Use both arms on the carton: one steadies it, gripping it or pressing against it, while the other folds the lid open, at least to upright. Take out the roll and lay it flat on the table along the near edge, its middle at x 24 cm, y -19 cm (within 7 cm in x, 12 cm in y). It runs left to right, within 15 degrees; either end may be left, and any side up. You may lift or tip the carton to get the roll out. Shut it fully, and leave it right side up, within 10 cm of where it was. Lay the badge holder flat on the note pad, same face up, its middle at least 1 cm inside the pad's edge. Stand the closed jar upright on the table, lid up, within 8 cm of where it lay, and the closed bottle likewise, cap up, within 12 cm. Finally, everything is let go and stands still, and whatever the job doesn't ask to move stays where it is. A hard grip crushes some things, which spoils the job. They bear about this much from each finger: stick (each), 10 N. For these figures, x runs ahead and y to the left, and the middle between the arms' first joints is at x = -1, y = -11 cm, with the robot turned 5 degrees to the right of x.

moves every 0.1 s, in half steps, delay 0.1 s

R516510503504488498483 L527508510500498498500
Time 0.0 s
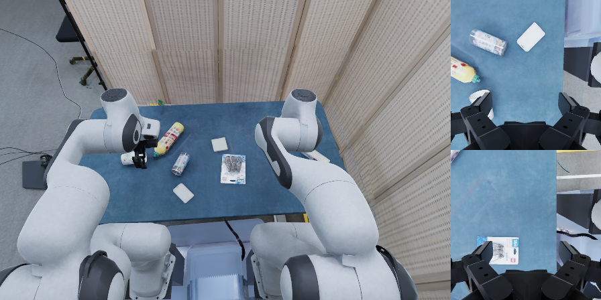C558 R555709370497600497499497400085e554621254 L427708369502600499502499400085e429622251

R533518508508476497483 L555516518500494498500
R541524509510470497484 L571522521500492496500
R554534506510466495500 L586530526498490496500
R558538504510464495500 L592538529498490494500
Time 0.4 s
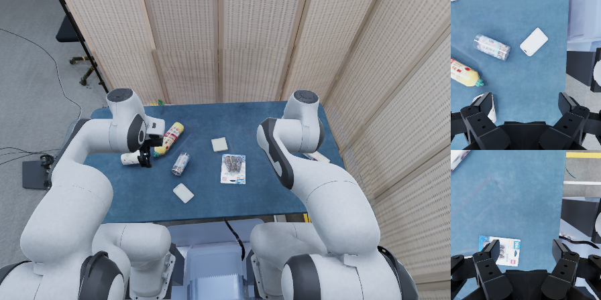C558 R558710372498600501509501400068e554621254 L432708370502600501503501400085e429622252

R552536502510466495500 L584538528496490494500
R552536502512464495500 L586540530496488494500
R554536504513462493500 L590538531496486494500
R550534502513464493500 L584532530496488494500
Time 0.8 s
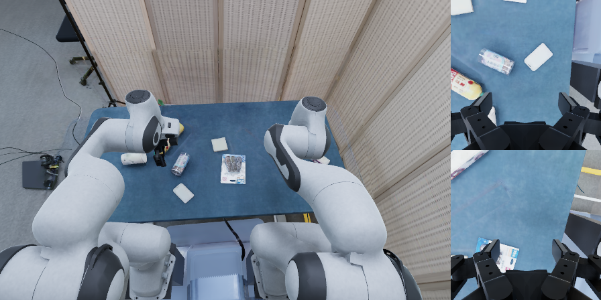C558 R565714374500600507526506404068e556621253 L444712374503600502506502400085e429620257

R552534502513464493500 L588532532496488494500
R552534502512462495500 L592532535496488494500
R548532501510466495500 L586530532496488494500
R552534502510464495500 L590532533496488494500
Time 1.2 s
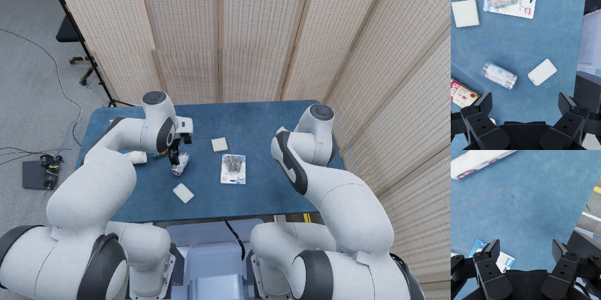C558 R572717376500599513543512410068e558622253 L456716378505600503511503401085e430617263

R552536504513462493500 L594534533496488494500
R548536503511464493500 L588532532496488494500
R550540504511464493500 L592532533494488494500
R552542506511462493500 L594534533495488492500
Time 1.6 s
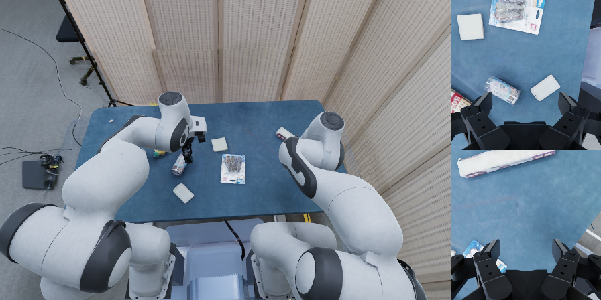C558 R579721377500598520558516420068e560622253 L468719382506600505515504401085e432615271

R548540507508466495500 L588532532497488492500
R550544508508464495500 L592534533497488492500
R549544512509462493500 L596536533497486492500
R543542511509464493500 L590534529494488494500
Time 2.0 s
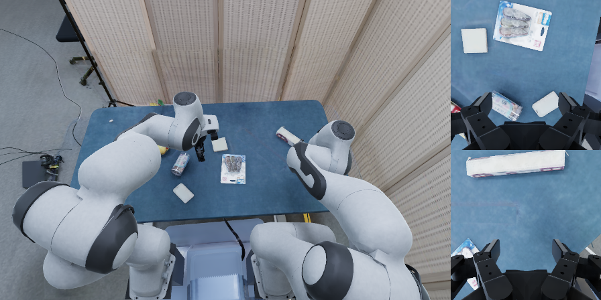C558 R587724378498596526571520433068e563622254 L479722386508599506519504402085e434614280

R543544513509464493500 L594534531494488494500
R545546513509462493500 L596536533494488494500
R541542513507464492500 L588534532496488494500
R545544511507462492500 L590536533496488494500
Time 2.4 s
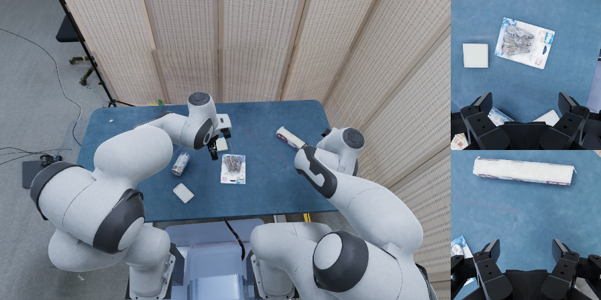C558 R593728379495595532583522448068e568621257 L492726389511599506523503403085e437614289

R549542514509462493500e557498540 L590538535498488496500
R549536516507464492500 L582536534498490498500
R553536516507464490500 L586536534498490498500
R557536518509462489500 L590538537498490498500
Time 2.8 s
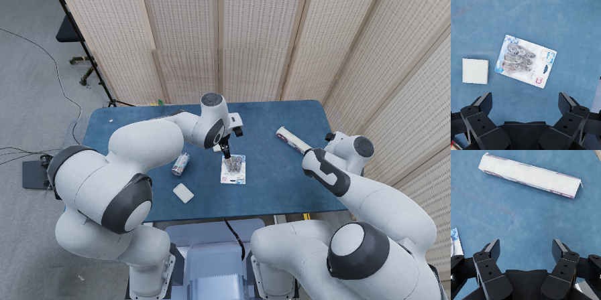C558 R599733380490592537591524465068e575622259 L504729393514599507528503404085e439615299

R553536518507466488500 L584536534498490498500
R555538516507464490500 L588538536498490498500
R555538516507462490500 L592540537498490496500
R551534516507466490500 L584536534498492498500
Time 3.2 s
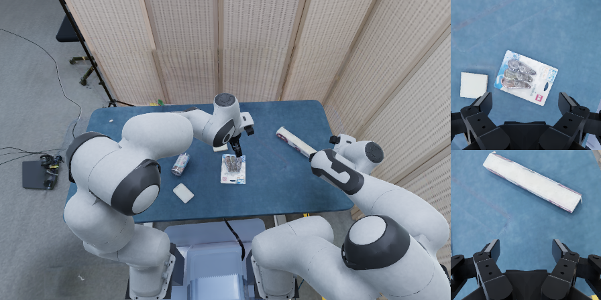C558 R606737382486590540596522483068e583624262 L515732397515599508532502405085e442617309

R553534516509464491500 L588538536498490496500
R553532518511464491500 L592540537498490496500
R547530515511466493500 L586538536500490498500
R547528517510464495500 L588540536500490498500
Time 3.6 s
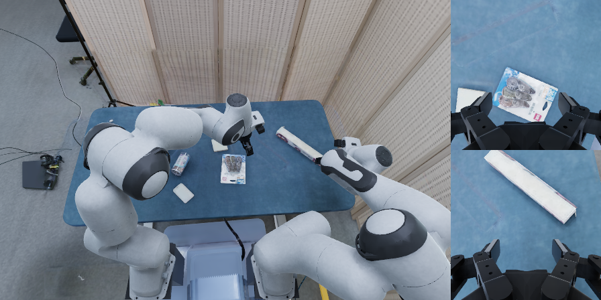C558 R614742383483589542598519501068e591627265 L527736400517598508536502407085e446621318

R545526519514460495500 L591540539500490498500
R537522519514462497500e578562482 L583538538500490498500
R537524519514462501500 L585540540500490498500
R537526519516460503500 L589540543500490498500
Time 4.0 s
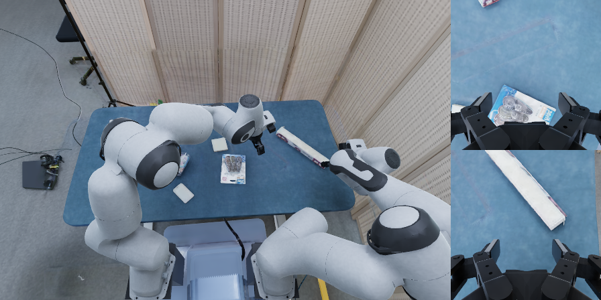C558 R622746385480588542597513519068e599631267 L539739404518598509539501408085e451626326

R533524518514462503500 L581538540502490498500
R537526521516460503500 L585540540502490498500
R539528521516458501500 L589542541502488498500
R537526521514462501500 L581540540502490498500
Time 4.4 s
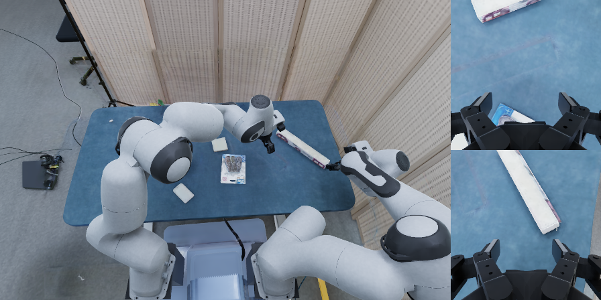C558 R628749386474586543593510536068e608639264 L551743408520597510543501410085e457633333

R540530523514462501500 L587540540502490498500
R538530523514462501500 L583540540502490500500
R539530521514464501500 L579538540502490500500
R527524518510472501500 L558532532500492502500
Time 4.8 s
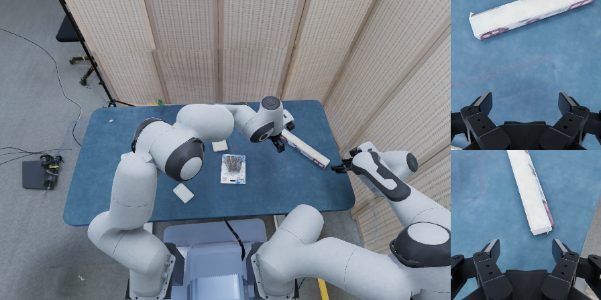C558 R635752387467584543585506553068e615647264 L563746412522597512547500411085e464640337

R523524518510476501500 L548528530500492502500
R519522515508478501500 L540526527500492502500
R517522513506480500500 L536522527502492504500
R517520511506482500500 L532522522502494504500
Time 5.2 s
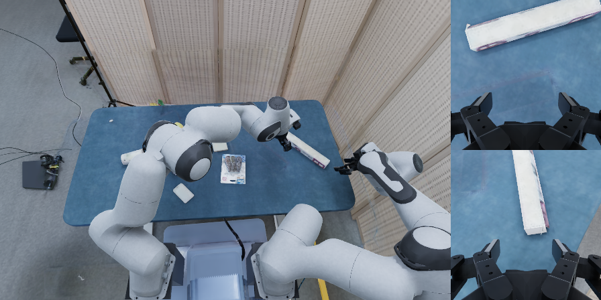C558 R639754389463583543579503562068e620654264 L570749415523597512549499413085e469646340

R515518511506484500500e526548500 L529522518502494504500
R513518509504484500500 L525520516502494504500
R511518509504486500500 L523520516502494504500
R511518509504486500500 L521520516502494504500
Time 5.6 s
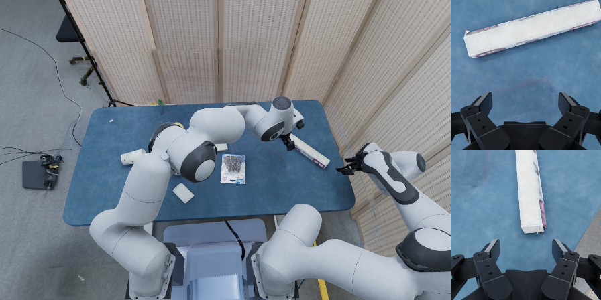C558 R641755389461582542575502566068e622657264 L574750416523596513550499413085e471650341

R511518509504488500500 L521520516502494504500
R509518509504490500500 L515518515502496504500
R505516508502492500500 L511518513
R504514506502492500500 L505516510
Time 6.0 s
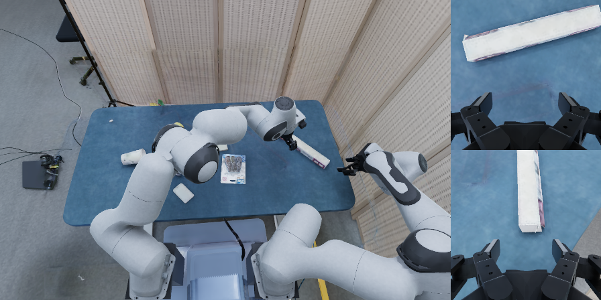C558 R642756390460581542572500569068e623660264 L577751417524596513551499414085e473652341

R502512506500494500500 L501514508502496504500
R502512504 L501514508502496504500
R500512504 L499512508502496504500
R500510504 L502512506
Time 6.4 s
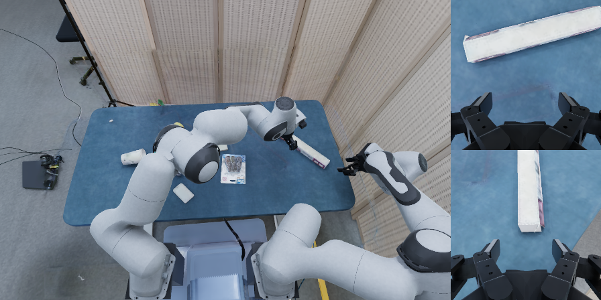C558 R643757390459581541571500570068e624660264 L577751418523596513551500414085e474653342

R500508504 L502508504
R500504502 L502506502
hold
hold
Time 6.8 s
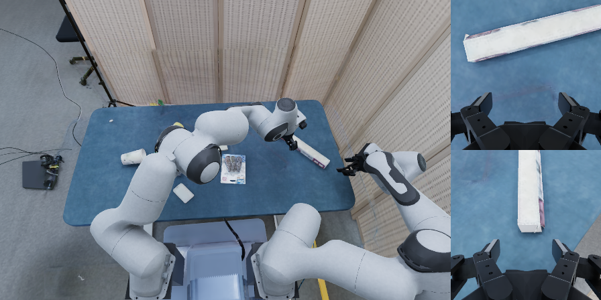C558 R642758391458581541570500571068e625662265 L577753418522597514552500415085e474654342

hold
L498496500
hold
hold
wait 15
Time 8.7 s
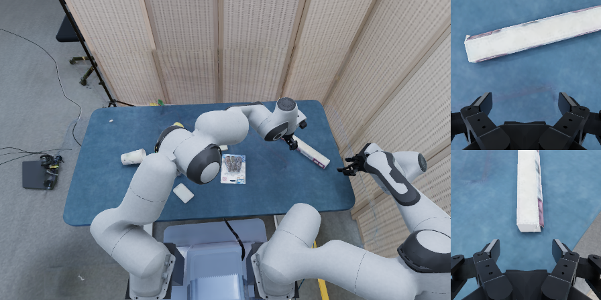C558 R643758391459581541571500571068e625663264 L577753418522597514552501415085e475654342

hold
hold
hold
hold
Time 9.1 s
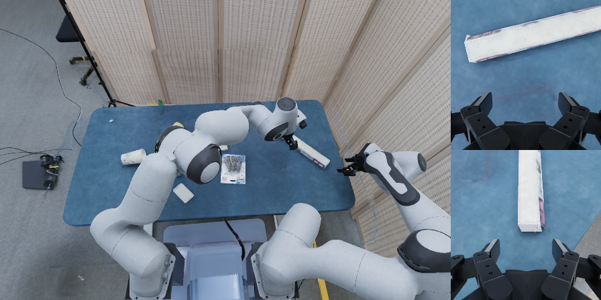C558 R642758390459581541570500571068e624662265 L577753418522597514552501415085e475654342

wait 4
R493524518
R486550531502498500500
R483562539
R478576549
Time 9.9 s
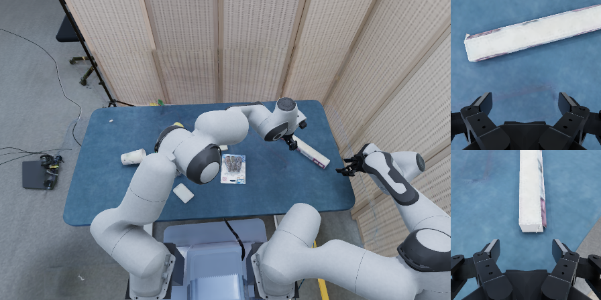C558 R641760391458582540570501571068e625662266 L577753418522597514552501415085e474654342

R480576553
R482570553504500502500
R491554545
R495546544
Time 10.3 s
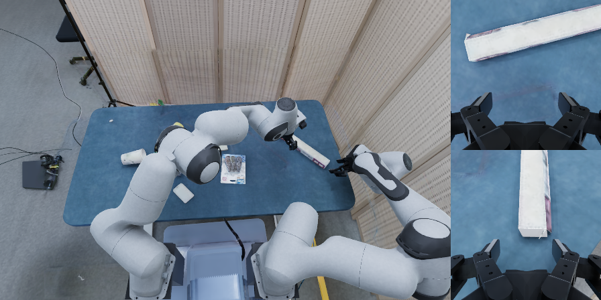C558 R637769394459582538568500573068e627664271 L577753418522597514552501415085e474654342

R499542540504504504500
R499542538504504502500
R500536534504504504500
R500534534504504504500e519552513
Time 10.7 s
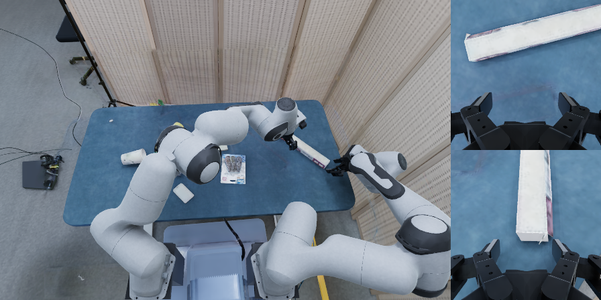C558 R636772397458582538568500574068e629666274 L577753418522597514552501415085e474654342

R500534534504504504500
R500534534504506504500
R496536534504506504500
R495538536504506504500
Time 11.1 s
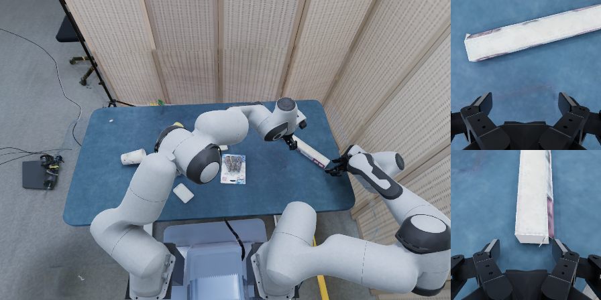C558 R635774398458582538567500574068e630668275 L577753418522597514552501415085e474654342

R498534534502506504500
R500528532502506504500
R502524528502506504500
R504522526502506504500
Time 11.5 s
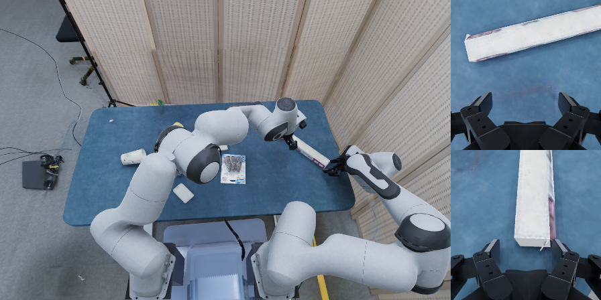C558 R634776399458582538567500574068e630670276 L577753418522597514552501415085e474654342

R504522524502506504500
R504522524502506504500
R502520524502506504500
R501514520
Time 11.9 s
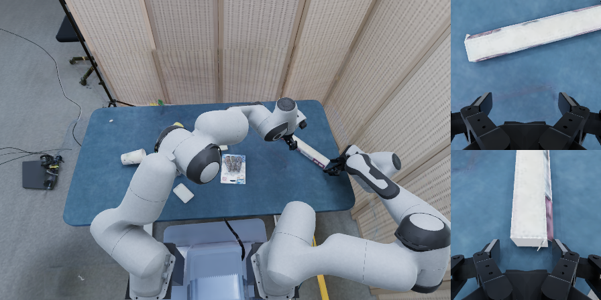C558 R634778400458582539568500573068e631671277 L577753418522597514552501415085e474654342

R499508512
R502502504
R502496498
R504494494
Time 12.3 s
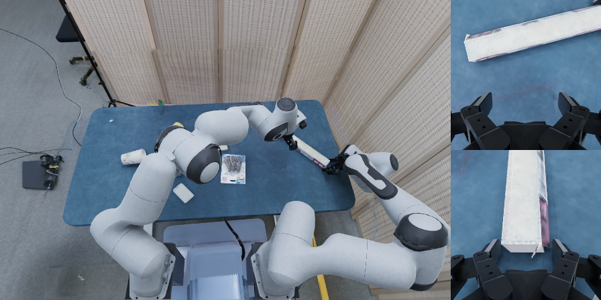C558 R634780403457581541569501572068e632675278 L577753418522597514552501415085e474654342

R502494494
R501494492
R500494494
R498494494
R498494494
R498494494
R498494494
R498496494
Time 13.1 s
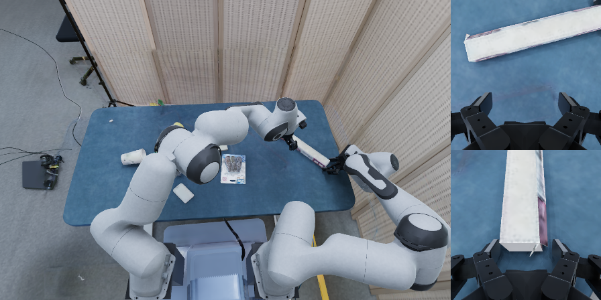C558 R635779403457581541569501572068e632675278 L577753418522597514552501415085e474654342

R496496494
R494498494
R494500496
R496500498
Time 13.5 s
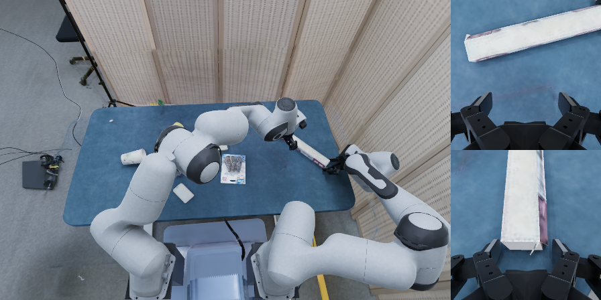C558 R635779402458581540569500572068e632674278 L577753418522597514552501415085e474654342

hold
hold
hold
hold
R500500502502500500460
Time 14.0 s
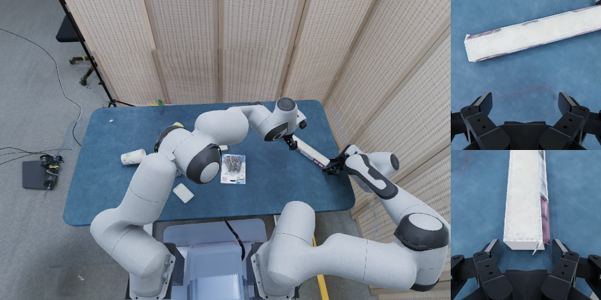C558 R634779402458581540569501572068e632674278 L577753418522597514552501415085e474654342

R500500502502500500460
R500500502502500500460
R500500502502500500460
R498502502502500500460
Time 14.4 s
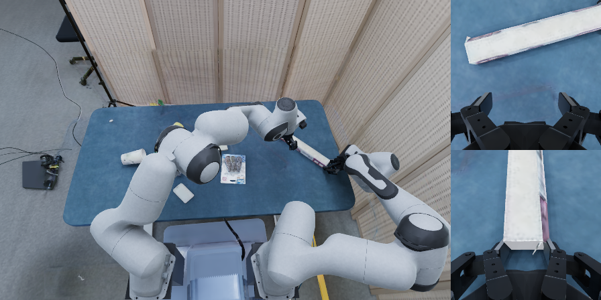C558 R634779402458581540569500572046e632674277 L577753418522597514552501415085e474654342

R500502502502500500460
R500502502502500500460
hold
hold
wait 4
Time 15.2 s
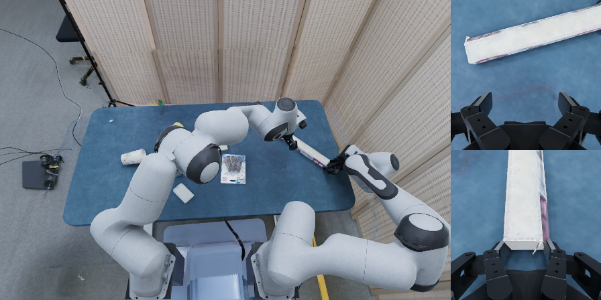C558 R634779402458581540569500572046e632674277 L577753418522597514552501415085e474654342

R498496500
R494490498
R469490486500504500490
R444490474500510500490
R423490460498512500490
R414492448496514498490
R412496439492516497490
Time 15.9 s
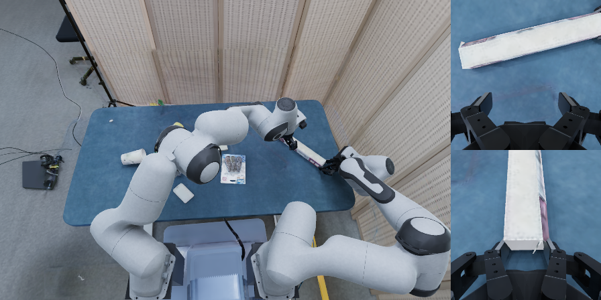C558 R627778401458579545572499569046e631673274 L577753418522597514552501415085e474654342

R414498436490516495490
R416498436488516495490
R418500436488514495490e468422504
R424500438488514493490e469422514
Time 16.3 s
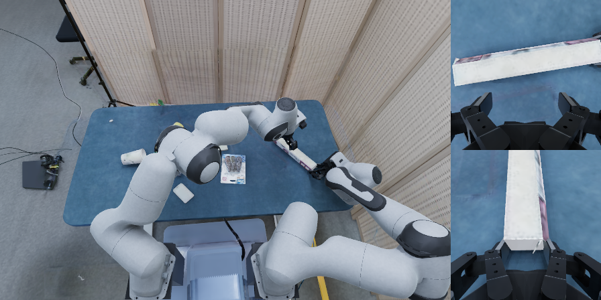C558 R614777395461578549578499563046e628667270 L577753418522597514552501415085e474654342

R434500443488512493490
R447502450490512495490
R459502457490510495490
R471504464490508493490
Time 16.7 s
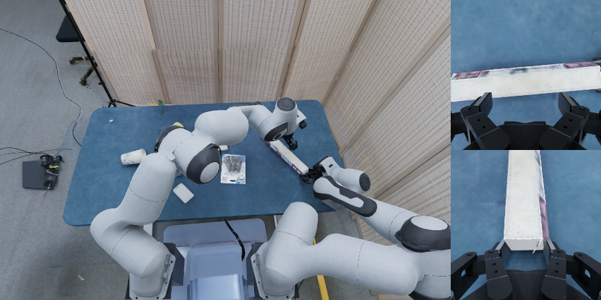C558 R603777389464578551582500557046e625660271 L577753418522597514552501415085e474654342

R476506470490506493490
R480506476490504493490
R483506479490504493490
R487506481490502493490
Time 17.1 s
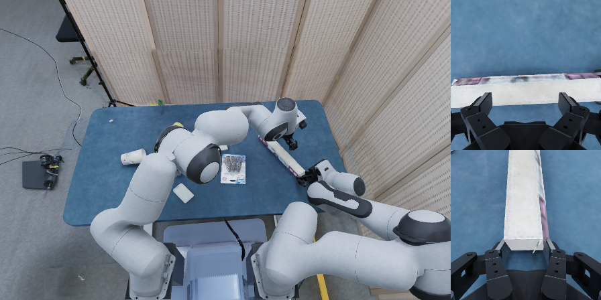C558 R598777386466578552584500554045e624656273 L577753418522597514552501415085e474654342

R489506481490502493490
R495512484490502493490
R499516486490500493490
R501516488490500493490
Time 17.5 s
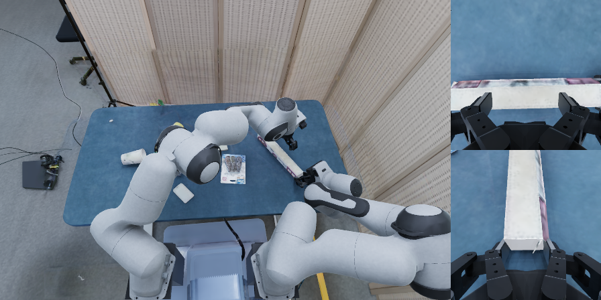C558 R596777384467578553585500553045e623654275 L577753418522597514552501415085e474654342

R505512490492500493490
R507508492492500493490
R509506493492500493490
R509504493492500493490
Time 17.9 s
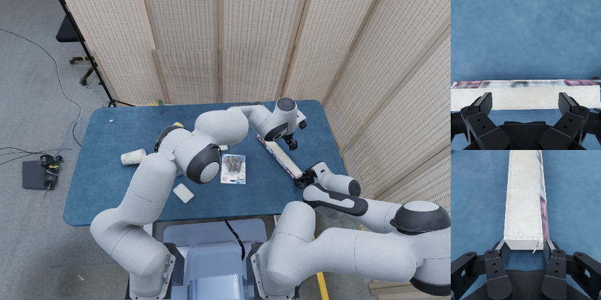C558 R595778384467578552585500553045e623653277 L577753418522597514552501415085e474654342

R509504493492500493490
R509504493492500495490
R508502495494500496490
R508502497
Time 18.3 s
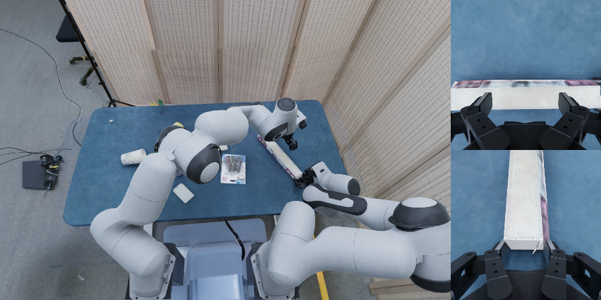C558 R595778383468580551585500553045e622652279 L577753418522597514552501415085e474654342

R504502496
R502504498
hold
R496502502
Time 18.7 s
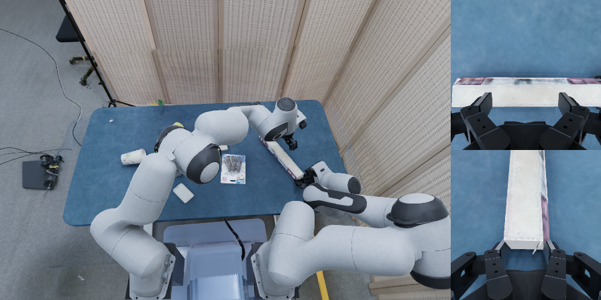C558 R596779383470582549585499553045e621650280 L577753418522597514552501415085e474654342

R496500504
R496500504
R496500504
R496500504
R496500504
R496500504
R496500504
R496500504
R496500504
R498500504
hold
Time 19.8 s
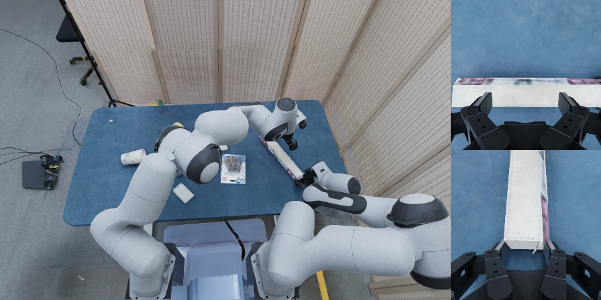C558 R596779383469581549585500553045e621650280 L577753418522597514552501415085e474654342

hold
hold
hold
hold
hold
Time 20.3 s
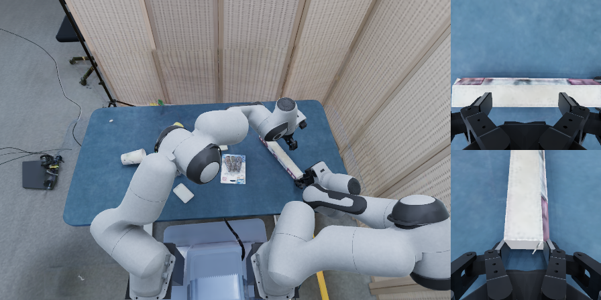C558 R596779383469581550585500553045e622651280 L577753418522597514552501415085e474654342

hold
hold
hold
hold
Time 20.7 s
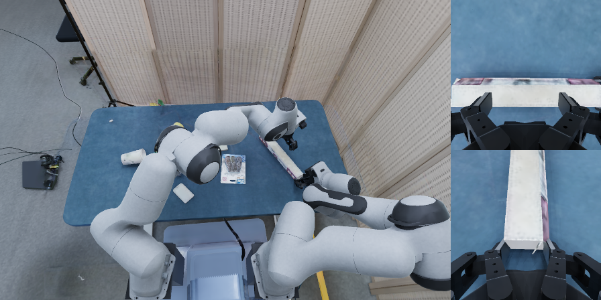C558 R596779383469581550585500553045e622651280 L577753418522597514552501415085e474654342

hold
hold
L518524503
L536550507
L551572510
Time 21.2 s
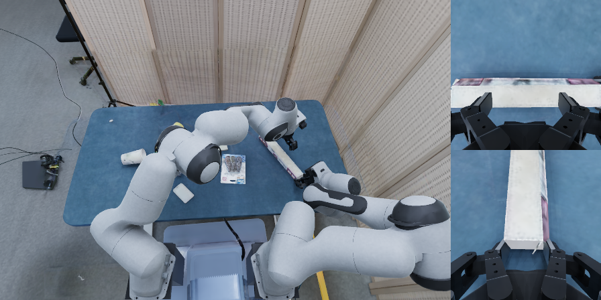C558 R596779383469581550585500553045e622651280 L578753418522597514552500415085e475655342

L549566510
L547570511
L539562515
L533554518506498502500
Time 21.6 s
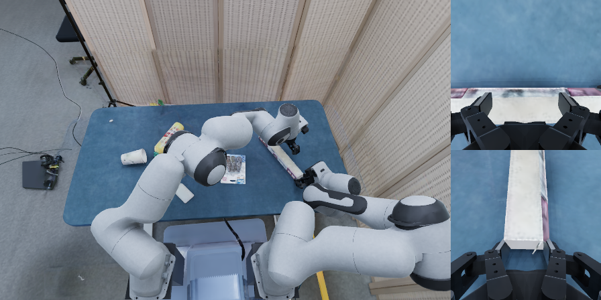C558 R596779383469581550584500553045e622651280 L583764418523597512552498415085e479664344

L527546518506498504500
L519538515506498504500
L511530511506498504500
L505524508506498504500
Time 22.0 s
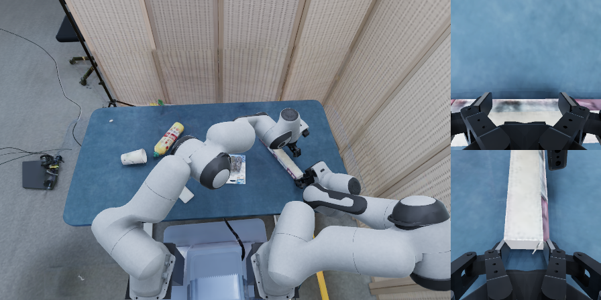C558 R596779383469581550584500553045e622651280 L587771419523597511552497415085e482672345

L504518506506498504500
L504516506506498504500
L504516506506498504500
L504516506506498504500
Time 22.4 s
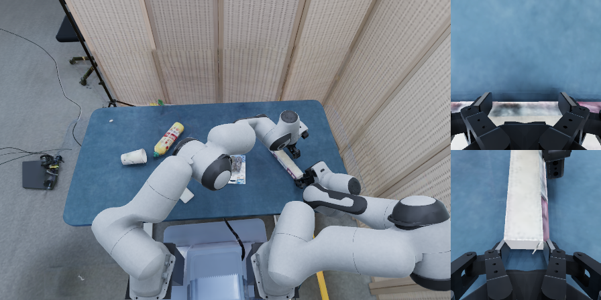C558 R596779383469581550584500553045e622651280 L587775419523597511553497415085e483675346

L504514506506498502500
L504508506508500503500
L504504506508500503500
L504500504506500504500
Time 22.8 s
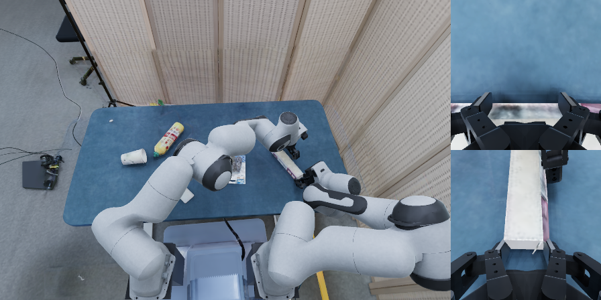C558 R596779383469581550585500553045e622651280 L587777419523597511553497415085e483676346

L502498504506500504500
L502498504506500504500
L502498502506500504500
hold
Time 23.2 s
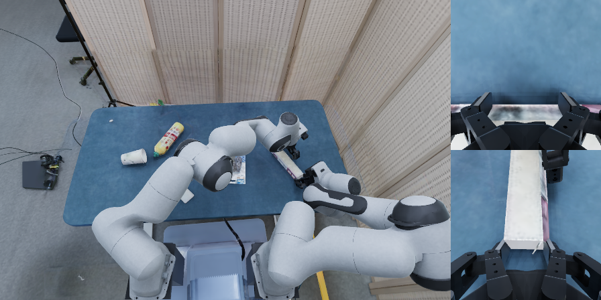C558 R596779383469581550585500553045e622651280 L587777420523597513552499415085e484677346

hold
hold
L496500504
L496500504
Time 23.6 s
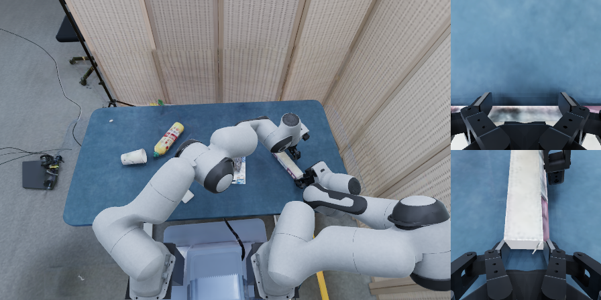C558 R596779383469581550585500553045e622651280 L588777420522597514552500415085e485677345

L496500502
hold
hold
hold
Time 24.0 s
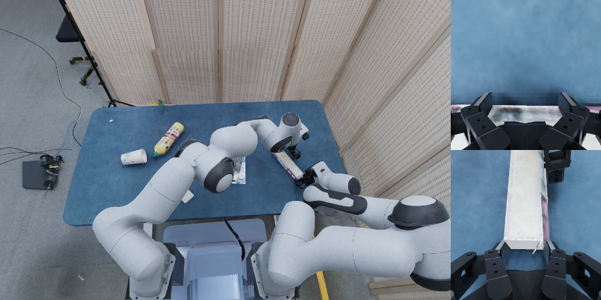C558 R596779383469581550585500553045e622651280 L587777420522597514553501415085e485677345

hold
hold
hold
hold
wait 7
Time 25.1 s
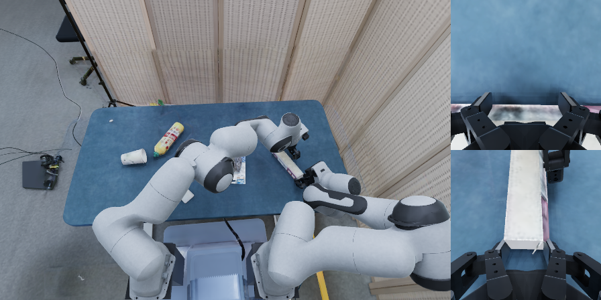C558 R596779383469581550585500553045e622651279 L587777420521597514553501415085e485677345

L490502495
L481504491
L475504486
L471502482
L473496482
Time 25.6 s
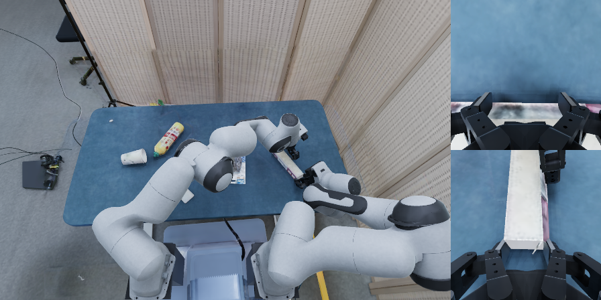C558 R596779383469581550585500553045e622651279 L586778420521597514553501415085e484676345

L477490482
L481484485
L481484485
L479482482
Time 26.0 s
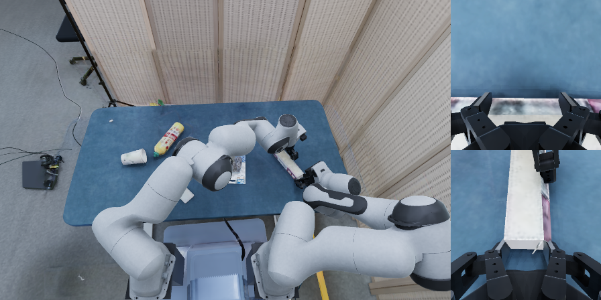C558 R596779383469581550585500553045e622651279 L585777419522596514553500415085e483674345

L477480482
L475478480
L472476478
L468472476
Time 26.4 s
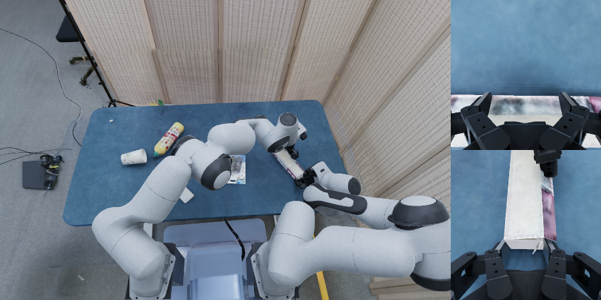C558 R596779383469581550585500553045e622651279 L584774419522596515553501415085e482671345

L466472473
L458472471
L452474466
L445478462
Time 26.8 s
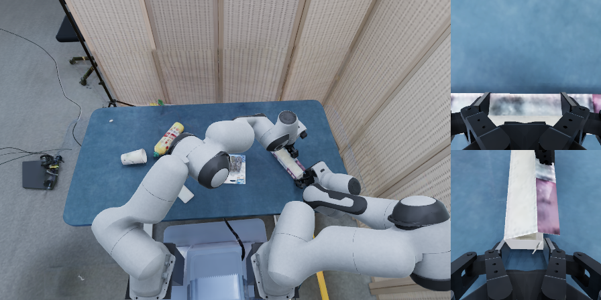C558 R596779383469581550585500553045e622651279 L583770418522596515553501415085e481666344

L439484459
L435490457
L433496455
L437500457
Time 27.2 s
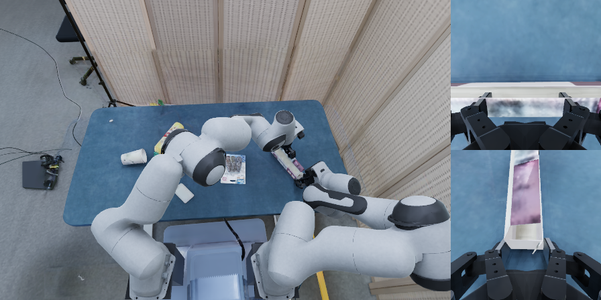C558 R596779383469581550585500553045e622651279 L578767414522597515552501415085e478659343

L441500462
L454470471
L465440479
L450434470505496492500
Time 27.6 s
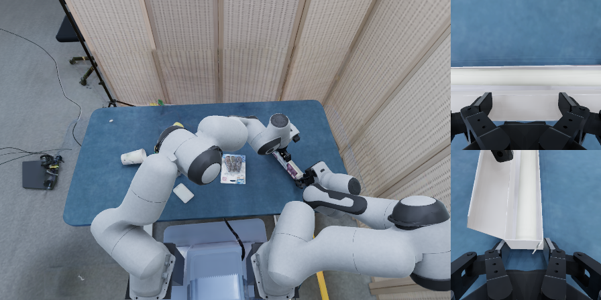C558 R596779383469581550585500553045e622651279 L572767411521597514552501415085e474653341

L431438459509496485500
L421458452509496483500
L406494443509496483500
L402518443507496482500
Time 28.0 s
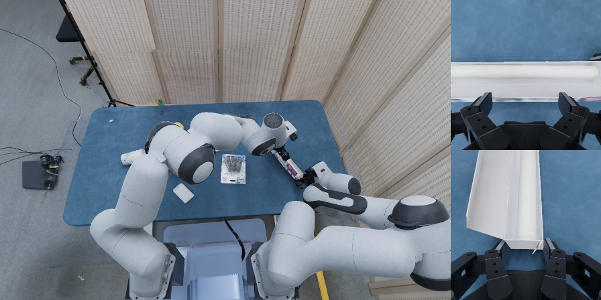C558 R596779383469581550585500553045e622651280 L568759408528594519552502414085e470645338

L410530447507496482500
R496500500 L433540463505496488500
R496500500 L453540481502498494500
R496500500 L470534496
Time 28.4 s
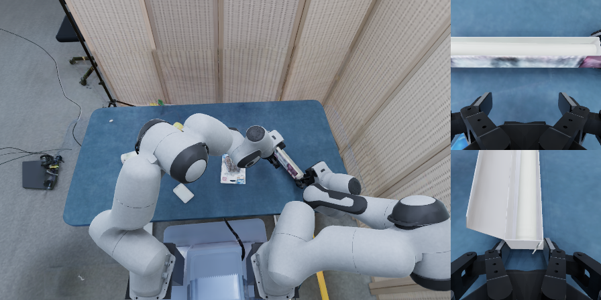C558 R596779383469581550585500553045e622651280 L559764400535591521552500415085e466640336

L481528507
L487528511
L487530513
L489530513
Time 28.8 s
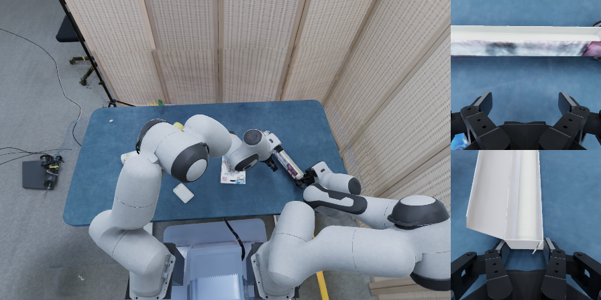C558 R596779383469581550585500553045e622651280 L557768399535591520552499415085e466641337

L491530513
L493528514506498498500
L495526516506498498500
L495518516
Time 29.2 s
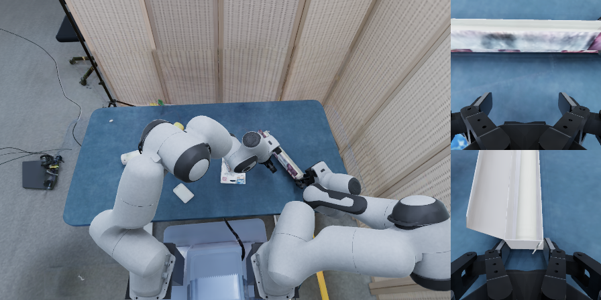C558 R596779383469581550585500553045e622651280 L557771399535591521553499415085e467643338

L495512516
L495506518
L493504518
L493504518
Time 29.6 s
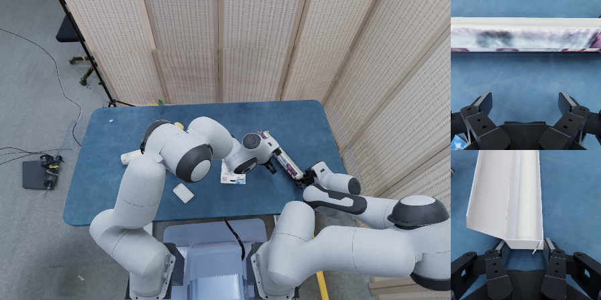C558 R596779383469581550585500553045e622651280 L557773399535591521552499415085e468644338

L493506514
L497506508
L500504502
hold
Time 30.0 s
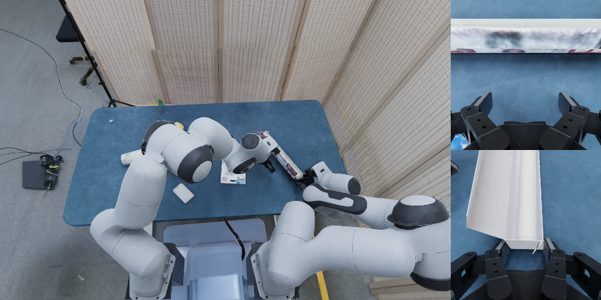C558 R596779383469581550585500553045e622651280 L556773401535591523553501415085e469644338

hold
hold
hold
hold
hold
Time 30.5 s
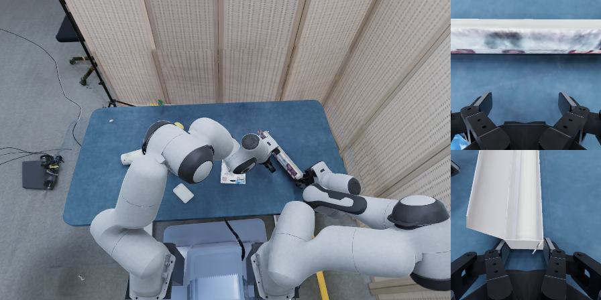C558 R596779383469581550585500553045e622651280 L556773401535591523553501415085e469644338

hold
R515490511489500513490
R527478518480500525490
R540470527471502538490
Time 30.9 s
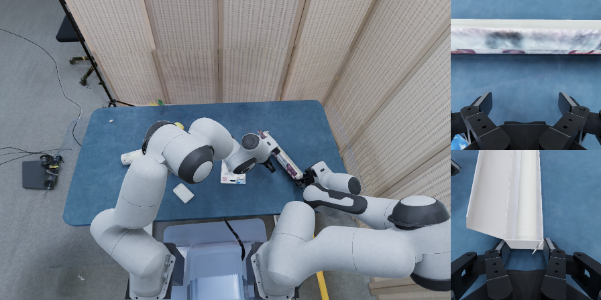C558 R596778383468582547584502554045e622651278 L556773401535591523554501416085e469644338

R550464536472506548490
R551466546478508555490
R544470551480508557490
R536476553482508559490
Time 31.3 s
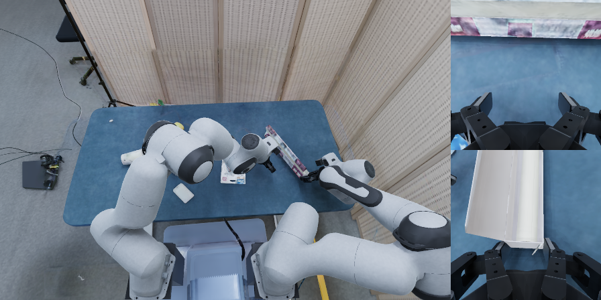C558 R602775384454584530582527550045e623655272 L556773401535591523554501416085e469644338

R530480552482506559490
R528482552482506559490
R528484552480506557490
R526486550478508557490
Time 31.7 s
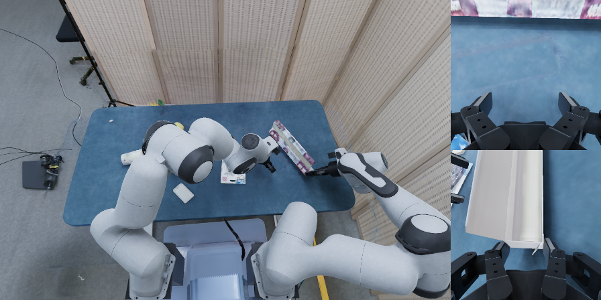C558 R608773387436574520574552543045e628665275 L556773401535591523554501416085e469644338

R525488546476508556490
R523492542474510558490
R523494538472510558490e530612558
R523496536472512558490e526616558
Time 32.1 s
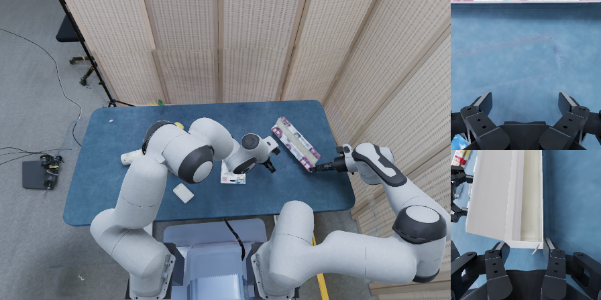C558 R611770391421561511561573533045e632673283 L556773401535591523554501416085e469644338

R524498534470512558490
R522500532470514558490
R520498532468514558490
R518494529464514554490
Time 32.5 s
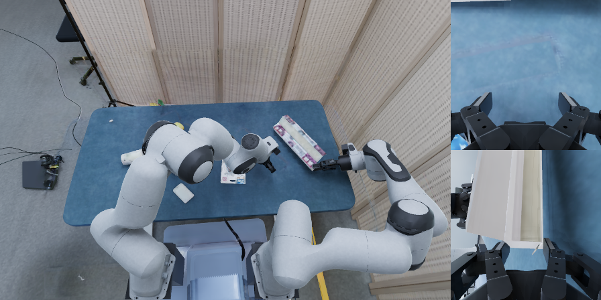C558 R613768393409542504542589519044e634683292 L556773401535591523553501415085e469644338

R518490529462514551490
R516486527460514549490
R516486527458514549490
R514482525458514547490
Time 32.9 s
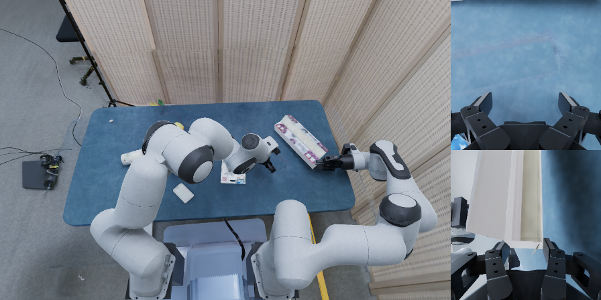C558 R614765395403522502522597500044e635692299 L556773401535591523553501415085e469644338

R514480523457514545490e491554543
R513474521457516545490e494540532
R511468517457514543490
R509462515457514541490
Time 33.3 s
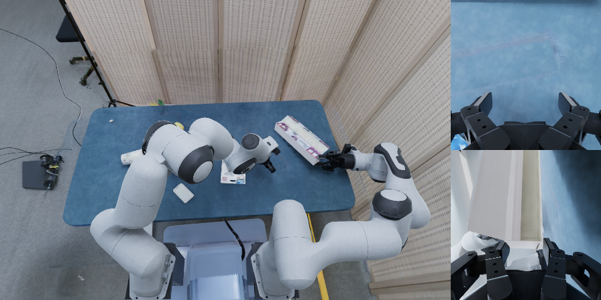C558 R615760398400504506502598478044e634696304 L556773401535591523553501415085e469644338

R509458513457514541490
R507458511455516541490
R506458506455516541490
R502472498468512532490
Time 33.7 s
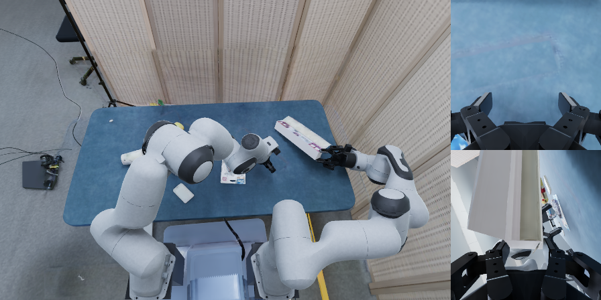C558 R616753402402489514484590459044e634697305 L556773401535591523553501415085e469644338

R501486490480508523490e503494480
R499496486489506513490e503494486
R499498488493504510490
R501498488495504508490
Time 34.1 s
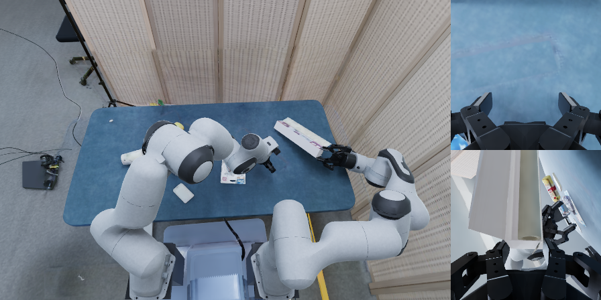C558 R616751403403482518476584451044e634697303 L556773401535591523553501415085e469644338

R501496490497504508490
R503496492498504506490
R502496494
R504496496
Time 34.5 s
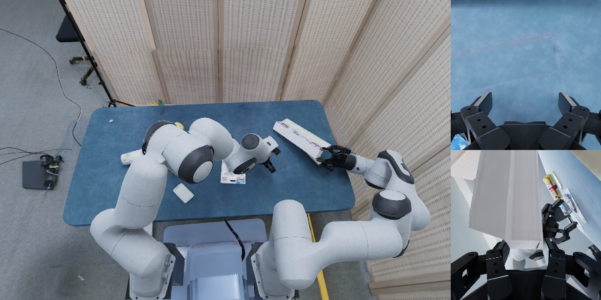C558 R616751402404481519473582449044e634696303 L556773401535591523553501415085e469644338

R502496500
R502496502
R500496504
R500498504
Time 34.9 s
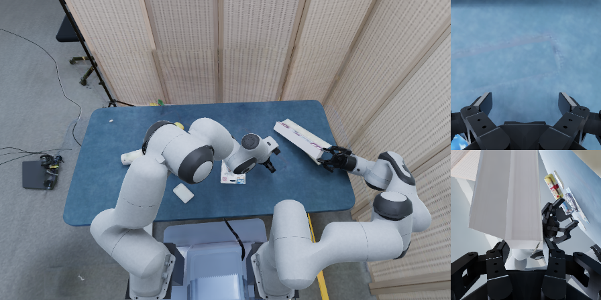C558 R616751401404480520472582449044e634696302 L556773401535591523553501415085e469644338

R500498504
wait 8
R500518496515494491490
R501532492525490482490
R501548488536486471490
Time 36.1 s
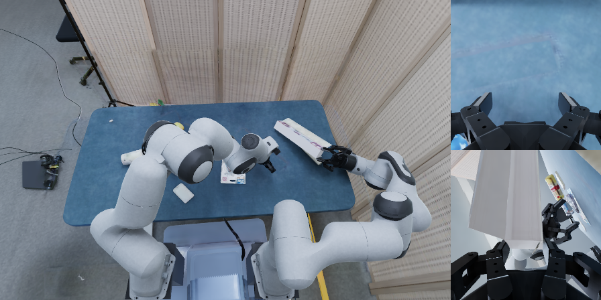C558 R616750402404480520473583452044e634696302 L556773401535591523553501415085e469644338

R503558484541484467490
R505560482543482465490
R507562482545482465490
R507562480545484465490
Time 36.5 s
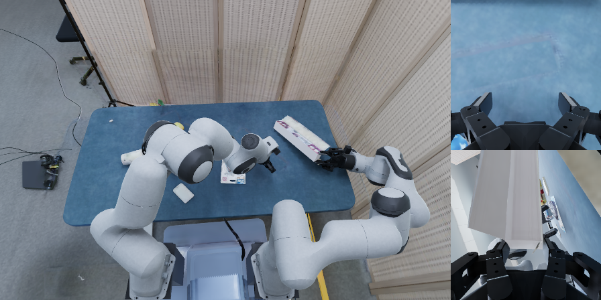C558 R615757400401494512490594468044e634696305 L556773401535591523553501415085e469644338

R505560482543486465490e497492508
R505554484543490463490e500478496
R501548482541490461490
R496540478539488457490
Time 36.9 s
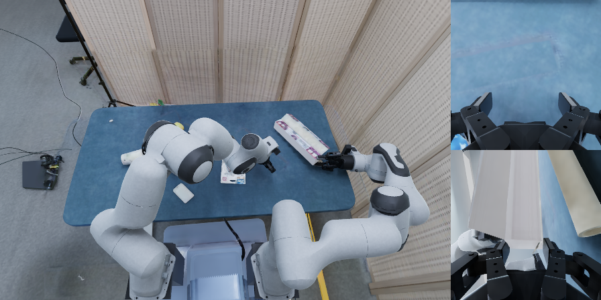C558 R616764399401508508507599489044e634694306 L556773401535591523553501415085e469644338

R494530473537488455490
R492522469537490455490
R492518465536490452490
R491514463534490452490
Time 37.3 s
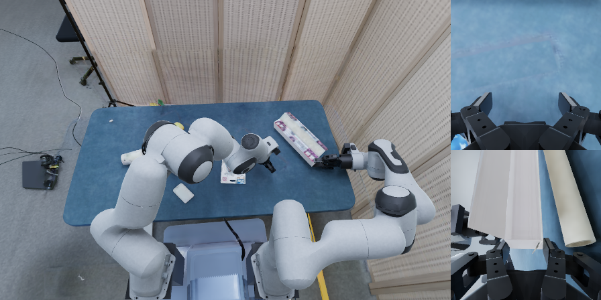C558 R615769400404527508527596509044e634688303 L556773401535591523553501415085e469644338

R489510463534490452490e496424421
R487508463532490450490e492426421
R485506465532492450490
R486508467532492450490
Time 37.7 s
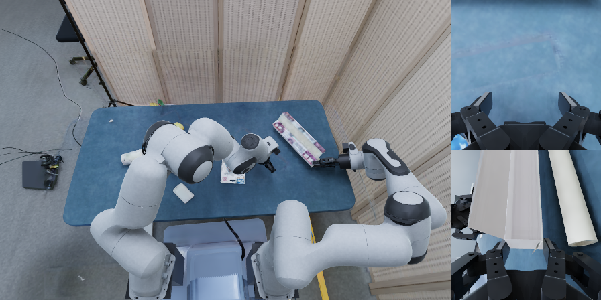C558 R614770398412546513548584524044e633678294 L556773401535591523553501415085e469644338

R486510467532492450490
R488510467530492448490
R490510469530492448490
R490510471530492448490 L513500509
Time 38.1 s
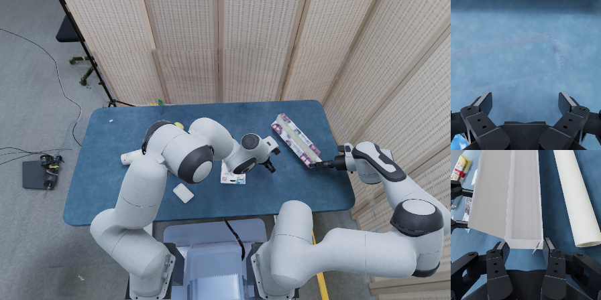C558 R612772396425562521565566537044e631669285 L556773401535591523553501415085e469644338

R492508471530492448490 L527500518
R494510473530492448490 L540500525
R494510475530492448490e475456456 L550502534
R496512476532492448490e476462466 L558508536
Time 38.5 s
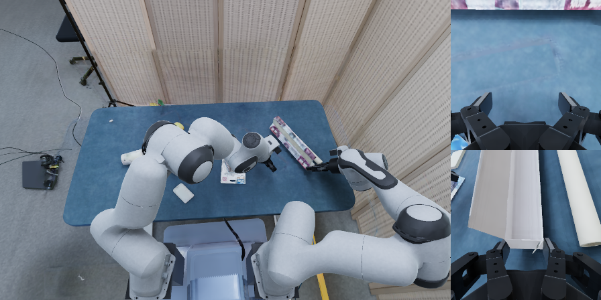C558 R610774394441575532578542545044e628662279 L558772402535591523553501415085e469644338

R495514480532492450490 L561514539
R497520480532494452490 L564522537
R499526480532494452490 L565524537
R503520482521494463490 L575526542
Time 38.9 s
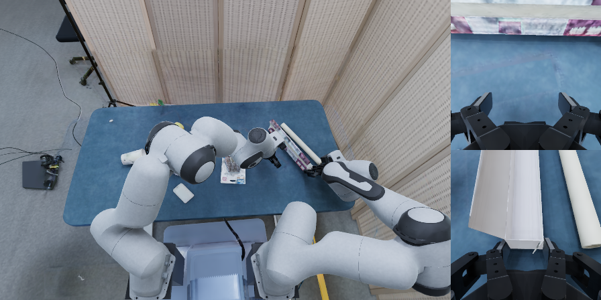C558 R608777393459580545585515551044e626659276 L563770406535591523553501415085e471647339

R503512488510494475490 L583524548
R505504492501492484490 L588514553
R508504495499492488490 L592506555
R508504497499494490490 L592500555
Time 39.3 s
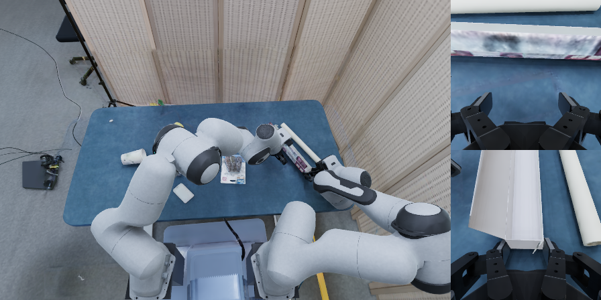C558 R608778392467580551586503551044e625656278 L572770411535591522553501415085e474653341

R508504497499494492490 L590498555
R506502498498496494490 L569504541
R506502500 L563514539
R506502500 L560522534
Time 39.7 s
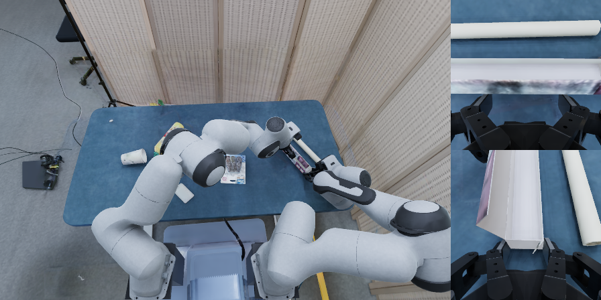C558 R608778391468581550585501553044e624655279 L581767417535591522553501415085e478659342

R504502500 L550524530
R504502500 L550526530
R504502500 L546526527
R504502500 L544524525
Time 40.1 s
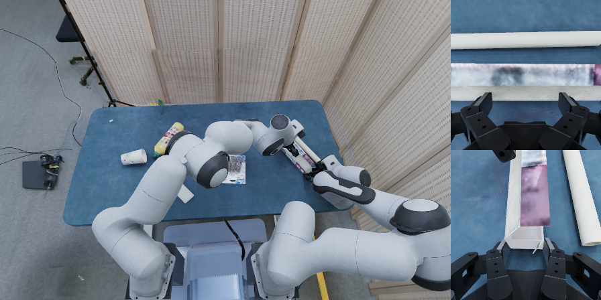C558 R608778391469581549584500554044e624654279 L586768420535591522553500415085e480664343

L539522521
L535524517
L533526516
L533526514
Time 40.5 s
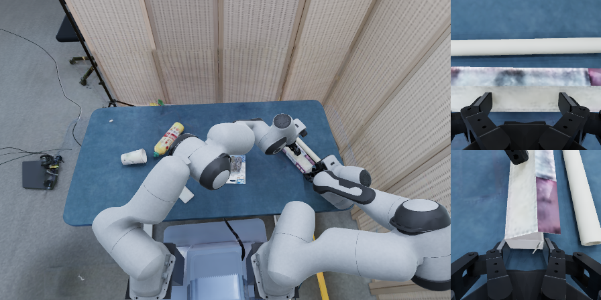C558 R609778391469581549584500554044e624654279 L589769422535591522553500415085e482668344

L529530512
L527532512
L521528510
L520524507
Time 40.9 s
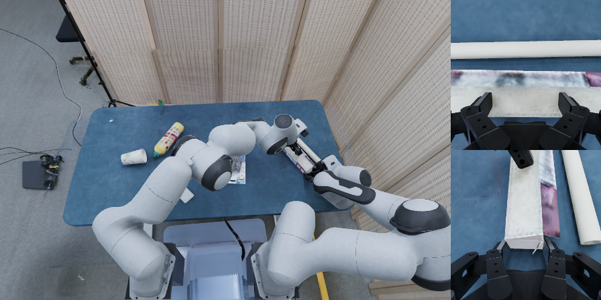C558 R609778391469581549585500553044e624654279 L590771423535591522553500415085e483671344

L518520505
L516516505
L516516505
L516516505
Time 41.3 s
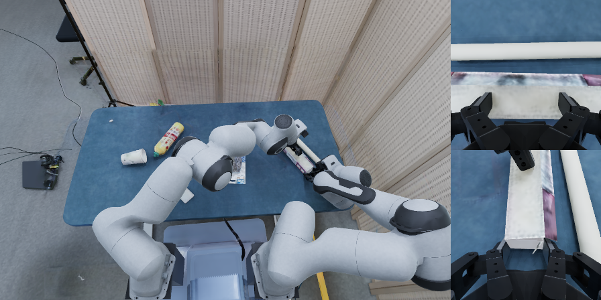C558 R609778391469581549585500553044e624654279 L591771423535591522553500415085e483673344

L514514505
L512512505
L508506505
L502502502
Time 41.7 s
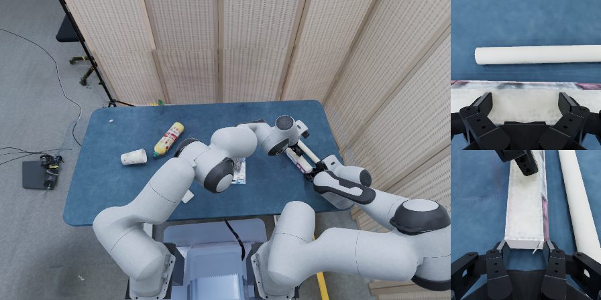C558 R609778391469581549585500553044e624654279 L593773424535591523553500415085e485675344

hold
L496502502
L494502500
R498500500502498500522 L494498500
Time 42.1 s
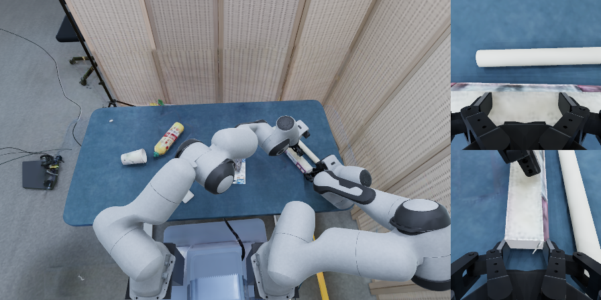C558 R609778391469581549585500553044e624654279 L593773424535591523553501415085e485676344

R498500500502498500522 L496494500
R498498500502498500522 L492464501
R498496500502500500515 L490434501
R496492504 L488406499
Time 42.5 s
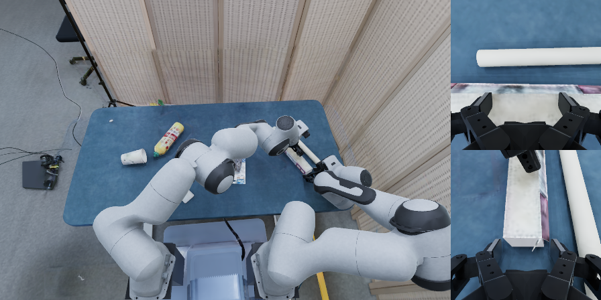C558 R610779390469582548585501553065e624655279 L593773424536591523553501415085e485675344

R494490504 L486408497
R501472492 L454422495498498502500
R507454482 L422444490498494502500
R514438469 L393464488498492504500
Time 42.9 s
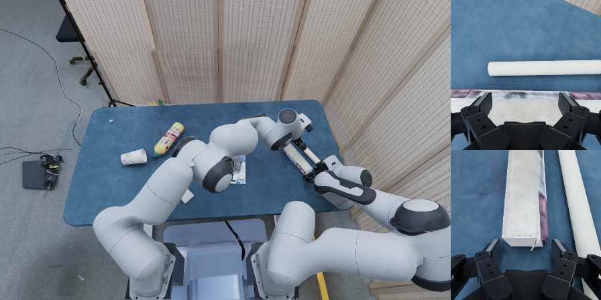C558 R610778391469582549585500553066e624654278 L593762426536590524554501416085e484670343

R510448467 L403474487498494502500
R509442461 L397476482498494502500
R505438460 L395478478498494500500
R503426460 L387478478498494500500
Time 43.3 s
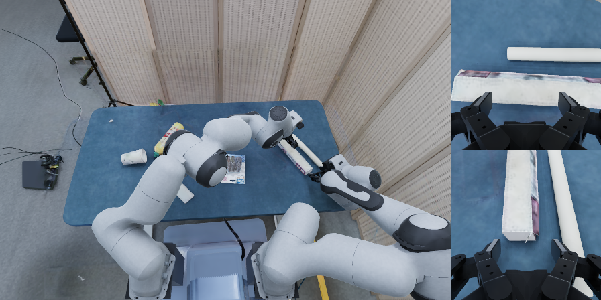C558 R614770387470581550585500552066e620653268 L582761428534591525558501418085e478661343

R500438466 L405480477
R497460490492496495500 L402478475500496500500
R491482513484496493500 L400478475500494500500
R487494535477496488500 L392478474
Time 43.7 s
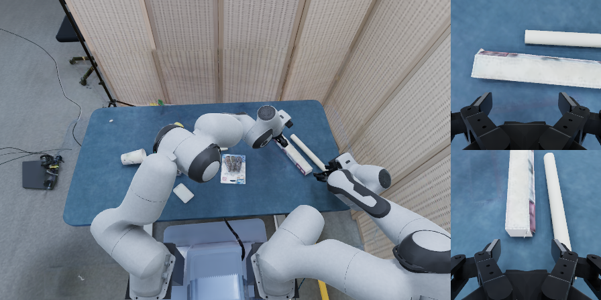C558 R616761384470581550585499553066e616650261 L569761429533591526561501420085e473654343

R491496535477498488500 L408478473500496500500
R501496544471500484500 L402478473500496500500
R507498545469502482500 L400478473500494500500
R510500549467502482500e463430626 L394478472
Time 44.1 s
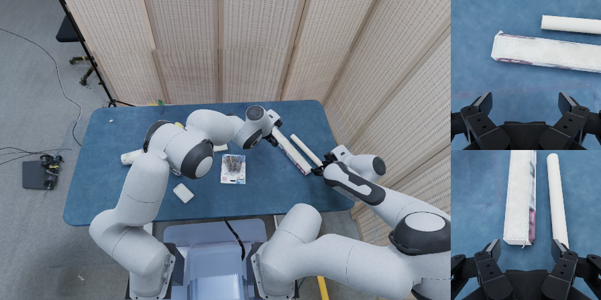C558 R614761391472586543584499555066e615645270 L557761429532591527564501423085e468648343

R513500537471504484500e467444602 L410480471500496500500
R515500539471504484500 L408478471500496500500
R515502541473504482500 L406478469500496498500
R515502545471504482500 L400478469500496498500
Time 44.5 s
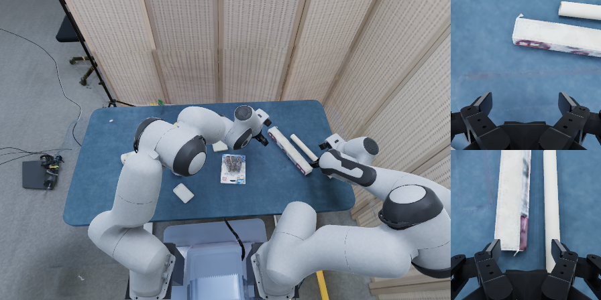C558 R614761398479592532583500555066e613639284 L544761430530591528566501425085e462644342

R511500537475502484500 L416480468
R511496543475502482500 L412480468500496498500
R513494545475502480500 L410478467500496498500
R514496549473504480500 L402478467500496498500
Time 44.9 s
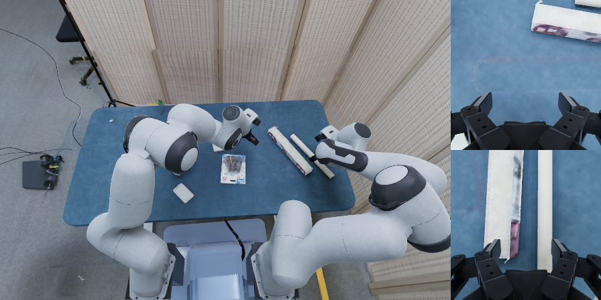C558 R615762404485597521583501556066e610637296 L532761431530591529569501428085e457640341

R513496541477502482500 L418478466
R511494545477502482500 L414478468500496500500
R513492547477502480500 L412478468502496500500
R512494551475502480500 L404480467502496500500
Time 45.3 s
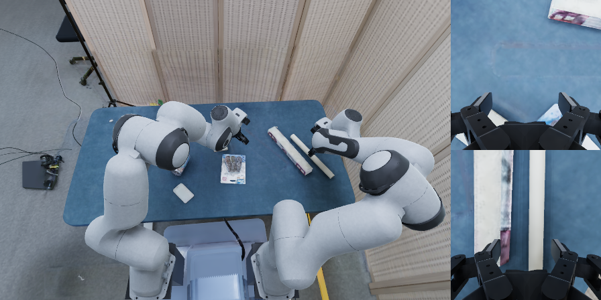C558 R616762411492599510583501556066e608637307 L520761431529591530572500430085e451637341

R509494543479502482500 L420480466
R504494530487502489500 L416480466500496500500
R501498518494502496500e501508518 L412480468502496500500
R504502506 L404480469502496498500
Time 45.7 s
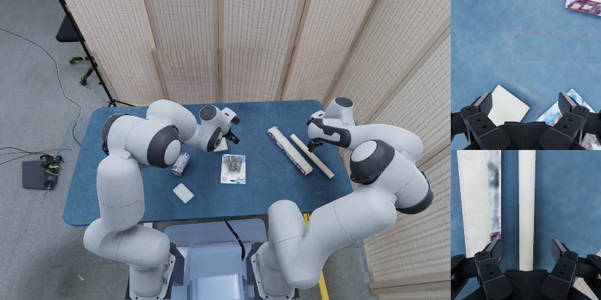C558 R617761417500600501583500556066e605637315 L508761431528591531574500433085e445634340

R504504500 L422482468
R498506502 L418482468502496500500
R496504504 L414482468
R494504504 L408482467502496502500
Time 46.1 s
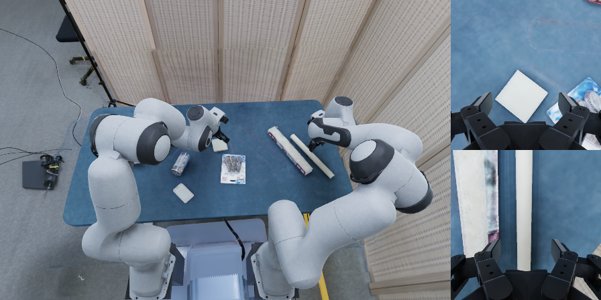C558 R618761417501600500583499555066e605637316 L495761432527591532576500435085e439632339

R494504506 L424480466
R496502504 L420482468502496502500
R496500504 L418482468502496502500
R496498504 L410482467502496502500
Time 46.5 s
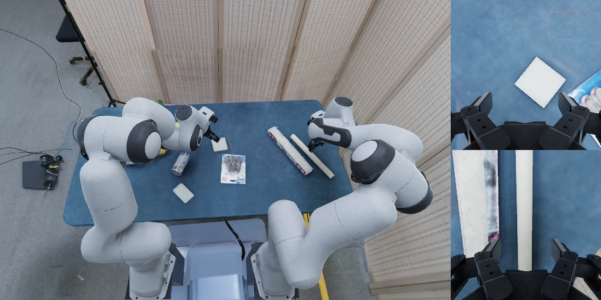C558 R618762417500600500584500555066e606638316 L483760432526591532579499438085e433631338

R498496502 L424484466
R498496502 L420484468504496502500
L418484468504496502500
L410484467504496502500
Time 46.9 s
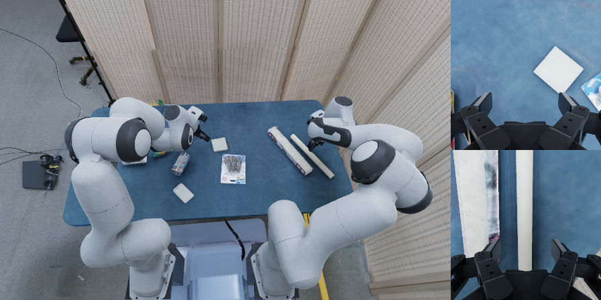C558 R617761417500600500584500555066e606638316 L471760433526591533581499441085e426630337

L426486467
L420486468502496504500
L420488468502496504500
L412486468502496504500
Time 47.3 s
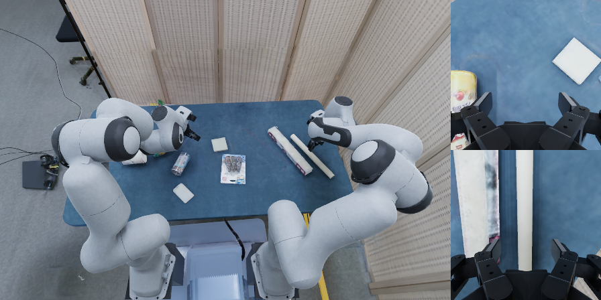C558 R617761418500600500584500555066e606638316 L459760433525590535583498444085e420629335

L430488467
L424488466500498506500
L422490466500496506500
L420490466500496504500
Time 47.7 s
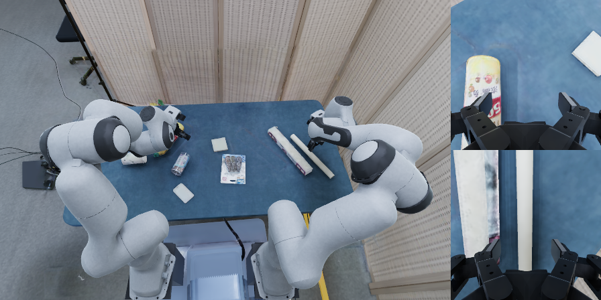C558 R617761418500600500584500555066e606638316 L446759434524590536585499447085e414629333

L434490465
L440492464498500504500
L450494464
L460496467498500504500
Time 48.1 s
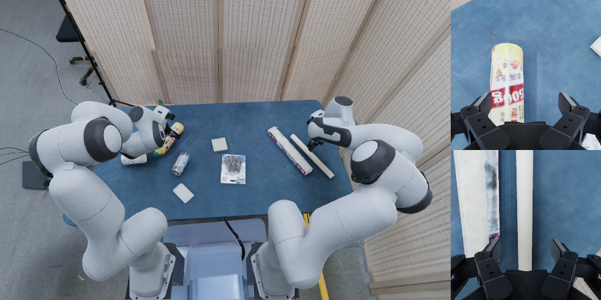C558 R617761418500600500584500555066e606638316 L435759434522590538587499450085e409628331

L468496468
L476496468
L482496469
L484496469498502504500
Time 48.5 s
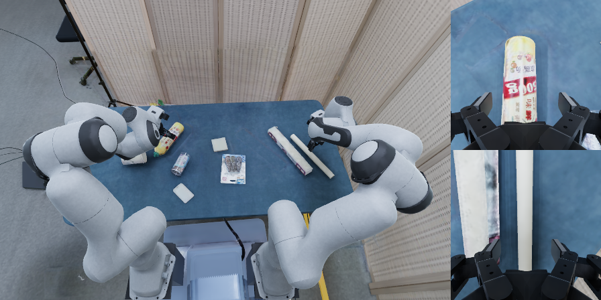C558 R617761418500600500584500555066e606638316 L428759434521590538588500452085e407628330

L486498471
L488498471
L488498471
L490498471
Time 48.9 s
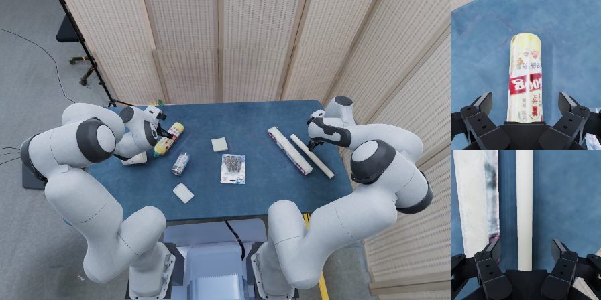C558 R617761417500600500584500555066e606638316 L425759434521590538588500452085e406628329

L496496472
L502496472
L506496472
L508496473
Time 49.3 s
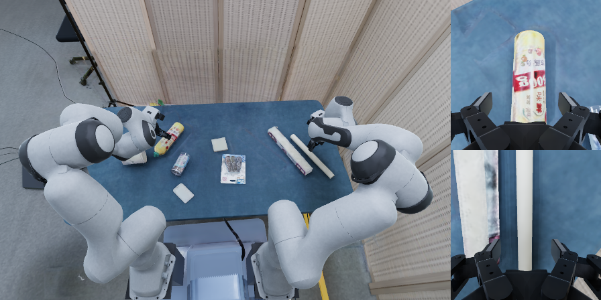C558 R617761417500600500584500555066e606638316 L424759434521590538588500453085e405628329

L506496472
L504496474
L500496478
L497496484
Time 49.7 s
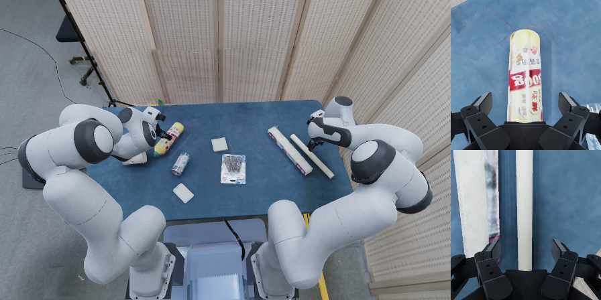C558 R617761417500600500584500555066e606638316 L425759432522590537587499451085e405628328

L497494490
L498496496
hold
hold
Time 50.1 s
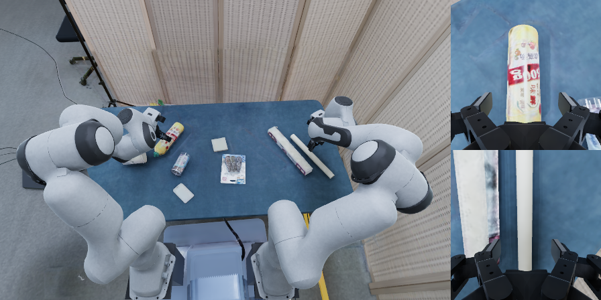C558 R617761417500600500584500555066e606638316 L425758430520591537587501450085e406627327

L502502504
L502502504
L502502504
L502502504
L502502504
L502502504
L502502504
L502502504
L502502504
L502502504
L502502504
L502502504
L502502504
L507530519
L510554529
L513572537
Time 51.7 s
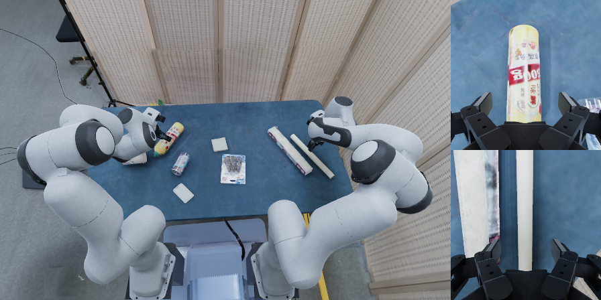C558 R617761417500600500584500555066e606638316 L425759430520591537587500451085e406627328

L515578541
L515572539
L510560535
L506544531
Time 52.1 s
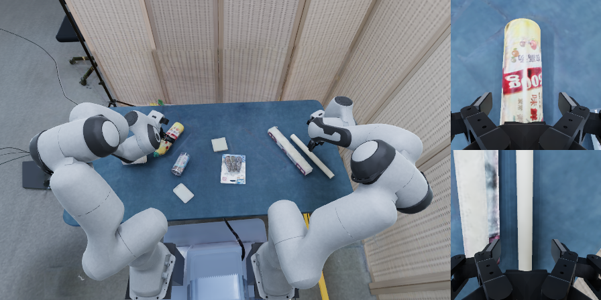C558 R617761417500600500584500555066e606638316 L427769434521591535588498452085e405633337

L500532526504502504500
L498522522504502504500
L497512518506504506500
L497510516506504506500
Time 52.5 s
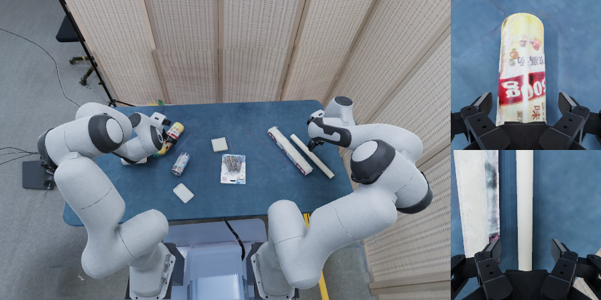C558 R617761417500600500583500555066e606638316 L428775436522591535588497452085e405638342

L497512514506504506500
L499514514506502504500
L499518516506502504500
L499514514504502504500
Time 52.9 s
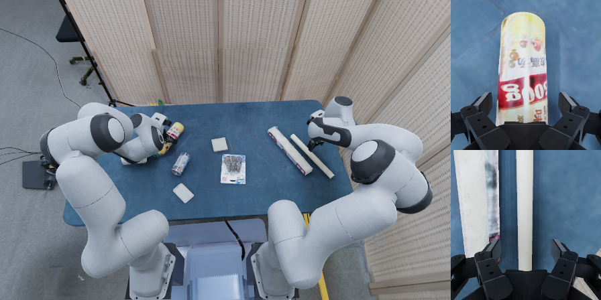C558 R617761417500600500584500555066e606638316 L429776437522591535588498452085e405639343

L497510514504502504500
L497504512504504504500
L497500512506504504500
L495498510506504506500
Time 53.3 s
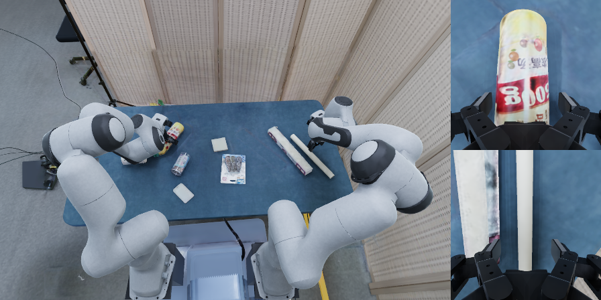C558 R617761417500600500584500555066e606638316 L429778438522591535588497452085e405641344

L495498508506504506500
L496498506
hold
hold
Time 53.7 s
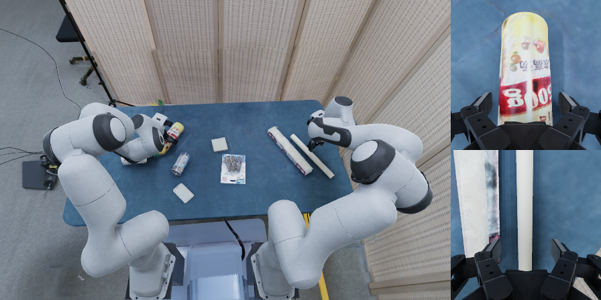C558 R617761417500600500584500555066e606638316 L429778439520591537587500451085e405641345

hold
hold
hold
L500500498498498500460
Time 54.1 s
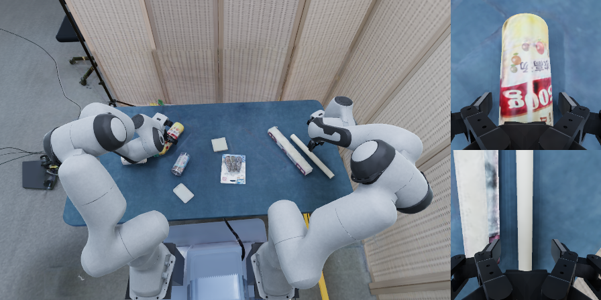C558 R617761417500600500584500555066e606638316 L428778439520591537587501450085e406641345

L500500498498498500460
L502500498500500500460
L502500500500500500460
L500500498500500500460
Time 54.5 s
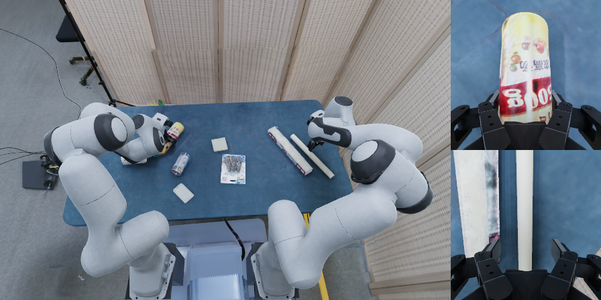C558 R617761417500600500584500555066e606638316 L428778439520591537587501451057e406641345

L500500498500500498460
L500500498498500498460
L500500498498500498460
hold
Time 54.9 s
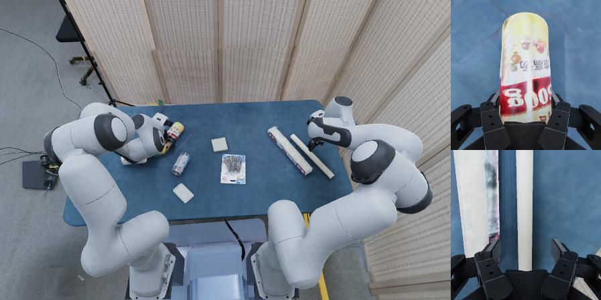C558 R617761417500600500584500555066e606638316 L428778439520591537587501451055e406641345

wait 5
L500482496486490493490
L500462496475480488490
L500442494465472483490
L498424494461466483490
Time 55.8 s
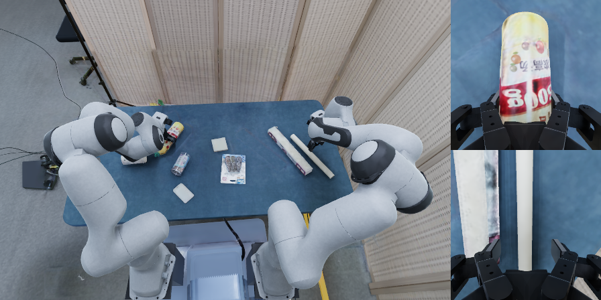C558 R617761417500600500584500555066e606638316 L429777439521592532589495456055e407640344

L498412496461464483490
L500406498463464481490
L506412500465464479490
L510422503465462479490
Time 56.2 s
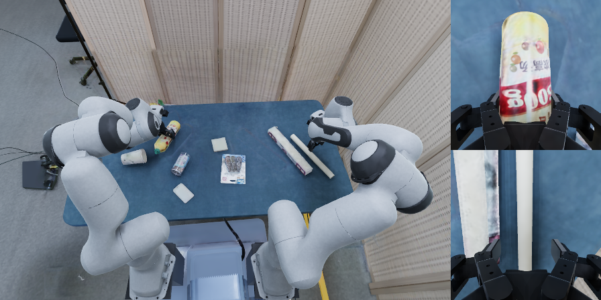C558 R617761417500600500584500555066e606638316 L428770437524596516595480474055e411636341

L510434503463462479490
L514442503464462477490
L516444505464464475490
L519444509466464475490
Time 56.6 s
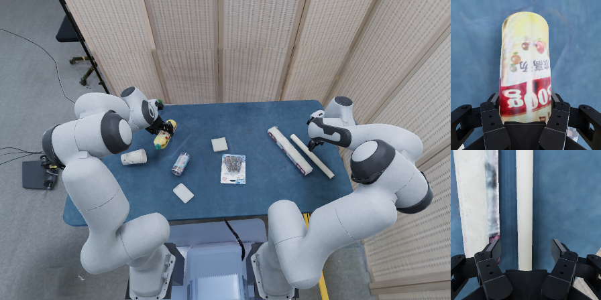C558 R617761417500600500584500555066e606638316 L427764436530596502596470498055e412635340

L519448513466464473490
L523450516466464473490
L523454516464464471490
L525454518464464471490
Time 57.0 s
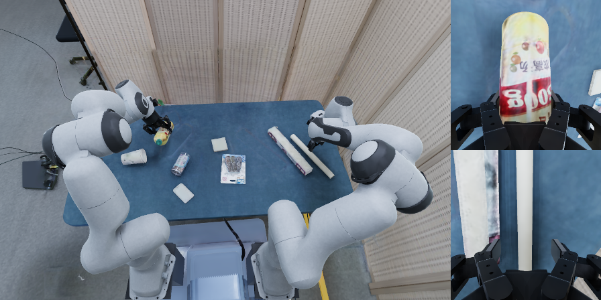C558 R617761417500600500584500555066e606638316 L426760435538592490591465522055e411636342

L527454518464464471490
L527452520466462469490
L527452520466462469490
L527450518466462469490
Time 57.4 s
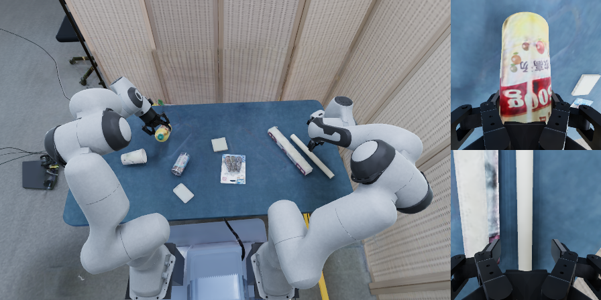C558 R617761417500600500584500555066e606638316 L426758434548586481582464546055e408640345

L525450518464464469490
L525448518466464467490
L525448520466464465490
L523448520466462465490
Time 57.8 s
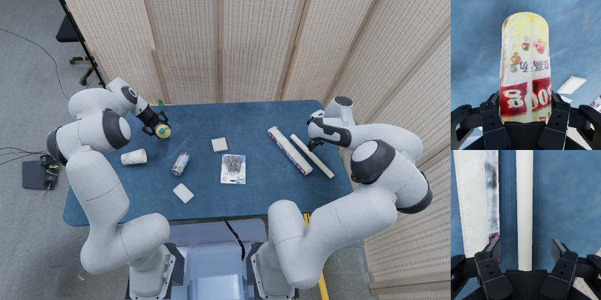C558 R617761417500600500584500555066e606638316 L427757434559577475568470567055e406645348

L523450520466462465490
L523450520466462465490
L523452520466462465490
L523452520466462465490
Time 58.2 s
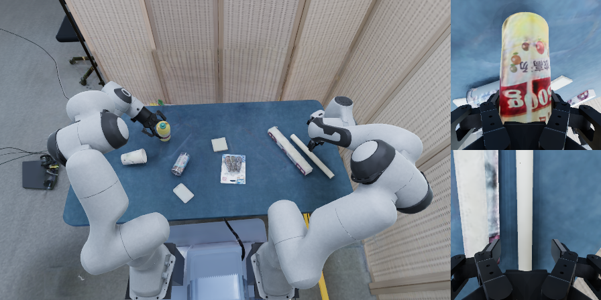C558 R617761417500600500584500555066e606638316 L428756434570566474551479584055e402650351

L521452520466462465490
L521452520468462466490
L518450521468462466490
L518450521468462466490
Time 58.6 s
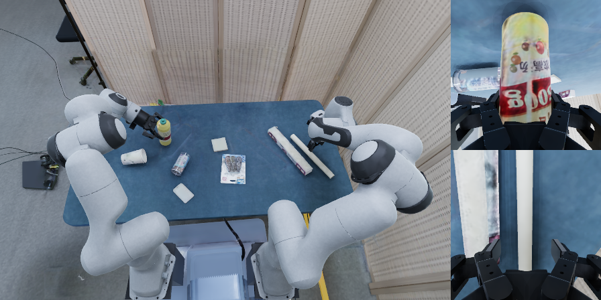C558 R617761417500600500584500555066e606638316 L428757434580555477532493594055e399654352

L517454521480472470490
L517458519492482475490
L517462517499492480490
L519466517501494482490
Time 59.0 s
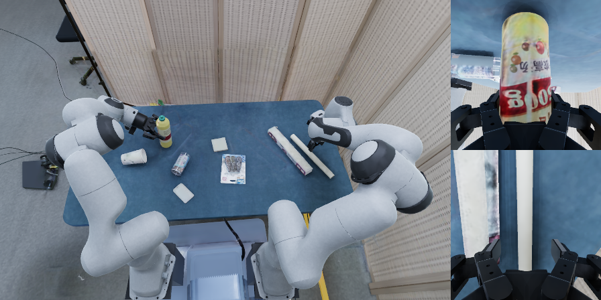C558 R617761417500600500584500555066e606638316 L428758434586547482519503598055e397656352

L519470517503496482490
L519474515503496482490
L519478515503496484490
L519484515503496484490
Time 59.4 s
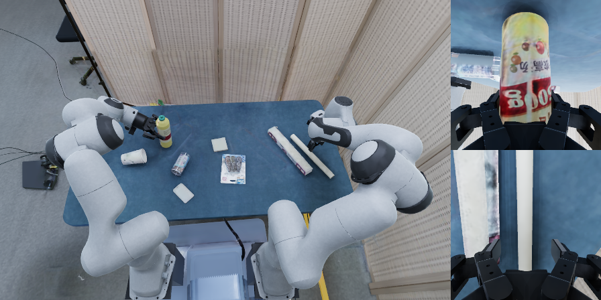C558 R617761417500600500584500555066e606638316 L428758435587547482519503598055e396656353

L519488515503496484490
L519494515505496484490
L519494515505496484490
L519494515505496484490
L519494515505498484490
L519494515505498486490
L519494515505498486490
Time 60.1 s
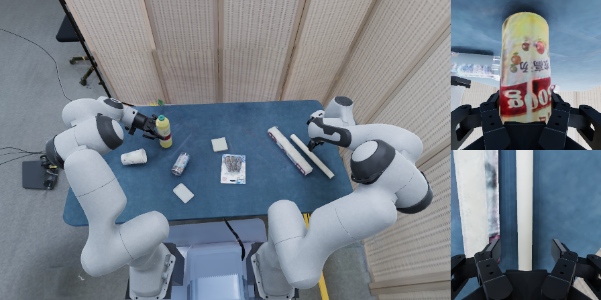C558 R617761417500600500584500555066e606638316 L428758435587546482519503598055e396657353

L521494516505498486490
L521494516505498486490
L521494516505496486490
R503528490500500500472 L508494507505496486530
R507556482500500500472 L496494500505496486530
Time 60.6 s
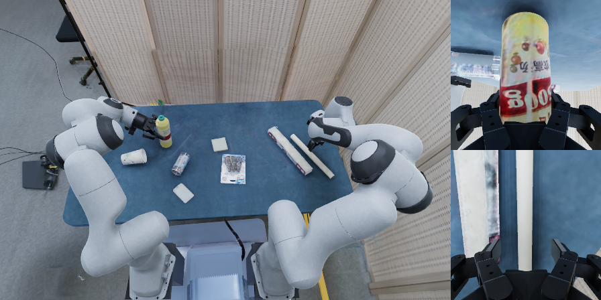C558 R617761417500600500584500555065e606638316 L428758435587545482519503598055e396657353

R505558482500498500474 L496494498505496486530
R503574490500498500490 L496490500507498486522
R498584502 L500480506507498486510
R495576510 L477460512509500487500
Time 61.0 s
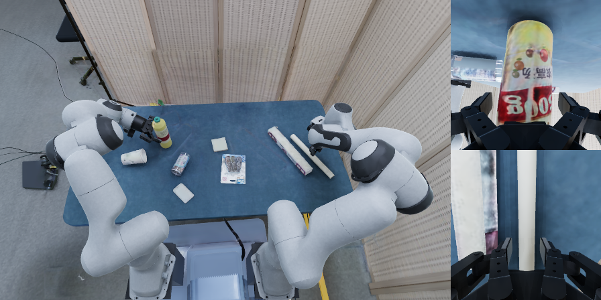C558 R619768413500600499583500555038e607640317 L426760433587545482517505598085e395659353

R493568514 L453444519509500487500
R495550518 L438438524511500487500
R501532520 L430426525509500489500
R503520518e524530508 L430420525509500489500
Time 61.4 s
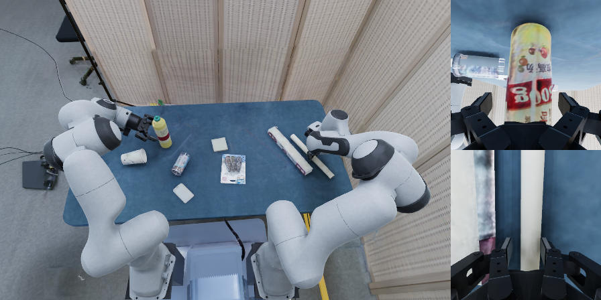C558 R618776413500600500583500556038e609644319 L419756434588544483517504599085e393659352

R501518516 L436420523507502490500
R501516516 L459436519507502490500
R501512516 L469440518505504492500
R501512516 L477444516505504492500
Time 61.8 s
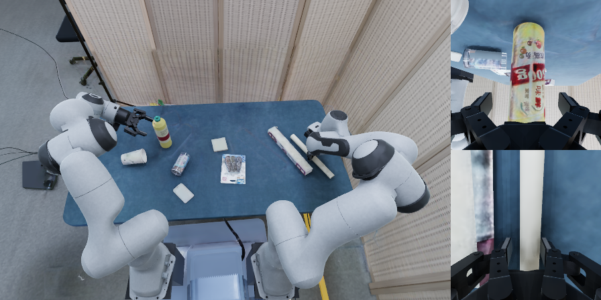C558 R618777413500600500583500556038e610645320 L409748436589544485516503599085e390659351

R499510516 L481446515505504492500
R499508512 L481448513507504490500
R500502506 L483450511507502490500
L485456509505502490500
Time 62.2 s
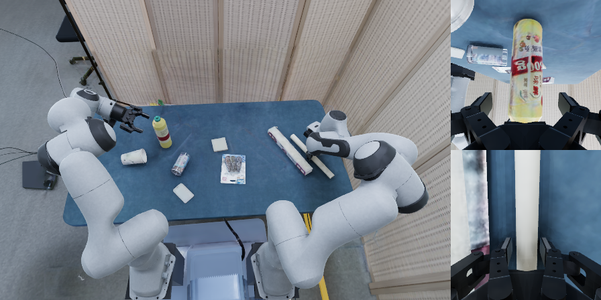C558 R618779415500600500583500555038e612647320 L406743437588544484516503599085e390660351

R502496498 L487458509505502492500
R502494496 L489460509505504492500
R500496494 L491460509507504492500
R500496494 L491460509507504490500
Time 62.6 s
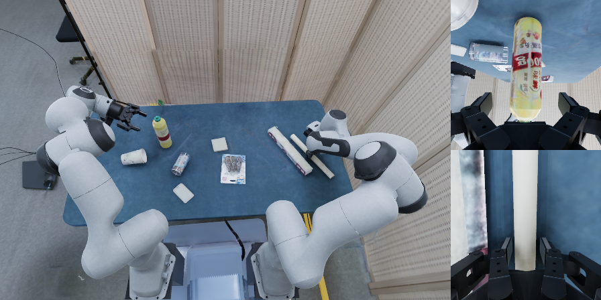C558 R618779416500600500583500555038e613648320 L404741438588544484516504599085e389660350

R500496494 L493464508507502490500
R500498494 L496468506505502490500
R498498494 L498472504505502490500
R498498494 L502474504507502490500
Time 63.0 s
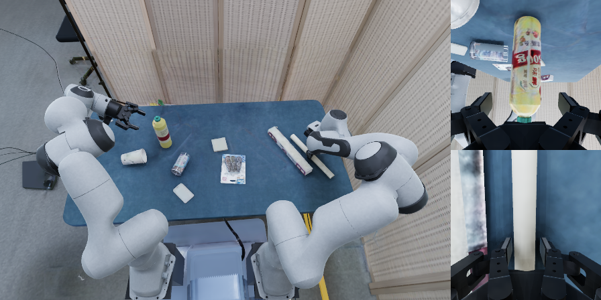C558 R618779416500600500583500555038e613648320 L403739438589544484516503599085e389660350

R498498494 L502474506507504492500
R498498494 L504474506507504492500
R498498496 L502476506507502492500
R498496496 L504482506507502492500
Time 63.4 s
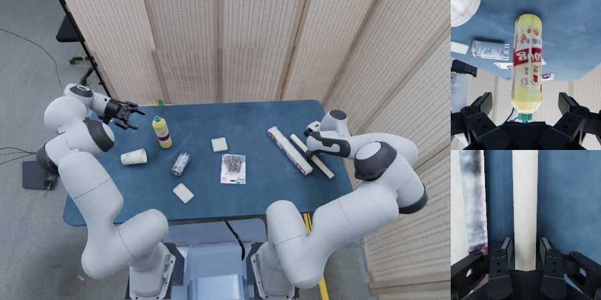C558 R618779415499600500583501555038e613648320 L402738438589543483517503598085e388661350

R500496498 L504490506504500494500
R502496498 L504496504504500494500
R502496498 L504500504
L504500502
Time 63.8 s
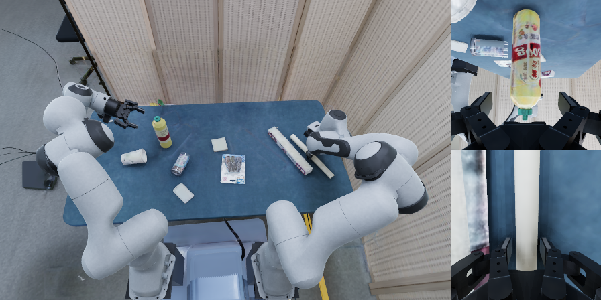C558 R618779415500600500583500555038e613648320 L402736438589542483518501598085e388661350

L504498502
L502496502
L500496500
hold
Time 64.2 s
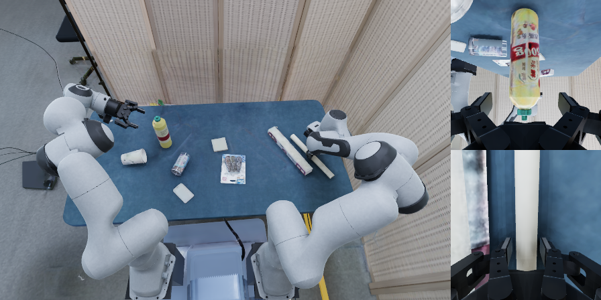C558 R618779415500600500583500556038e612647320 L403736439590541484518500598085e388662350

hold
hold
R500502502500500500463
R500502502500500500463
R500502502500500500464
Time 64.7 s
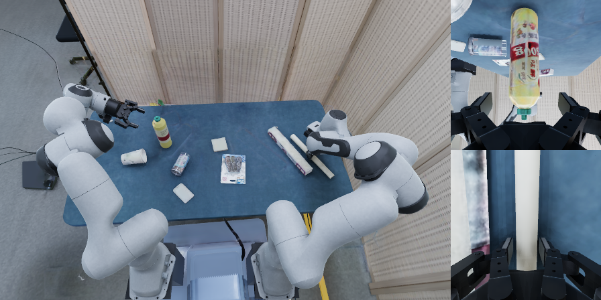C558 R618779415500600500583500556030e612647320 L403736439590540484518500598085e388662350

R500502502500500500476
R500502502500500500475
R500502502500500500475
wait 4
R496458500
R494412498500498500490
R473376486500490500490
R456352467498484500490
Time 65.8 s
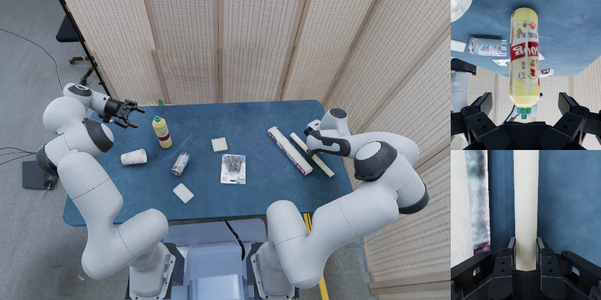C558 R617775416500600501583499555025e611645318 L403736439590540484518500598085e388662350

R436380443496476498490e437410427
R425418428494470498490e441422434
R415454422492468499490
R413478422494468502490
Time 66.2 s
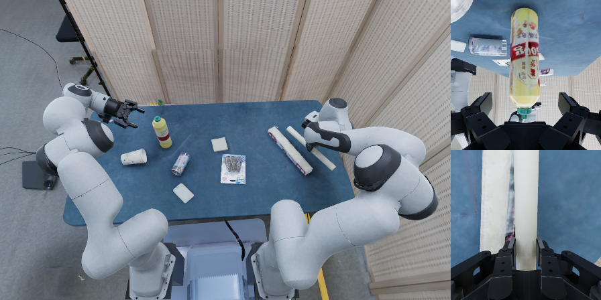C558 R609758413502600502577497564025e604635310 L402736439590541484518500598085e388661350

R415486428496470504490
R417488434498472502490
R443488452498480502490
R445490454498480500490e464470473
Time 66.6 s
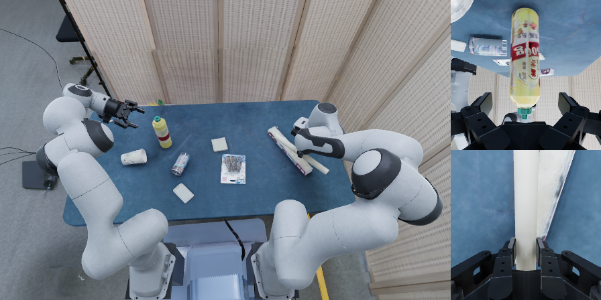C558 R595757403500600501568499573025e600630305 L403736439590540484518500598085e388661350

R441488456498478500490
R429488453500474500490
R449488462500480500490
R447492460500478498490
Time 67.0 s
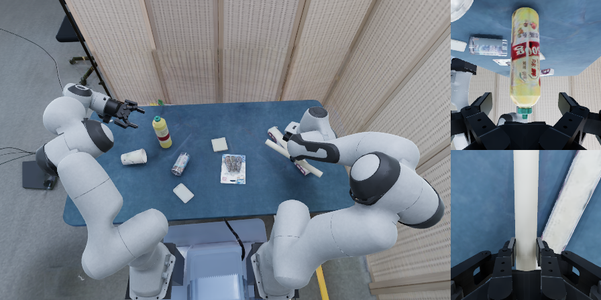C558 R585756397500600500561500579025e597627301 L403736438590540484518500598085e388661350

R445492458500476498490
R435492455500474498490
R452492464502478498490
R450494464502478498490
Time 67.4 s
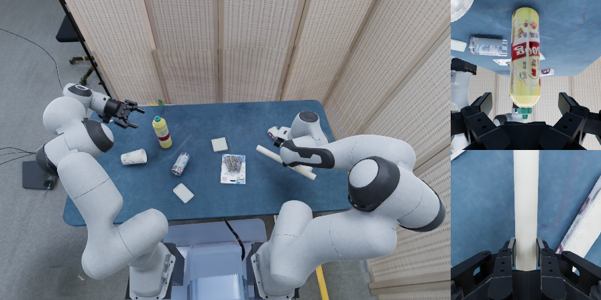C558 R575756391499600499553501585025e594625298 L403736438590540484518500598085e388661350

R448494464502476496490
R439492459502472496490
R456492471502478496490
R450492470502478498490
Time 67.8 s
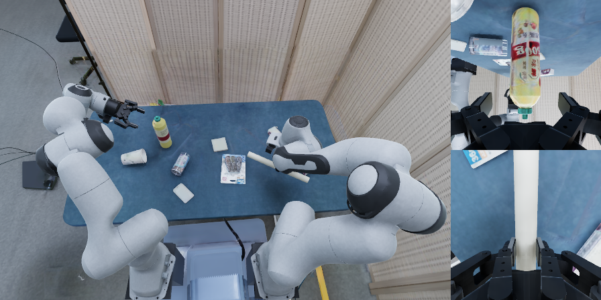C558 R565756385500600499544501590025e592623296 L403736438590540484518500598085e388661350

R446492470504476498490
R432490465504474500490
R448490474504480500490
R440488474504480502490
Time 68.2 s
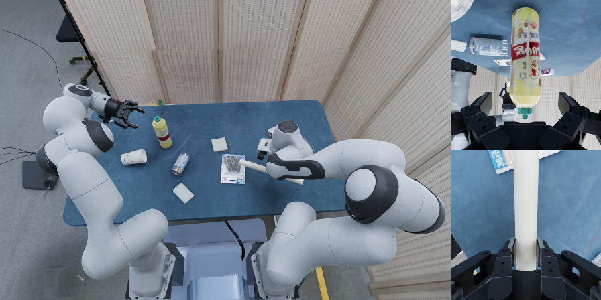C558 R557757379502600498534501594025e591622294 L403736438590540484518500598085e388661350

R436486471506480504490e530514476
R424484466506478504490e534516476
R438482475506484506490
R432480473506484506490
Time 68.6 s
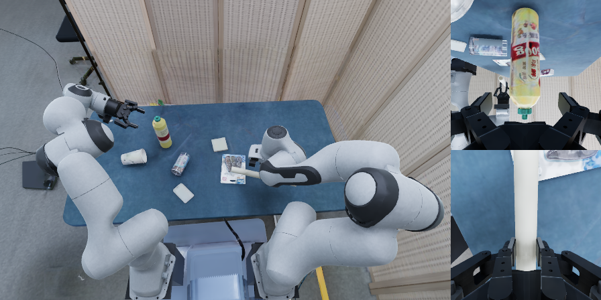C558 R548758373503600498524501597025e590622294 L403736439590541484518500598085e388661350

R426480473504480506490
R414480466504478504490
R432482475504482504490
R430488473504480502490
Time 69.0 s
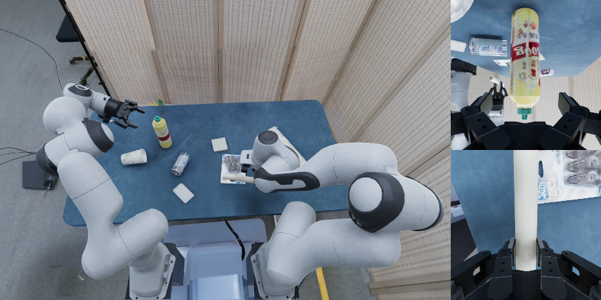C558 R538758367502600499515501599025e591623294 L403736439590541484518500598085e388661350

R428492471504478502490
R418494466504476504490e508506523
R435492477504482504490e513508519
R439510480504484502490
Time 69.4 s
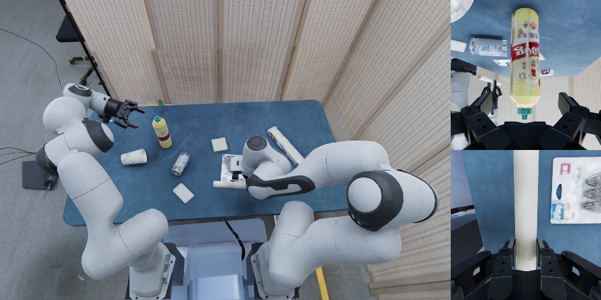C558 R529758361502600498505502600025e590623297 L403736439590541484518500598085e388661350

R441528484504486502490
R439546482504486502490
R461542489504488498490
R476550498505490492490
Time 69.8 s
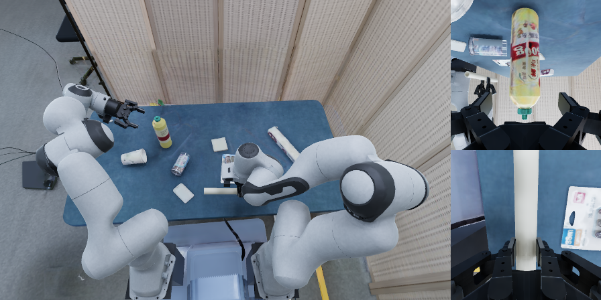C558 R518762356497600498498502600025e587622303 L403736439590541484518500598085e388661350

R485550507505492492490e376474553
R485550509504494494490e368478549
R487546509504494494490
R489536513504496494490
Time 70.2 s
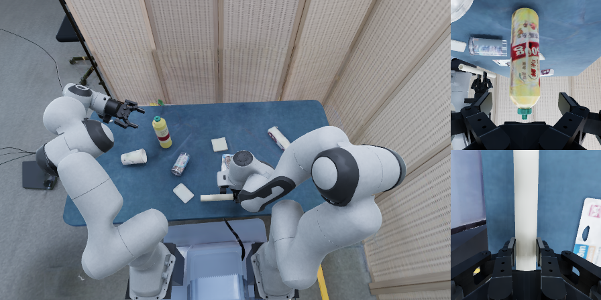C558 R515770353498600498494502600025e573619311 L403736439590541484518500598085e388661350

R491528517507494492490
R494522522506494494490
R496510524506494494490e449498508
R498508524506494496490e475504514
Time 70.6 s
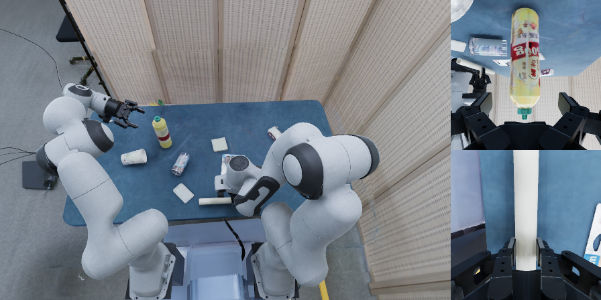C558 R513775352499600498493502600025e559618315 L403736439590541484518500598085e388661350

R498508524
R498512522
R495514518
R487510513
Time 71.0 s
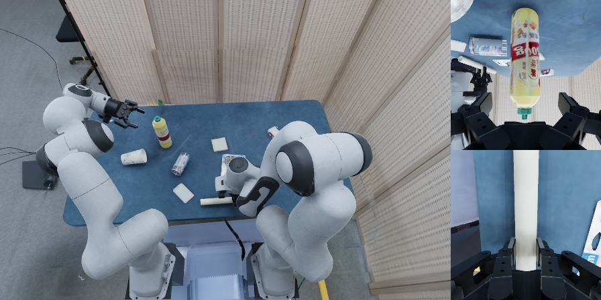C558 R515777353501600501492500600025e556618317 L403736439590541484518500598085e388661350

R483506511
R481504511
R483502511
R483502509
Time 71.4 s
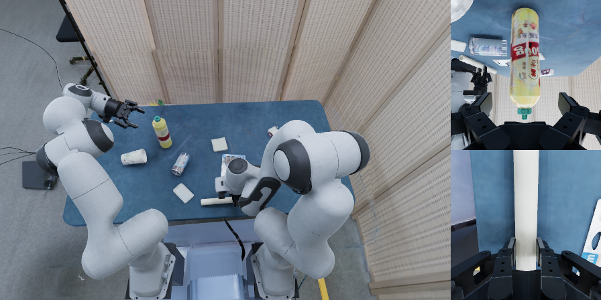C558 R515778353502600502492499600025e556619318 L403736439590541484518500598085e388661350

R483502509
R485502507
R490502505
R496504502
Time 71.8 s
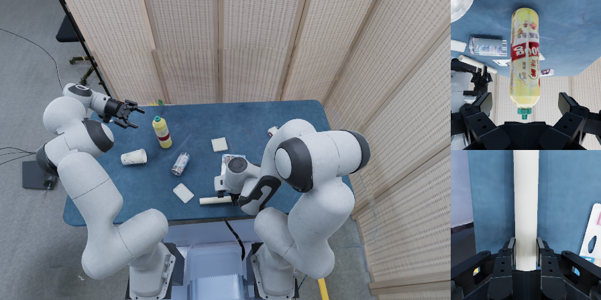C558 R513777354500600501491499600025e557619320 L403736439590541484518500598085e388661350

hold
R504502498
hold
hold
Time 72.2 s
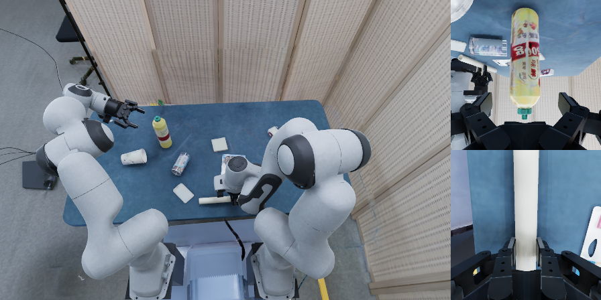C558 R513778355499600500491500600025e558620321 L403736439590541484518500598085e388661350

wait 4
R502498502
R502498502
R502498502
R502498502
R502498502
R502498502
R504498502
R504498502
R504496502500500498540
R502494502500500498540
R502494500500500500540
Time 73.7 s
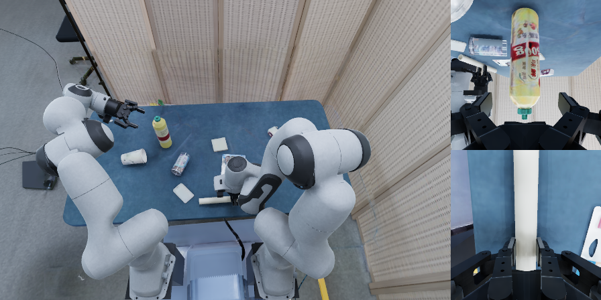C558 R513778354500600500491500600030e558620321 L403736439590541484518500598085e388661350

R504494500500500500540
R504456500498502500528
R504418498498502500516
R480390499498512500500e657498413
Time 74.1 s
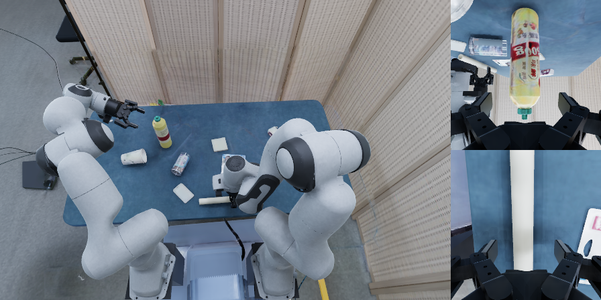C558 R511776355501600501492499600074e558619319 L403736439590541484518500598085e388661350

R460366501498520502500e675508416
R427372509498538506500e637504438
R421382516499538512500e626510453
R396392527501548516500e580506472
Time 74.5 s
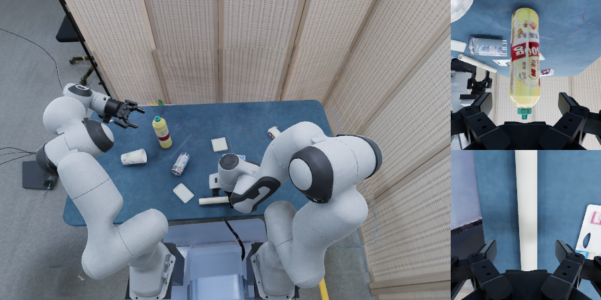C558 R510770353508600500497500600076e563618313 L403736439590541484518500598085e388661350

R388420528501550516500
R390454522499548514500
R407478515497540508500
R408490517500538504500
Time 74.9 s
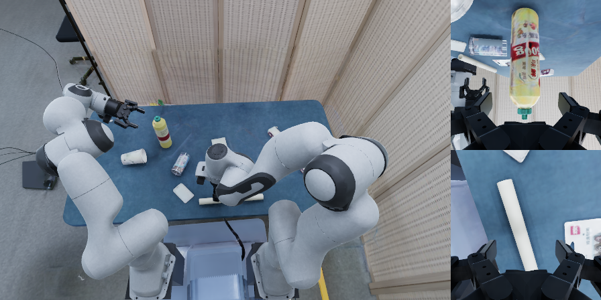C558 R495759356501600500521500598076e566617311 L403736439590541484518500598085e388661350

R408498527502538500500
R413500536504536500500
R419500542506534498500
R437498544510526499500
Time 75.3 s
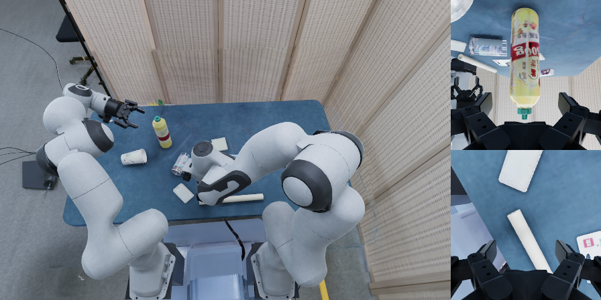C558 R481758354500600495539504592076e552616309 L403736439590541484518500598085e388661350

R438494550512524499500
R454494547514518499500
R457496545512516499500
R445508538508522497500
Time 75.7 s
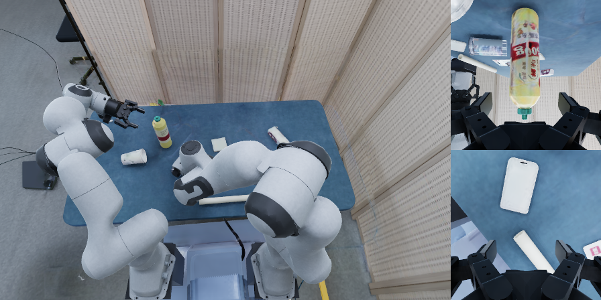C558 R471758357500600498552502585076e532617298 L403736439590541484518500598085e388661350

R433516533502528500500
R437516534500526500500
R449528536500520500500
R461532535502516500500
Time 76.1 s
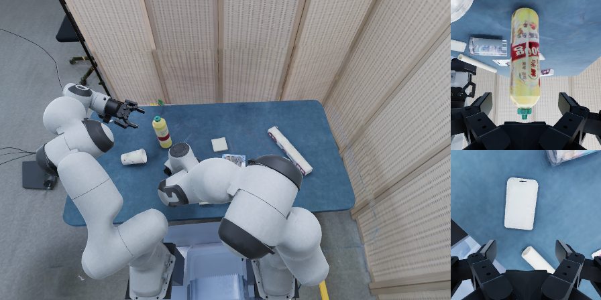C558 R463761358501600500562500578076e519621291 L403736439590541484518500598085e388661350

R468534532500512502500
R472530528500508502500
R474522526500506504500
R476516526500504506500e473518516
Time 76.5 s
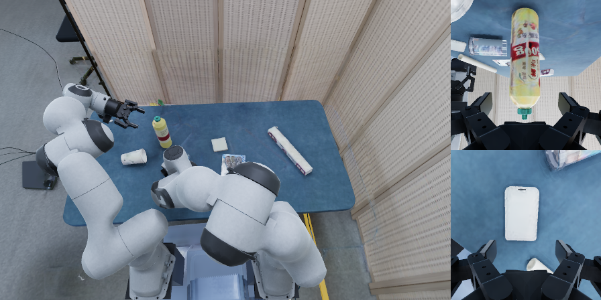C558 R459767359503600500567498574076e509626289 L403736439590541484518500598085e388661350

R476510524500504506500
R476508526499504508500
R474506526499504508500
R474506526501504508500
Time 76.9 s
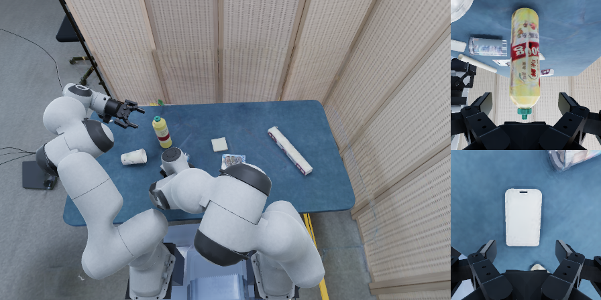C558 R458770359504600500568498573076e506629289 L403736439590541484518500598085e388661350

R478504526501504508500
R480500527501502508500
R484494527501502508500
R484492527501500508500
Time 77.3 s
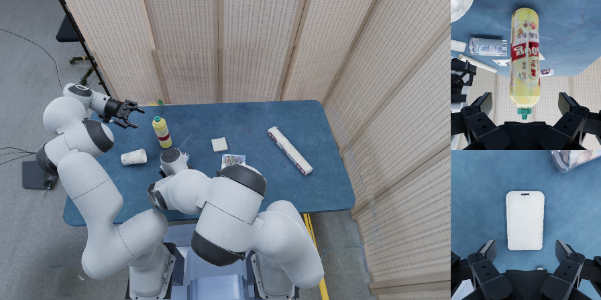C558 R457772359504600499569498572076e504630290 L403736439590541484518500598085e388661350

R484490527501500508500
R484490525501500508500
R486490523502500506500
R493494518
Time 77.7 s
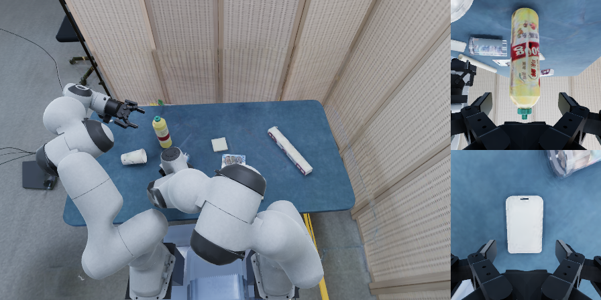C558 R455771361502600499570499571076e504631290 L403736439590541484518500598085e388661350

R495498508
hold
hold
hold
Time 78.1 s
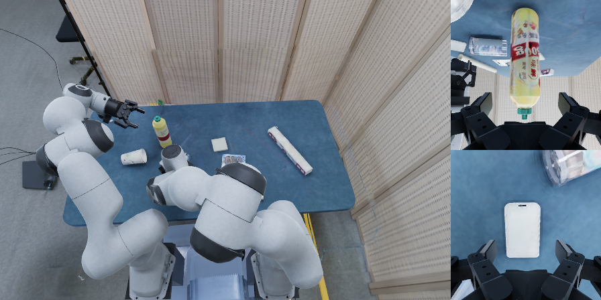C558 R454770363501600500570500571076e503631291 L403736439590541484518500598085e388661350

hold
hold
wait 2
R496514502
R492528501
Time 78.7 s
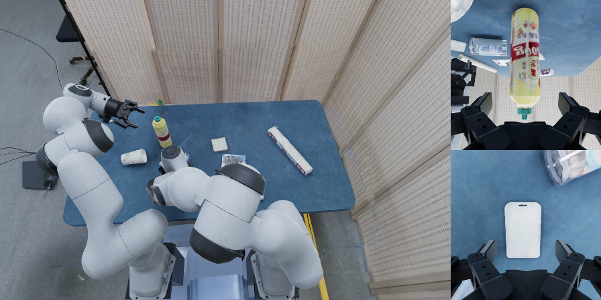C558 R454771362501600500570499572076e503631291 L403736439590541484518500598085e388661350

R494526502e483514515 Le500500500
R494532506
R495522508e490510523 Le500500500
R493520510
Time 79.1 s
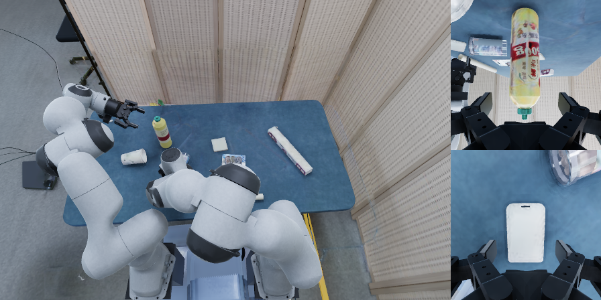C558 R454775362501600500570499572076e501633292 L403736439590541484518500598085e388661350

R493512508e498504522 Le500500500
R493512508
R494510506
R496506506e501502518 Le500500500
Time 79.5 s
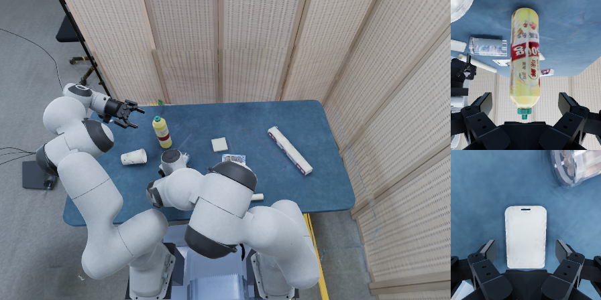C558 R453777362501600500570499571076e499634294 L403736439590541484518500598085e388661350

R496510506
R496506506e503500520 Le500500500
R498510506
R500512506
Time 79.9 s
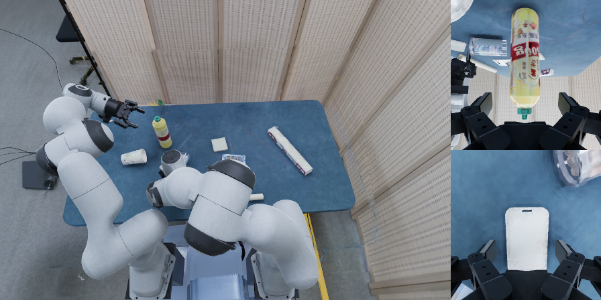C558 R452779362500600500570500571076e499635295 L403736439590541484518500598085e388661350

R500510506
R500506506e501502516 Le500500500
R498504506
R496502506
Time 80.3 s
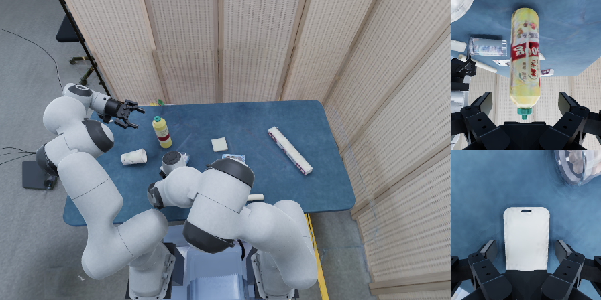C558 R453781362500600500570500571076e498636297 L403736439590541484518500598085e388661350

R497498508
R497496508
R497496508
R498496506
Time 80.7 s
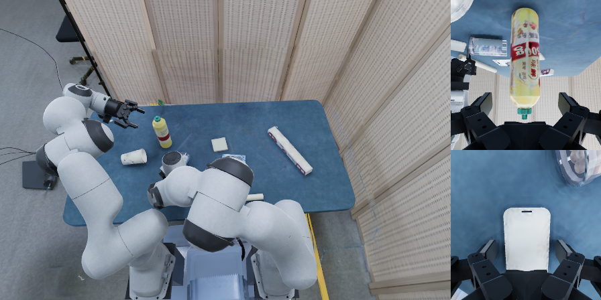C558 R453782362500600500570500571076e498636297 L403736439590541484518500598085e388661350

R498496506
R500496506
R500496504
R500496502
hold
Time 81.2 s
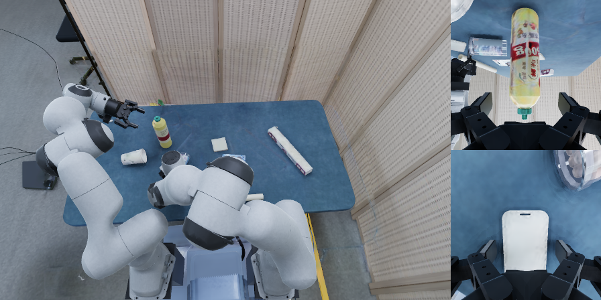C558 R452781363501600500569499572076e498636298 L403736439590541484518500598085e388661350

R500496496
R500498496
R500498496
R500496496
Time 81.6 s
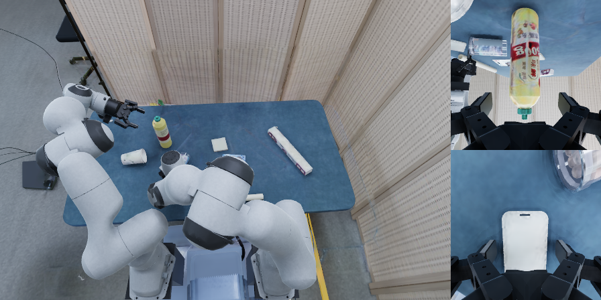C558 R452781363501600500570499572076e498636298 L403736439590541484518500598085e388661350

R500496498
R500496498
R500496498
R500496498
R500496498
R500496498
R500496498
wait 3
R504500498
R504500498
R504502498
R504502498500500500471
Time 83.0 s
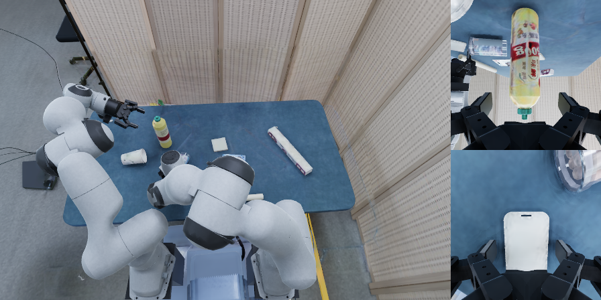C558 R452781363501600500570499572076e499635298 L403736439590541484518500598085e388661350

R504502498500500500471
R504500498500500500473
R502500498500498500488
R502502500500498500492
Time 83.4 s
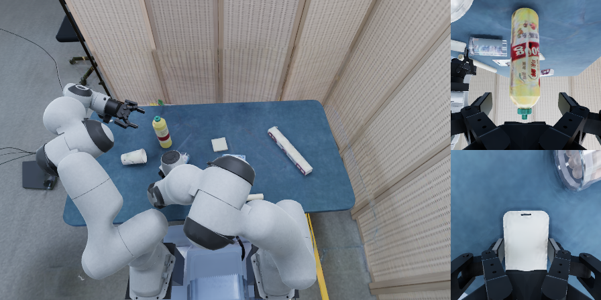C558 R452781363501600500570499571054e499635298 L403736439590541484518500598085e388661350

R502502500500498500492
R500502500500498500492
hold
hold
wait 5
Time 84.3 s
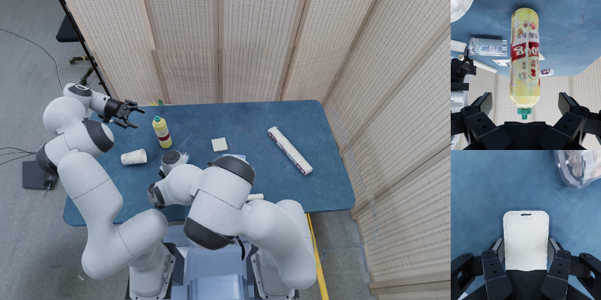C558 R453781363501600500570499572054e499635298 L403736439590541484518500598085e388661350

hold
hold
hold
R500464502
R500426502
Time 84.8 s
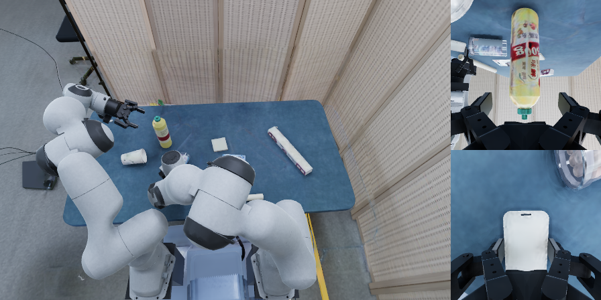C558 R453781363501600500569499572054e499635298 L403736439590541484518500598085e388661350

R504386506500504500490
R508356503498510502490
R525380520496518504490
R542416535494522504490e579452522
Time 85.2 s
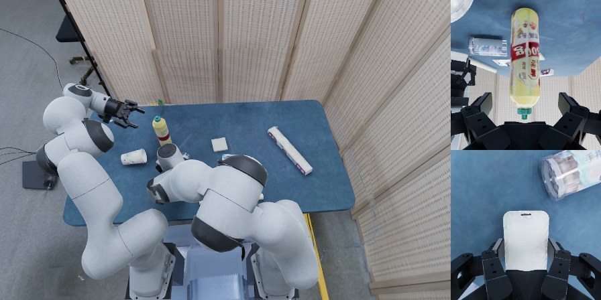C558 R452768367502600503568497573054e505630296 L403736439590541484518500598085e388661350

R556454552494524502490e550474532
R563480569494526500490
R563492577496528498490
R558496580498526498490
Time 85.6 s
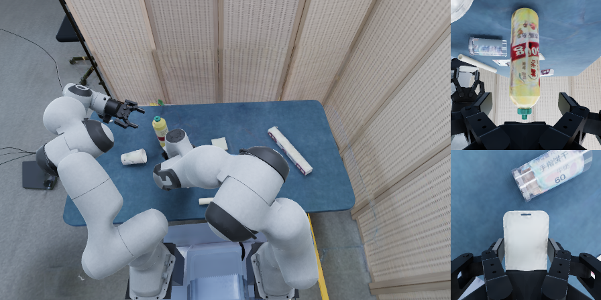C558 R459759375499600501575500566054e514625300 L403736439590541484518500598085e388661350

R550496582498526498490
R546496586498524498490
R542500589498524498490
R541502595498524498490
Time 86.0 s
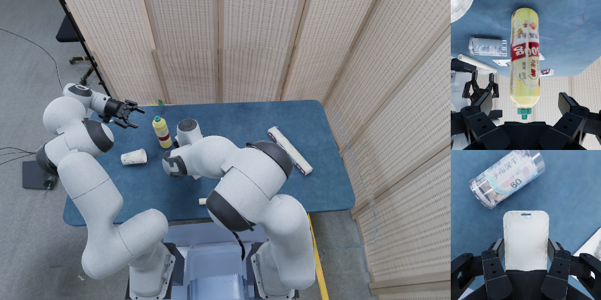C558 R468758385499600501582500557054e515625304 L403736439590541484518500598085e388661350

R541506597498524498490
R541508599498522498490e465534546
R541510599498522498490e464536548
R539510597498522498490
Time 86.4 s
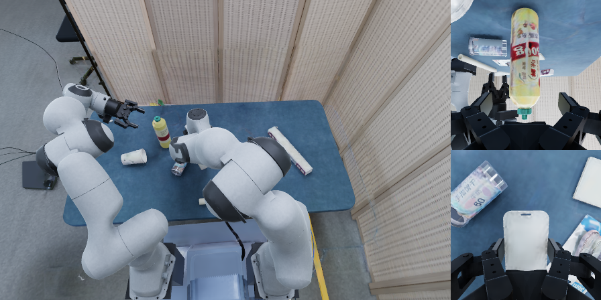C558 R476758398500600501588500548054e514627309 L403736439590541484518500598085e388661350

R537512595496522500490
R535514595496522500490
R533514595498522500490
R533516595498522500490
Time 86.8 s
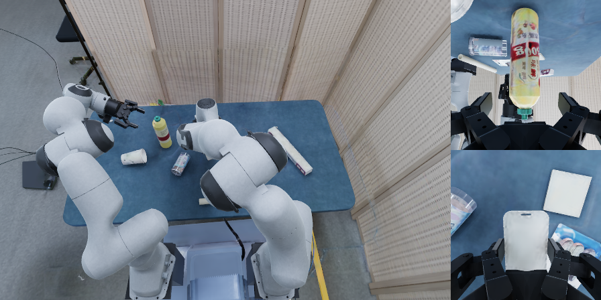C558 R485757411500600501592499538054e512630315 L403736439590541484518500598085e388661350

R531530593498522500490
R530542590498520500490
R528552588496520500490e473566574
R521564576496516500490e475568572
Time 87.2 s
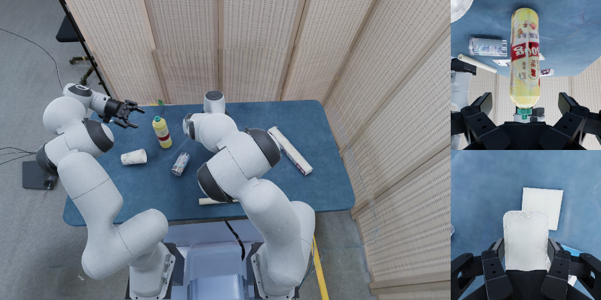C558 R492759423501600501596499529054e510635322 L403736439590541484518500598085e388661350

R512568561496512502490
R503566546498512502490
R495558536498508502490
R492548531500506502490
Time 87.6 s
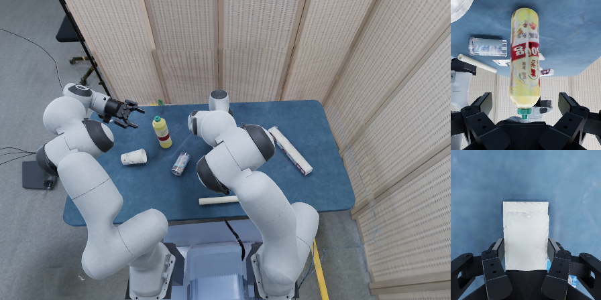C558 R497767430502600500597498523054e508641330 L403736439590541484518500598085e388661350

R490540531500506504490
R490534529502504504490
R492530527
R490530523
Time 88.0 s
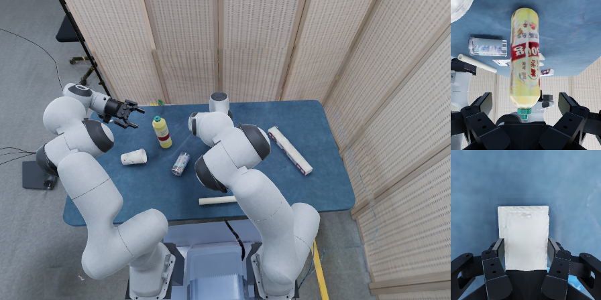C558 R497772431502600499598498522054e507645333 L403736439590541484518500598085e388661350

R491530519
R489532519
R489526519
R489522519
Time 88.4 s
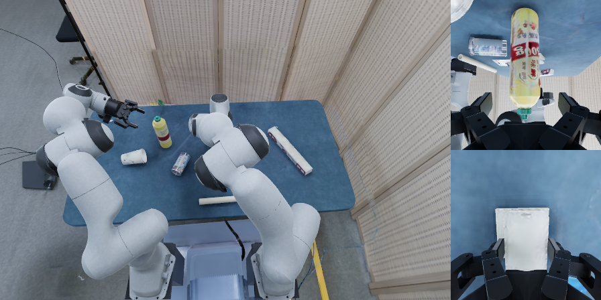C558 R497775432502600499598498522054e506646334 L403736439590541484518500598085e388661350

R491516519
R489512519
R491512519
R491512519
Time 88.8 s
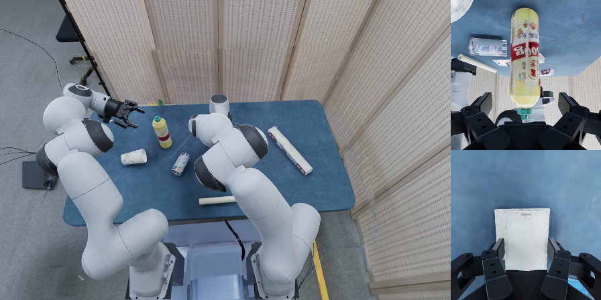C558 R497776432502600499598498521054e506647335 L403736439590541484518500598085e388661350

R493512518
R495510512
R498506506
hold
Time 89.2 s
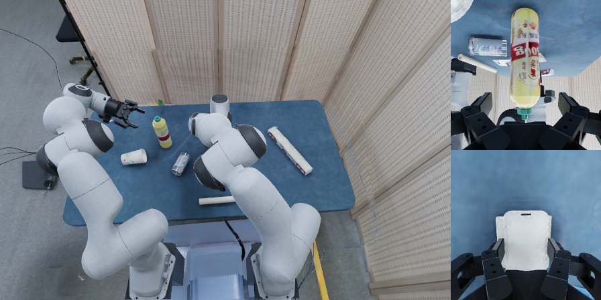C558 R496777434501600500598499521054e505649336 L403736439590541484518500598085e388661350

hold
R498494496
R498494496
R500496496
R500496494
R500496494
R500496494
R500496494
R500496494
R500496494
R500496494
R500496494
R500496496
R500496496
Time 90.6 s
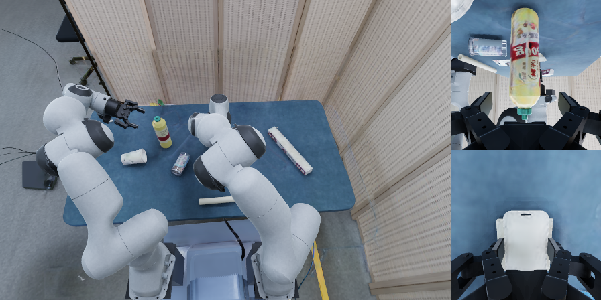C558 R495777435501600500598499521054e505650336 L403736439590541484518500598085e388661350

R502498496
R502500496
hold
hold
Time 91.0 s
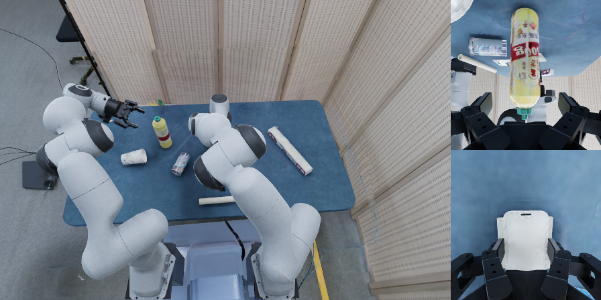C558 R496777434500600500598500521054e505649336 L403736439590541484518500598085e388661350

hold
hold
hold
R500498502500500500524
R500496502500500500524
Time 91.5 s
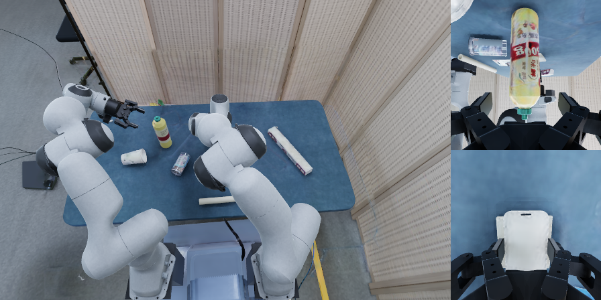C558 R496777434500600499598500520054e505649336 L403736439590541484518500598085e388661350

R500496502500500500524
R500494502500500500513
R498454498500502498500
R496416496502504498500
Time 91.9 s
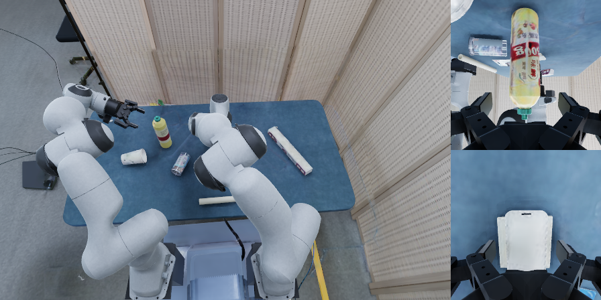C558 R495776434500600500598500520078e505648335 L403736439590541484518500598085e388661350

R474390476506512498500
R453382452508520497500
R437414431510526495500
R432450419511528493500
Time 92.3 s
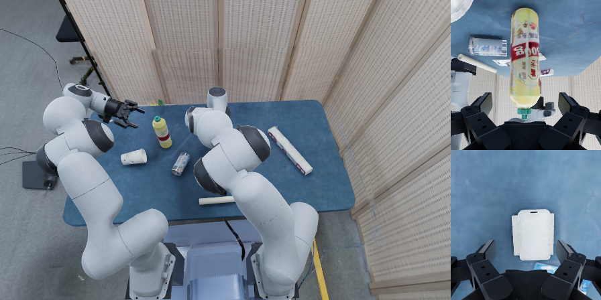C558 R490762433498600503599501516078e506642329 L403736439590541484518500598085e388661350

R436480421513530493500e497462430
R462498449513524491500e495478454
R467502457513522491500
R463498459513522493500
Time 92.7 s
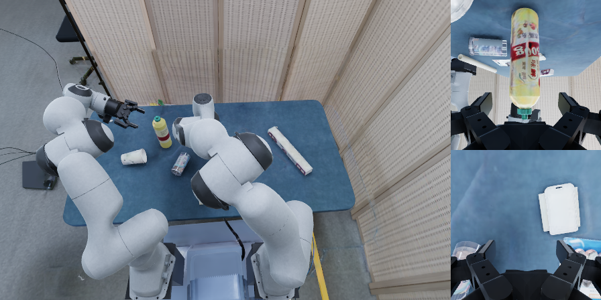C558 R478758421499600507600501504078e505636318 L403736439590541484518500598085e388661350

R453494456515524493500
R460492465515520493500
R453492460515520493500
R451492458515522493500
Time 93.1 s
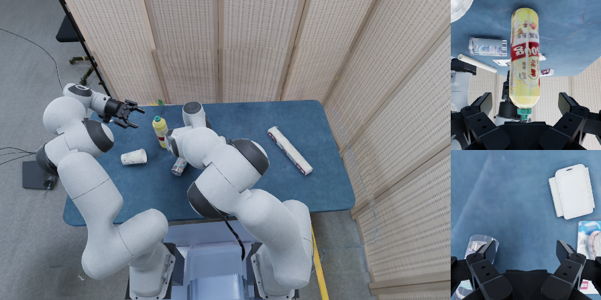C558 R470759413501599511600500494078e503635312 L403736439590541484518500598085e388661350

R445492456517524493500
R458492469515520493500
R454494469517520493500e485504459
R452496468519522493500e481508459
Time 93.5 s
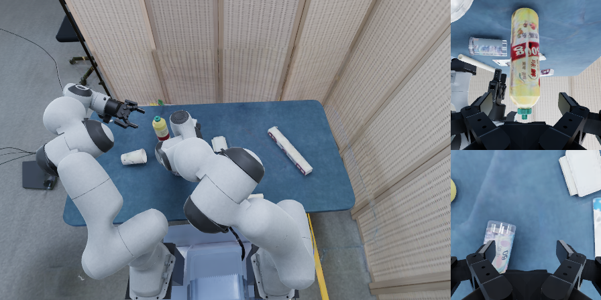C558 R461758405503599515599500484078e501635304 L403736439590541484518500598085e388661350

R448496468519524493500
R456496475517520493500
R459496479517518493500
R467498490517516491500
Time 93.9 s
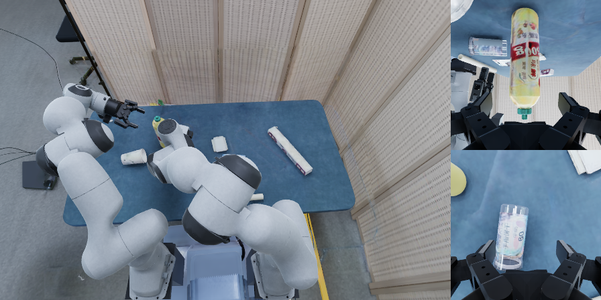C558 R452758397504598518597501475078e500635299 L403736439590541484518500598085e388661350

R474500496517514491500
R478502500517514489500
R481502507515512489500
R485502509515510491500
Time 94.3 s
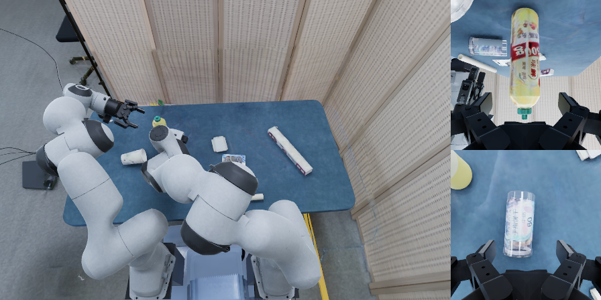C558 R448757392505598520595501469078e498635294 L403736439590541484518500598085e388661350

R485500513513508491500
R485500515513508491500
R485498515513508491500
R483498515513508491500
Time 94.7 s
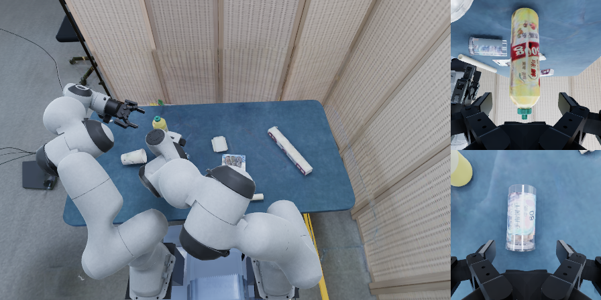C558 R446758390506598521594502467078e497636292 L403736439590541484518500598085e388661350

R485498517513508491500
R488498521513506489500
R492498524513506489500
R494498526511504489500
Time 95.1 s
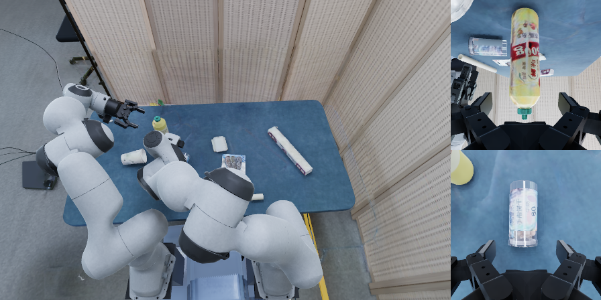C558 R444758388506597522594502465078e497637291 L403736439590541484518500598085e388661350

R496498526511504491500
R496498526511504491500
R494498522509504493500
R495502514506502494500
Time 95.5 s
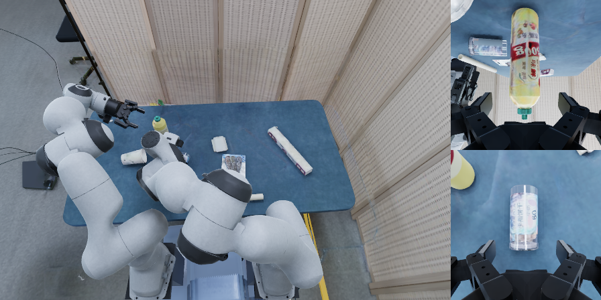C558 R444757390509597525593501464078e495638290 L403736439590541484518500598085e388661350

R497502508
hold
hold
R502498498
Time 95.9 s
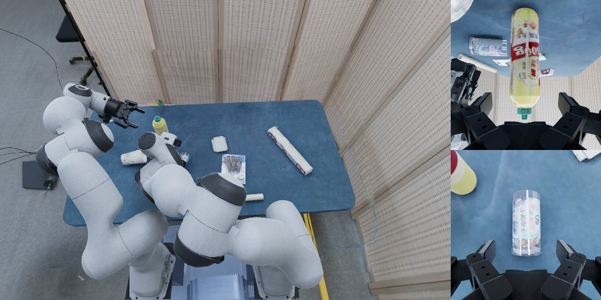C558 R443758392511595527593499464078e493640289 L403736439590541484518500598085e388661350

R502496496
R500496496
R500498494
R500498494
R500498494
R500498494
R500498494
R500498494
R500498494
R500500494
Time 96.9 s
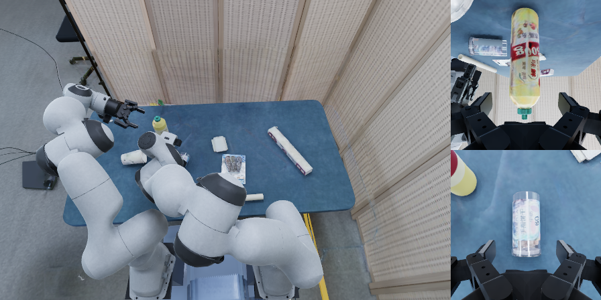C558 R443758392511595527593500463078e493640289 L403736439590541484518500598085e388661350

R502500496
R502502496
R502504498
hold
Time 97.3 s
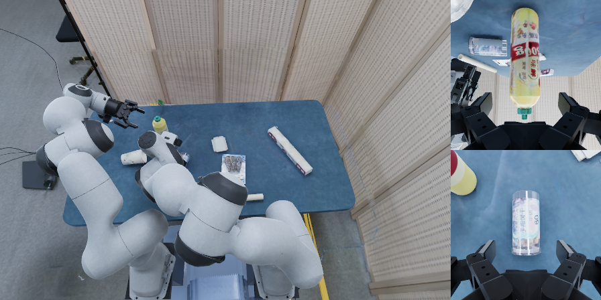C558 R444757392511596527593500463078e494640290 L403736439590541484518500598085e388661350

hold
hold
hold
hold
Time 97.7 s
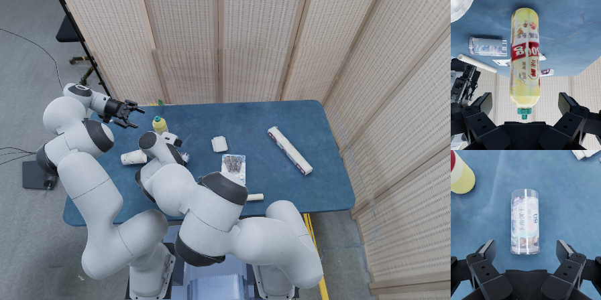C558 R444758391511596526593499463078e494640290 L403736439590541484518500598085e388661350

hold
R503528512
R507554521
R508572527502498500500
R510580533
R510576533
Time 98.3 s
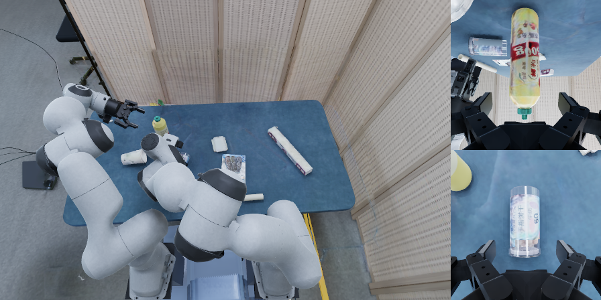C558 R444763392510596525593500464078e493641293 L403736439590541484518500598085e388661350

R504570530
R498560528
R494550526
R490542525
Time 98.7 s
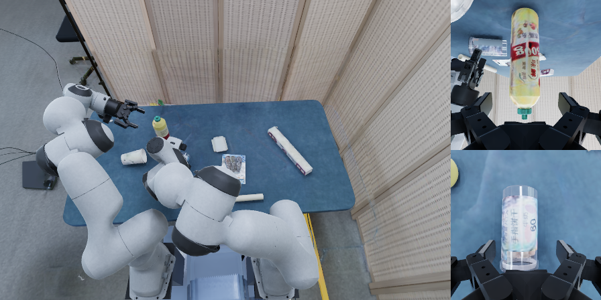C558 R447771394511596526593499464078e490644296 L403736439590541484518500598085e388661350

R488532523
R490532523e477534512
R490532523e477534514
R492536525
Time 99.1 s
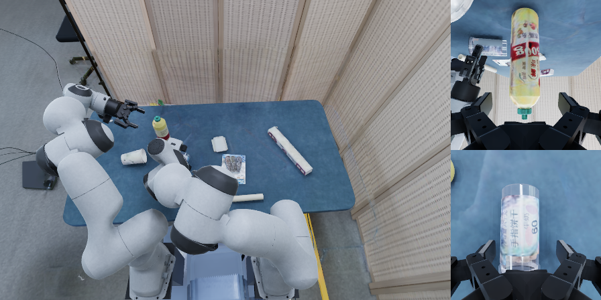C558 R447773394511596526594499465078e489646297 L403736439590541484518500598085e388661350

R494538526
R494532526
R492528524
R492524522
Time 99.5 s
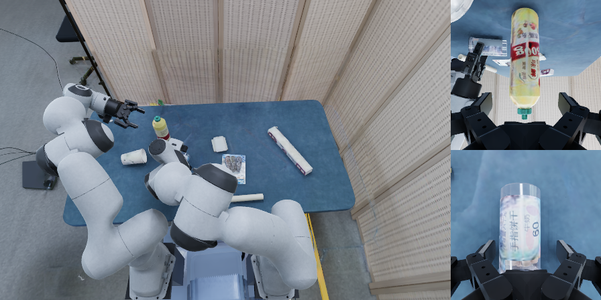C558 R447775395510596526593500464078e489647299 L403736439590541484518500598085e388661350

R491520519
R493520518
R493520518
R495520518
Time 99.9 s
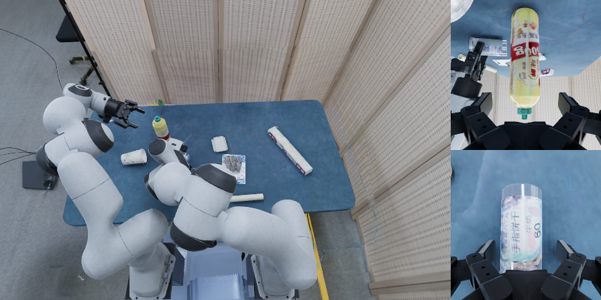C558 R447776396510596526593500464078e488648299 L403736439590541484518500598085e388661350

R497518514
R499512510
R500504504
hold
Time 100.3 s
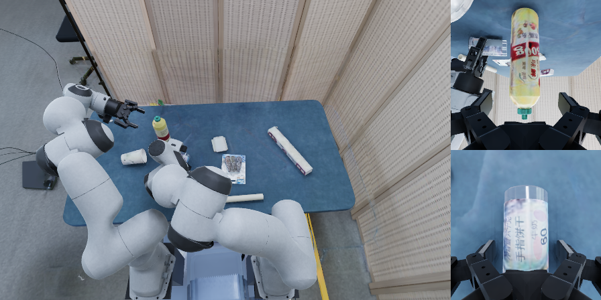C558 R446779398511596527593500464078e486651299 L403736439590541484518500598085e388661350

R500492498
R500490496
R502492496
R504492496
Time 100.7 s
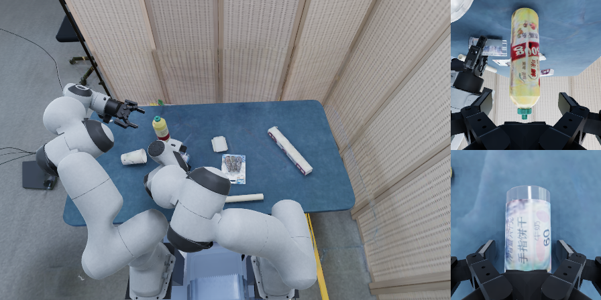C558 R446779398511595528593500464078e485652299 L403736439590541484518500598085e388661350

R504492494
R502492494
R503494492
R503496492
R505498492
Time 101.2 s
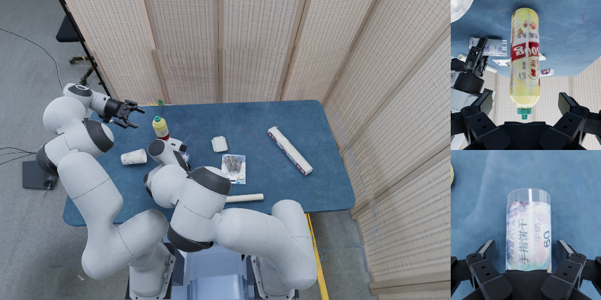C558 R445778399511595528593500464078e485651299 L403736439590541484518500598085e388661350

R507500492
R507500492
R504502494
R500500494
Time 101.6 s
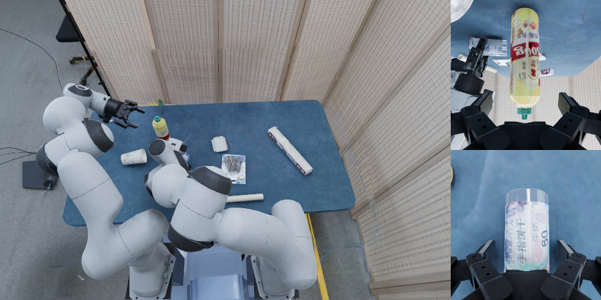C558 R446778398510596527593500464078e486651299 L403736439590541484518500598085e388661350

R498500496
R498500496
hold
hold
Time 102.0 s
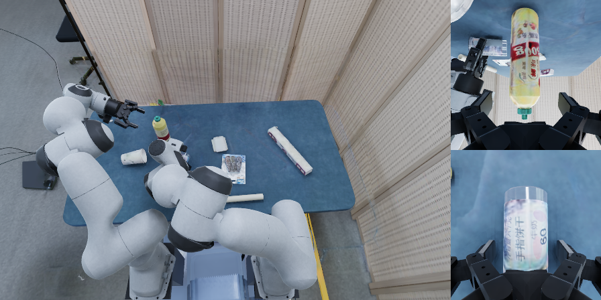C558 R446778398510596527593500464078e486650299 L403736439590541484518500598085e388661350

hold
hold
hold
R500500502500500500460
R500500502500500500460
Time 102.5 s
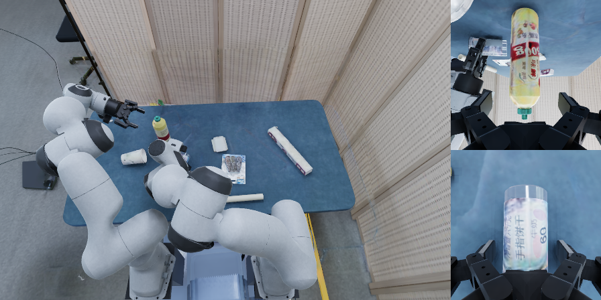C558 R446778397511596527593500464077e486650299 L403736439590541484518500598085e388661350

R500500502500500500460
R500500502500500500460
R500500502500500500460
R500500502500500500460
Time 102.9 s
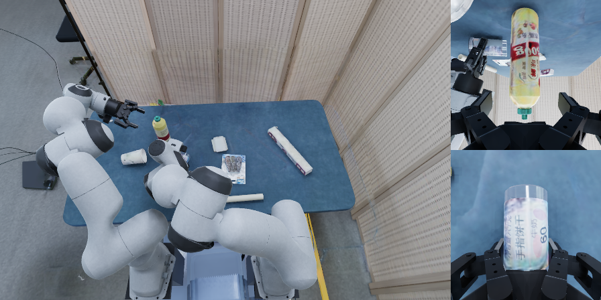C558 R446778397510596527593500464050e486650299 L403736439590541484518500598085e388661350

R500500502500500500460
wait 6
R500472502485502507490
R500446502471504516490
R498422502458506523490
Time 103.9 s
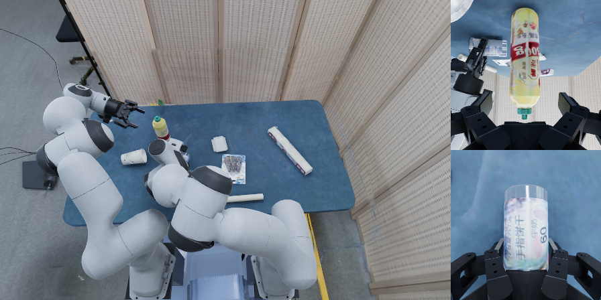C558 R447778397511596525593499464050e487649300 L403736439590541484518500598085e388661350

R490406503452506531490
R484416503449506534490
R480438499449506534490
R478462496452506533490
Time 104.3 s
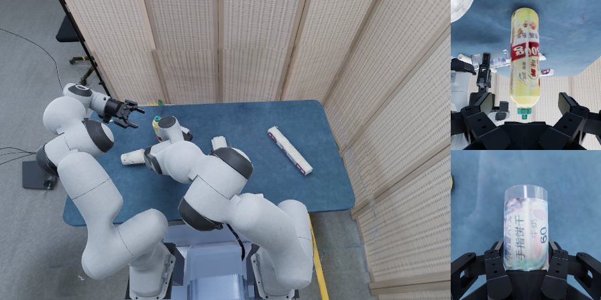C558 R448766398499600501592501460050e497640310 L403736439590541484518500598085e388661350

R478482496452506531490
R478494498454506529490
R478496500454508527490
R479498507454508527490
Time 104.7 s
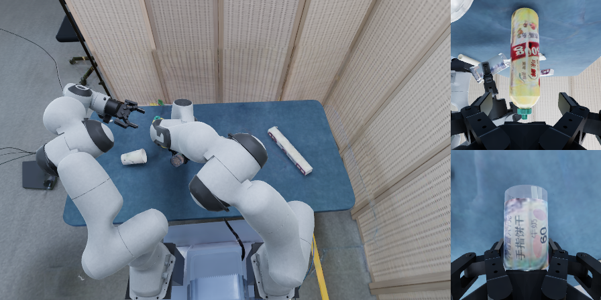C558 R448759397483596476589504456050e504638320 L403736439590541484518500598085e388661350

R479502511454508527490e512548585
R479510515454506527490e510558589
R479516517454506527490
R479520517454506527490
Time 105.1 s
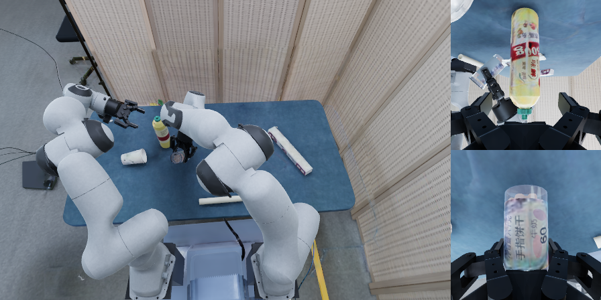C558 R448755396469584454587505451050e508641330 L403736439590541484518500598085e388661350

R479524517452506527490
R479526515452506527490
R479528515452506527490
R479530517452508527490
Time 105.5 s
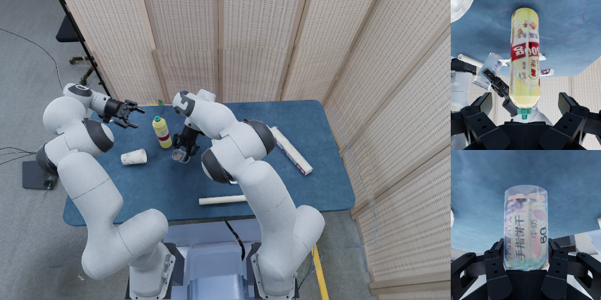C558 R448754396457565437584504446050e511649341 L403736439590541484518500598085e388661350

R479530517452508527490
R481532515452508527490
R481532515450506526490
R483538515463504517490
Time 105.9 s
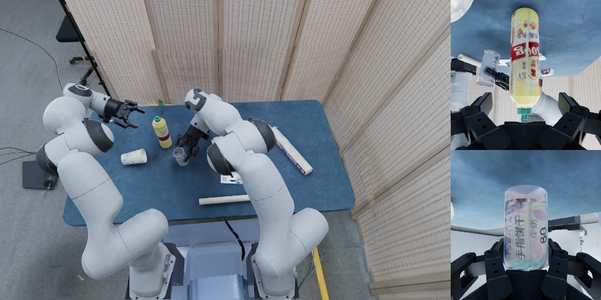C558 R448755397447542426582503443050e515660351 L403736439590541484518500598085e388661350

R483544515477504508490
R481544513488502501490
R477536506492502497490
R478526504494502498490
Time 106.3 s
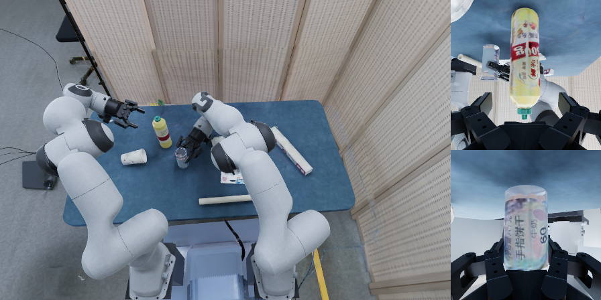C558 R448760398444530423581502442050e517670357 L403736439590541484518500598085e388661350

R480526505494502498490
R484530505494502498490
R484534505494502498490
R486538503492504497490
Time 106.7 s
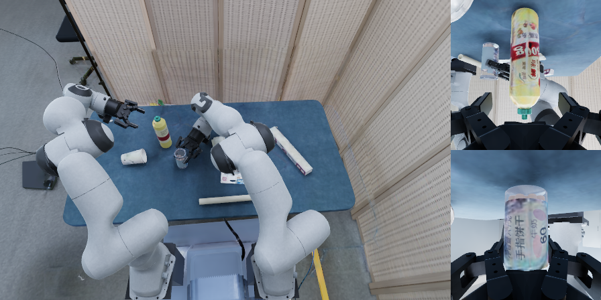C558 R447761398444530423582502442050e516671357 L403736439590541484518500598085e388661350

R486536503492504497490
R486530503494504498490
R486524505494504498490
R483520507494504498490
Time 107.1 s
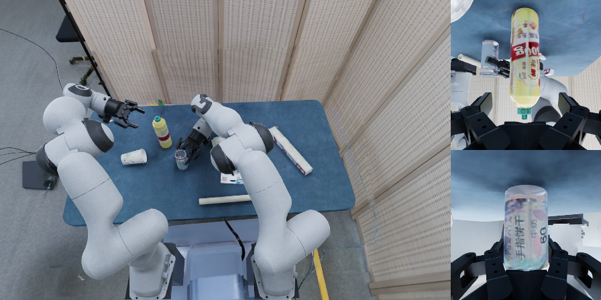C558 R448763397445530422582501442050e516673358 L403736439590541484518500598085e388661350

R483520507496504498490
R485520507494504498490
R488520505
R492518503
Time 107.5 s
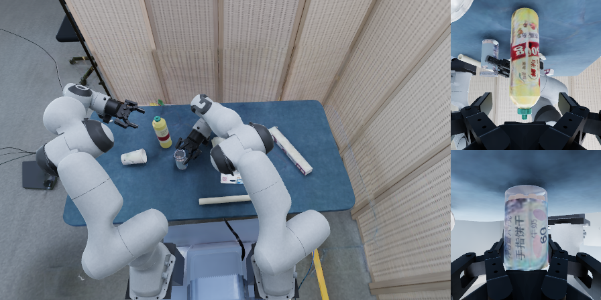C558 R446764398444529423581501441050e516674358 L403736439590541484518500598085e388661350

R496510502
R500506502
R500506502
R502506502
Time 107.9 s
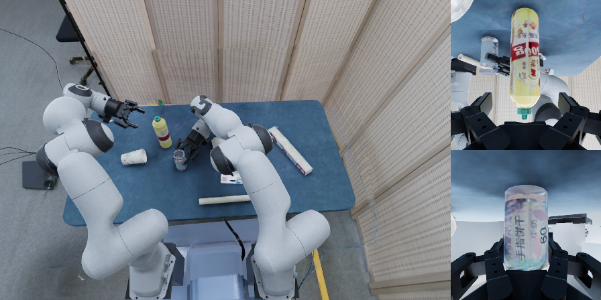C558 R445765398444528422581499441050e516676359 L403736439590541484518500598085e388661350

R502506500
R502506500
R502506500
R502506500
R502506500
R502506502502500500535
R504504502502500500535
R504504504502500500535
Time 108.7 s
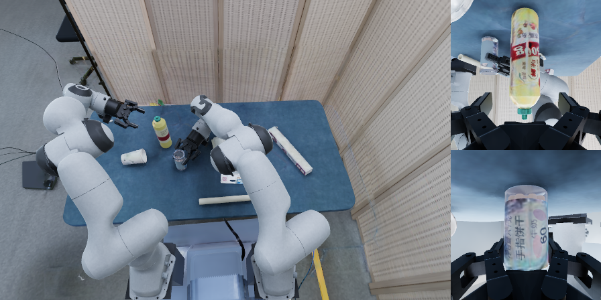C558 R445765398443528423581499441054e516676359 L403736439590541484518500598085e388661350

R506500504502498500527
R520482526500498502514
R535468549
R544460557
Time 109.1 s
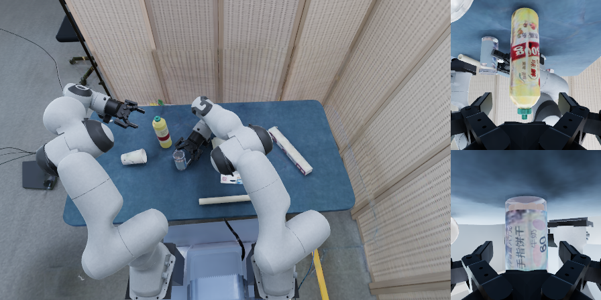C558 R446767400443529423580499440085e517678360 L403736439590541484518500598085e388661350

R559438570
R567422577
R570400579500492498500
R570386579500492496500
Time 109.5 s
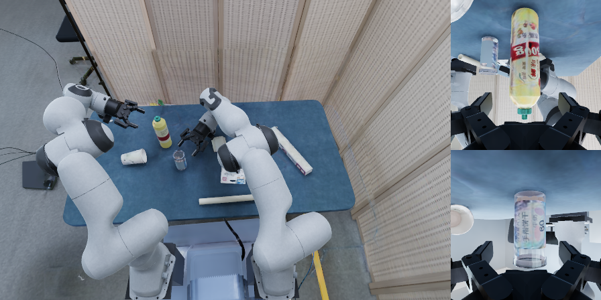C558 R453760411440527425578500438085e523681363 L403736439590541484518500598085e388661350

R550414552502490496500
R530448524502490494500
R514480501502490494500
R503496486500490494500
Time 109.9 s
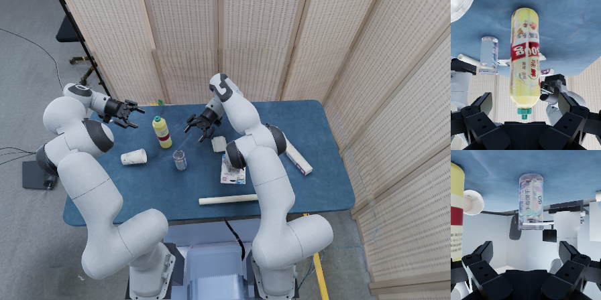C558 R461748421439527425578501437085e529684366 L403736439590541484518500598085e388661350

R503498482500490496500
R505492484500490496500
R507488490500492496500
R506488496502494496500
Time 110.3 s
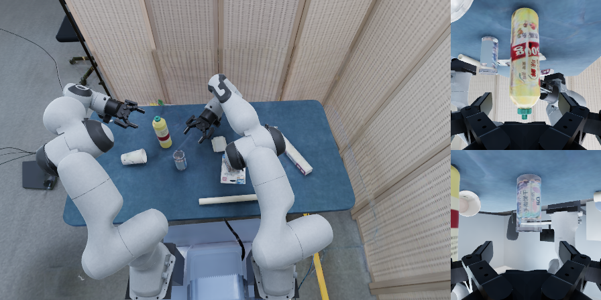C558 R460749420442527423580500440085e529685366 L403736439590541484518500598085e388661350

R506492500
R504498500
hold
hold
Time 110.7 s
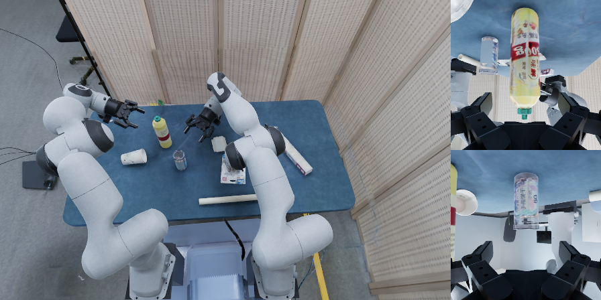C558 R461747420444529422581500441085e529685366 L403736439590541484518500598085e388661350

hold
hold
hold
hold
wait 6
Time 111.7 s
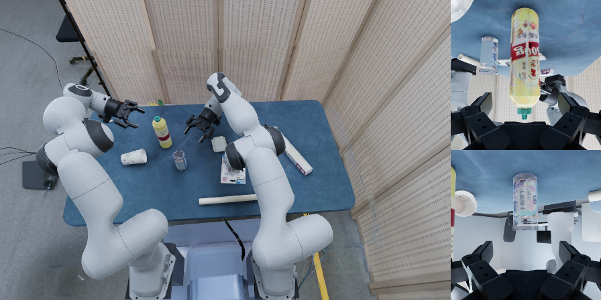C558 R461748419444529422581499441085e529685366 L403736439590541484518500598085e388661350

hold
hold
hold
hold
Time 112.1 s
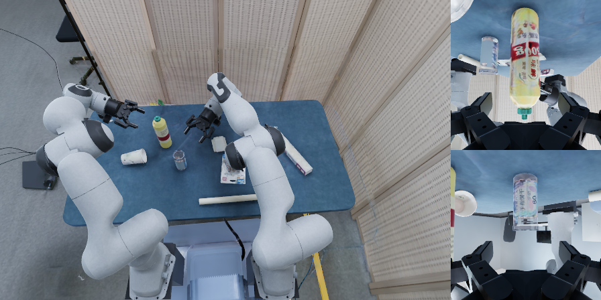C558 R461748419444529422581499441085e529685366 L403736439590541484518500598085e388661350

done
